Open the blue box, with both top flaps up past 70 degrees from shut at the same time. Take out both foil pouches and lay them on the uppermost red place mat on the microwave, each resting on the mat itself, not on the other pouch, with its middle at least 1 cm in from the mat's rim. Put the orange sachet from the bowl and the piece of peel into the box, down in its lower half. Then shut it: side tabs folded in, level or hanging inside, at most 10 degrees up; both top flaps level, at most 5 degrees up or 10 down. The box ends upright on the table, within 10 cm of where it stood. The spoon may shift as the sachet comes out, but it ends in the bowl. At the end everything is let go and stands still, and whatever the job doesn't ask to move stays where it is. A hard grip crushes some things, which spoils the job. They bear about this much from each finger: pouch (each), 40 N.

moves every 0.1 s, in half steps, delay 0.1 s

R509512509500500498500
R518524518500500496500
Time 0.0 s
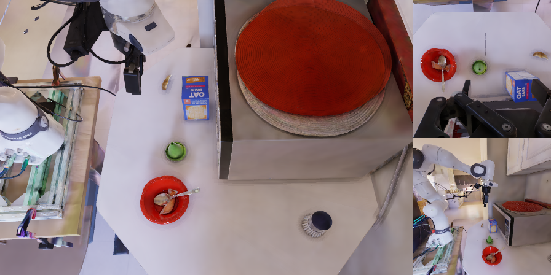C564 R458635354486599504500496600088e349547353

R538554543499500488500
R556582565499500484500
R570610588498502478500
R577626602498502476500
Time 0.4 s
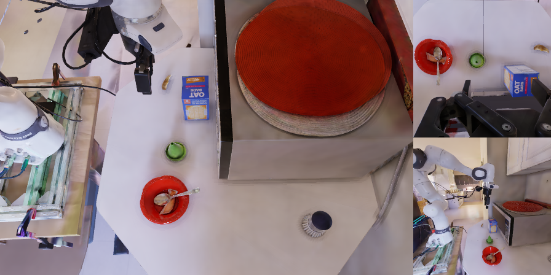C564 R464641359492600503499497600088e352547354

R582634605498504476500
R584636607498504476500
R588634605498504476495
R589634600498504474495
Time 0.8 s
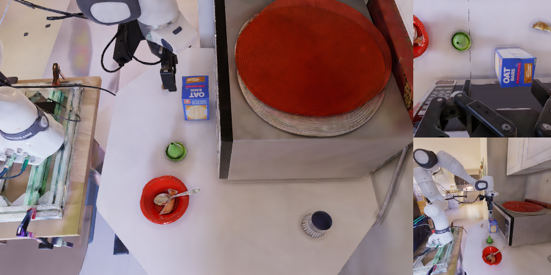C564 R478662377507600502498498600087e366547357

R587626593496502476495
R582620587496502478500
R568594568498502482500
R559568553499502486500
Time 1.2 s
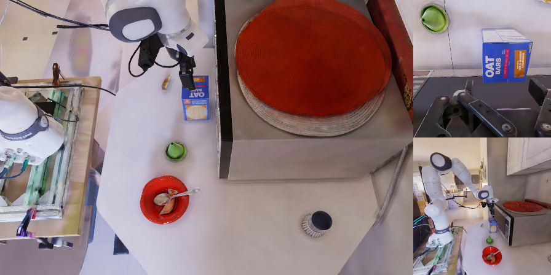C564 R487679388518598501498500600082e381550360

R543536530499502492500
R529514515499504494500
R521500506
R512494503
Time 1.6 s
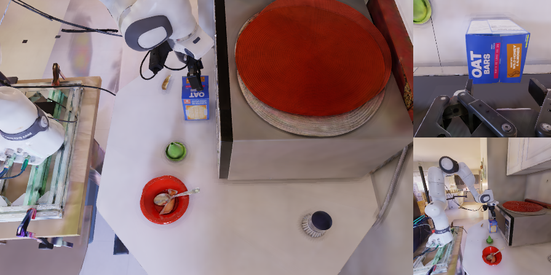C564 R492686394521598501498500600082e391553362

R510494501
R508496501
R506498499
hold
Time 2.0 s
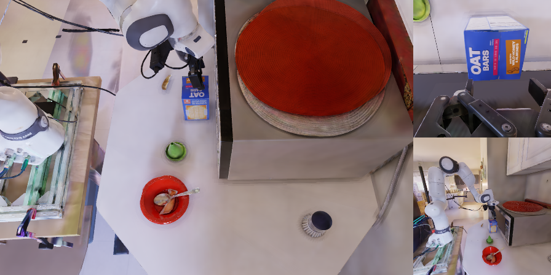C564 R493685394522598500499500600082e391553362

hold
hold
hold
hold
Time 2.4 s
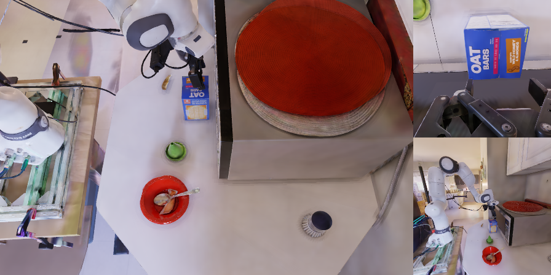C564 R493685394523597500500500600082e391553362

hold
R502514500500498500500
R506528497500496500500
R508542495500494500500
R507552493500494502500
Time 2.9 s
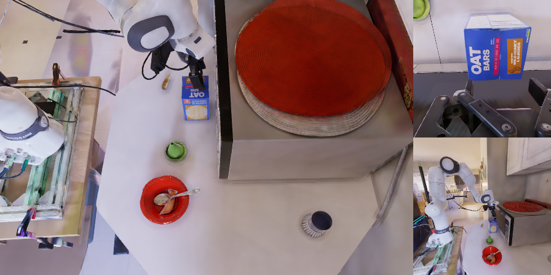C564 R494687394523597500499500600082e392554362

R508544495
R506534497
R506524499
R504516500
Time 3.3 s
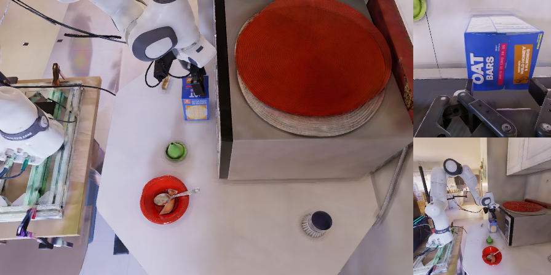C564 R494694393522598501498500600082e397556362

R504510500
R500510498
R500510498
R500510498
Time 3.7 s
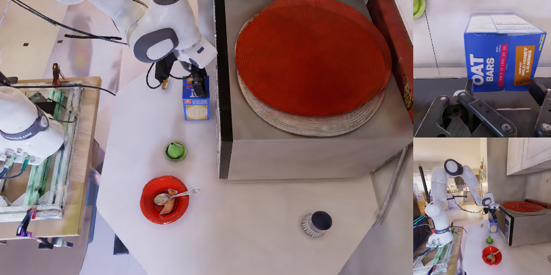C564 R495694393523597501497500600082e398557363

R498510498
R498510498
R498510498
R498508498
R498508498
R498508498
R492508499
R486508499498498500500
R484508499
R478508498
R472508499
R470508497
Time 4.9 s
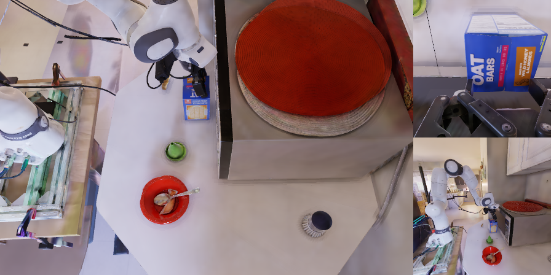C564 R495694393523597500495501600082e398557363

R464508497
R458508498
R456506498
R453506496
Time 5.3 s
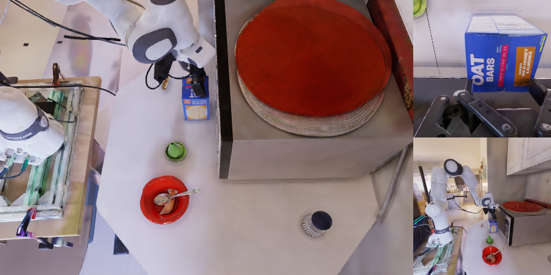C564 R494694393524597500495501600082e397556363

R447506497
R446506497
R441508495498504504500
R439508495498504504500
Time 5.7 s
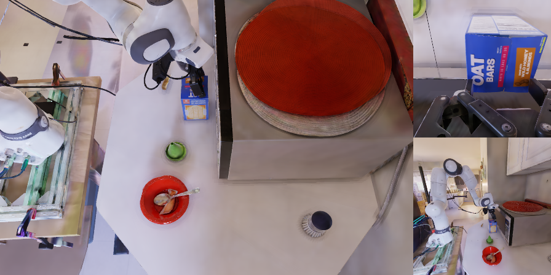C564 R493694393525597500495501600082e397556363

R441508495499504506500
R439506493499504506500
R439506493499504506500
R439506493499504506500
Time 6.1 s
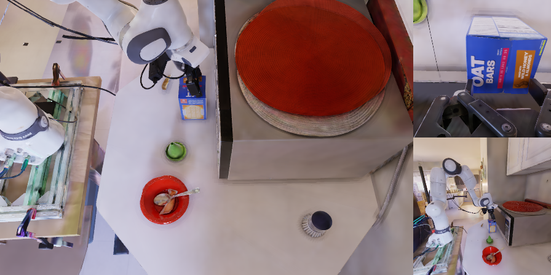C564 R490694393524597500495501600082e395555363

R439506493
R439506491
R441506491
R441506491
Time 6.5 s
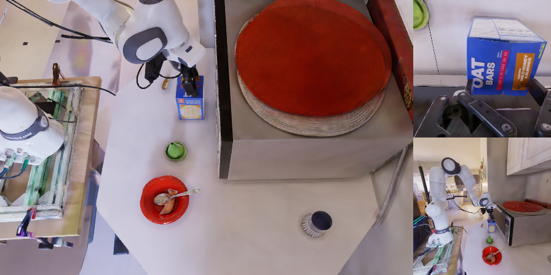C564 R488694393524597500495501600082e393554363

R441506491
R443506491
R441506491
R441506491
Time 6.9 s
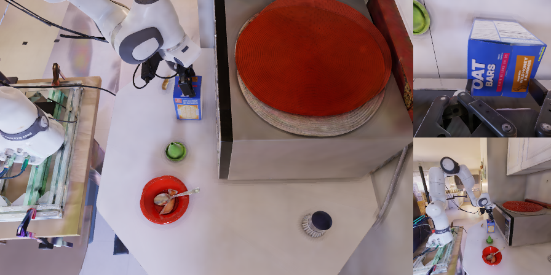C564 R485694393524597500495502600082e392554363

R443506491
R443506491
R445506491
R449506491
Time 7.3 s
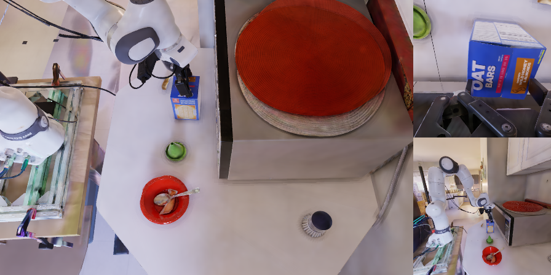C564 R482694393524597500495502600082e390553362

R455506492
R459506492
R461506491
R461506491
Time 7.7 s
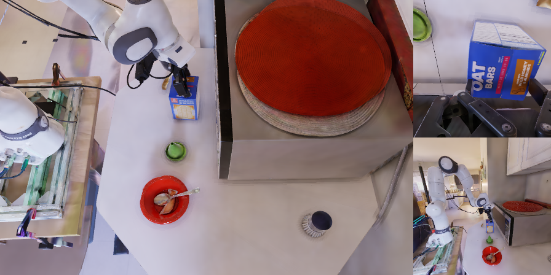C564 R481694393524597500495502600082e390553362

R463506491
R463506491
R463506491
R471500495
R480496496
R494488499
R508480499
R530474499500504502486
R550470500502504500486
R552474499502502500485
R548480496500502502495
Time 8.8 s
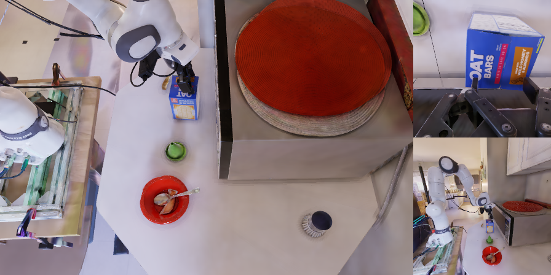C564 R487691394526597501497500600067e391553363

R530486493
R513490493
R503490494
R497490492
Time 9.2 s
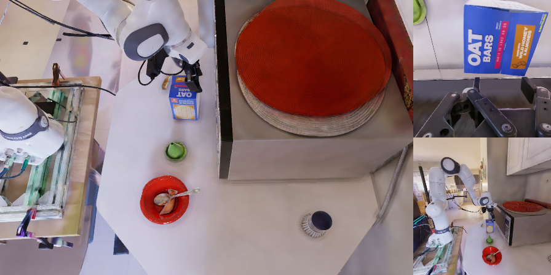C564 R491691394526596500498500600064e393554363

R495490492
R495488492
R495488494
R496488496
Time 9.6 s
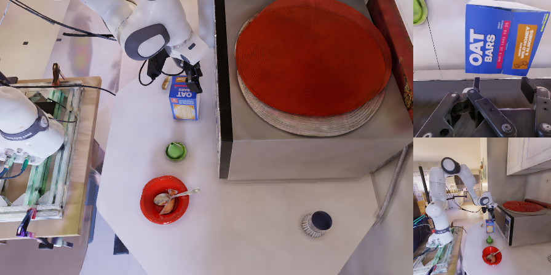C564 R491691393524597500498501600064e393554363

R494490501
R494492501
R494494501
R494496501
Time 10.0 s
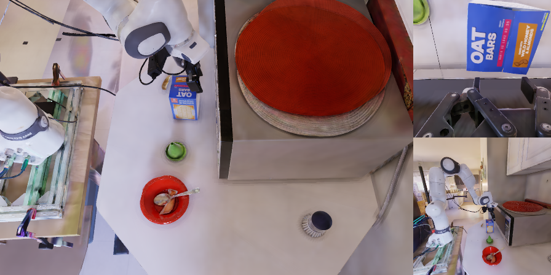C564 R491690393524597500498501600064e392554363

R496498498
R494502499
R494502499
R496502498
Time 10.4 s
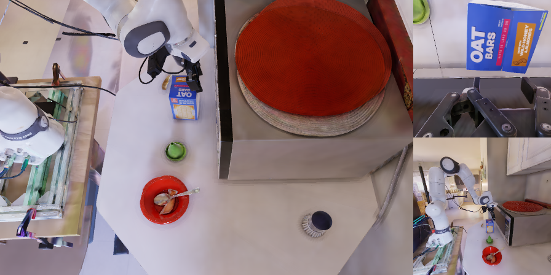C564 R491690393524597500497501600064e392554362

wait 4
R508502501
R516504503
R524506504502498500500
R533508505
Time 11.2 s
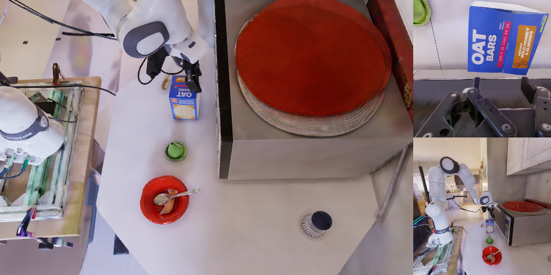C564 R490690393524597500498501600064e392554362

R533508505
R529512507
R523524508
R519536508
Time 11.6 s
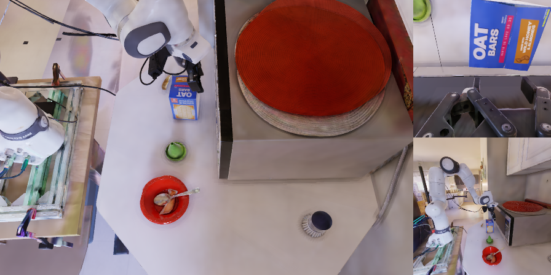C564 R492689392524597500497500600064e392554362

R517546509
R519552508
R511544509
R501536506
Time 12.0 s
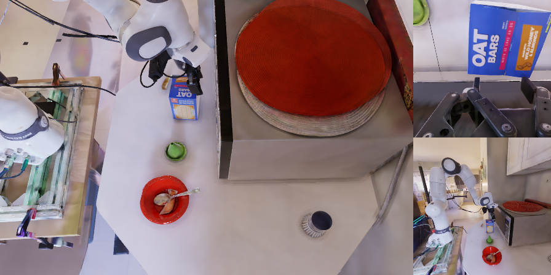C564 R491694393522597501497500600064e394555363

R490524505
R476522502
R464522501
R452522500
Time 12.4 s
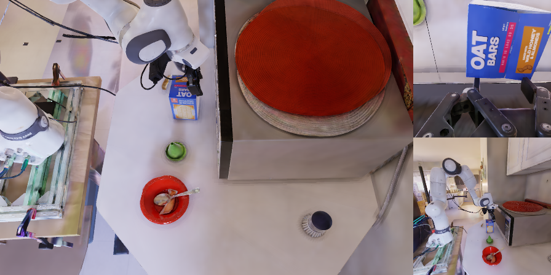C564 R491694393524597502496499600063e395555363

R448522501
R446522499
R458522498
R468522497
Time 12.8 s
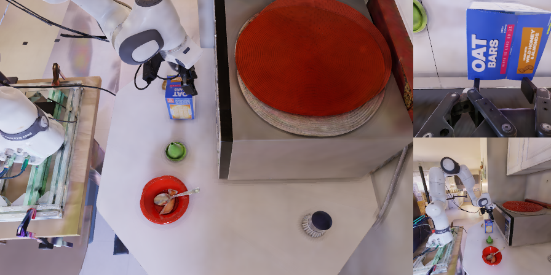C564 R485694393524597502495499600064e392554362

R478522498
R484522499
R488510499
R492496499
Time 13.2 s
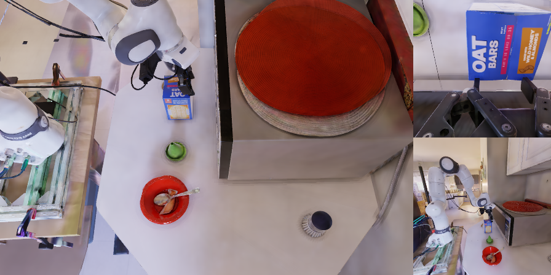C564 R484694393524597502495500600064e391553362

R488476497492504503505
R486456497489504507505
R467440493471506515512
R457428490456508522508
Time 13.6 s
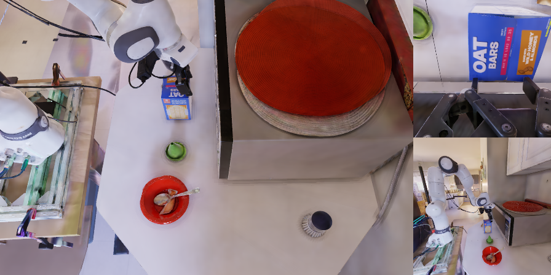C564 R481693392521598498495503600069e389552362

R451420490444510525515
R451420492440510525508
R467434495451508518509
R484452497463508513500
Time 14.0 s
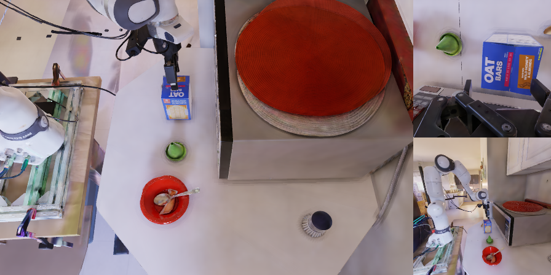C564 R470682390505595470495530595085e381550364

R504472496476506506500
R514484497486504501500
R520492500492504499500
R522496504494504499500
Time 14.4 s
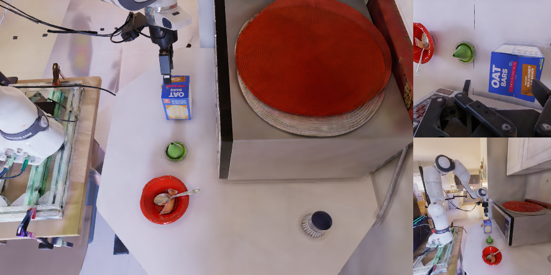C564 R467679389501593463495537593088e381550365

R522496504494502497500
R523496506494502497500
R521500506
R513502509
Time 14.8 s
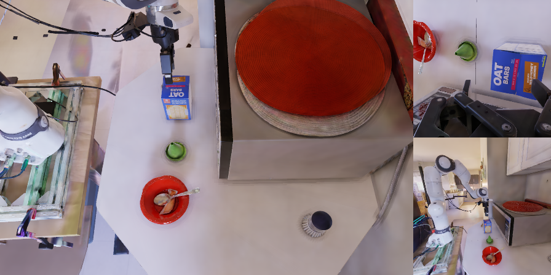C564 R469678389501592461496539592088e382550365

R507502505
hold
hold
hold
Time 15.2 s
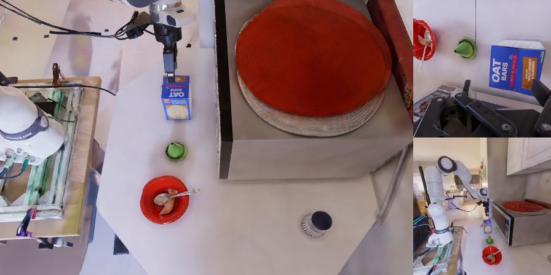C564 R470679390501592460496540592088e383551366

R498498498
R498498498
R498498498
R498498498
R498498498
R498498498
R498498498
R498498498
R498498498
R498498498
hold
hold
hold
R496500498
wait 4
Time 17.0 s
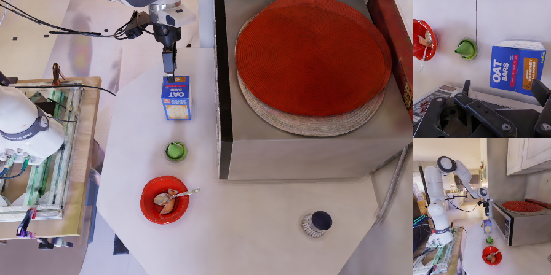C564 R470679390501592460496540592088e383551366

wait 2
R504512498
R507524491502502500500
R511540487
R517556482502504500500
R522566480502506500500
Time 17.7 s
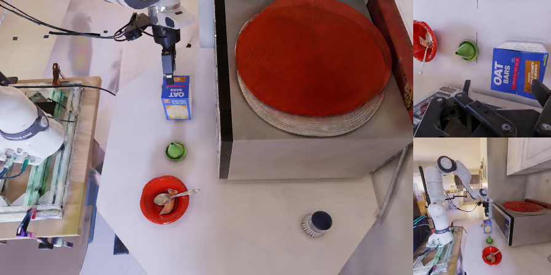C564 R469681388501592460496540591088e384551366

R524572480502506500500
R523562486502506498500
R521550490
R517538492
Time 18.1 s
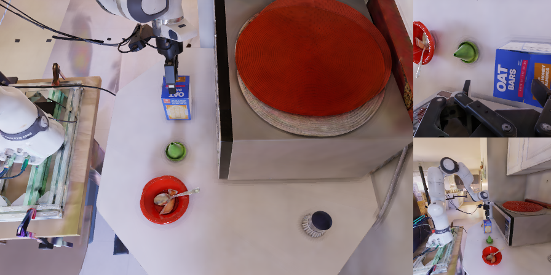C564 R471688385500591459498541591088e388553366

R516530495
R516524497
R514520497
R514518499
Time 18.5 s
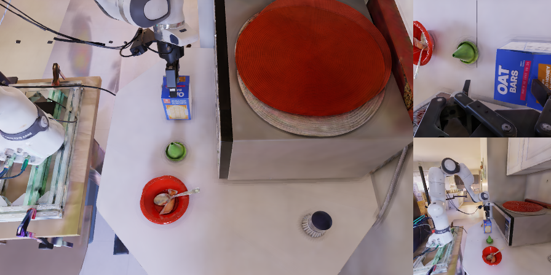C564 R471689384500591459498541591088e390553367

R514518499
R512518501
R512516501
R510516499
R508512499
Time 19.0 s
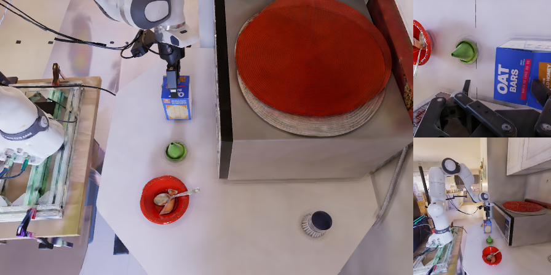C564 R472691384500592460499540592088e390554367

R506506499
R504506502
R504506502
R504504502
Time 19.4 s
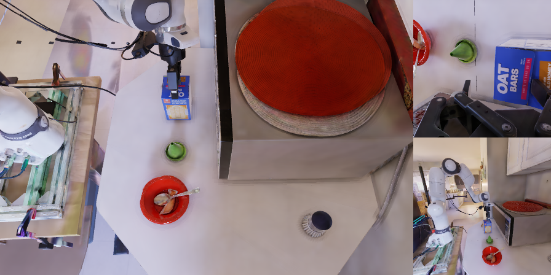C564 R472691384501592461499539592088e391554367

R504504502
hold
hold
R502494502
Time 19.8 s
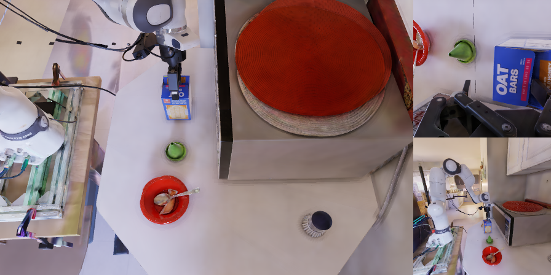C564 R472693384500592461499539592088e392554367

R502490502
R500490500
R498492500
R496492498
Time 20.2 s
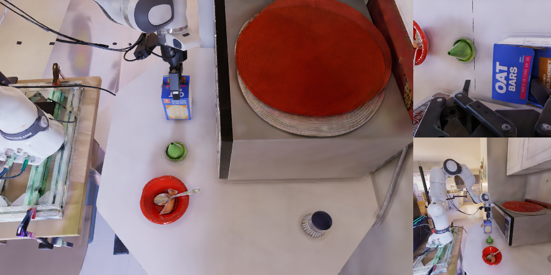C564 R473693384500592461500539592088e392555367

R494492499
R494494499
R494494499
R494496499
R494498499
R494502497
R492502497
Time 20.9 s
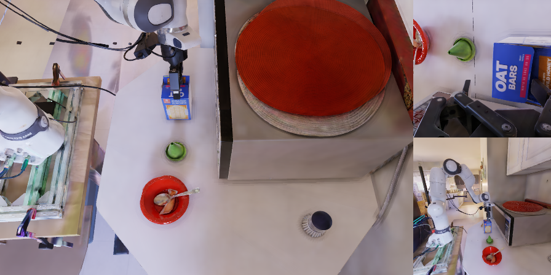C564 R473692384501592461500539592088e392555367

R494502497
R494502497
R492502497
R492502497
R494502497
R494502499
R496500498
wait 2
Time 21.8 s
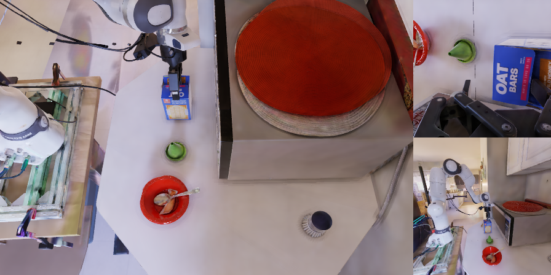C564 R473693384500592460499540592088e392555367

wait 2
R500500500
R500502500
R500504500
R500506502
R500506502
R500504502
R502504502
R502504502
R502504502
R502504502
R502504502
R502504502
R502504502
R502504502
R502504502
R502504502
R502504502
R502504502
R502502502
R504502502
R504500504
R504500502
hold
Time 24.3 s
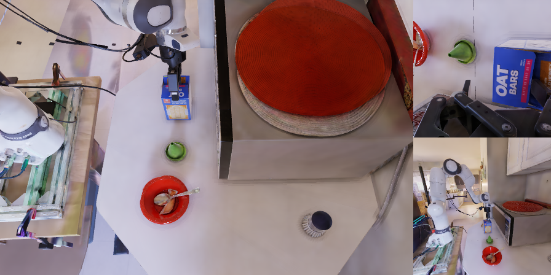C564 R472693384500592460499540592088e392555367

hold
R502500498
R502500496
R503500494
R503500492
R501500494
R502500496
R502498496
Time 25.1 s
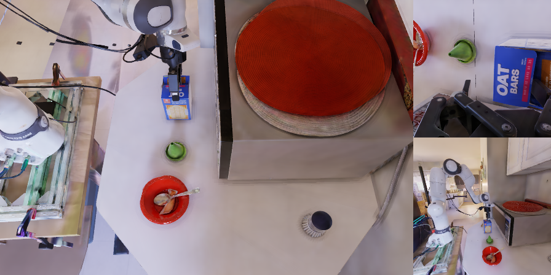C564 R473693383500592460500540592088e392555367

R501494494
R501488494
R499484494
R499478492
R499474490
R497466486
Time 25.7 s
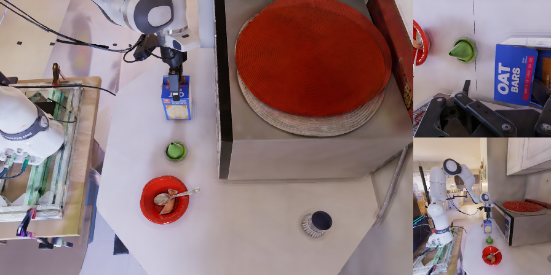C564 R473693383501592460500540592088e392554367

R494458482
R493452468
R490450455
R485450443507498507500
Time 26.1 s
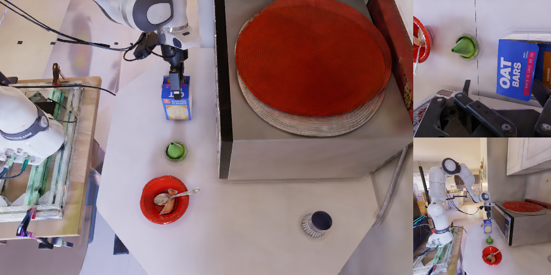C564 R475689382502592461501539592088e390553366

R480454436515498507500
R474462436525498508500
R473472444533496505500
R472480460528496503500
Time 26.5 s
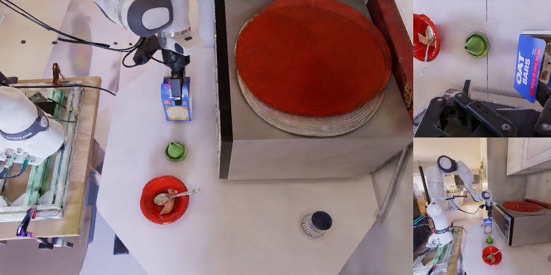C564 R476685374501594466501534594088e386552363

R472486474522496502500
R474494480524496502500
R476498480528496503500
R479510464540496502500
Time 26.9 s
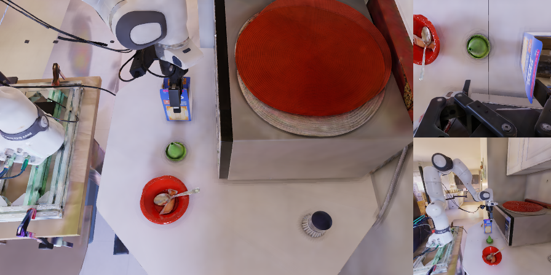C564 R475684369500597476501524597088e383550359

R481518447548496502500
R481524447548496500500
R482524455544496498500
R484520475534496499500
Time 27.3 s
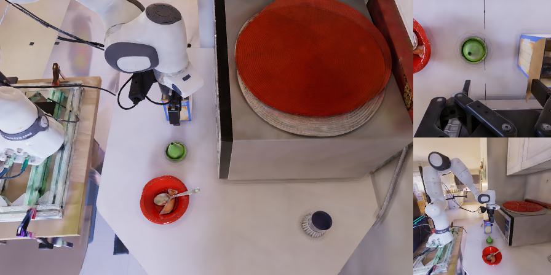C564 R475688362499600497501503600088e382550356

R487518491526496498500
R493506507522496498500
R493496515522496498500
R493464539522496498500
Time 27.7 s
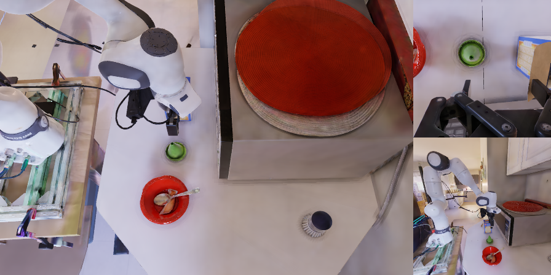C564 R474690359499600509501491600088e383550355

R493434557522496498500
R492422593530496499500
R489418627538494501500
R487438646544494500500
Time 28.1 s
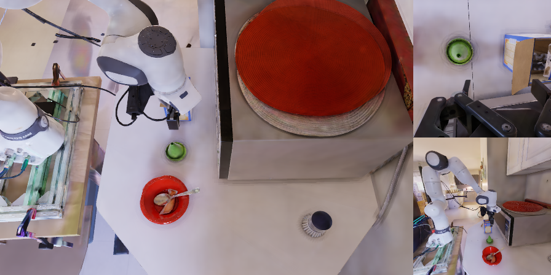C564 R474685366500598519502481598088e380549355

R485462650546494500500
R487502628540494500500
R489532605532494501500
R491548575524494502500
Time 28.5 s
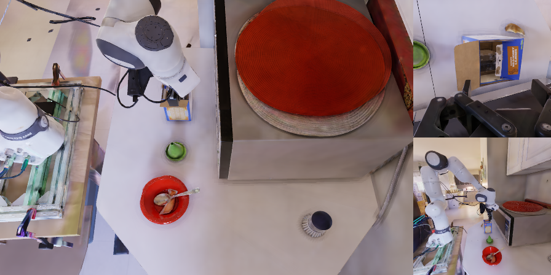C564 R473681385501593537501463593088e379549357

R497554554518496500500
R503536536512496499500
R508518523508498497500
R512502519506498495500
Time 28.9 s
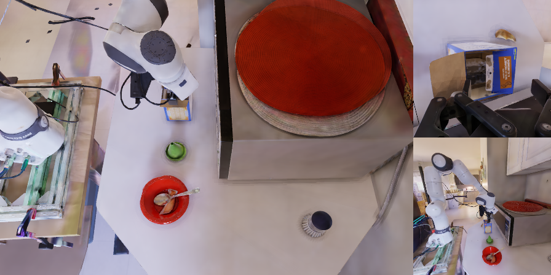C564 R471688392498590543501457590088e384551359

R512494517505498493500
R508492517505498493500
R506494518506498495500
R503494514506498497500
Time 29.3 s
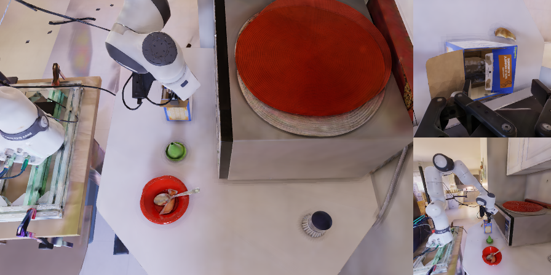C564 R472689393499590544501456590088e385551359

R503496508
hold
hold
hold
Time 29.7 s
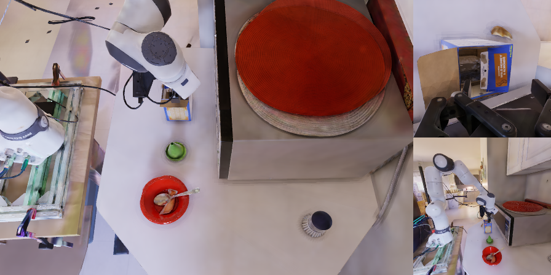C564 R473688394500589545499455589088e385551359

hold
R500508504
R501516510500502500500
R502526518
R504534522498504500500
R506538522
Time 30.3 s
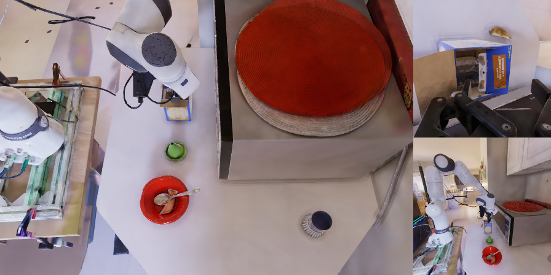C564 R473689396500589546500454589088e387551360

R506538522
R508536519
R507534515
R507532513
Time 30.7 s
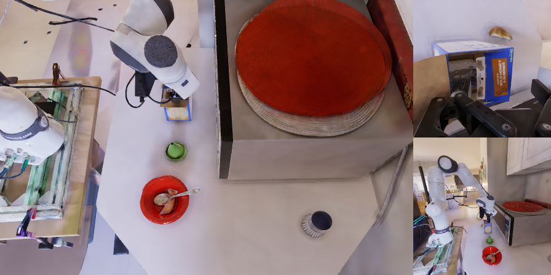C564 R472694399500589546501454589088e390553361

R505530512
R505522510
R505514506
R504508504
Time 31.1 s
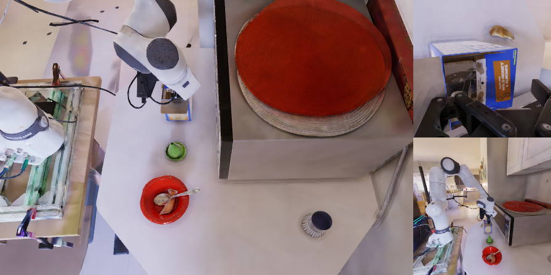C564 R473697401500589546501454589088e393554362

R502510502
R502508504
R503506506
R501504510
R501500512
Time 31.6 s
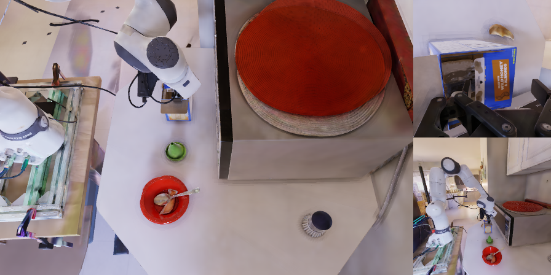C564 R473697401500589546501454589088e393554363

R499496512
R501492510
R501488508
R501484508
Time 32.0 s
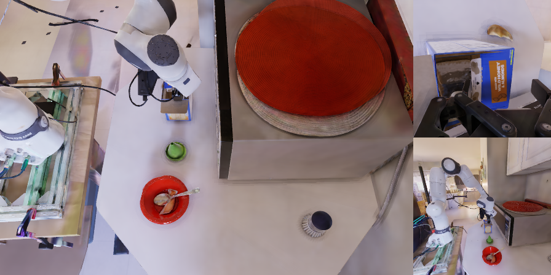C564 R473698403500589546500454589088e394555363

R501478508
R501474510
R499468510
R497464510
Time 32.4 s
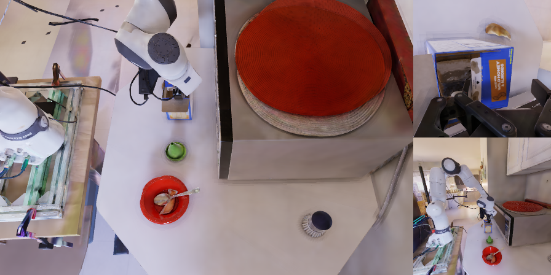C564 R474697404500589546499454589088e393554363

R495456510
R493452511
R489446515
R488440519
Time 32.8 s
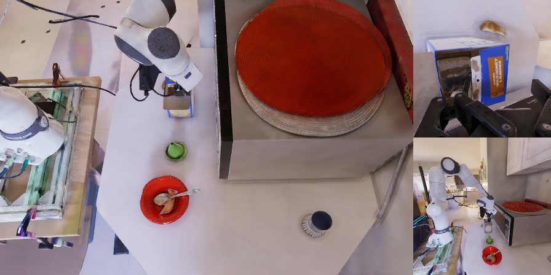C564 R475694405502589546499454589088e392554363

R484436526
R483432530497502506500
R481440538486502505500
R482450544474502506500
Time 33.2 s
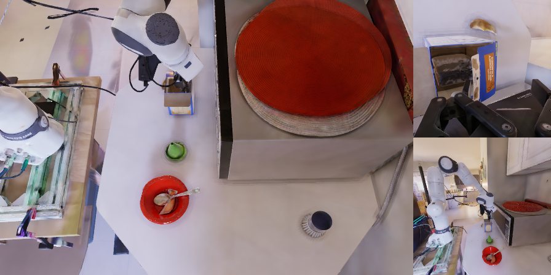C564 R476688409502589545499455589088e388552363

R483466552463502507500
R485480556454504504500
R491500555450506502500
R497516553448506501500
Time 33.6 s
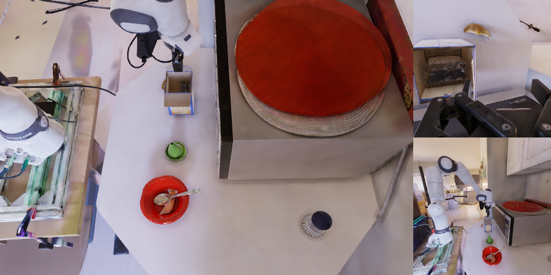C564 R474683418500596529498471596088e386552366

R502528542452508500500
R505536530456508502500
R507512505468508505500
R511484485476508504500
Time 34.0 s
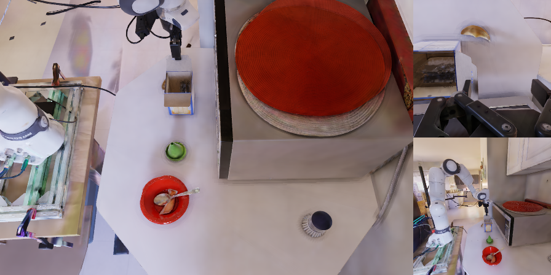C564 R472687427501600509498491600088e388554371

R512458455484522501494
R508442433490536501494
R499446404494568499481
R489452380496596496485
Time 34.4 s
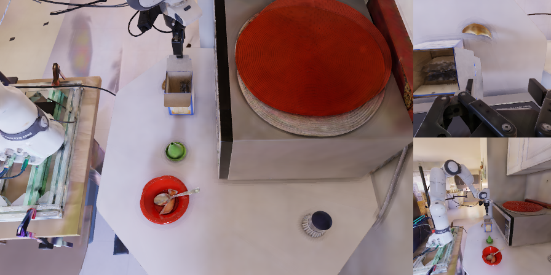C564 R475685425501600505508495600080e389554371

R475460360500620496471
R468466348503634494482
R466478363505640491467
R463492379505642490476
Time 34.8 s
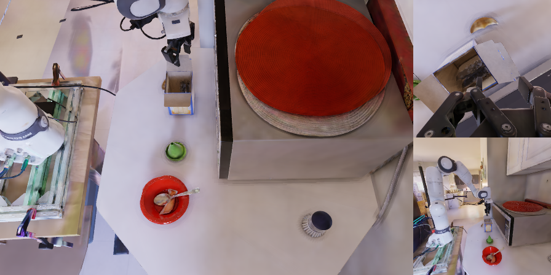C564 R476681409504600504560494580052e383551366

R462512413503638492472
R465528441503632492482
R469528463501604494481
R476524474501578494489
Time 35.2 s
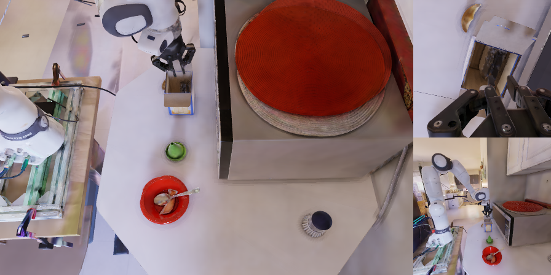C564 R474683398510599503596490525021e379549362

R482512480500548496500
R488504481498528498500
R490500483498516498500
R492498483496510498500
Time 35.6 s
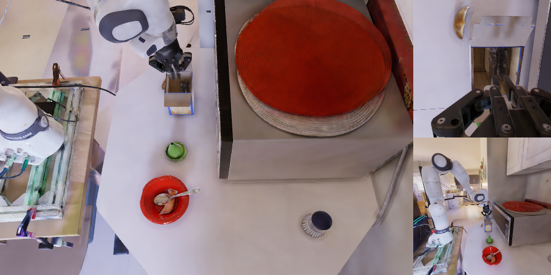C564 R472686397511599502599488502013e379549362

R493498485496506498500
R493498485496506498500
R493498487
R493496491
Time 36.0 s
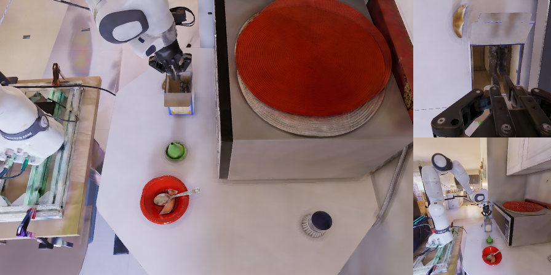C564 R472686396512599501599488500013e379549362

R493494495
R496492498
R496492500
R498494500
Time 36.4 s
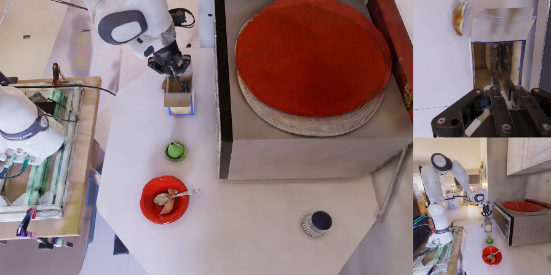C564 R471686395512599500599488498013e378549361

hold
hold
hold
hold
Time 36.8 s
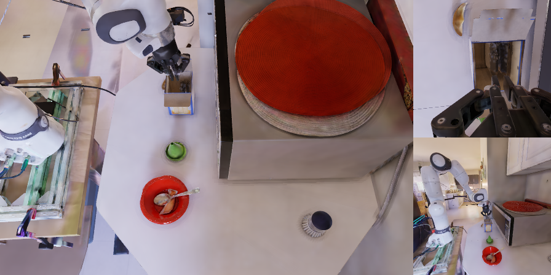C564 R471685395513599500599487498013e377549361

hold
R507514505500498502500
R511524511500498504500
R518550517501496506500
R524574522501496508500
R530594521501496508500
R532604519501496506500
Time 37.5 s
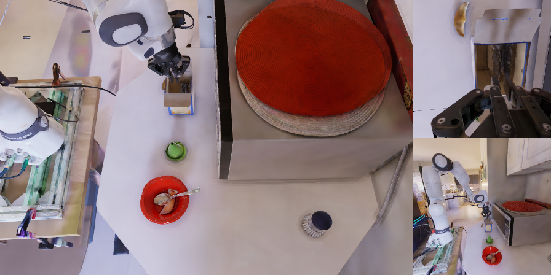C564 R471691396511599499599489499013e382551363

R529592515
R527574512
R525554510
R525538508
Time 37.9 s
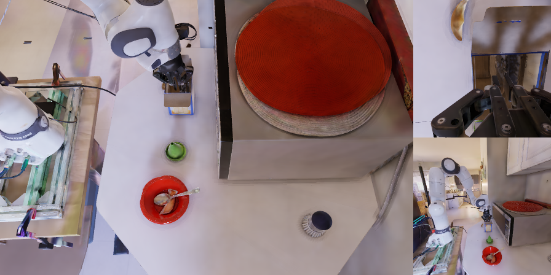C564 R472701397509600499600491500013e391554367

R523530506
R521528506
R518524504
R518520504
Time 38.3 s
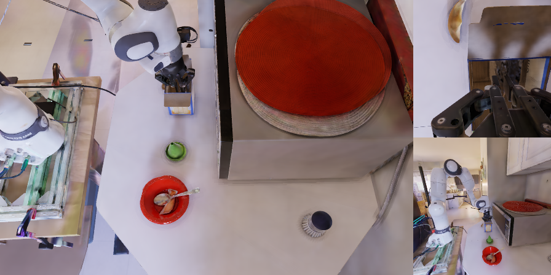C564 R473704397509600500600491500013e394556368

R516516503
R514516503
R514514503
R514514501
R512514501
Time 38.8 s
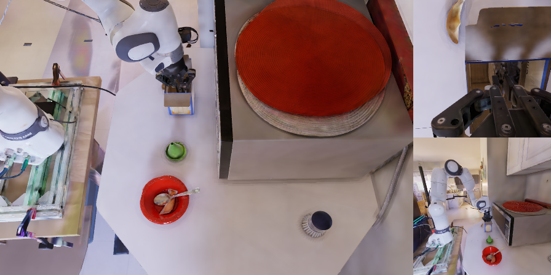C564 R473705398509600500600491500013e395556368

R510510501
R508506499
R502504500
hold
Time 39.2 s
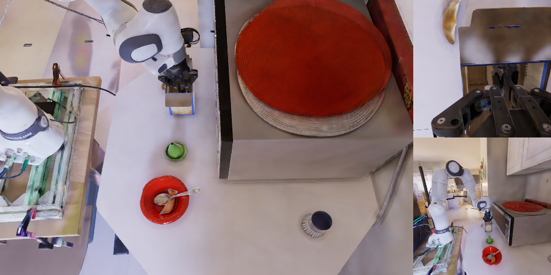C564 R475706398509600500600491501013e397557369

R498504500
R498504500
R498502500
R498502500500502500486
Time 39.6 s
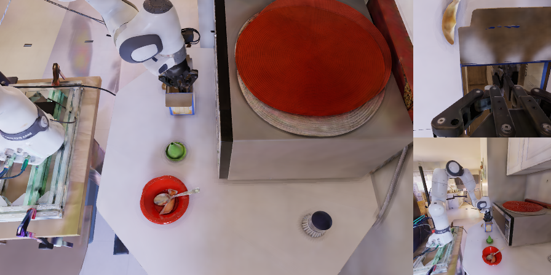C564 R475706398509600500600491501013e397557369

R498502500500502500486
R498502500500502500489
R496502500500500500489
R496502500500500500489
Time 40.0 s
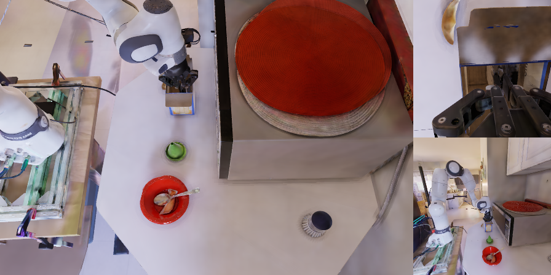C564 R475706398509600500600491501011e397557369

R500500500
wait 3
R500494500
R498488500
R498474500
R496458500
R492424501
R488394499
R480354498500500502495
R472326497
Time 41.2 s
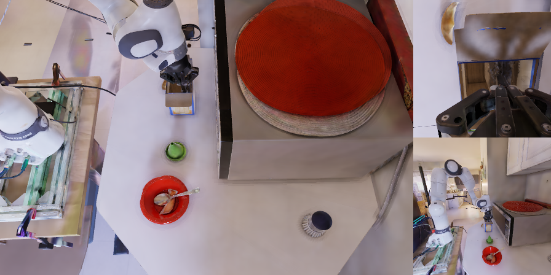C564 R476699398509600500600491500000e392555367

R500500500
R500500500
R496538498
R498530498
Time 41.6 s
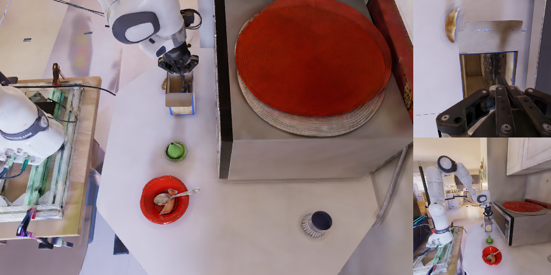C564 R476692398509600500600491500000e387552365

R502508500
R506490501
R506482501
R504482502
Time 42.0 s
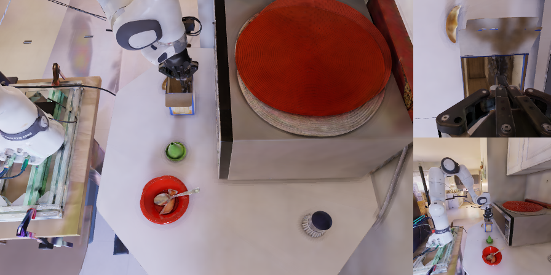C564 R476696398508600500600492500000e390553366

R502484500
R498486498
R496488496
R494492497
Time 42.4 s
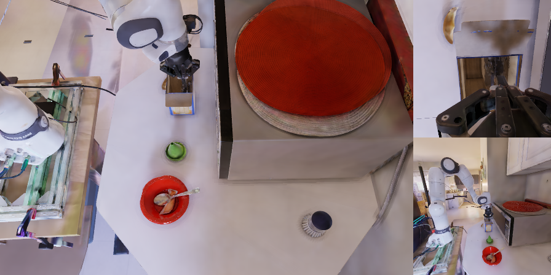C564 R477694399509600500600491500000e390553366

R492496497
R488500497
R488502497
R490502499
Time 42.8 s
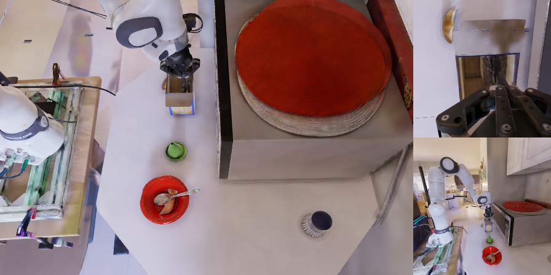C564 R477693399509600501600491500000e389553366

R494500499
hold
hold
hold
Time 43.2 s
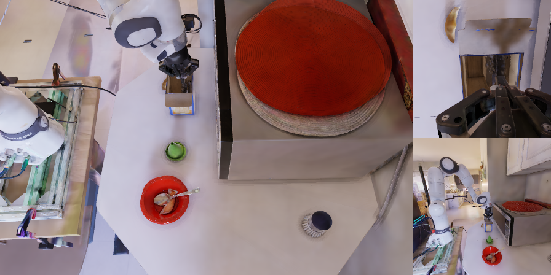C564 R476693398509600500600491500000e388553366

hold
hold
R492488499494502501514
R486476497486502503507
R474458496470502505517
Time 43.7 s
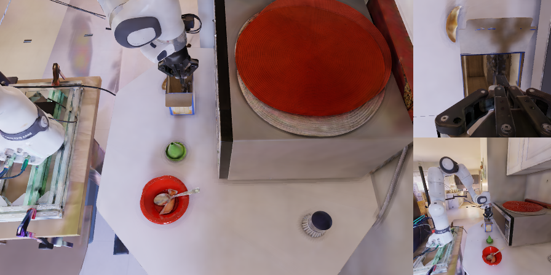C564 R475693398508600500600492501007e388552366

R466442497458502506508
R466442501442502503515
R468450503430504502505
R474470502420504499506
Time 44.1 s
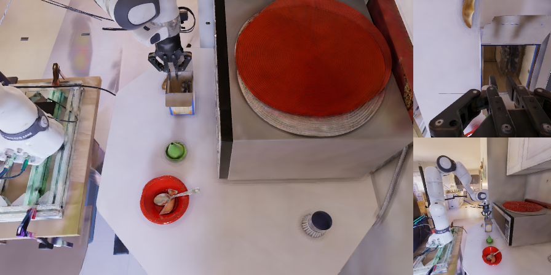C564 R467685396501597475600500503025e383551367

R484490505415504496500
R497514508423502495500
R507536513431502494500
R519564512451502494500
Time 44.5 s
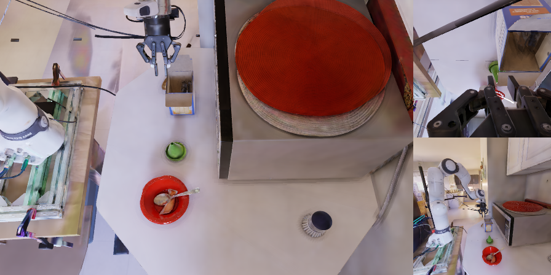C564 R460681395500583444600502503026e385553373

R529584511467502493500
R533584511481500492500
R533576509487500493500
R533562511493498493500
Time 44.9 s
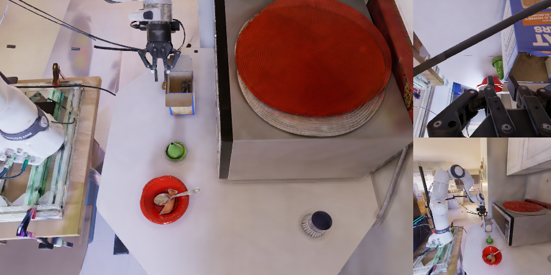C564 R459690395498573431600504502026e394559382

R531552513495498490500
R529550513499498490500e519530538
R527550512499498492500e519528538
R525548514499498492500
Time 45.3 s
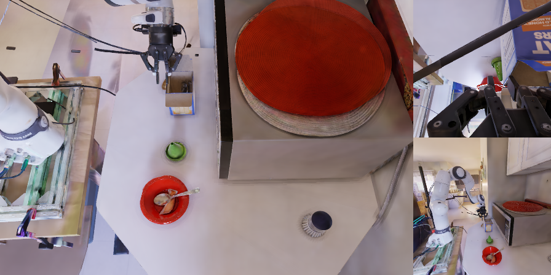C564 R459692395499570429600503501026e396561384

R525548514501498494500
R525548514501500494474
R525548514501500494474
R523548514501500494477
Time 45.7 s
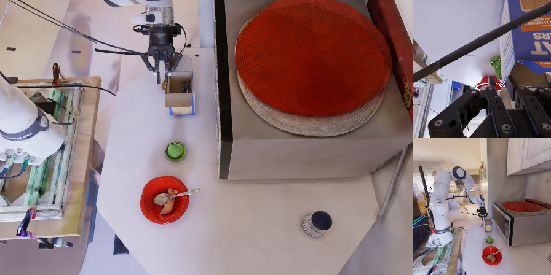C564 R460692395499570429600503501012e396562385

R519548512501498494487
R515548513501498494500
R515548515501498494500
R515548515501498494500
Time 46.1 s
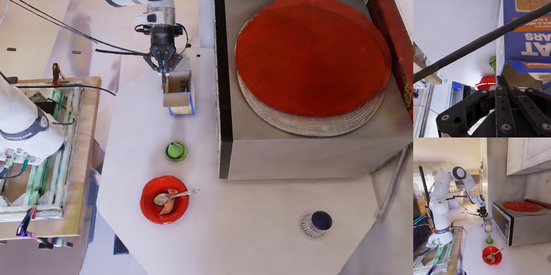C564 R461692395499570429600502501000e396562385

R515548515501498494500
R515548515501498494500
R515548515501498494500
R515548515501498494500
R515548515501498494500
R515548515501498494500
R515548515501498494500
R515548515501498494500
R515548515501498494500
R515548515501498494500
R515548515501498494500
R515548515501498494500
R515548515501498494500
R515542515501498494500
R515536515501498494500
R515530515501498494500
R515524515501498494500
R515516515501498494500
R513510513501498494500
R513502513
R513496513
R513488513502498496530e483498514
R513484511502498496530e481496512
R511488511502498496527
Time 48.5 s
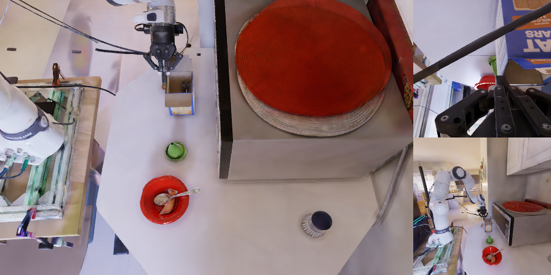C564 R461690395500570429600501501013e395561385

R509492511502498498517
R509498509502498498507
R509502507
R509504505
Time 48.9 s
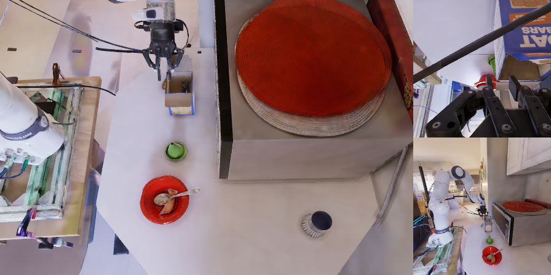C564 R462689396500571429600501501029e394561386

R509504505
R507506507
R507506507
R507506507
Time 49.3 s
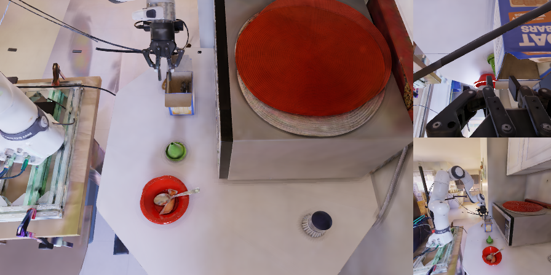C564 R462688396501570429600500501029e393561386

R507508505
R506508503
R506506501
R504506502
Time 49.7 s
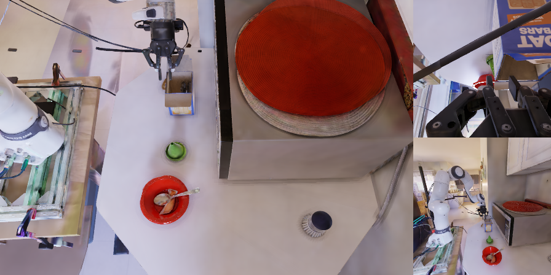C564 R462689397501571429600500502029e393561386

R502506502
R502504502
hold
hold
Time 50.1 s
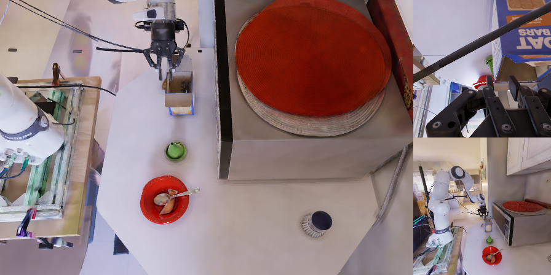C564 R462689397501571430600500502029e393561386

hold
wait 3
R498510498
R498520498
R496532498
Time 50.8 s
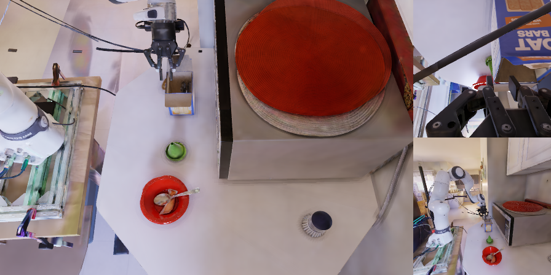C564 R463690397501571430600500502029e394562387

R498540498
R498542498
R498542498
R500528498
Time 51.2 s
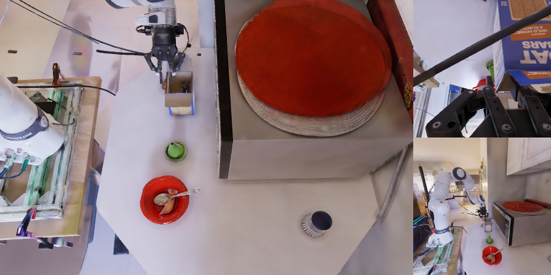C564 R462695397501571430600502503029e395563388

R502516500e501508514
R502506500e497504510
R502502502
R500500502500502496470
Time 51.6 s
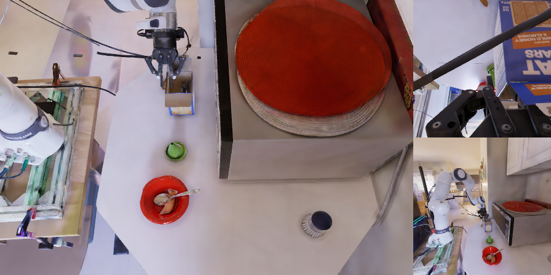C564 R462697396500571430600502503029e396565390

R500500504498500496470
R500500502498500496474
R500502502500502496484
R500502500500502498495
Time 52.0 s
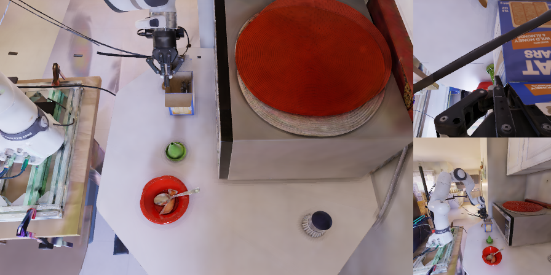C564 R462697397501571429600501503003e396565390

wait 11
R500486498
R500470500
R497430488497486510497
R492388477494474521497
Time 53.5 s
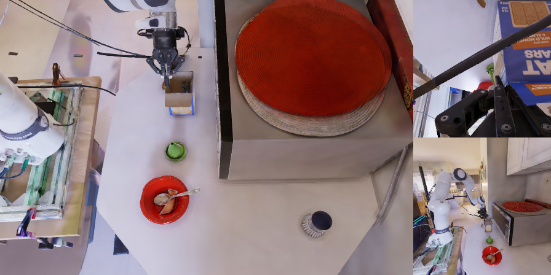C564 R462697397501571429600500502003e395564390

R484338459489456537497
R479302446486444545497
R478282438481434552497
R478278432479428552497
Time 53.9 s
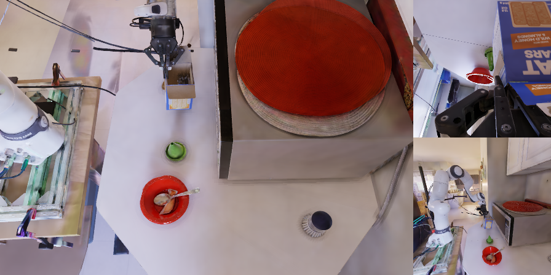C564 R463681394502568427597517518003e390559384

R488282431471426553497
R500288432464424551497
R514294434456422550497
R527298439450420549497
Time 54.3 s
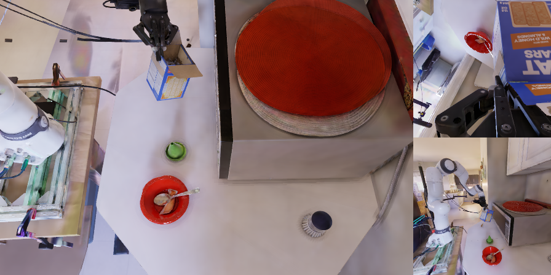C564 R465652386511561421578544545003e379551372

R539306442446422547497
R547312446444422545497
R570338452441424539497
R589360458441426533497
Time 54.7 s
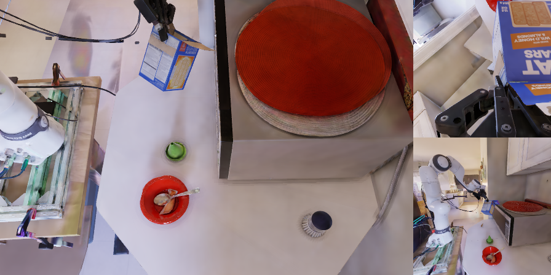C564 R474627380530547417545570556003e371548364

R619404465440432525497
R648440473442434521497
R669470479441438515497
R679486486441440513497
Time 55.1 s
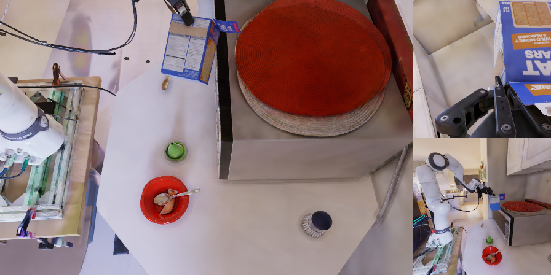C564 R495613376556528422517588544003e371548361

R678494496441444511497
R675496504441446509497
R656500520438454504497
R640504534438458500497
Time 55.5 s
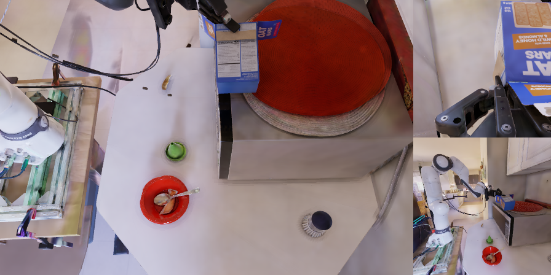C564 R517616374573514433505597525003e378550365

R615512548437466496497
R598520560439468493497
R575514558445476491497
R557502551451482488497
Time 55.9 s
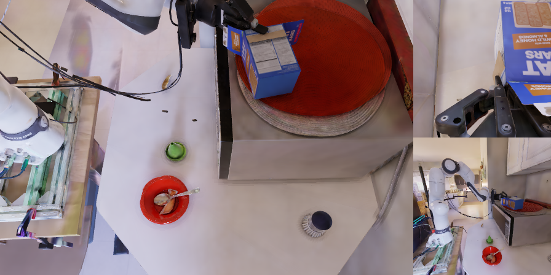C564 R533622378584497445503600498003e389554372

R534484543457488486497
R520472540460492483497
R507464537463494485497
R501466538463496487497
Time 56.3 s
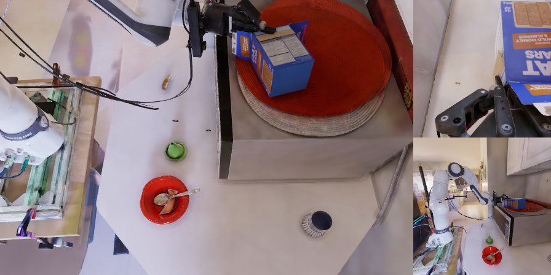C564 R538625382586484451507598481003e396559378

R499466534467498489497
R499468528473498490497
R500470522479498492497e506504499
R502470518483498493497e504500496
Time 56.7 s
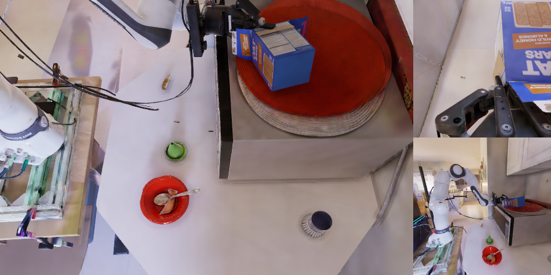C564 R537625385586476454510595470003e397561381

R501470516487498493497
R501472514490498495497
R501472514490498495497
R501474512492498497497
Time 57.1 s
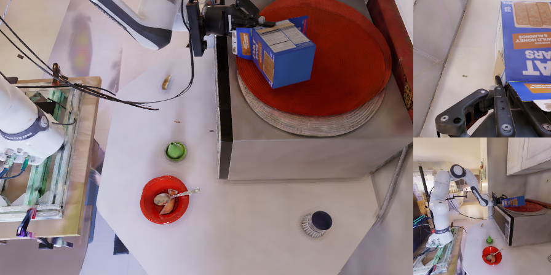C564 R537623386585474455511594467003e398561381

R501480508494498497497
R498486504
R498492500
R496498498
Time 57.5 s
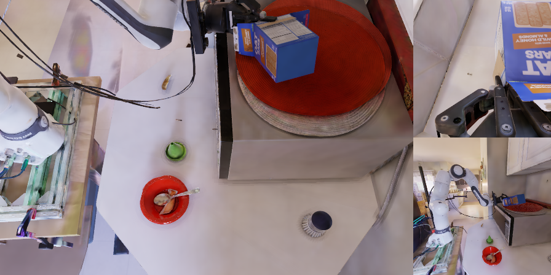C564 R538621387585471457513592464003e398561381

R496498498
hold
hold
hold
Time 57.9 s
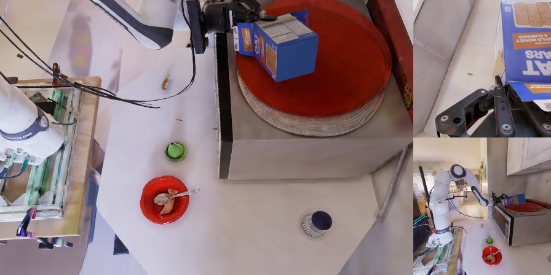C564 R538621387585471457513592464003e398561381

hold
hold
R498504498
R498506498
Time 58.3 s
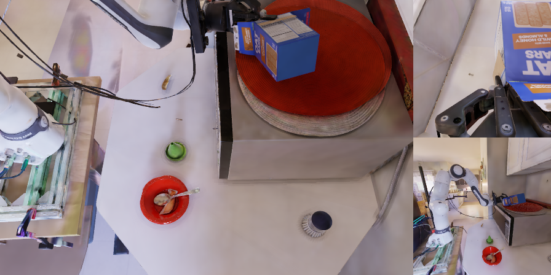C564 R538620387585470457514592464003e398561380

R498508498
R498506498
R498504500
hold
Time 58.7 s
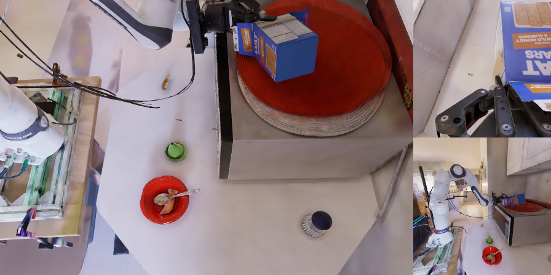C564 R537621387585471457513592464003e398561380

hold
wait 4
R501502494504500502497
R503502486508500503497
R504500474514500505497
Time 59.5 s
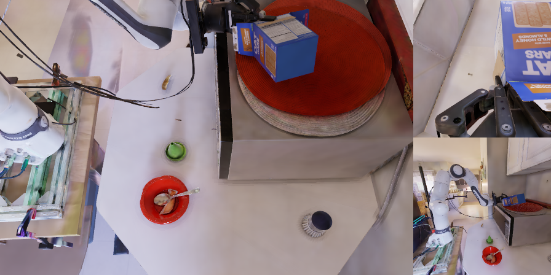C564 R537621387585471457513593464003e398561380

R503498462518500504497
R503498440518502504497
R499500424518502502497
R498502408512502501497
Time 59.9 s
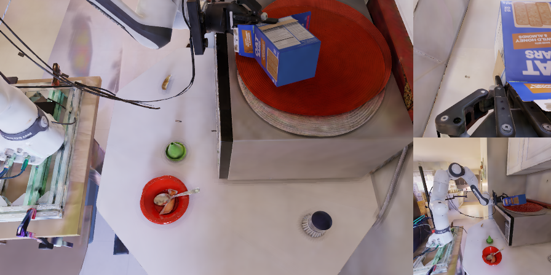C564 R538620383586476456511595469003e396559377

R497502398508500499497
R497502398
R497502400
R497500426498498496497
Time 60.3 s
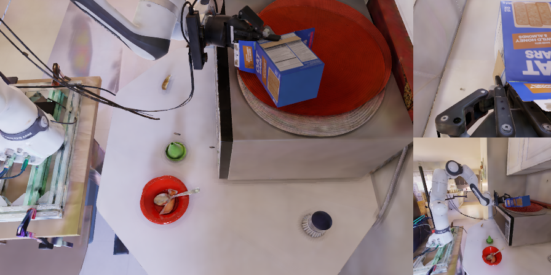C564 R538620367586478454509595471003e395557372

R496500452493498495497
R496500480487498493497
R496498496483498489497
R496496502479498488497
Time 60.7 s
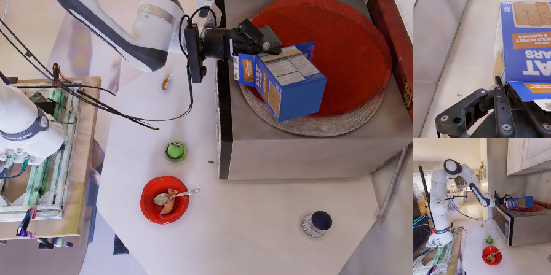C564 R537621361586476456510594467003e394556370

R496496504477500488497
R500500504479500490497
R503500506483502489497
R506498503487502491497
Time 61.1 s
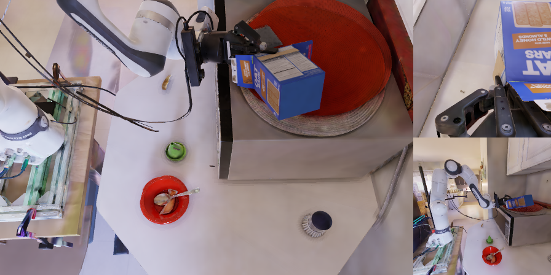C564 R536621362586470459513591460003e395557371

R506496503489502493497
R508494503491502495497
R508494501491502495497
R508496501493502495497
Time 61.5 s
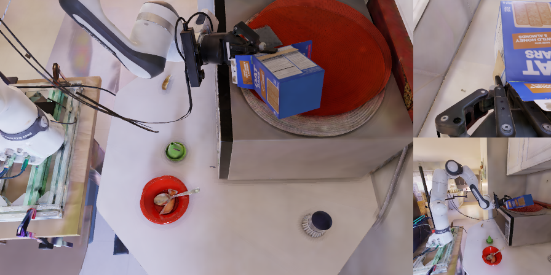C564 R536621362585467459514589457003e396557372

R508498501
R508500501
R508500501
R504500502
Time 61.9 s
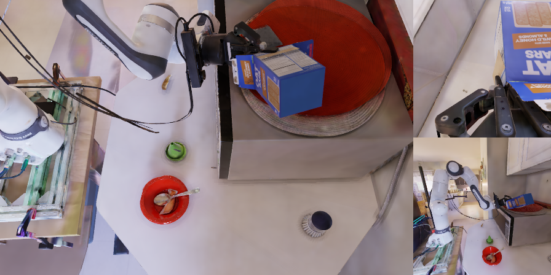C564 R536620362584464460516588455003e397558373

R502500500
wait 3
R499502490
R503502484
R504504476
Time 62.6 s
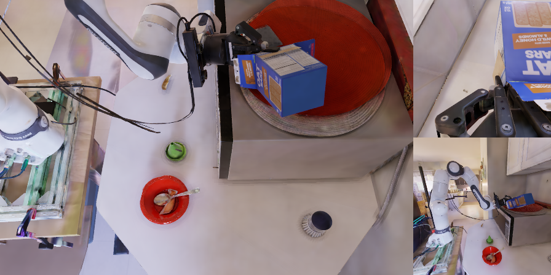C564 R537620362584464460516588455003e398559373

R505504469
R507506467
R509506463504496502497
R509508461506496501497
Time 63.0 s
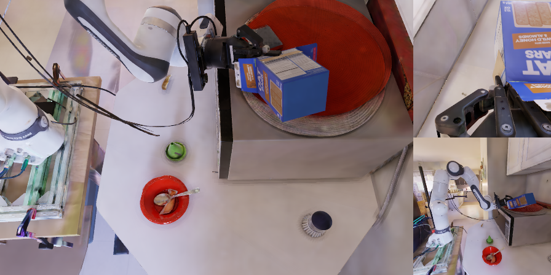C564 R537620359584463459515587453003e398559373

R510510459508496503497
R509512461510496503497
R509510465510496503497
R508510475508496503497
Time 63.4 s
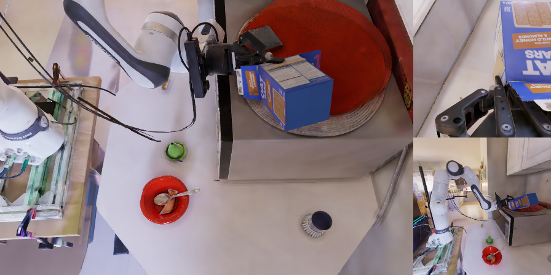C564 R538619353583463459516587454003e399559371

R507508485508496503497
R505508493508496503497
R504508496508494503497
R504508496508494503497
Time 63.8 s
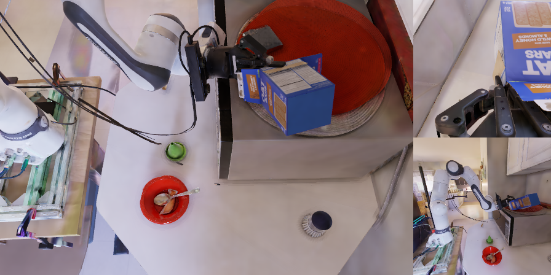C564 R538620351583464458516588454003e399559371

R504508496506496503497
R501506494506498503497
R500502496
hold
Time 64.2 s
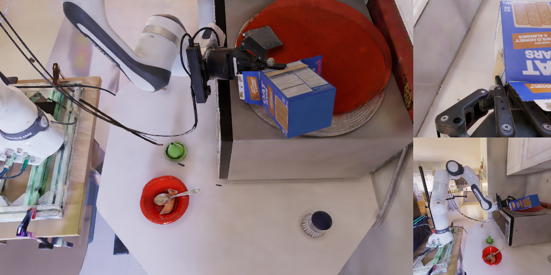C564 R539621351584466459515589456003e399558371

R498496502
R498496502
R496498502
hold
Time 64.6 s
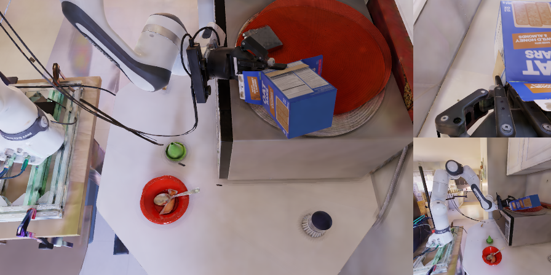C564 R539620351585466459515589458003e398558370

hold
hold
hold
hold
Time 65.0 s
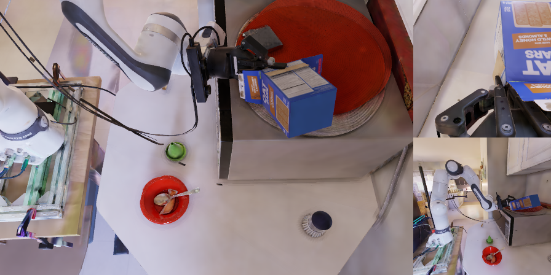C564 R539621351585467459515590458003e398558370

hold
hold
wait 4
R499488492504500502497
R501480486512500503497
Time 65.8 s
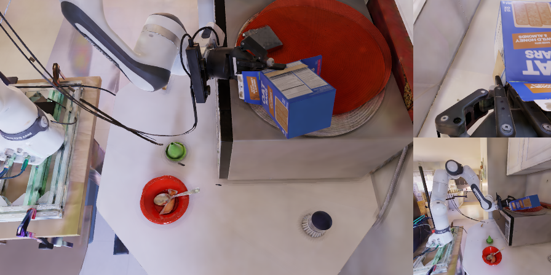C564 R539621351585467459515590458003e398558369

R496466476527500506497
R489454467539502509497
R464458479547510506497
R437466496551516504497
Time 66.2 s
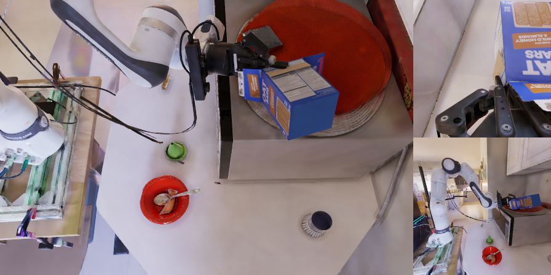C564 R539616348585473456512594467003e393555366

R396484527556526501497
R364498552560532503497
R339502567564538502497
R326496570564542500497
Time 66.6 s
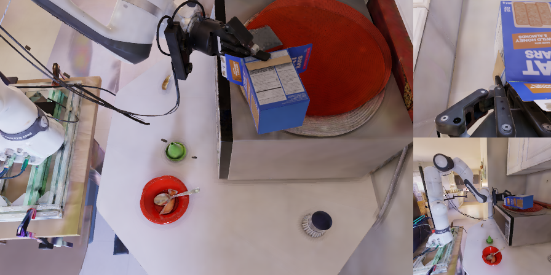C564 R526612351579488440510599494003e381550361

R319496562564544500497
R318496558564544500497
R322502556566546500497
R326508556566546498497
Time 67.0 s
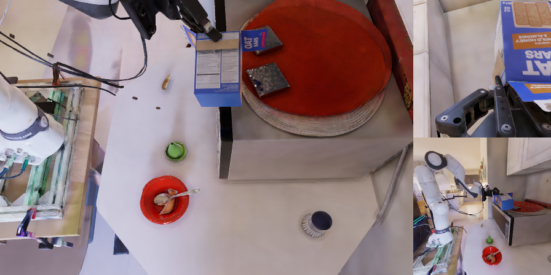C564 R501611363565511425513596525003e368547357

R342538552568550492497
R356562549569554484497
R381604543566560476497
R401634537562566470497
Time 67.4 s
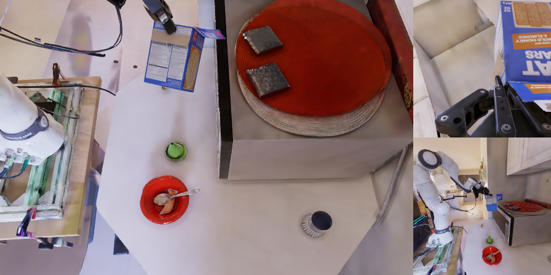C564 R477615371549536420525582552003e360547352

R418658531557570467497
R426676531553572463497
R439688534551572461497
R449694537549572460497
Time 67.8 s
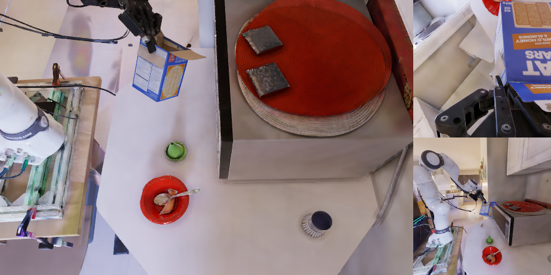C564 R464635374532553421554558561003e363547356

R467696535544570456497
R483696536540570454497
R495698539534568453497
R504700540530568451497
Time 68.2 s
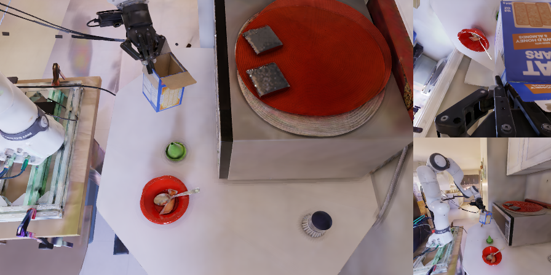C564 R458665380521566428584526548003e373549365

R509684537524562458497
R511668533519558462497
R512626525512544475497
R516592519507530483497e571542556
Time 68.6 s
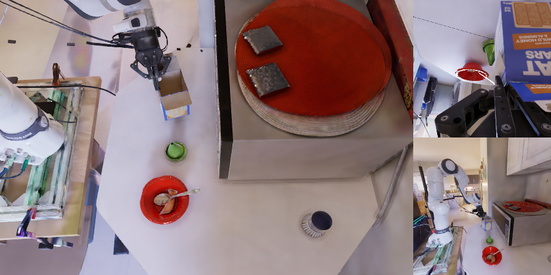C564 R458686383518570431595506531003e383553374

R515564515505520491497e554534539
R513548511503516494497
R513534509502512496497
R511524509502510496497
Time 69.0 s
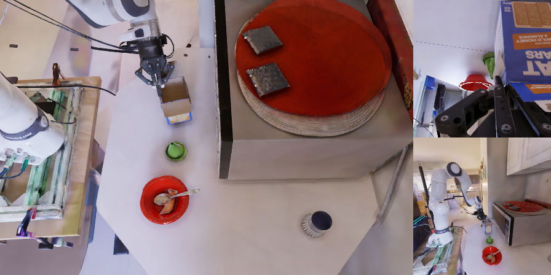C564 R458695384516571431597502524003e389556379

R509520509502508496497
R509518509502508498497
R509518507500508498524
R509518507500508498524
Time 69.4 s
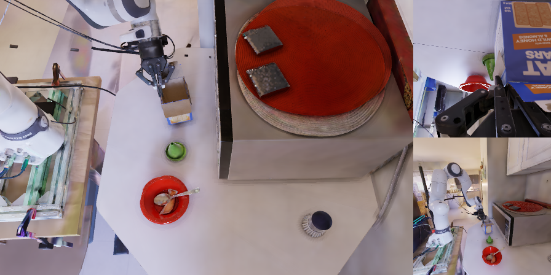C564 R459695385516571431597501523004e390557380

R507518505500508498522
R502514504500506500512
R498510502
R498504502
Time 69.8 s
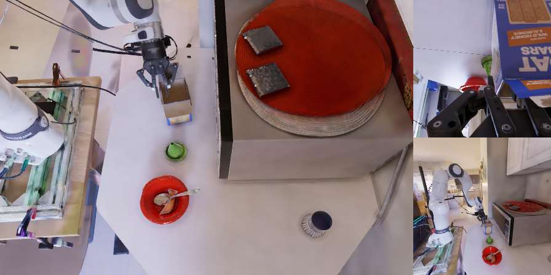C564 R460697385515570431598500521027e391558381

hold
R498496500
R498494498
R498496498
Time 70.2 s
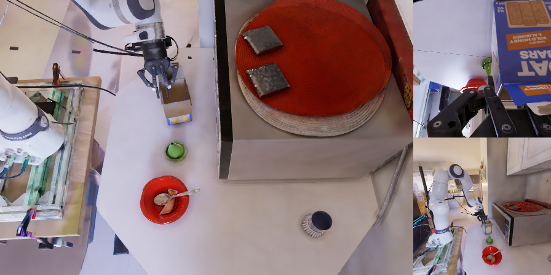C564 R460698386514571431598500520027e392559382

R498494498
R498494498
R498494498
R498494498
R498496498
R498496498
R498496498
R496496496
R496496496
R496498496
R496498496
R496500496
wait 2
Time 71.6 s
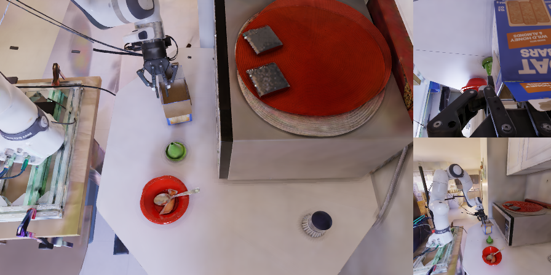C564 R459697385514571431598500520027e392558382

hold
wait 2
R502484500
R502472500
R502440500
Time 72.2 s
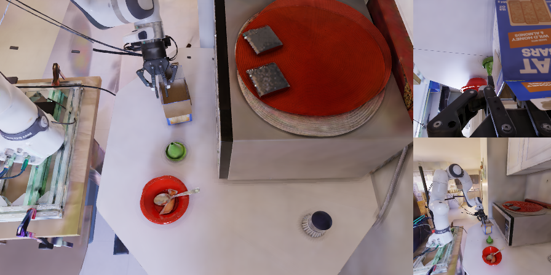C564 R459697385514571431598501520027e391558381

R500412502
R497384512499490510500
R496366524496478522500
R494376551492458547500
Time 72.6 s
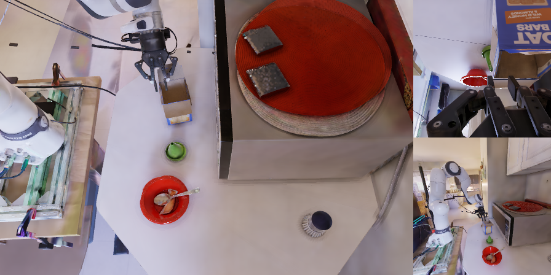C564 R460685385513571430597504522027e386554377

R497392575490444567500
R499430606488430585512
R505462628486422596512
R509490646485416600515
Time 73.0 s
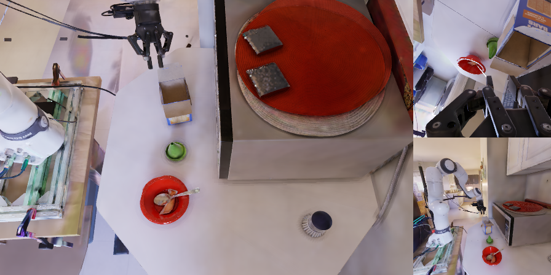C564 R458668395510572431580535548034e380552374

R514510655485414604506
R517530647487420600505
R520542635488424595500
R522572612493424597500
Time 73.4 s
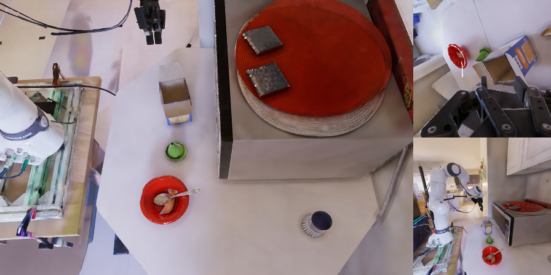C564 R456666417504572431519568571045e387558384

R521596595495422601500
R519626573497420605500
R519644557499420606500
R518658545502420608500
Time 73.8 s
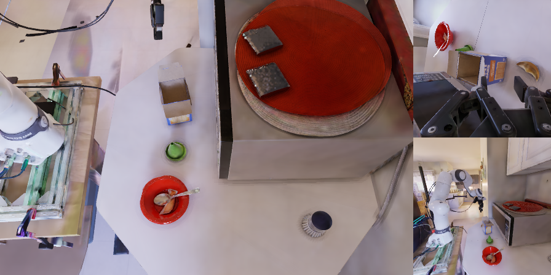C564 R456679428498571430453561564045e397568394

R518666541504420608500
R518660539505424602500
R519652536504428594500
R521620530502444570500
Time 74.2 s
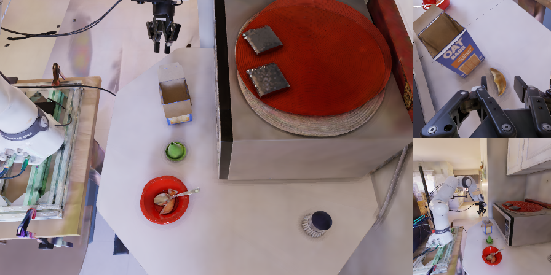C564 R455699432488570429409521535045e408581400

R522592524500460550500
R522560518499476528500
R523536512499488512500
R523522508498496502500
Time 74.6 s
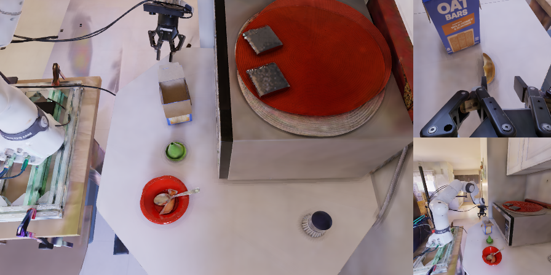C564 R456709434485568428402500520045e413590403

R520516504
R518516500
R516520499
R514520499
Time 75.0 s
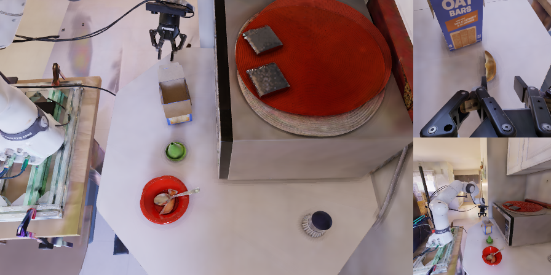C564 R457709435486568428402499518045e414592404

R508518499
R504512502
R500504502
R498496504
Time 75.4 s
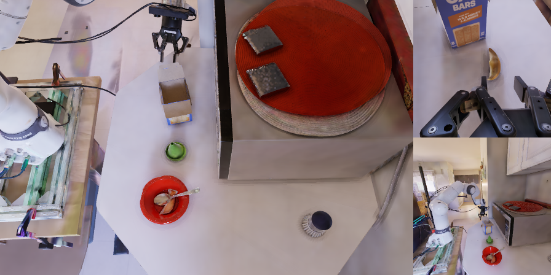C564 R459712434486567427402499518045e415595404

R498494502
R498494500
R498496498
R498496496
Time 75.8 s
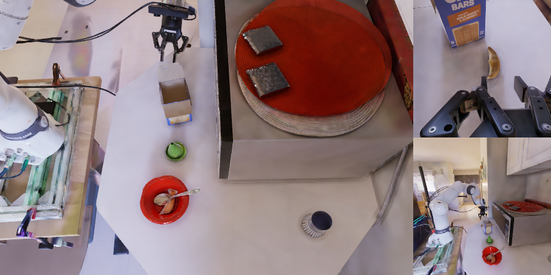C564 R458712435486567427402500519045e415595404

R498496496
R498496496
R498496496
R498496496
R498496496
R498496496
R498496496
R498498496
hold
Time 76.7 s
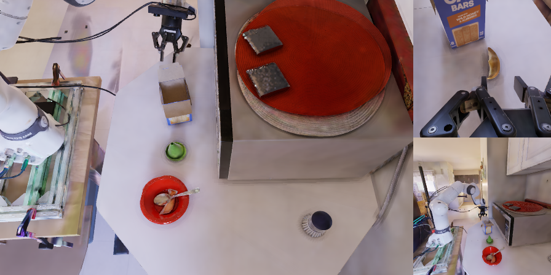C564 R458711435486567427402500519045e415595404

hold
hold
hold
R502502502
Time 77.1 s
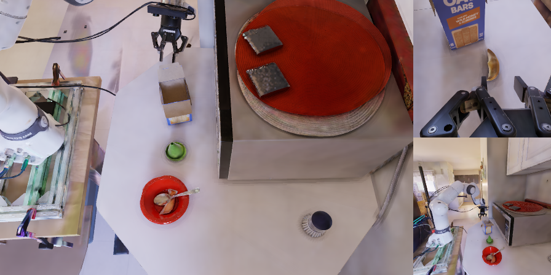C564 R458711434486567427402500519045e415594404

R504502502
R501510492
R498516480
R495532464
R492544453
R491554447
R493558446
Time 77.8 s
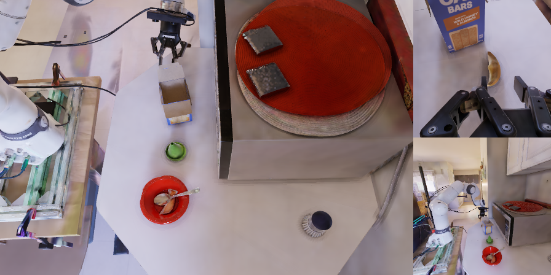C564 R457716429486566426402500519045e416594403

R494550456
R495542466
R496534476
R499530484
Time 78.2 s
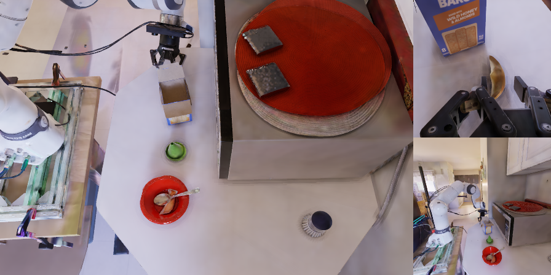C564 R455722422485566426402499519045e417594401

R501520492
R504514498
R504510502
R504508504
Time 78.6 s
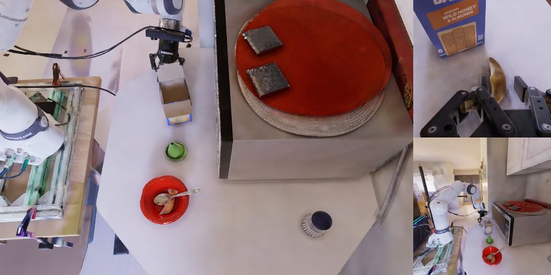C564 R455724420485566426402500519045e418594400

R504508504
R504506504
R502504502502498500460
R500502502500500500460
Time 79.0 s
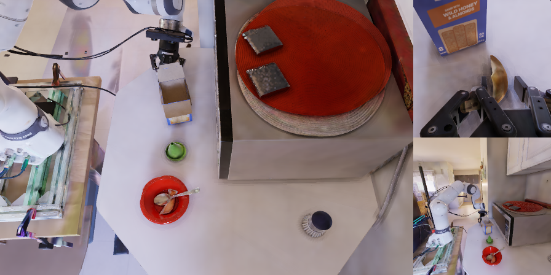C564 R455725420486567427402500519043e418594400

R498500502500500502460
R498500502500500502469
R498500502500500502479
R498500502500500502481
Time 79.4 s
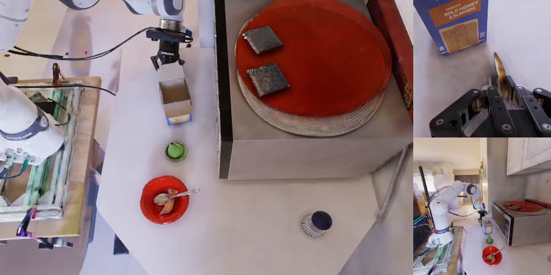C564 R456725420486567427402500518019e418594400

R498500502500500502481
R498500502500500502481
hold
hold
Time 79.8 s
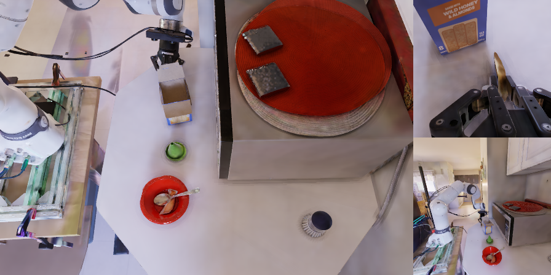C564 R455725421486567427402500519019e418594400

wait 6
R500486504
R503474508
R503444516
R506418524
R506386528506496501490
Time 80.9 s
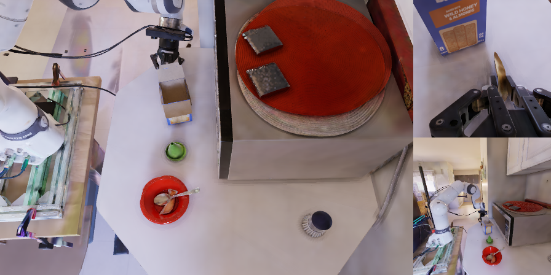C564 R456721422486567427402500518019e417591399

R505364532514496503490
R499342528526492504490
R494326521537488505490
R487316509545486506490
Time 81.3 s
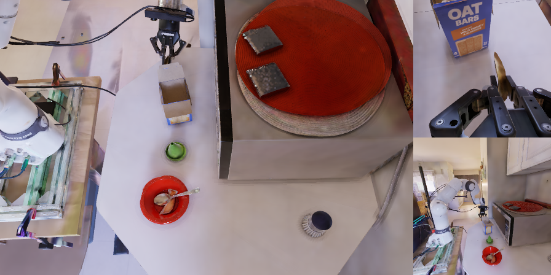C564 R459702429489573433401498514019e412580394

R484316505551484506490
R487334491551482504490
R490352479550482502490
R496398456544484500490
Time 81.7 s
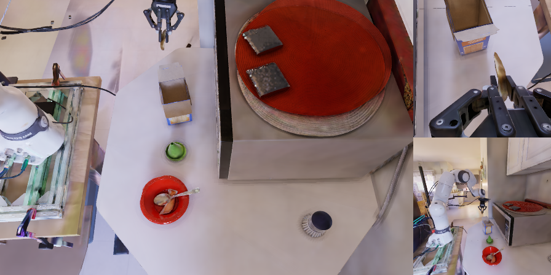C564 R459678431491585448400493506019e402564382

R500436438540484500490
R514472404540484498490
R521494380542484498490
R529512357546482496490
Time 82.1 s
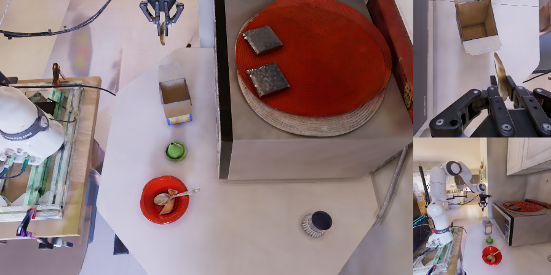C564 R462668423493593465400491497019e388554371

R530522345550480494490
R523536353549480492490
R516546368545482490490
R508538405535486489490
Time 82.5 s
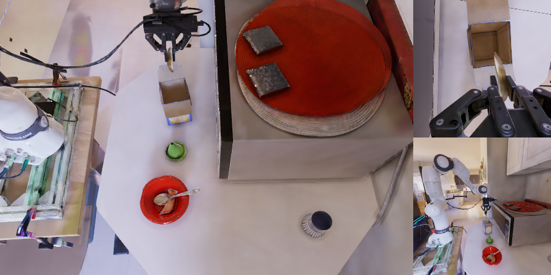C564 R468673400495599486401493486019e378549364

R504528437527490490490
R502510474519492490490
R502496496513496491490
R504488504509498491490
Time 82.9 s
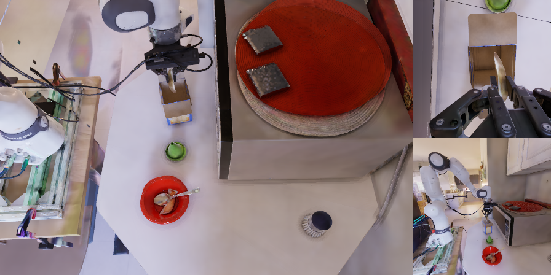C564 R468679389496600497402496480019e376548361

R505484506507500493490
R505484506505500493490
R505486506505500493490
R504488504505500493490
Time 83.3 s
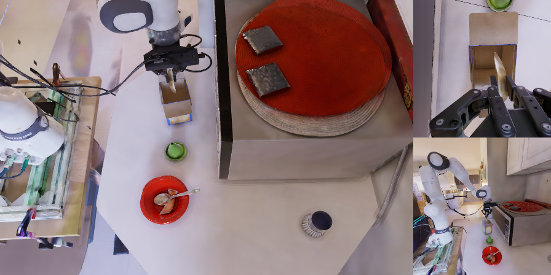C564 R469679390498600498402498480019e375548360

R500492502
hold
hold
hold
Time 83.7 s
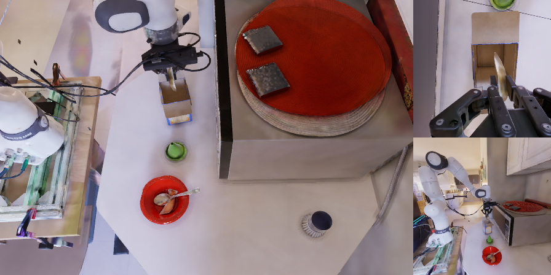C564 R469677390500600500402500480019e373548360

hold
hold
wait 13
R504500502
R504500500
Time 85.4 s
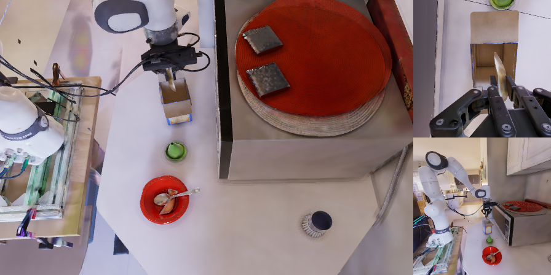C564 R468677390500600500402500480019e372548360

R504498500
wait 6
R498516502498498502490
R498530504498494502490
R500562504
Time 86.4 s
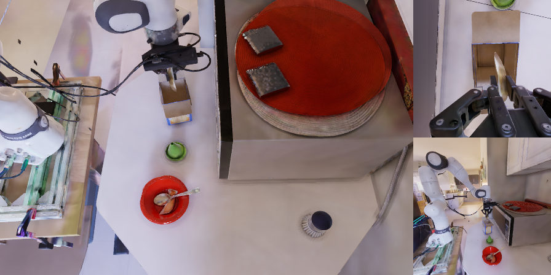C564 R469678390500600500402500480019e375548360

R502588504500494500490
R500608502
R498618498
R496606496
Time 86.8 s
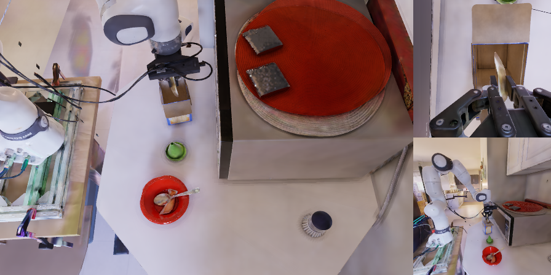C564 R469689391499600502402500479019e382550361

R496588496
R496566498
R498548498
R498526500
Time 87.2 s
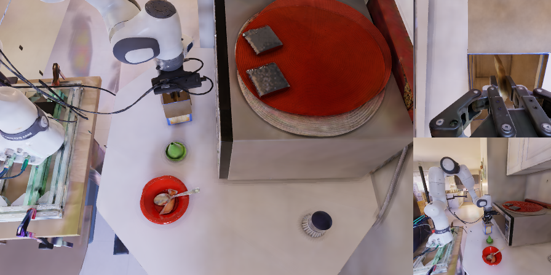C564 R469702390498600502403499477019e392554362

R498512502
R500502502
R500496502
R500494502496502496514
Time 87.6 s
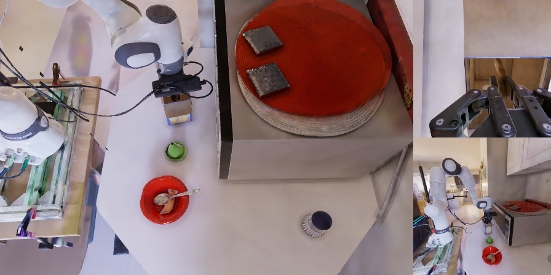C564 R469705390498600502403499477019e395555362

R500494500496502496510
R498494502496502496510
R494498501
R494498499
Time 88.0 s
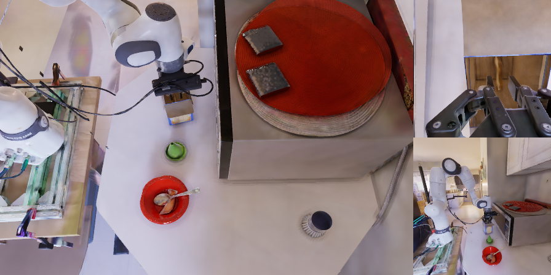C564 R470704391500600501403500477028e395555362

R494498499
R494498497
R494498497
R494498497
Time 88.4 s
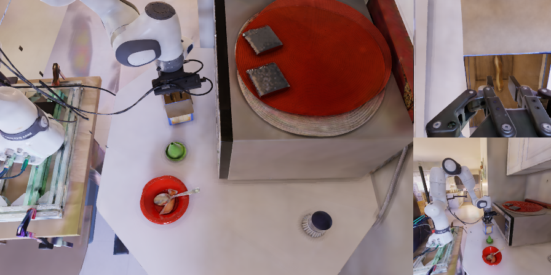C564 R469704391500600500403500478028e395555362

R494498499
R494498499
R494498499
R496498498
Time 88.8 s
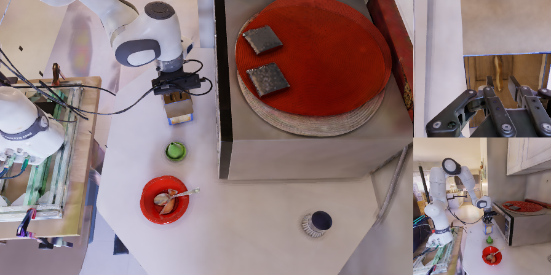C564 R469704391500600500403500478028e394555362

hold
hold
hold
hold
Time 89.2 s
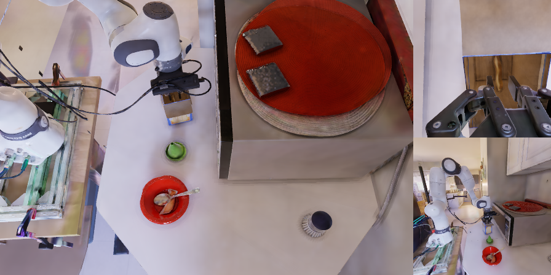C564 R469704390500600500403500478028e393554362

hold
R502484500
R502468500
R502432500
R498400500
R492376497500502504500
R490362497502504504500
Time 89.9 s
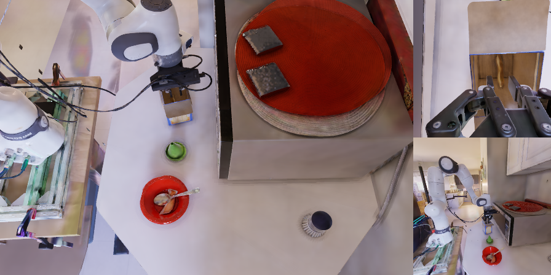C564 R470697390502600499402502479028e388552361

R488386477504524504500
R486414457504542504500
R485454417505578506500
R480482383505606506500
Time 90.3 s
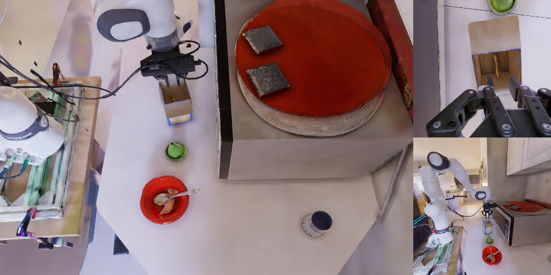C564 R470680386503600498400503492028e374548359

R478496361506628503500
R477500353506638503500
R479498353508644501493
R483496355506644499493
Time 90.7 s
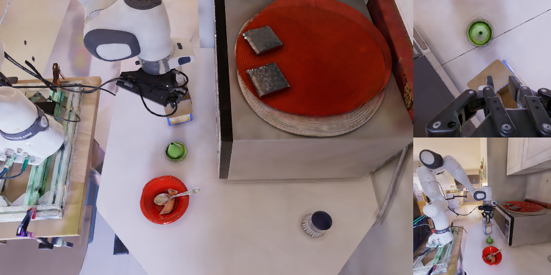C564 R468680361502600498420503560027e369547356

R485494357506646497493
R487494359506646497500
R489496356506646495500
R491498354506646495500
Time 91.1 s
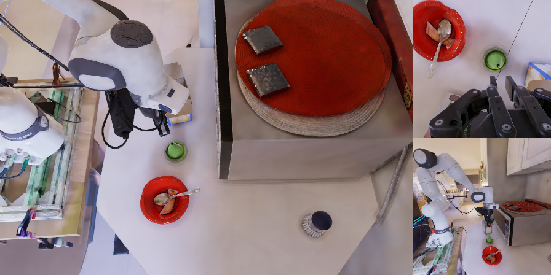C564 R466679339502600499482502598020e367547353

R491510358506646495500
R494520364506646497500
R499546378506644497500
R504572389506644499500
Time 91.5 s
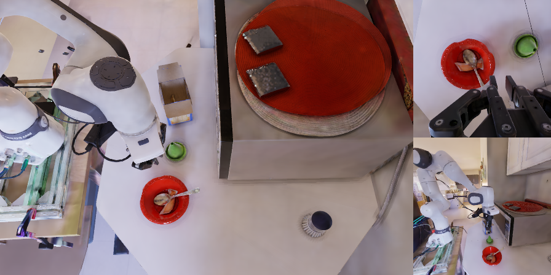C564 R463680318505600499554499584020e369547350

R510604405508644499500
R512628415510646499500
R515638424510640499500
R518642430510632499500
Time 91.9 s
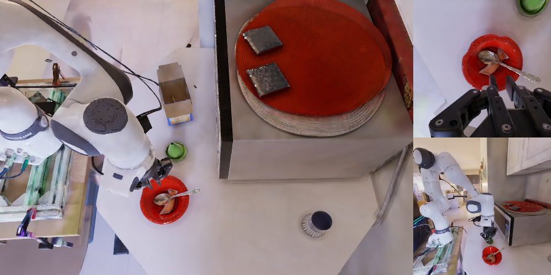C564 R461693305506600498596495526020e380550345

R519616444508602501500
R518592456506576501500e594548451
R519558470504546502500e561534462
R518534482504526502500
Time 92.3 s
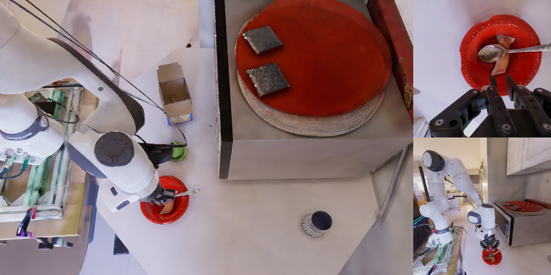C564 R461707299505600497598494482020e392555340

R517518490504512502500
R518512494504506502500
R514512497
R512512497
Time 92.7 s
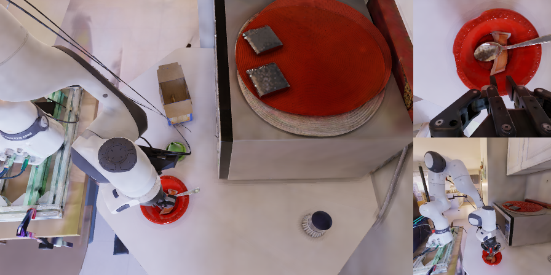C564 R462708298506600497597494478020e395556338

R508514497
R504512498
R502508500
hold
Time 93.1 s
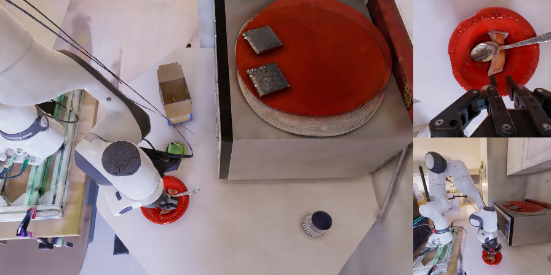C564 R463710297505600498597495477020e396557337

R500498504
R498496504
R498496504
R496496502
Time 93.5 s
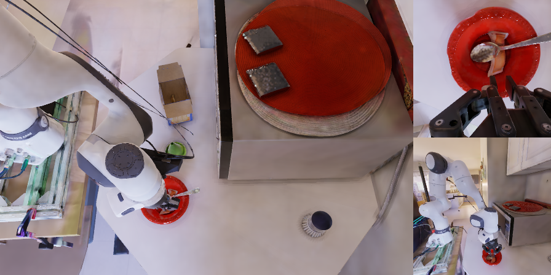C564 R463710297504600499597496477020e397558336

R496496502
R498496502
R498496502
R498496502
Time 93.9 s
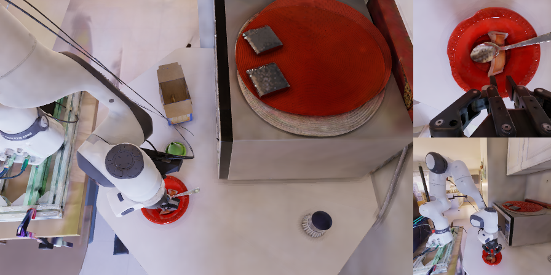C564 R463710297504600499597495476020e397558336

R498496502
R498496502
R498496502
R496496502
R496496502
R496498502
R496500502
hold
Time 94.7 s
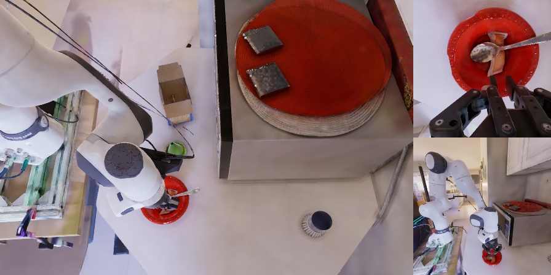C564 R463710298505600499597495476020e396558337

hold
hold
hold
hold
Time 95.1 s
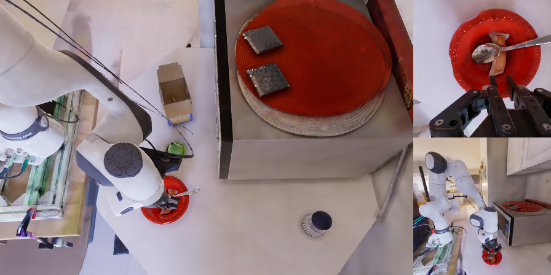C564 R463710298504600499597496477020e396557337

R500502498495502494500
R500506498493502491500
R500514498486506481500
R500522498479508472500
R498532500475510466500
R496542502475512464500
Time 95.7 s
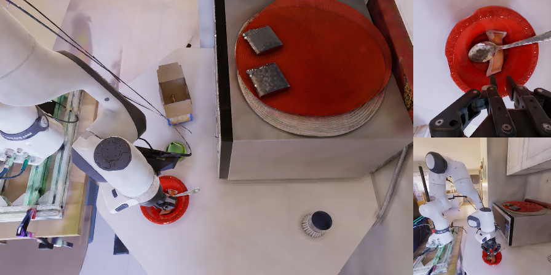C564 R463711297513599493596485476020e397558337

R498552504479510472500
R502560504486510479500
R508558499493508487500
R514554497497508492500
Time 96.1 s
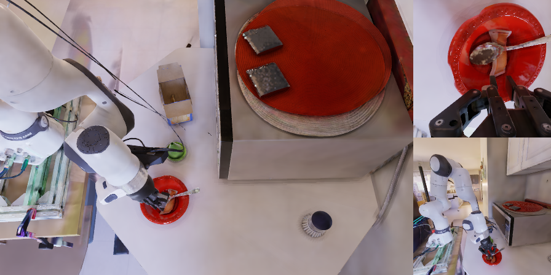C564 R461717298526595482592470476020e402562335

R516540495499508494500
R520528494501506494500
R522518494501506494500
R522514496501506494500
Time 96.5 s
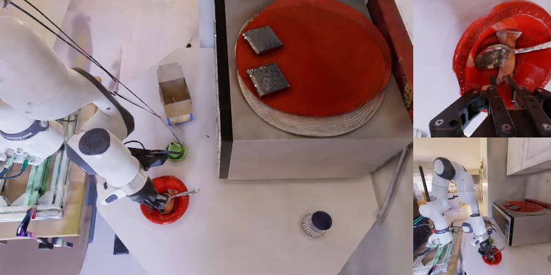C564 R460720298526595481592470476020e406565334

R520516496501506494500
R520522498501506494500
R516526499502504496500
R514528499
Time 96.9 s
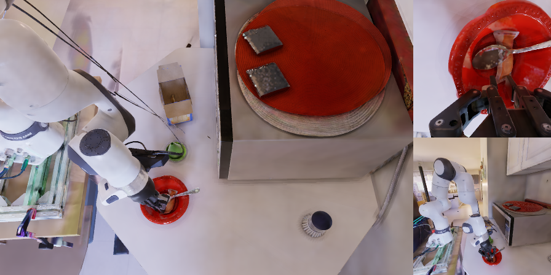C564 R461721298527594481592469475020e407565333

R514522499
R514518499
R514512499
R512510501
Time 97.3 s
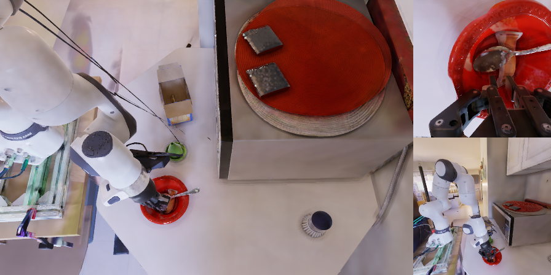C564 R461722298526595481592469475020e409567332

R512510501
R510510501
R510510499
R506510499
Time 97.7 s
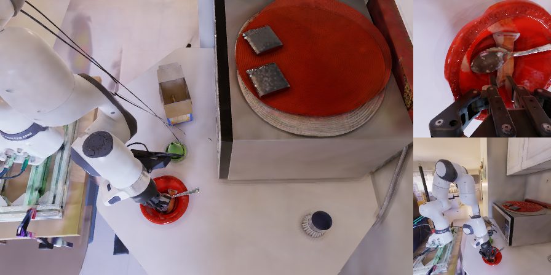C564 R462723298527594481591468474020e409568331

R504508500
hold
hold
hold
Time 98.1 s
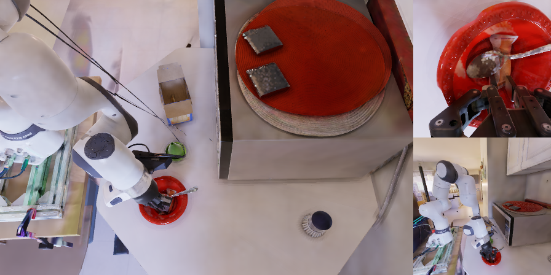C564 R463724298528594481591468473020e410569330

hold
R498496500
R498496500
R498496500
R498496500
R498496500
R498496500
R498496500
R498496500
R498496500
R498496500
R498496500
R498496500
R498498500
hold
R496498502
R496498502
R494498505
R495500509504500500500
R495500512506498497500
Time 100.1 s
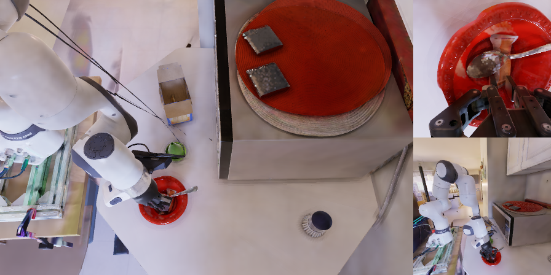C564 R463724298528594481591468473020e410569330

R495500516508498497500
R498500518508500497500
R500500522508500497500
R504502524508500497500
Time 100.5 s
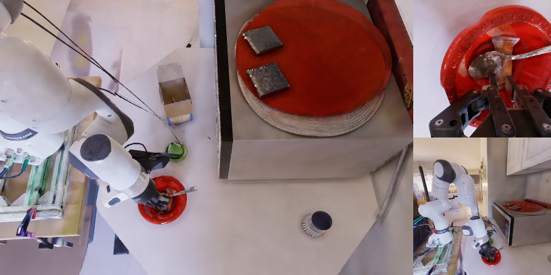C564 R462724299529594484591468474020e408568328

R506502526508500497500
R506502520506502497500
R505502514
R505502510
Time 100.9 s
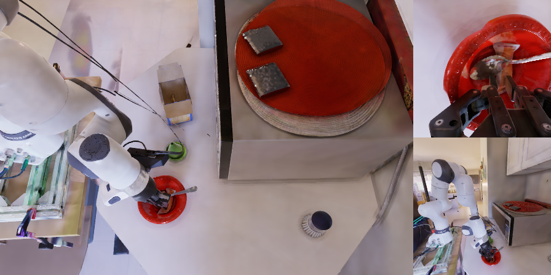C564 R462724301529595486591468474020e407568327

R505500508
R505500508
R505500508
R503502506
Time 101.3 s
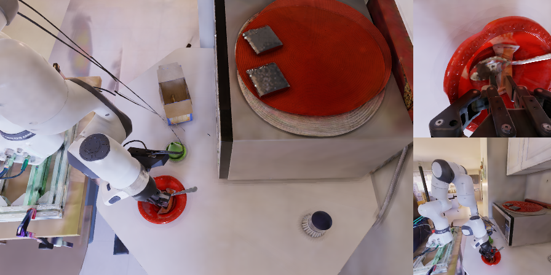C564 R462724302530595486591468474020e407568327

R502502504
hold
hold
hold
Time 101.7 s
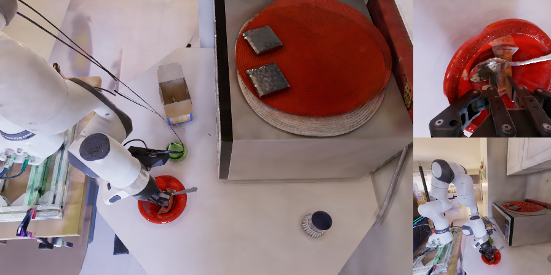C564 R463724302530594487591467473020e407568327

R500496500500500502500
R498492498498500504500
R497490490495502507500
R496490482491504509500
R496490478487504509500
R498492478487504509500
R499494484491500507500
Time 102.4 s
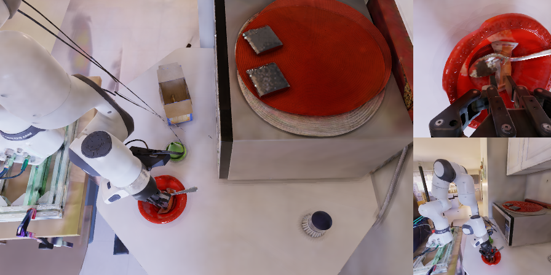C564 R462723301528595483591468472020e408567330

R499496484493498507500
R499502484494498505500
R498506482496498504500
R499512484496498504500
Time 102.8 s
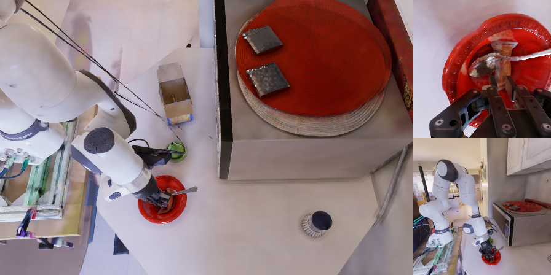C564 R462723301527595481591469471020e409567333

R501516486496498504500
R501516486496498504500
R501516486496498504500
R501514486496498504500
R503512484496498504500
R503510486496498504500
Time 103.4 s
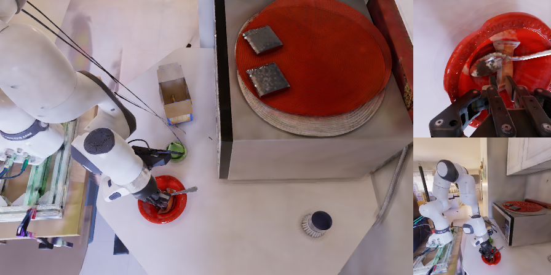C564 R461723300526595481591469471020e410567333

R505508490
R504506496
hold
hold
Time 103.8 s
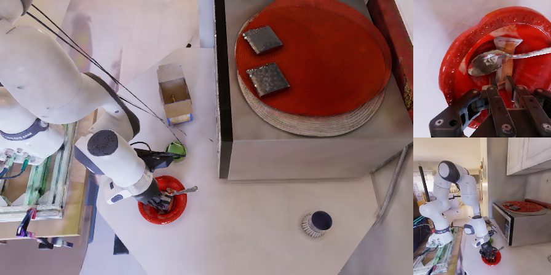C564 R462725299525595480591470472020e411569334

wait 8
R498498502502500498500
R498498504502498496500
R499498508505498491500
R499498512509496487500
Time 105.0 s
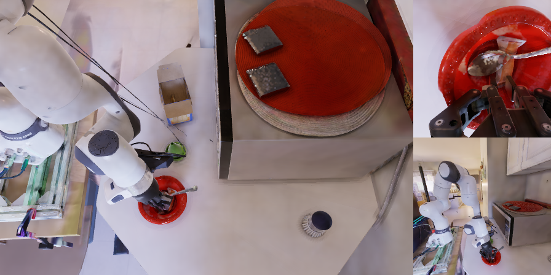C564 R462725299525595480591470472020e411569333

R501498516511494485500
R502498520513494485500
R502498524513496487500
R504500528513498489500
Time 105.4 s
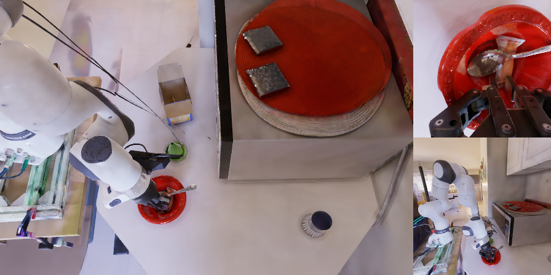C564 R462725299529594485591468475020e408569327

R505500532513500491500
R507500534511500491500
R505502530509502491500
R504500526507502493500
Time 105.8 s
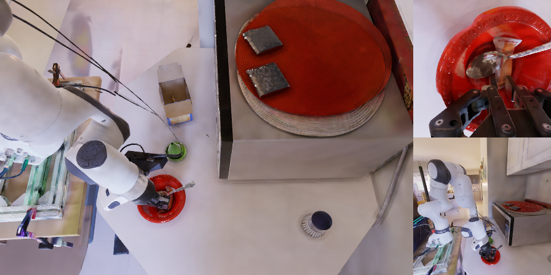C564 R462725300531594489591467475020e405569322

R504500524507504493500
R504500524505504493500
R504500522505504493500
R504500518503502494500
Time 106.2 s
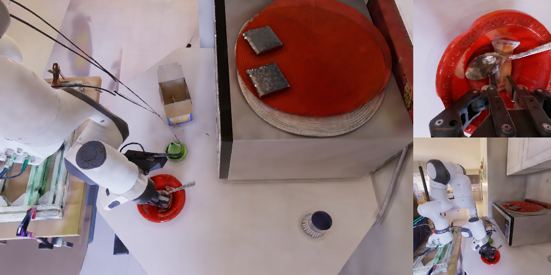C564 R463725302532594491591466474020e405569321

R503500512
R503500506
hold
hold
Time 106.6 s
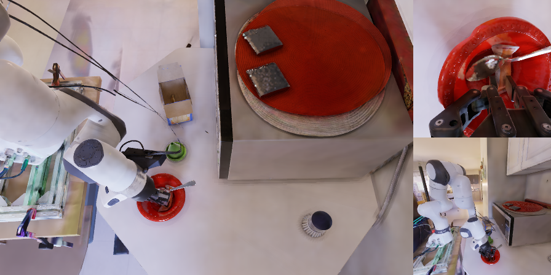C564 R463725303534594492590465473020e405570320

hold
hold
R502500500500500504506
R502500500501500506506
R502500502499502512509
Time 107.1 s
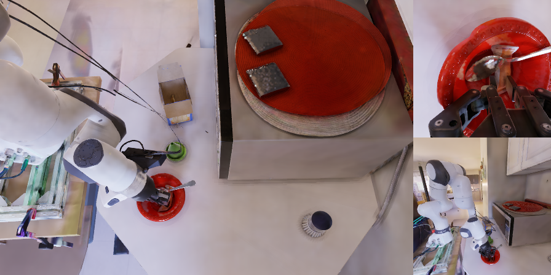C564 R463724303535593492590464473026e405569321

R498500504499502516500
R499500506500502518507
R497500506500502518500
R494500505499502514500
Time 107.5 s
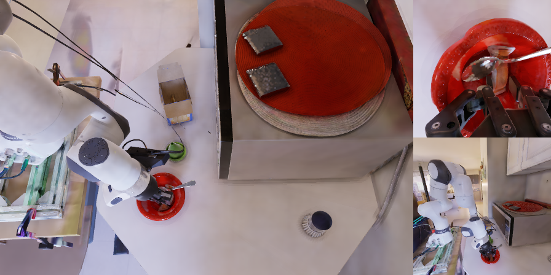C564 R464724304531595491591467474032e406569323

R494500501499504512500
R494500499499504510500
R494500497501502508500
R494498497501502508500
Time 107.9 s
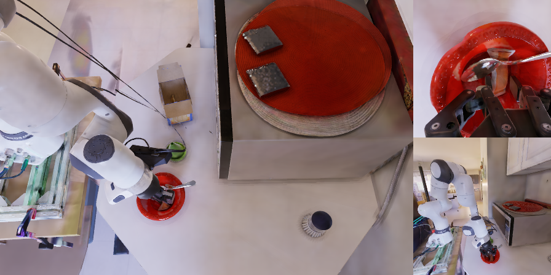C564 R464725305529595491591469474033e406568325

R494498497501502508500
R494498497501502508500
R494498497501502508500
R494498497501502508500
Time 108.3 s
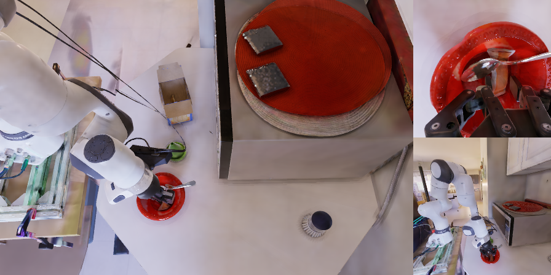C564 R464725305529595491592470474033e406568326

R494498497501502508500
R494498497501502506500
R494498497501502506500
R494498497501502508500
R494498497501502510500
R496498496503502516500
R498500498504502522500
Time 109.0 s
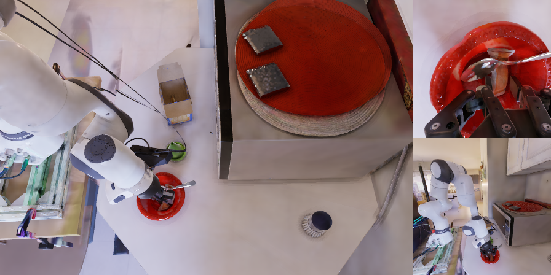C564 R464725305528596491592471474033e406568326

R498500498506502526500
R498502498507504530500
R498502498507504530500
R498502498506504528500
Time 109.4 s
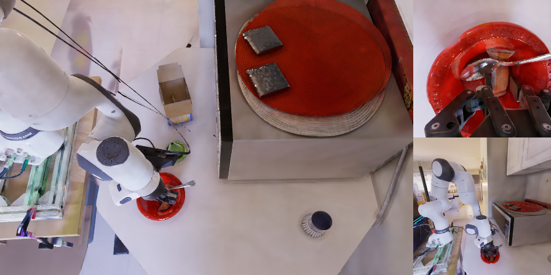C564 R464725305518598494594481473033e406566329

R498502498506502522500
R500502496506502518500
R500504496503502514500
R502506496503504512500
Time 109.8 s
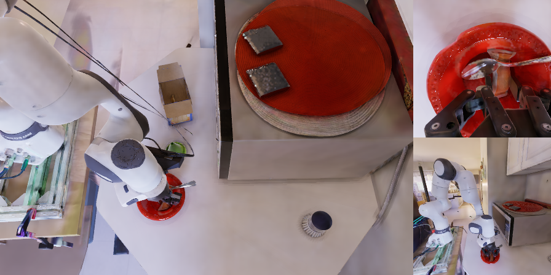C564 R464726305509600496596490473033e407566332

R502506496501504508500
R502506496501504506500
R504504496501502506500
R504504496501502506500
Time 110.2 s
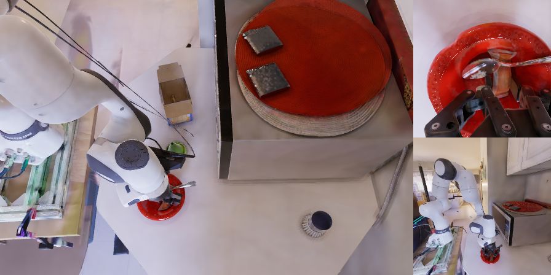C564 R464726305507600496596493472033e408566333

R504504496
R504504496
R504504496
R504504496
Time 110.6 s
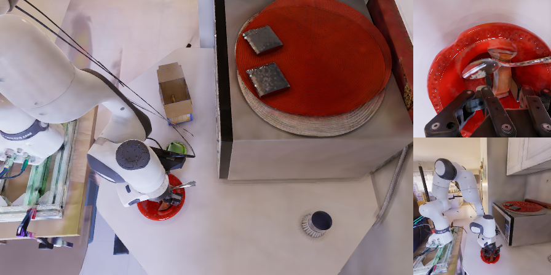C564 R464726305506600496596493473033e408566333

R504504496
R504504496
R504504496
R504504496
R505504493
R509504493
R511504491
R515504489
R517504486
R521502484
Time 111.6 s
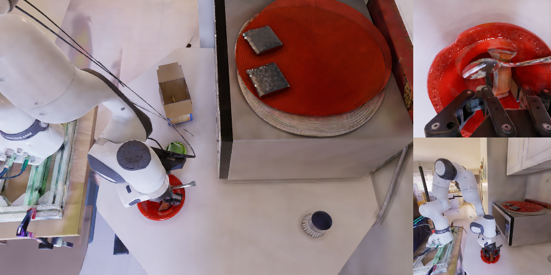C564 R464726305506600497596494472033e408566333

R521502484
R523502484
R519502486
R517502488
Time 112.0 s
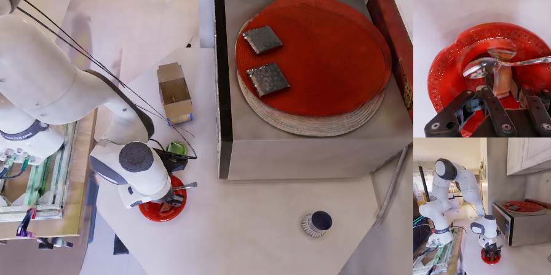C564 R465726304505600497596494472033e408566333

R515502491
R513502491
R513502491500502502467
R513504491500502502467
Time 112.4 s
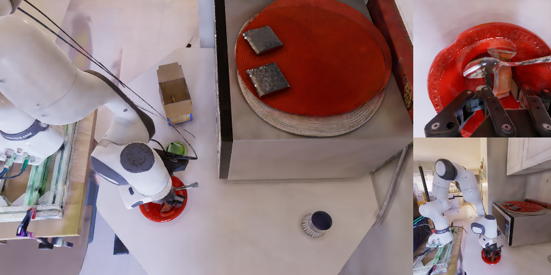C564 R465726304505600497596494472031e408566332

R511502493500502502470
R511502493500502502480
R511502493500502502481
R511502493500500502481
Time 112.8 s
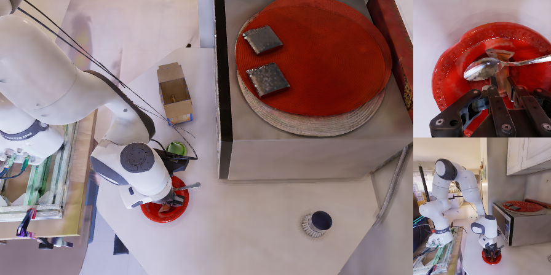C564 R465726304505600497596494472019e408566333

R511502493
R511502493
R511502493
R511502493
R509498493
R508494495
R506488495
R502482498
R500478500
R498472500
R498464500
R500458500
R502450500
R504444500
R506440499500506502490
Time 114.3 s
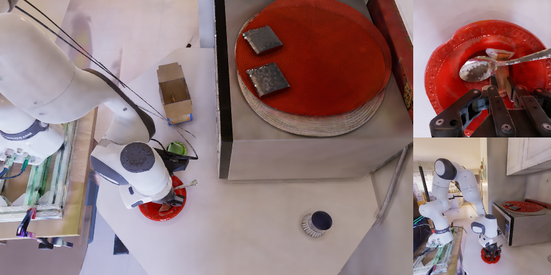C564 R465725304505600497596494472018e407566333

R506440499500512502490
R508442499500524500490
R508444499500534500490
R506448503500548500490
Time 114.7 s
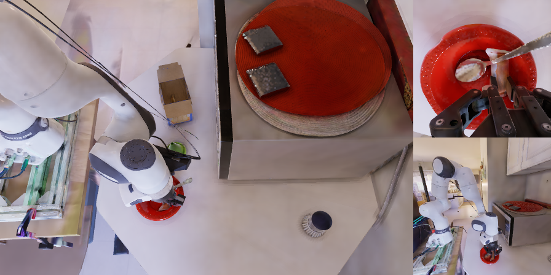C564 R467720303505600497593495463018e405563335

R505452510500558502490
R501456514500564500490
R500458518502568500490
R498462520502568500490
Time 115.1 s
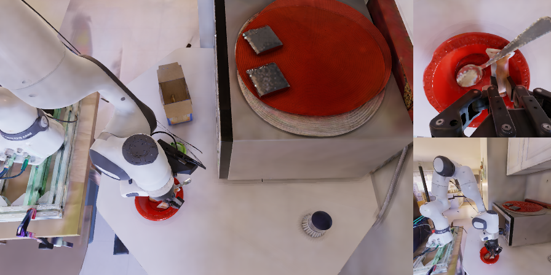C564 R467718303503600495581495441018e404562338

R496462520502568500490
R496464518502566498490
R496464520502562498490
R496464518504550498490
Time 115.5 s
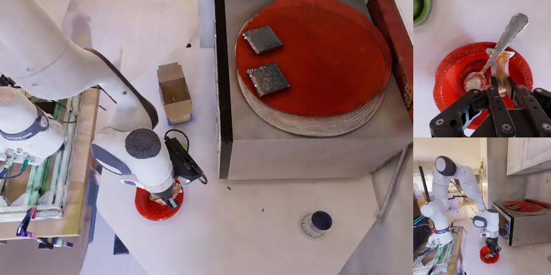C564 R466717305501600493558494418018e405561342

R497466516504538498490
R499466514504524498490
R501468512504514498490
R501468512504508498490
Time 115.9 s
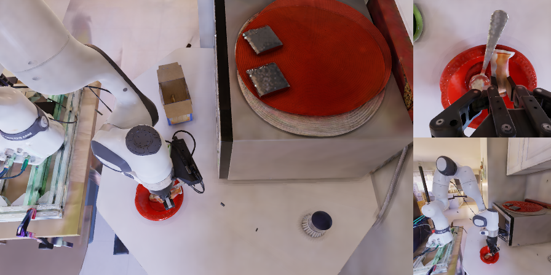C564 R465716306500600493542493410018e404561344

R503470512504506498490
R503470512504504498490
R503472512
R503478508
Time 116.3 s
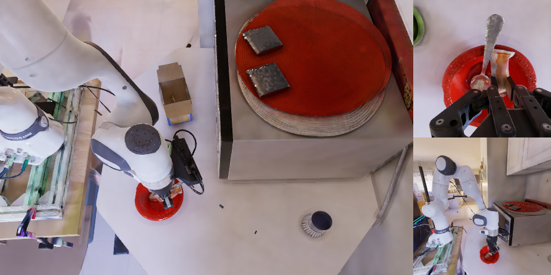C564 R465714306500600493540494409018e403560345

R500488504
hold
R498504496
R500508496
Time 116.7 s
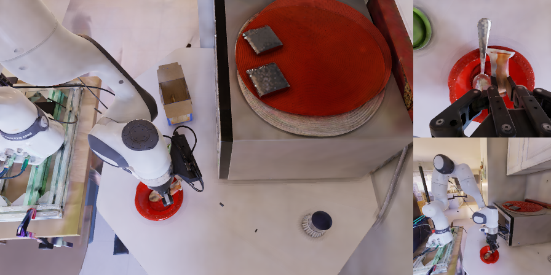C564 R465711308501600495539495408018e400558345

R502506496
R504506496
R504506496
R504506496
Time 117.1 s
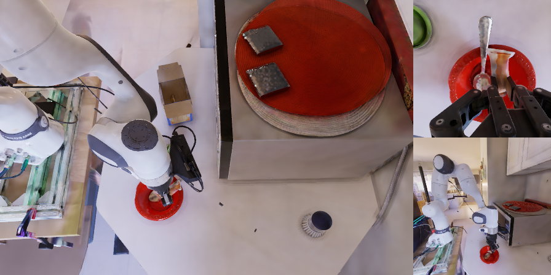C564 R465712308501600495539495408018e400558345

R504506496
R504506496
R504504496
R506504495
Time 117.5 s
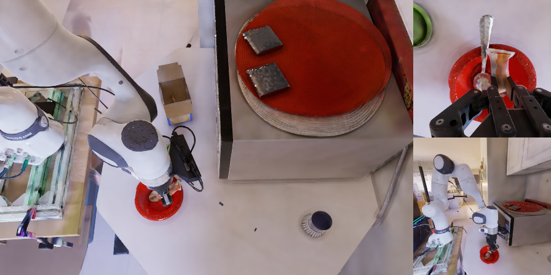C564 R465712308500600495540495409018e401558345

R506502495
R506500495
R506500495
R504500498
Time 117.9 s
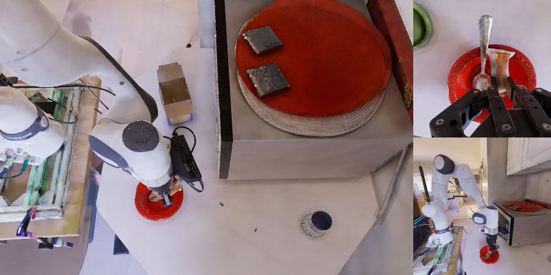C564 R465712307500600495540495409018e401559345

hold
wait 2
R503492492
R505486486
R501470488
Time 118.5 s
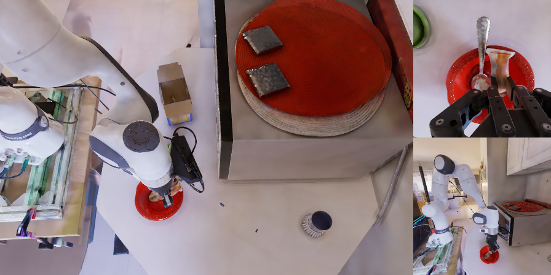C564 R466712307501600494540494408018e401559345

R495456494502496502490
R463458515504478504490
R433464536504460504490
R396474553507442505490
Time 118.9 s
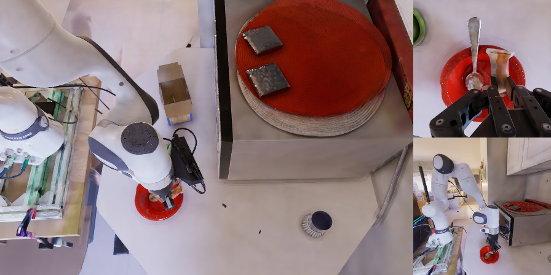C564 R466710305502600494544494410018e399558345

R369482566507430505490
R360484571508424503490
R360484575508422501490
R383482567506434499490
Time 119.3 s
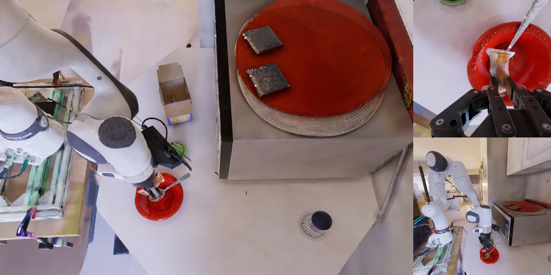C564 R451710311499600498570499429018e391554345

R407482557506446497490
R441480539504466496490
R464482527502480496490
R482494518500490496490
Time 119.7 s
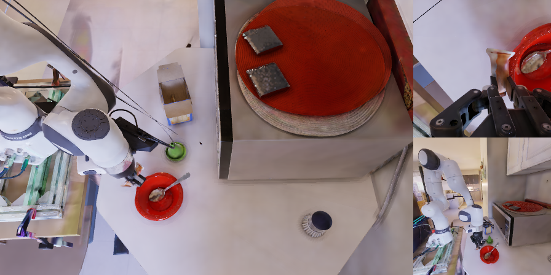C564 R439710318499600500585501448018e383550345

R489510513500492498490
R491526511
R491542509
R491552507
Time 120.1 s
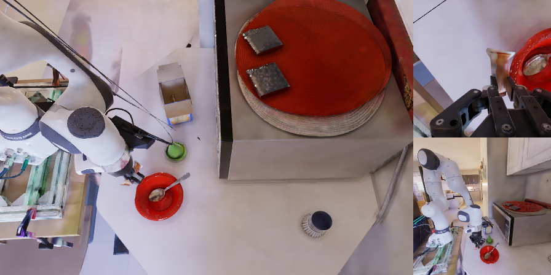C564 R438710319500600500587500451018e383551345

R492558505
R502544500
R514530495
R523516490
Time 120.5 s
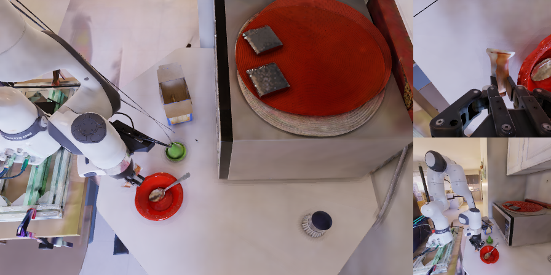C564 R437718319500600500587500451018e391554345

R527506490
R527502490
R525502492
R522502494
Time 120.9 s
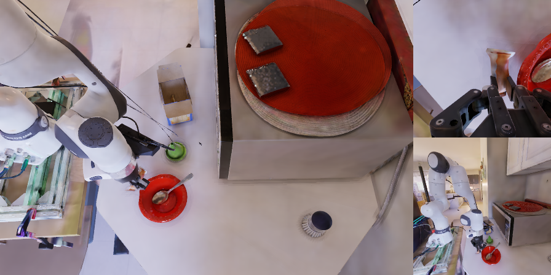C564 R441718317501600499587499451018e394555344

R520502496
R512502499
R506502503
R501502506
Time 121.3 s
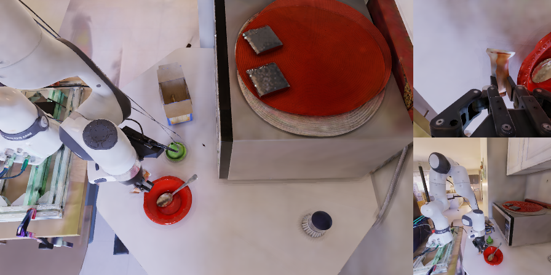C564 R444719315502600498587498451018e396556343

R497500508
R497500508
R495498509
R497498508
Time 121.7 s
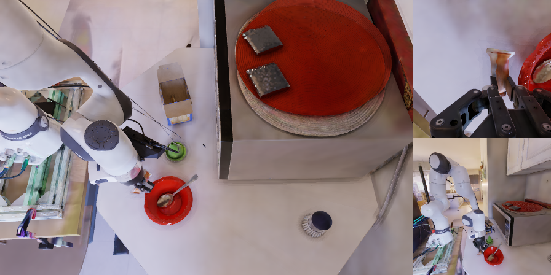C564 R444719315501600499587499451018e397556343

R499498506
R498498504
R500496502
hold
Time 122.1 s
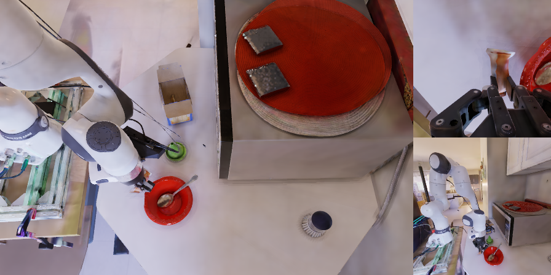C564 R444719316499600500587501451018e396556343

hold
hold
hold
hold
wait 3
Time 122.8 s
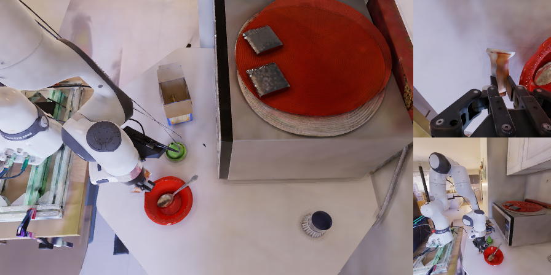C564 R444719316500600500588501452018e396556343

hold
hold
R496500502
R496502502
R496502502
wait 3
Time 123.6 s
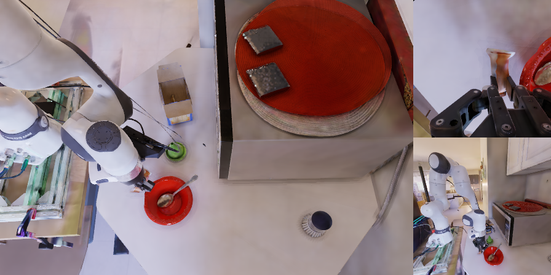C564 R444719316499600501588501452018e396556343

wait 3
R500486500
R498472500
R496440504
R493412511502500500490
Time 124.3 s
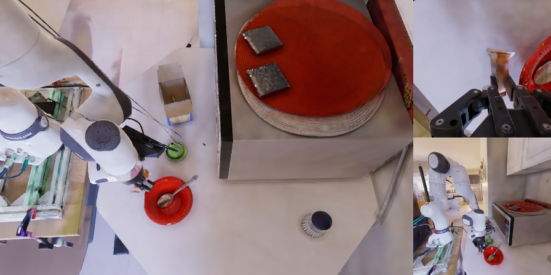C564 R444717315500600500588500452018e393555343

R499374528510490499490
R504346542516482499490
R511326553522476498490
R513316559524472498490
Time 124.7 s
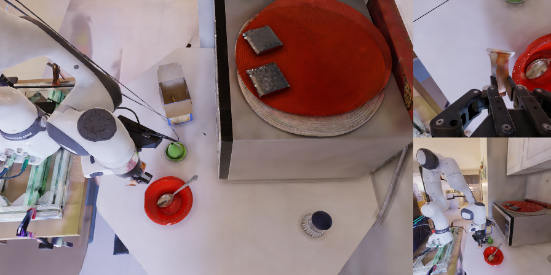C564 R444702318498600504590504457018e377549346

R522328570526466496490
R529344582528464496490
R539388605528464496490
R549424626530464495490
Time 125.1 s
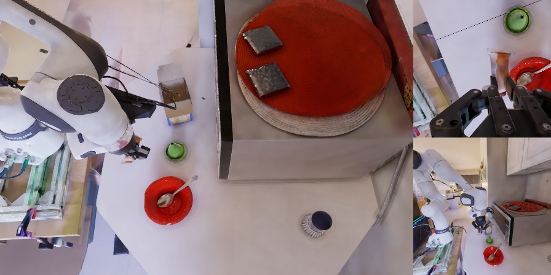C564 R446678328497599514595507471018e354547349

R561462647530464495490
R569484661530464497490
R573496668530466497490
R577504670530466497490
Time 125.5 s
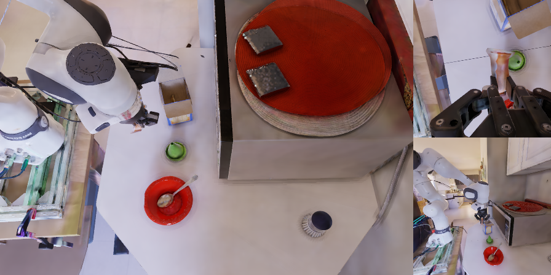C564 R452670351497596528599506489018e353547349

R581516667530466495490
R583526665530466495490
R579550646528468494490
R576570628526472494490
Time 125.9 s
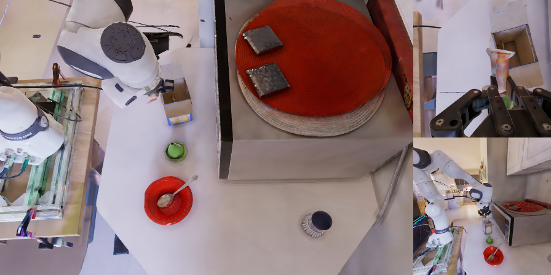C564 R460670376493591541600504506018e363547351

R566572590520478494490
R558568563514484495490
R549550536507492493490
R542532522503496494490
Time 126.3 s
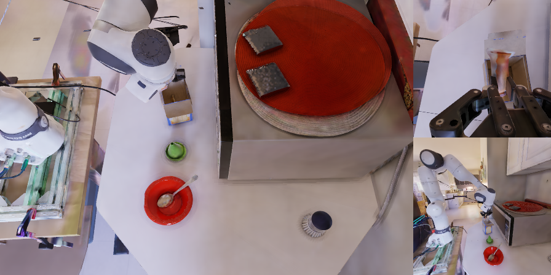C564 R464678386490588547599503516018e374548354

R535520515503498494490
R531512513503500494490
R529512513
R527512512
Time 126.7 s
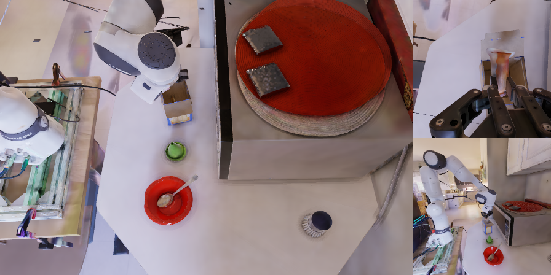C564 R465679387490588547599502517018e377549355

R523514510
R517512507
R510510503
R504504500
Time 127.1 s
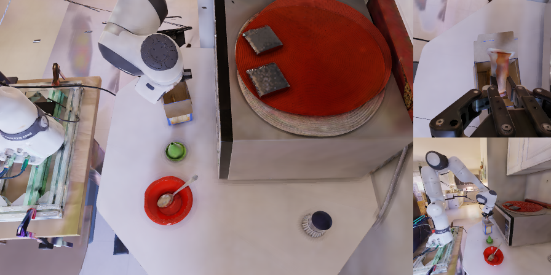C564 R468680388492587548599500517018e379549356

hold
R498496498
R498494498
R496494498
R496496498
R496496498
R496496498
R496496498
R496496498
R496496498
R496496498
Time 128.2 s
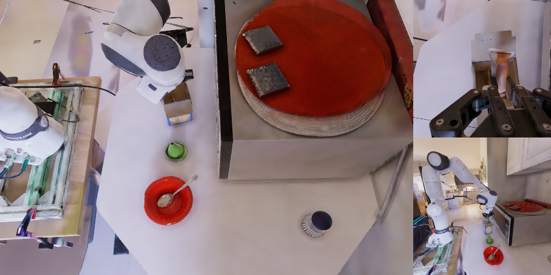C564 R469681388492587548599500517018e381549356

R494498499
R494500499
R494502499
R494502501
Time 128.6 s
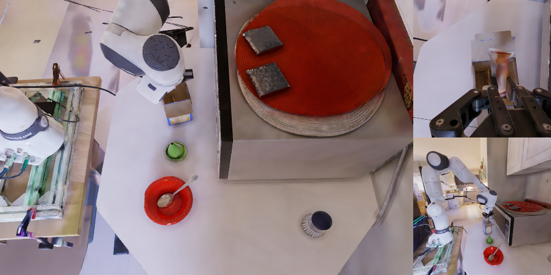C564 R469681388492587548599499517018e380549356

R496500500
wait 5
R500516500
R500532500
R502566500
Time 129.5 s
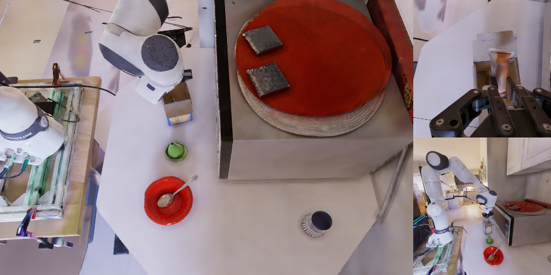C564 R468681388492587548599500517018e380549356

R506596499
R510608499
R510606501
R512590503
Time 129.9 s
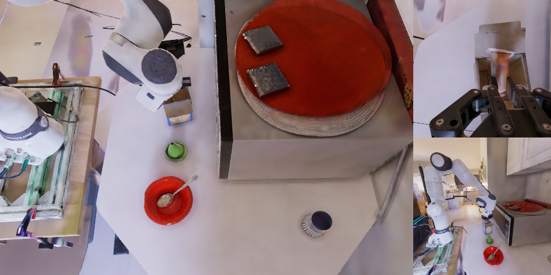C564 R467690388492587549599500516018e385551358

R516570505
R520546504
R524530504
R524518504
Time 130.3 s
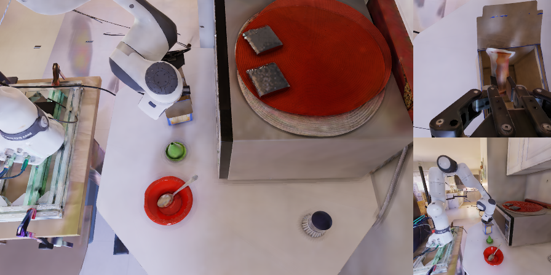C564 R465699388491587548599501516018e392554360

R522512504
R520510504498498498514
R518510504498498498510
R516512505498498498510
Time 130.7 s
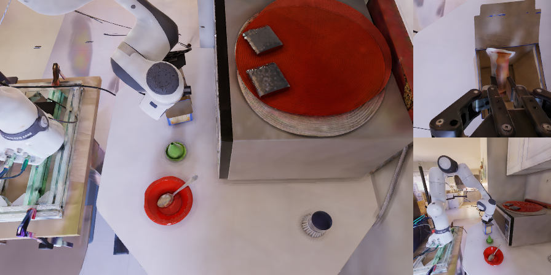C564 R466699388492587549599501516026e393554360

R516512503
R514512503
R514512503
R514512503
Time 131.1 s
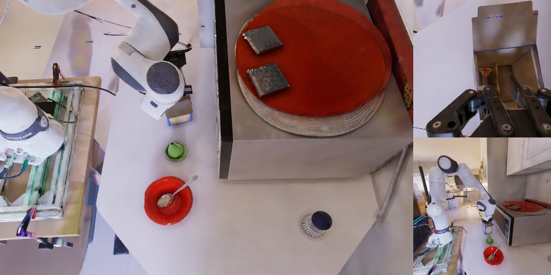C564 R467698388492587548599500517028e393554360

R510512501
R508510497
R504506496
R502502496
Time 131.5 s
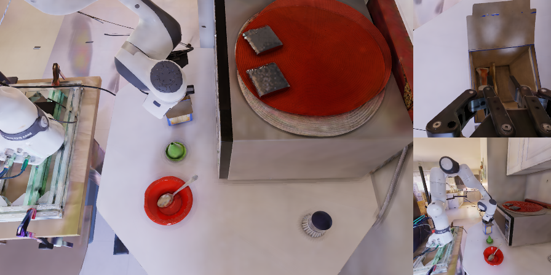C564 R468700389492588547599500517028e395555361

hold
R498496500
R498496500
R498496502
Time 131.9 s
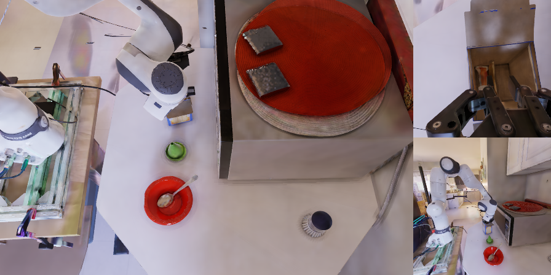C564 R469700388492588547599500517028e395555361

R498496502
R498496500
R498496500
R498496500
R498496500
R498496500
R498496500
R498496500
R498496500
R496498500
R496498500
R496500500
R494500501
R496484496
R495470492
R497442488494500501500
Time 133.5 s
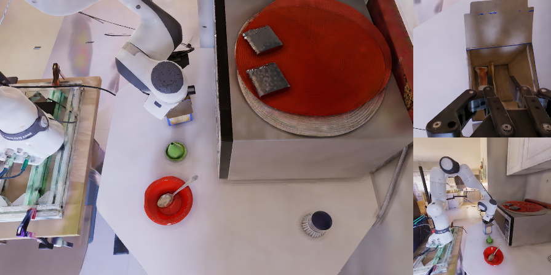C564 R469700388492588548598499517028e394555360

R495418484488500501500
R492410497470498499487
R489410509453498494487
R483414530437496490478
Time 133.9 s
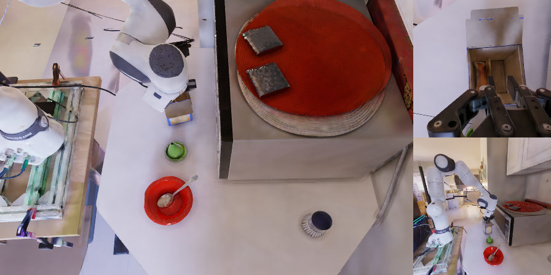C564 R470689386492593537598500521015e385551359

R484422546426496483488
R482440570432498478486
R481456584440500475500
R476476609450502474500
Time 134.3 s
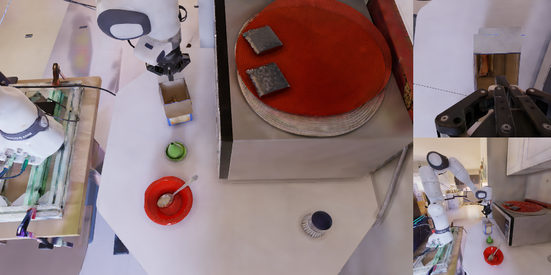C564 R468679392498600505597501526001e375548359

R469490627454502474500
R473506621455502472500
R480518608455502472500
R495544579453500468500
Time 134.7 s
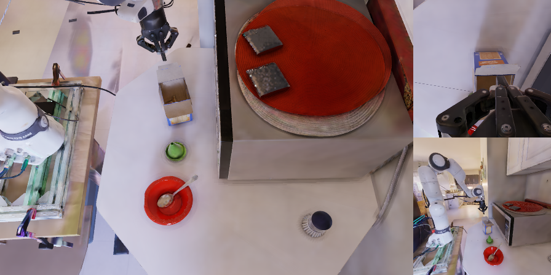C564 R461676411515596478595492529000e373548364

R507568558453498466500
R517584529461498471500
R521592510472500480500
R524580496483502489500
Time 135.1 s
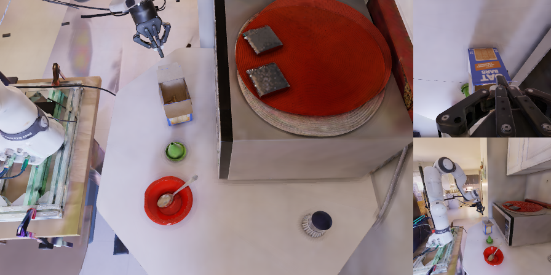C564 R459685415530587460592484534000e379551371

R527566488491504493500
R524542494496504496500
R520526502
R520508504
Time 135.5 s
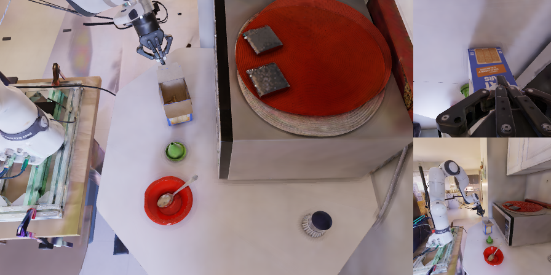C564 R460691411531584456593484534000e385553374

R520498500
R520492498510502503500
R518486496517504511500
R514478497532506521500
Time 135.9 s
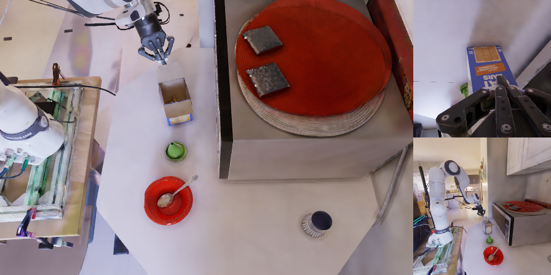C564 R462691410530585457593484532000e385553373

R508474497543506530500
R505470493551506536500
R505468490554504537500
R503470488557502533500
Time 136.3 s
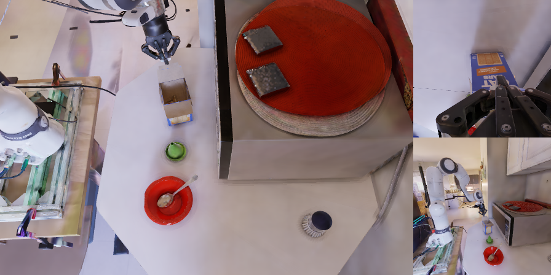C564 R464688409514595473597493525000e382551369

R505474488561498529500
R505478486564498516500
R506482481565498506500
R506486477562500494500
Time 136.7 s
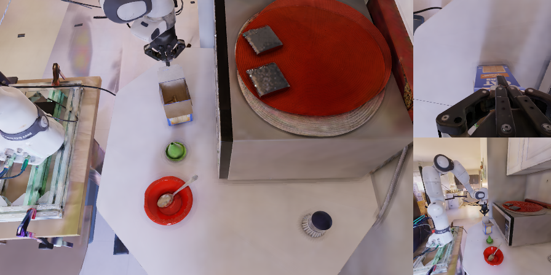C564 R465683406498600508597501522000e378549363

R504488476557502489500
R502492474555504485500
R504492474555506485500
R505496469549506488500
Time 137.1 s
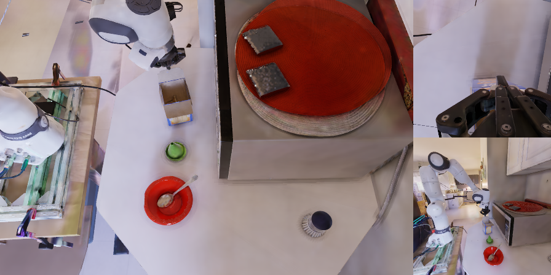C564 R465682403502593538598490519000e375548360

R509500465541506490500
R509506469526502496500
R510508473512500497500
R510514481490496501500
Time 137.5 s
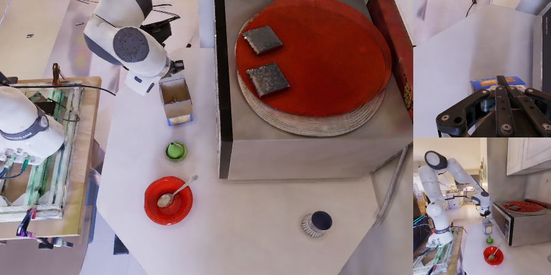C564 R466682396508586550598483514000e374548358

R509522487474494506500
R509526487467494509500
R513526493464498507500
R518524496466500507500
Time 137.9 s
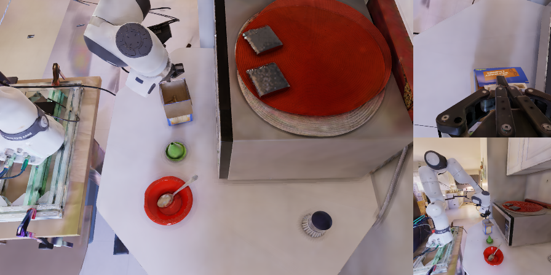C564 R465684393504591542597486520000e374548358

R520526498468500507500
R522530498465500509500
R524534496461502510500
R526528498466502507500
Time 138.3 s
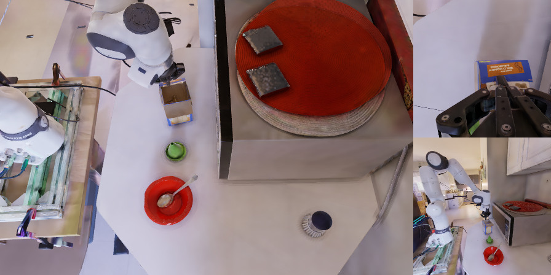C564 R465686391500597526597493524000e376548359

R524522500474502506500
R527494486482504504500
R529468467486504503500
R525458462488504505500
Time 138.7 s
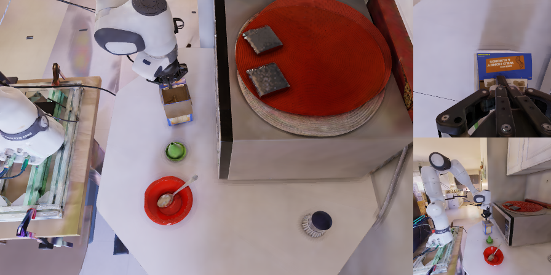C564 R467687389499599513597497526000e378549359

R520452458490504505500
R513464471494504505500
R509476485494504503500
R503488494496504504500
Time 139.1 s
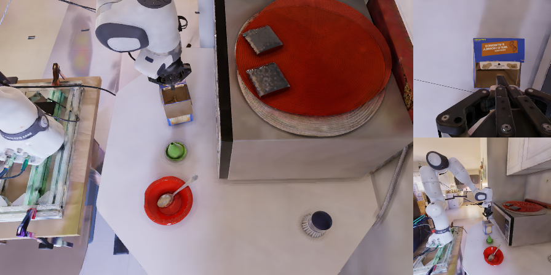C564 R470682384499599510597498526000e376548358

R502496498496504504500
R502498498496504504500
R504498500496504504500
R504498500
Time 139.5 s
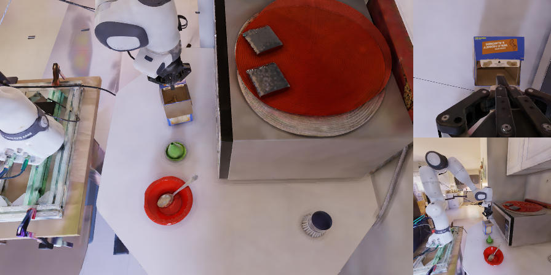C564 R470681383499600509597499525000e375548358

R506498501
R504500502
R504504504
R502506504
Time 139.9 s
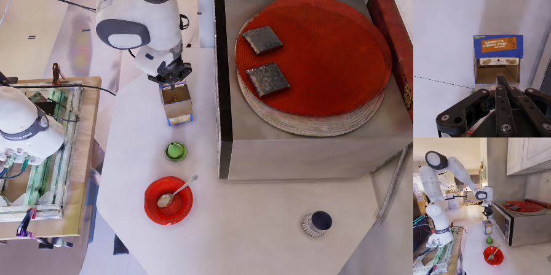C564 R470680383498600508597500524000e375548358

R502506504
R502506502
hold
hold
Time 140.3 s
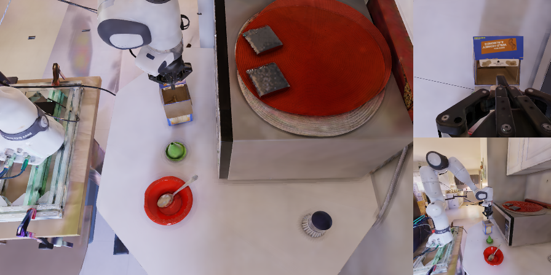C564 R470681383497600508597501524000e376548358

hold
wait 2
R503496486508500497500
R506492473514502497500
R515484438532502493500
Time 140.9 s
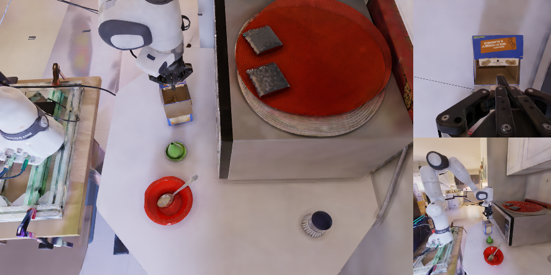C564 R470681382497600509597501523000e376548358

R522476410549504488500
R524478391561504487500
R522484386567506488500
R518506404574504491500
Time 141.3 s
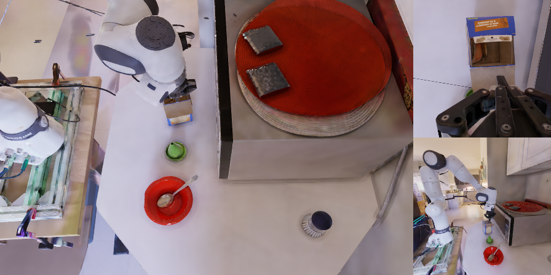C564 R474680370500595530598494518000e378549354

R523530422580504495500
R527556447574504497500
R531578463566504500500
R528598494554502501500
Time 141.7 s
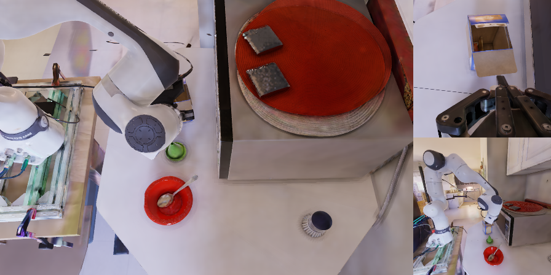C564 R474683356503575566599488510000e390553348

R522610518546500502500
R516600543534498501500
R511586557524498498500
R509558559516500495500
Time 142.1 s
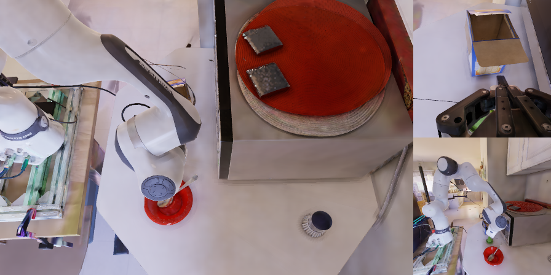C564 R473697359500563577599491508000e406562345

R509534555511502493500
R511514535507504491500
R512502517503504492500
R512500505501504492500
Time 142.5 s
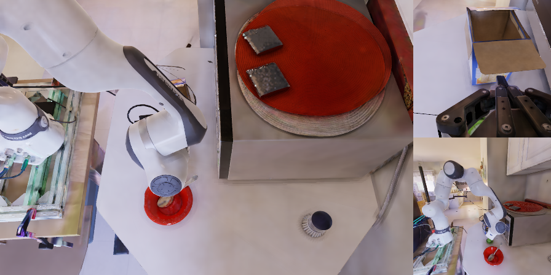C564 R473703366497559580599492509000e412566346

R510500501501506492500
R510492505501506492500
R509484509501506492500
R505476510493504491500
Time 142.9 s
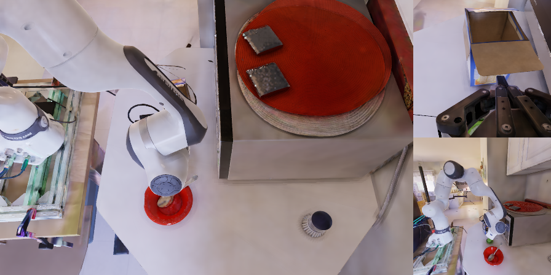C564 R474703367499559581599491509000e411566346

R503468508487504489500
R500458504473504488500
R494452501463504487500
R488444501453502488500
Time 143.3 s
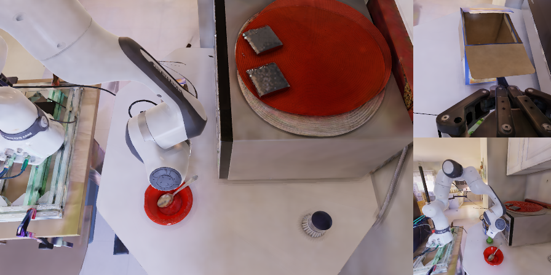C564 R476701366501564577599487509000e408563347

R482438502447502489500
R478436504441500491500
R475438508435498494500
R473444510434496498500
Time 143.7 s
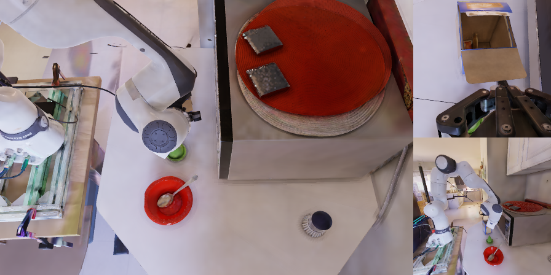C564 R477694366504582558598485515000e396555352

R475450512434494502500
R477456514436496504500
R479462512438500502500
R481468514438502498500
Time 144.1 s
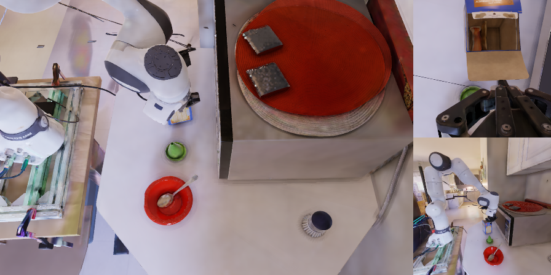C564 R476687368498597523597496524000e384550356

R482470518437502494500
R482474524437504488500
R482476528438504483500
R479480530438504481500
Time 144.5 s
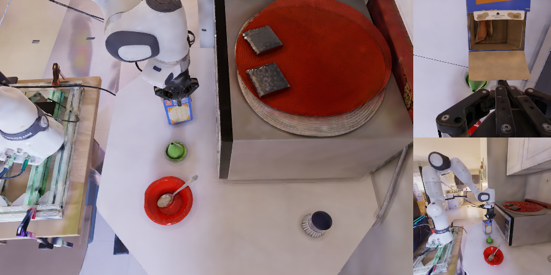C564 R475684371501600493597501525000e381549358

R477480530436502482500
R478482528440502483500
R486484527446502485500
R493494531461502489500
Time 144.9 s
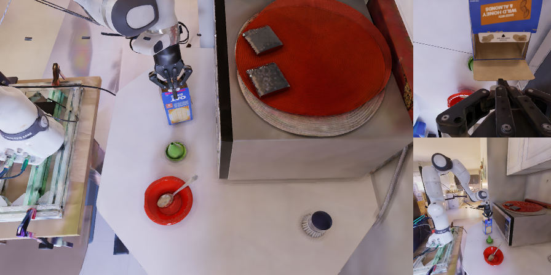C564 R471682376510591459597500525000e380550362

R499504530473502492500
R501516528496502498500
R500520526512502503500
R498520520521502506500
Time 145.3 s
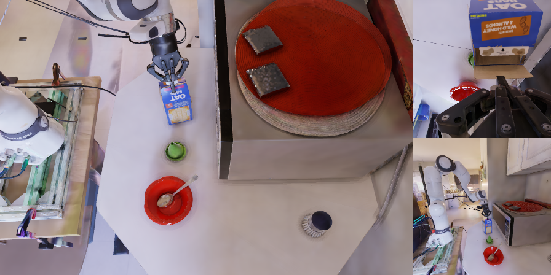C564 R471683381512587452597500524000e382550365

R496520520529502507500
R495518516527498510500
R493516511525496508500
R489522513531496509500
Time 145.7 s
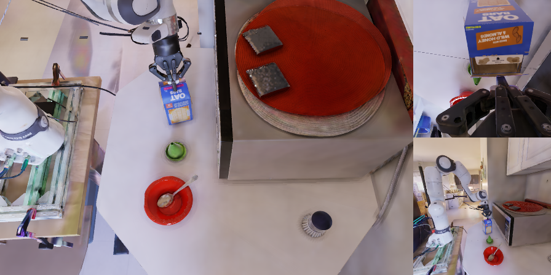C564 R472684383509592462598499522000e383551364

R485528517541496510500
R485532517543496512500
R487530513541496510500
R489528509533494507500
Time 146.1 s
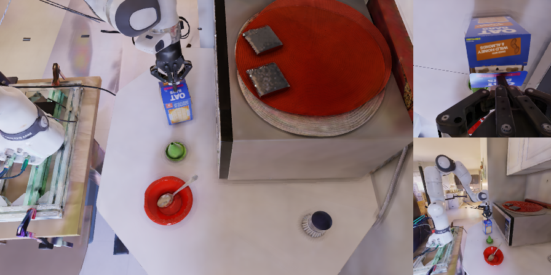C564 R471688386504597477598501521000e383551363

R489526509526494504500
R491520507516496503500
R490514505510496501500
R492508503508496501500
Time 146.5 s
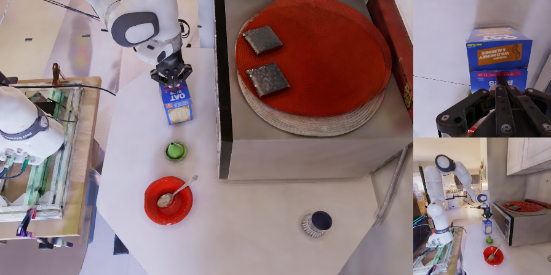C564 R470691387502599487598501522000e384551363

R494506503506496499500
R494506503506496499500
R494506501506496499500
R494504501
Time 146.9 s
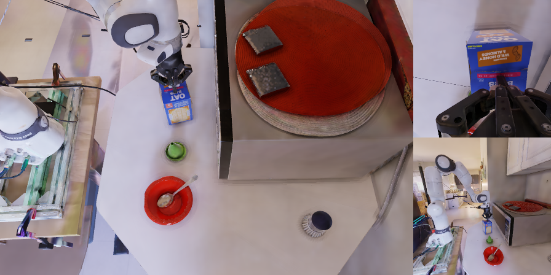C564 R470691387502599488597501523000e384551363

R496502498
hold
hold
R498496502
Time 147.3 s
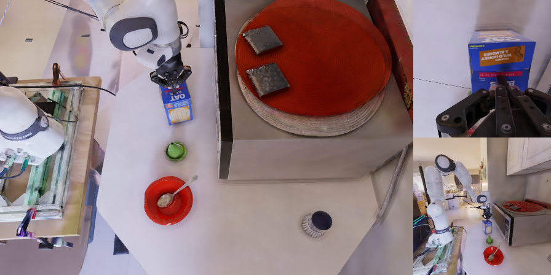C564 R470692387502599490597500524000e384551362

R498496502
R498496502
R498496502
R498496500
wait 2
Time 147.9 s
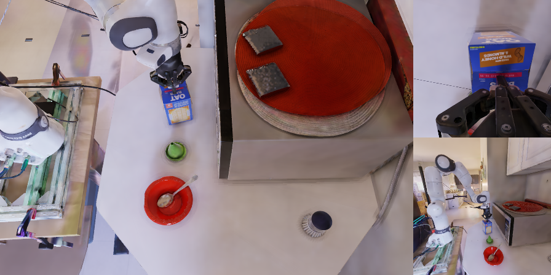C564 R470692387502599490597500524000e384551362

hold
hold
hold
hold
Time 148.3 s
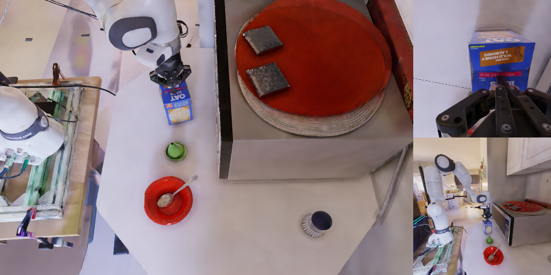C564 R469692387503599490597500524000e383551362

R500488500
R500476500
R501452490502500502514
R502432480504500504511
R506414459510500505532
R511404443515500507522
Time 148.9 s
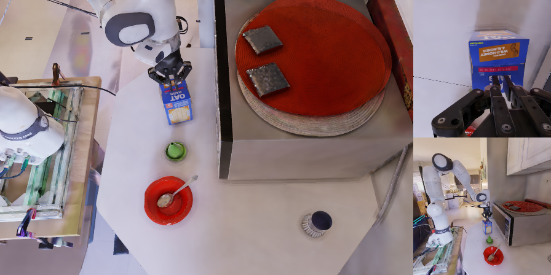C564 R470685386502600493597499523014e378549360

R511418445513498507529
R510436453510498505519
R506462475507498505510
R503482492503498506500
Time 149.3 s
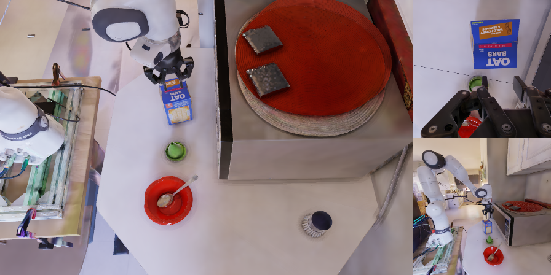C564 R471675379502600499597498522043e371548357

R502494498
hold
R504498500
R504498500
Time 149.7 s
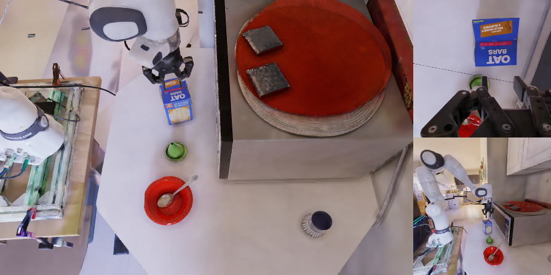C564 R471674378501600500597499523043e370547357

R506498499
R508500499
R506504501
R504506504
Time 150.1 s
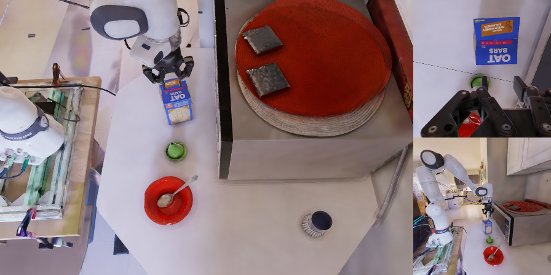C564 R471673377500600500597500523043e370547357

R502506504
R502504502
hold
hold
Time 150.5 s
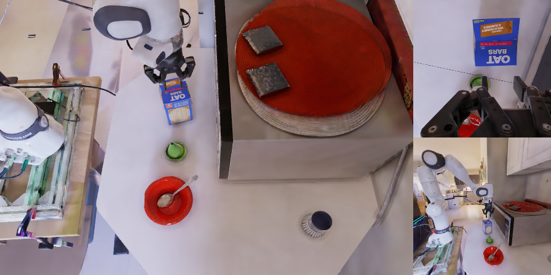C564 R472674378499600500597501524043e371548357

hold
hold
hold
hold
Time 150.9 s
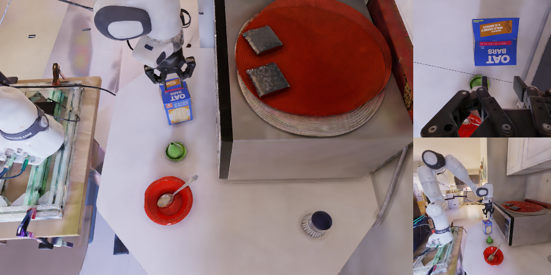C564 R472674378499600500597501523043e372548357

hold
hold
hold
hold
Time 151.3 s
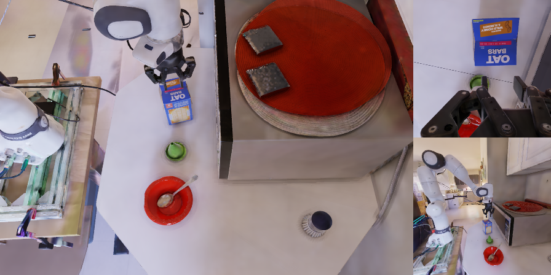C564 R472674378499600500597501523043e372548357

hold
hold
hold
hold
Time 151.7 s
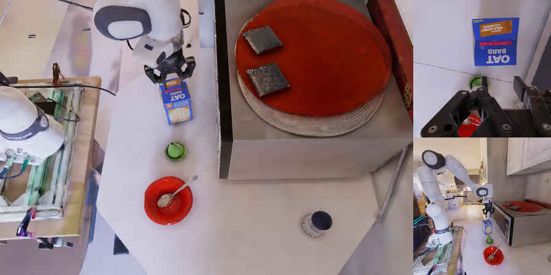C564 R472674378499600500597501523043e372548357

done
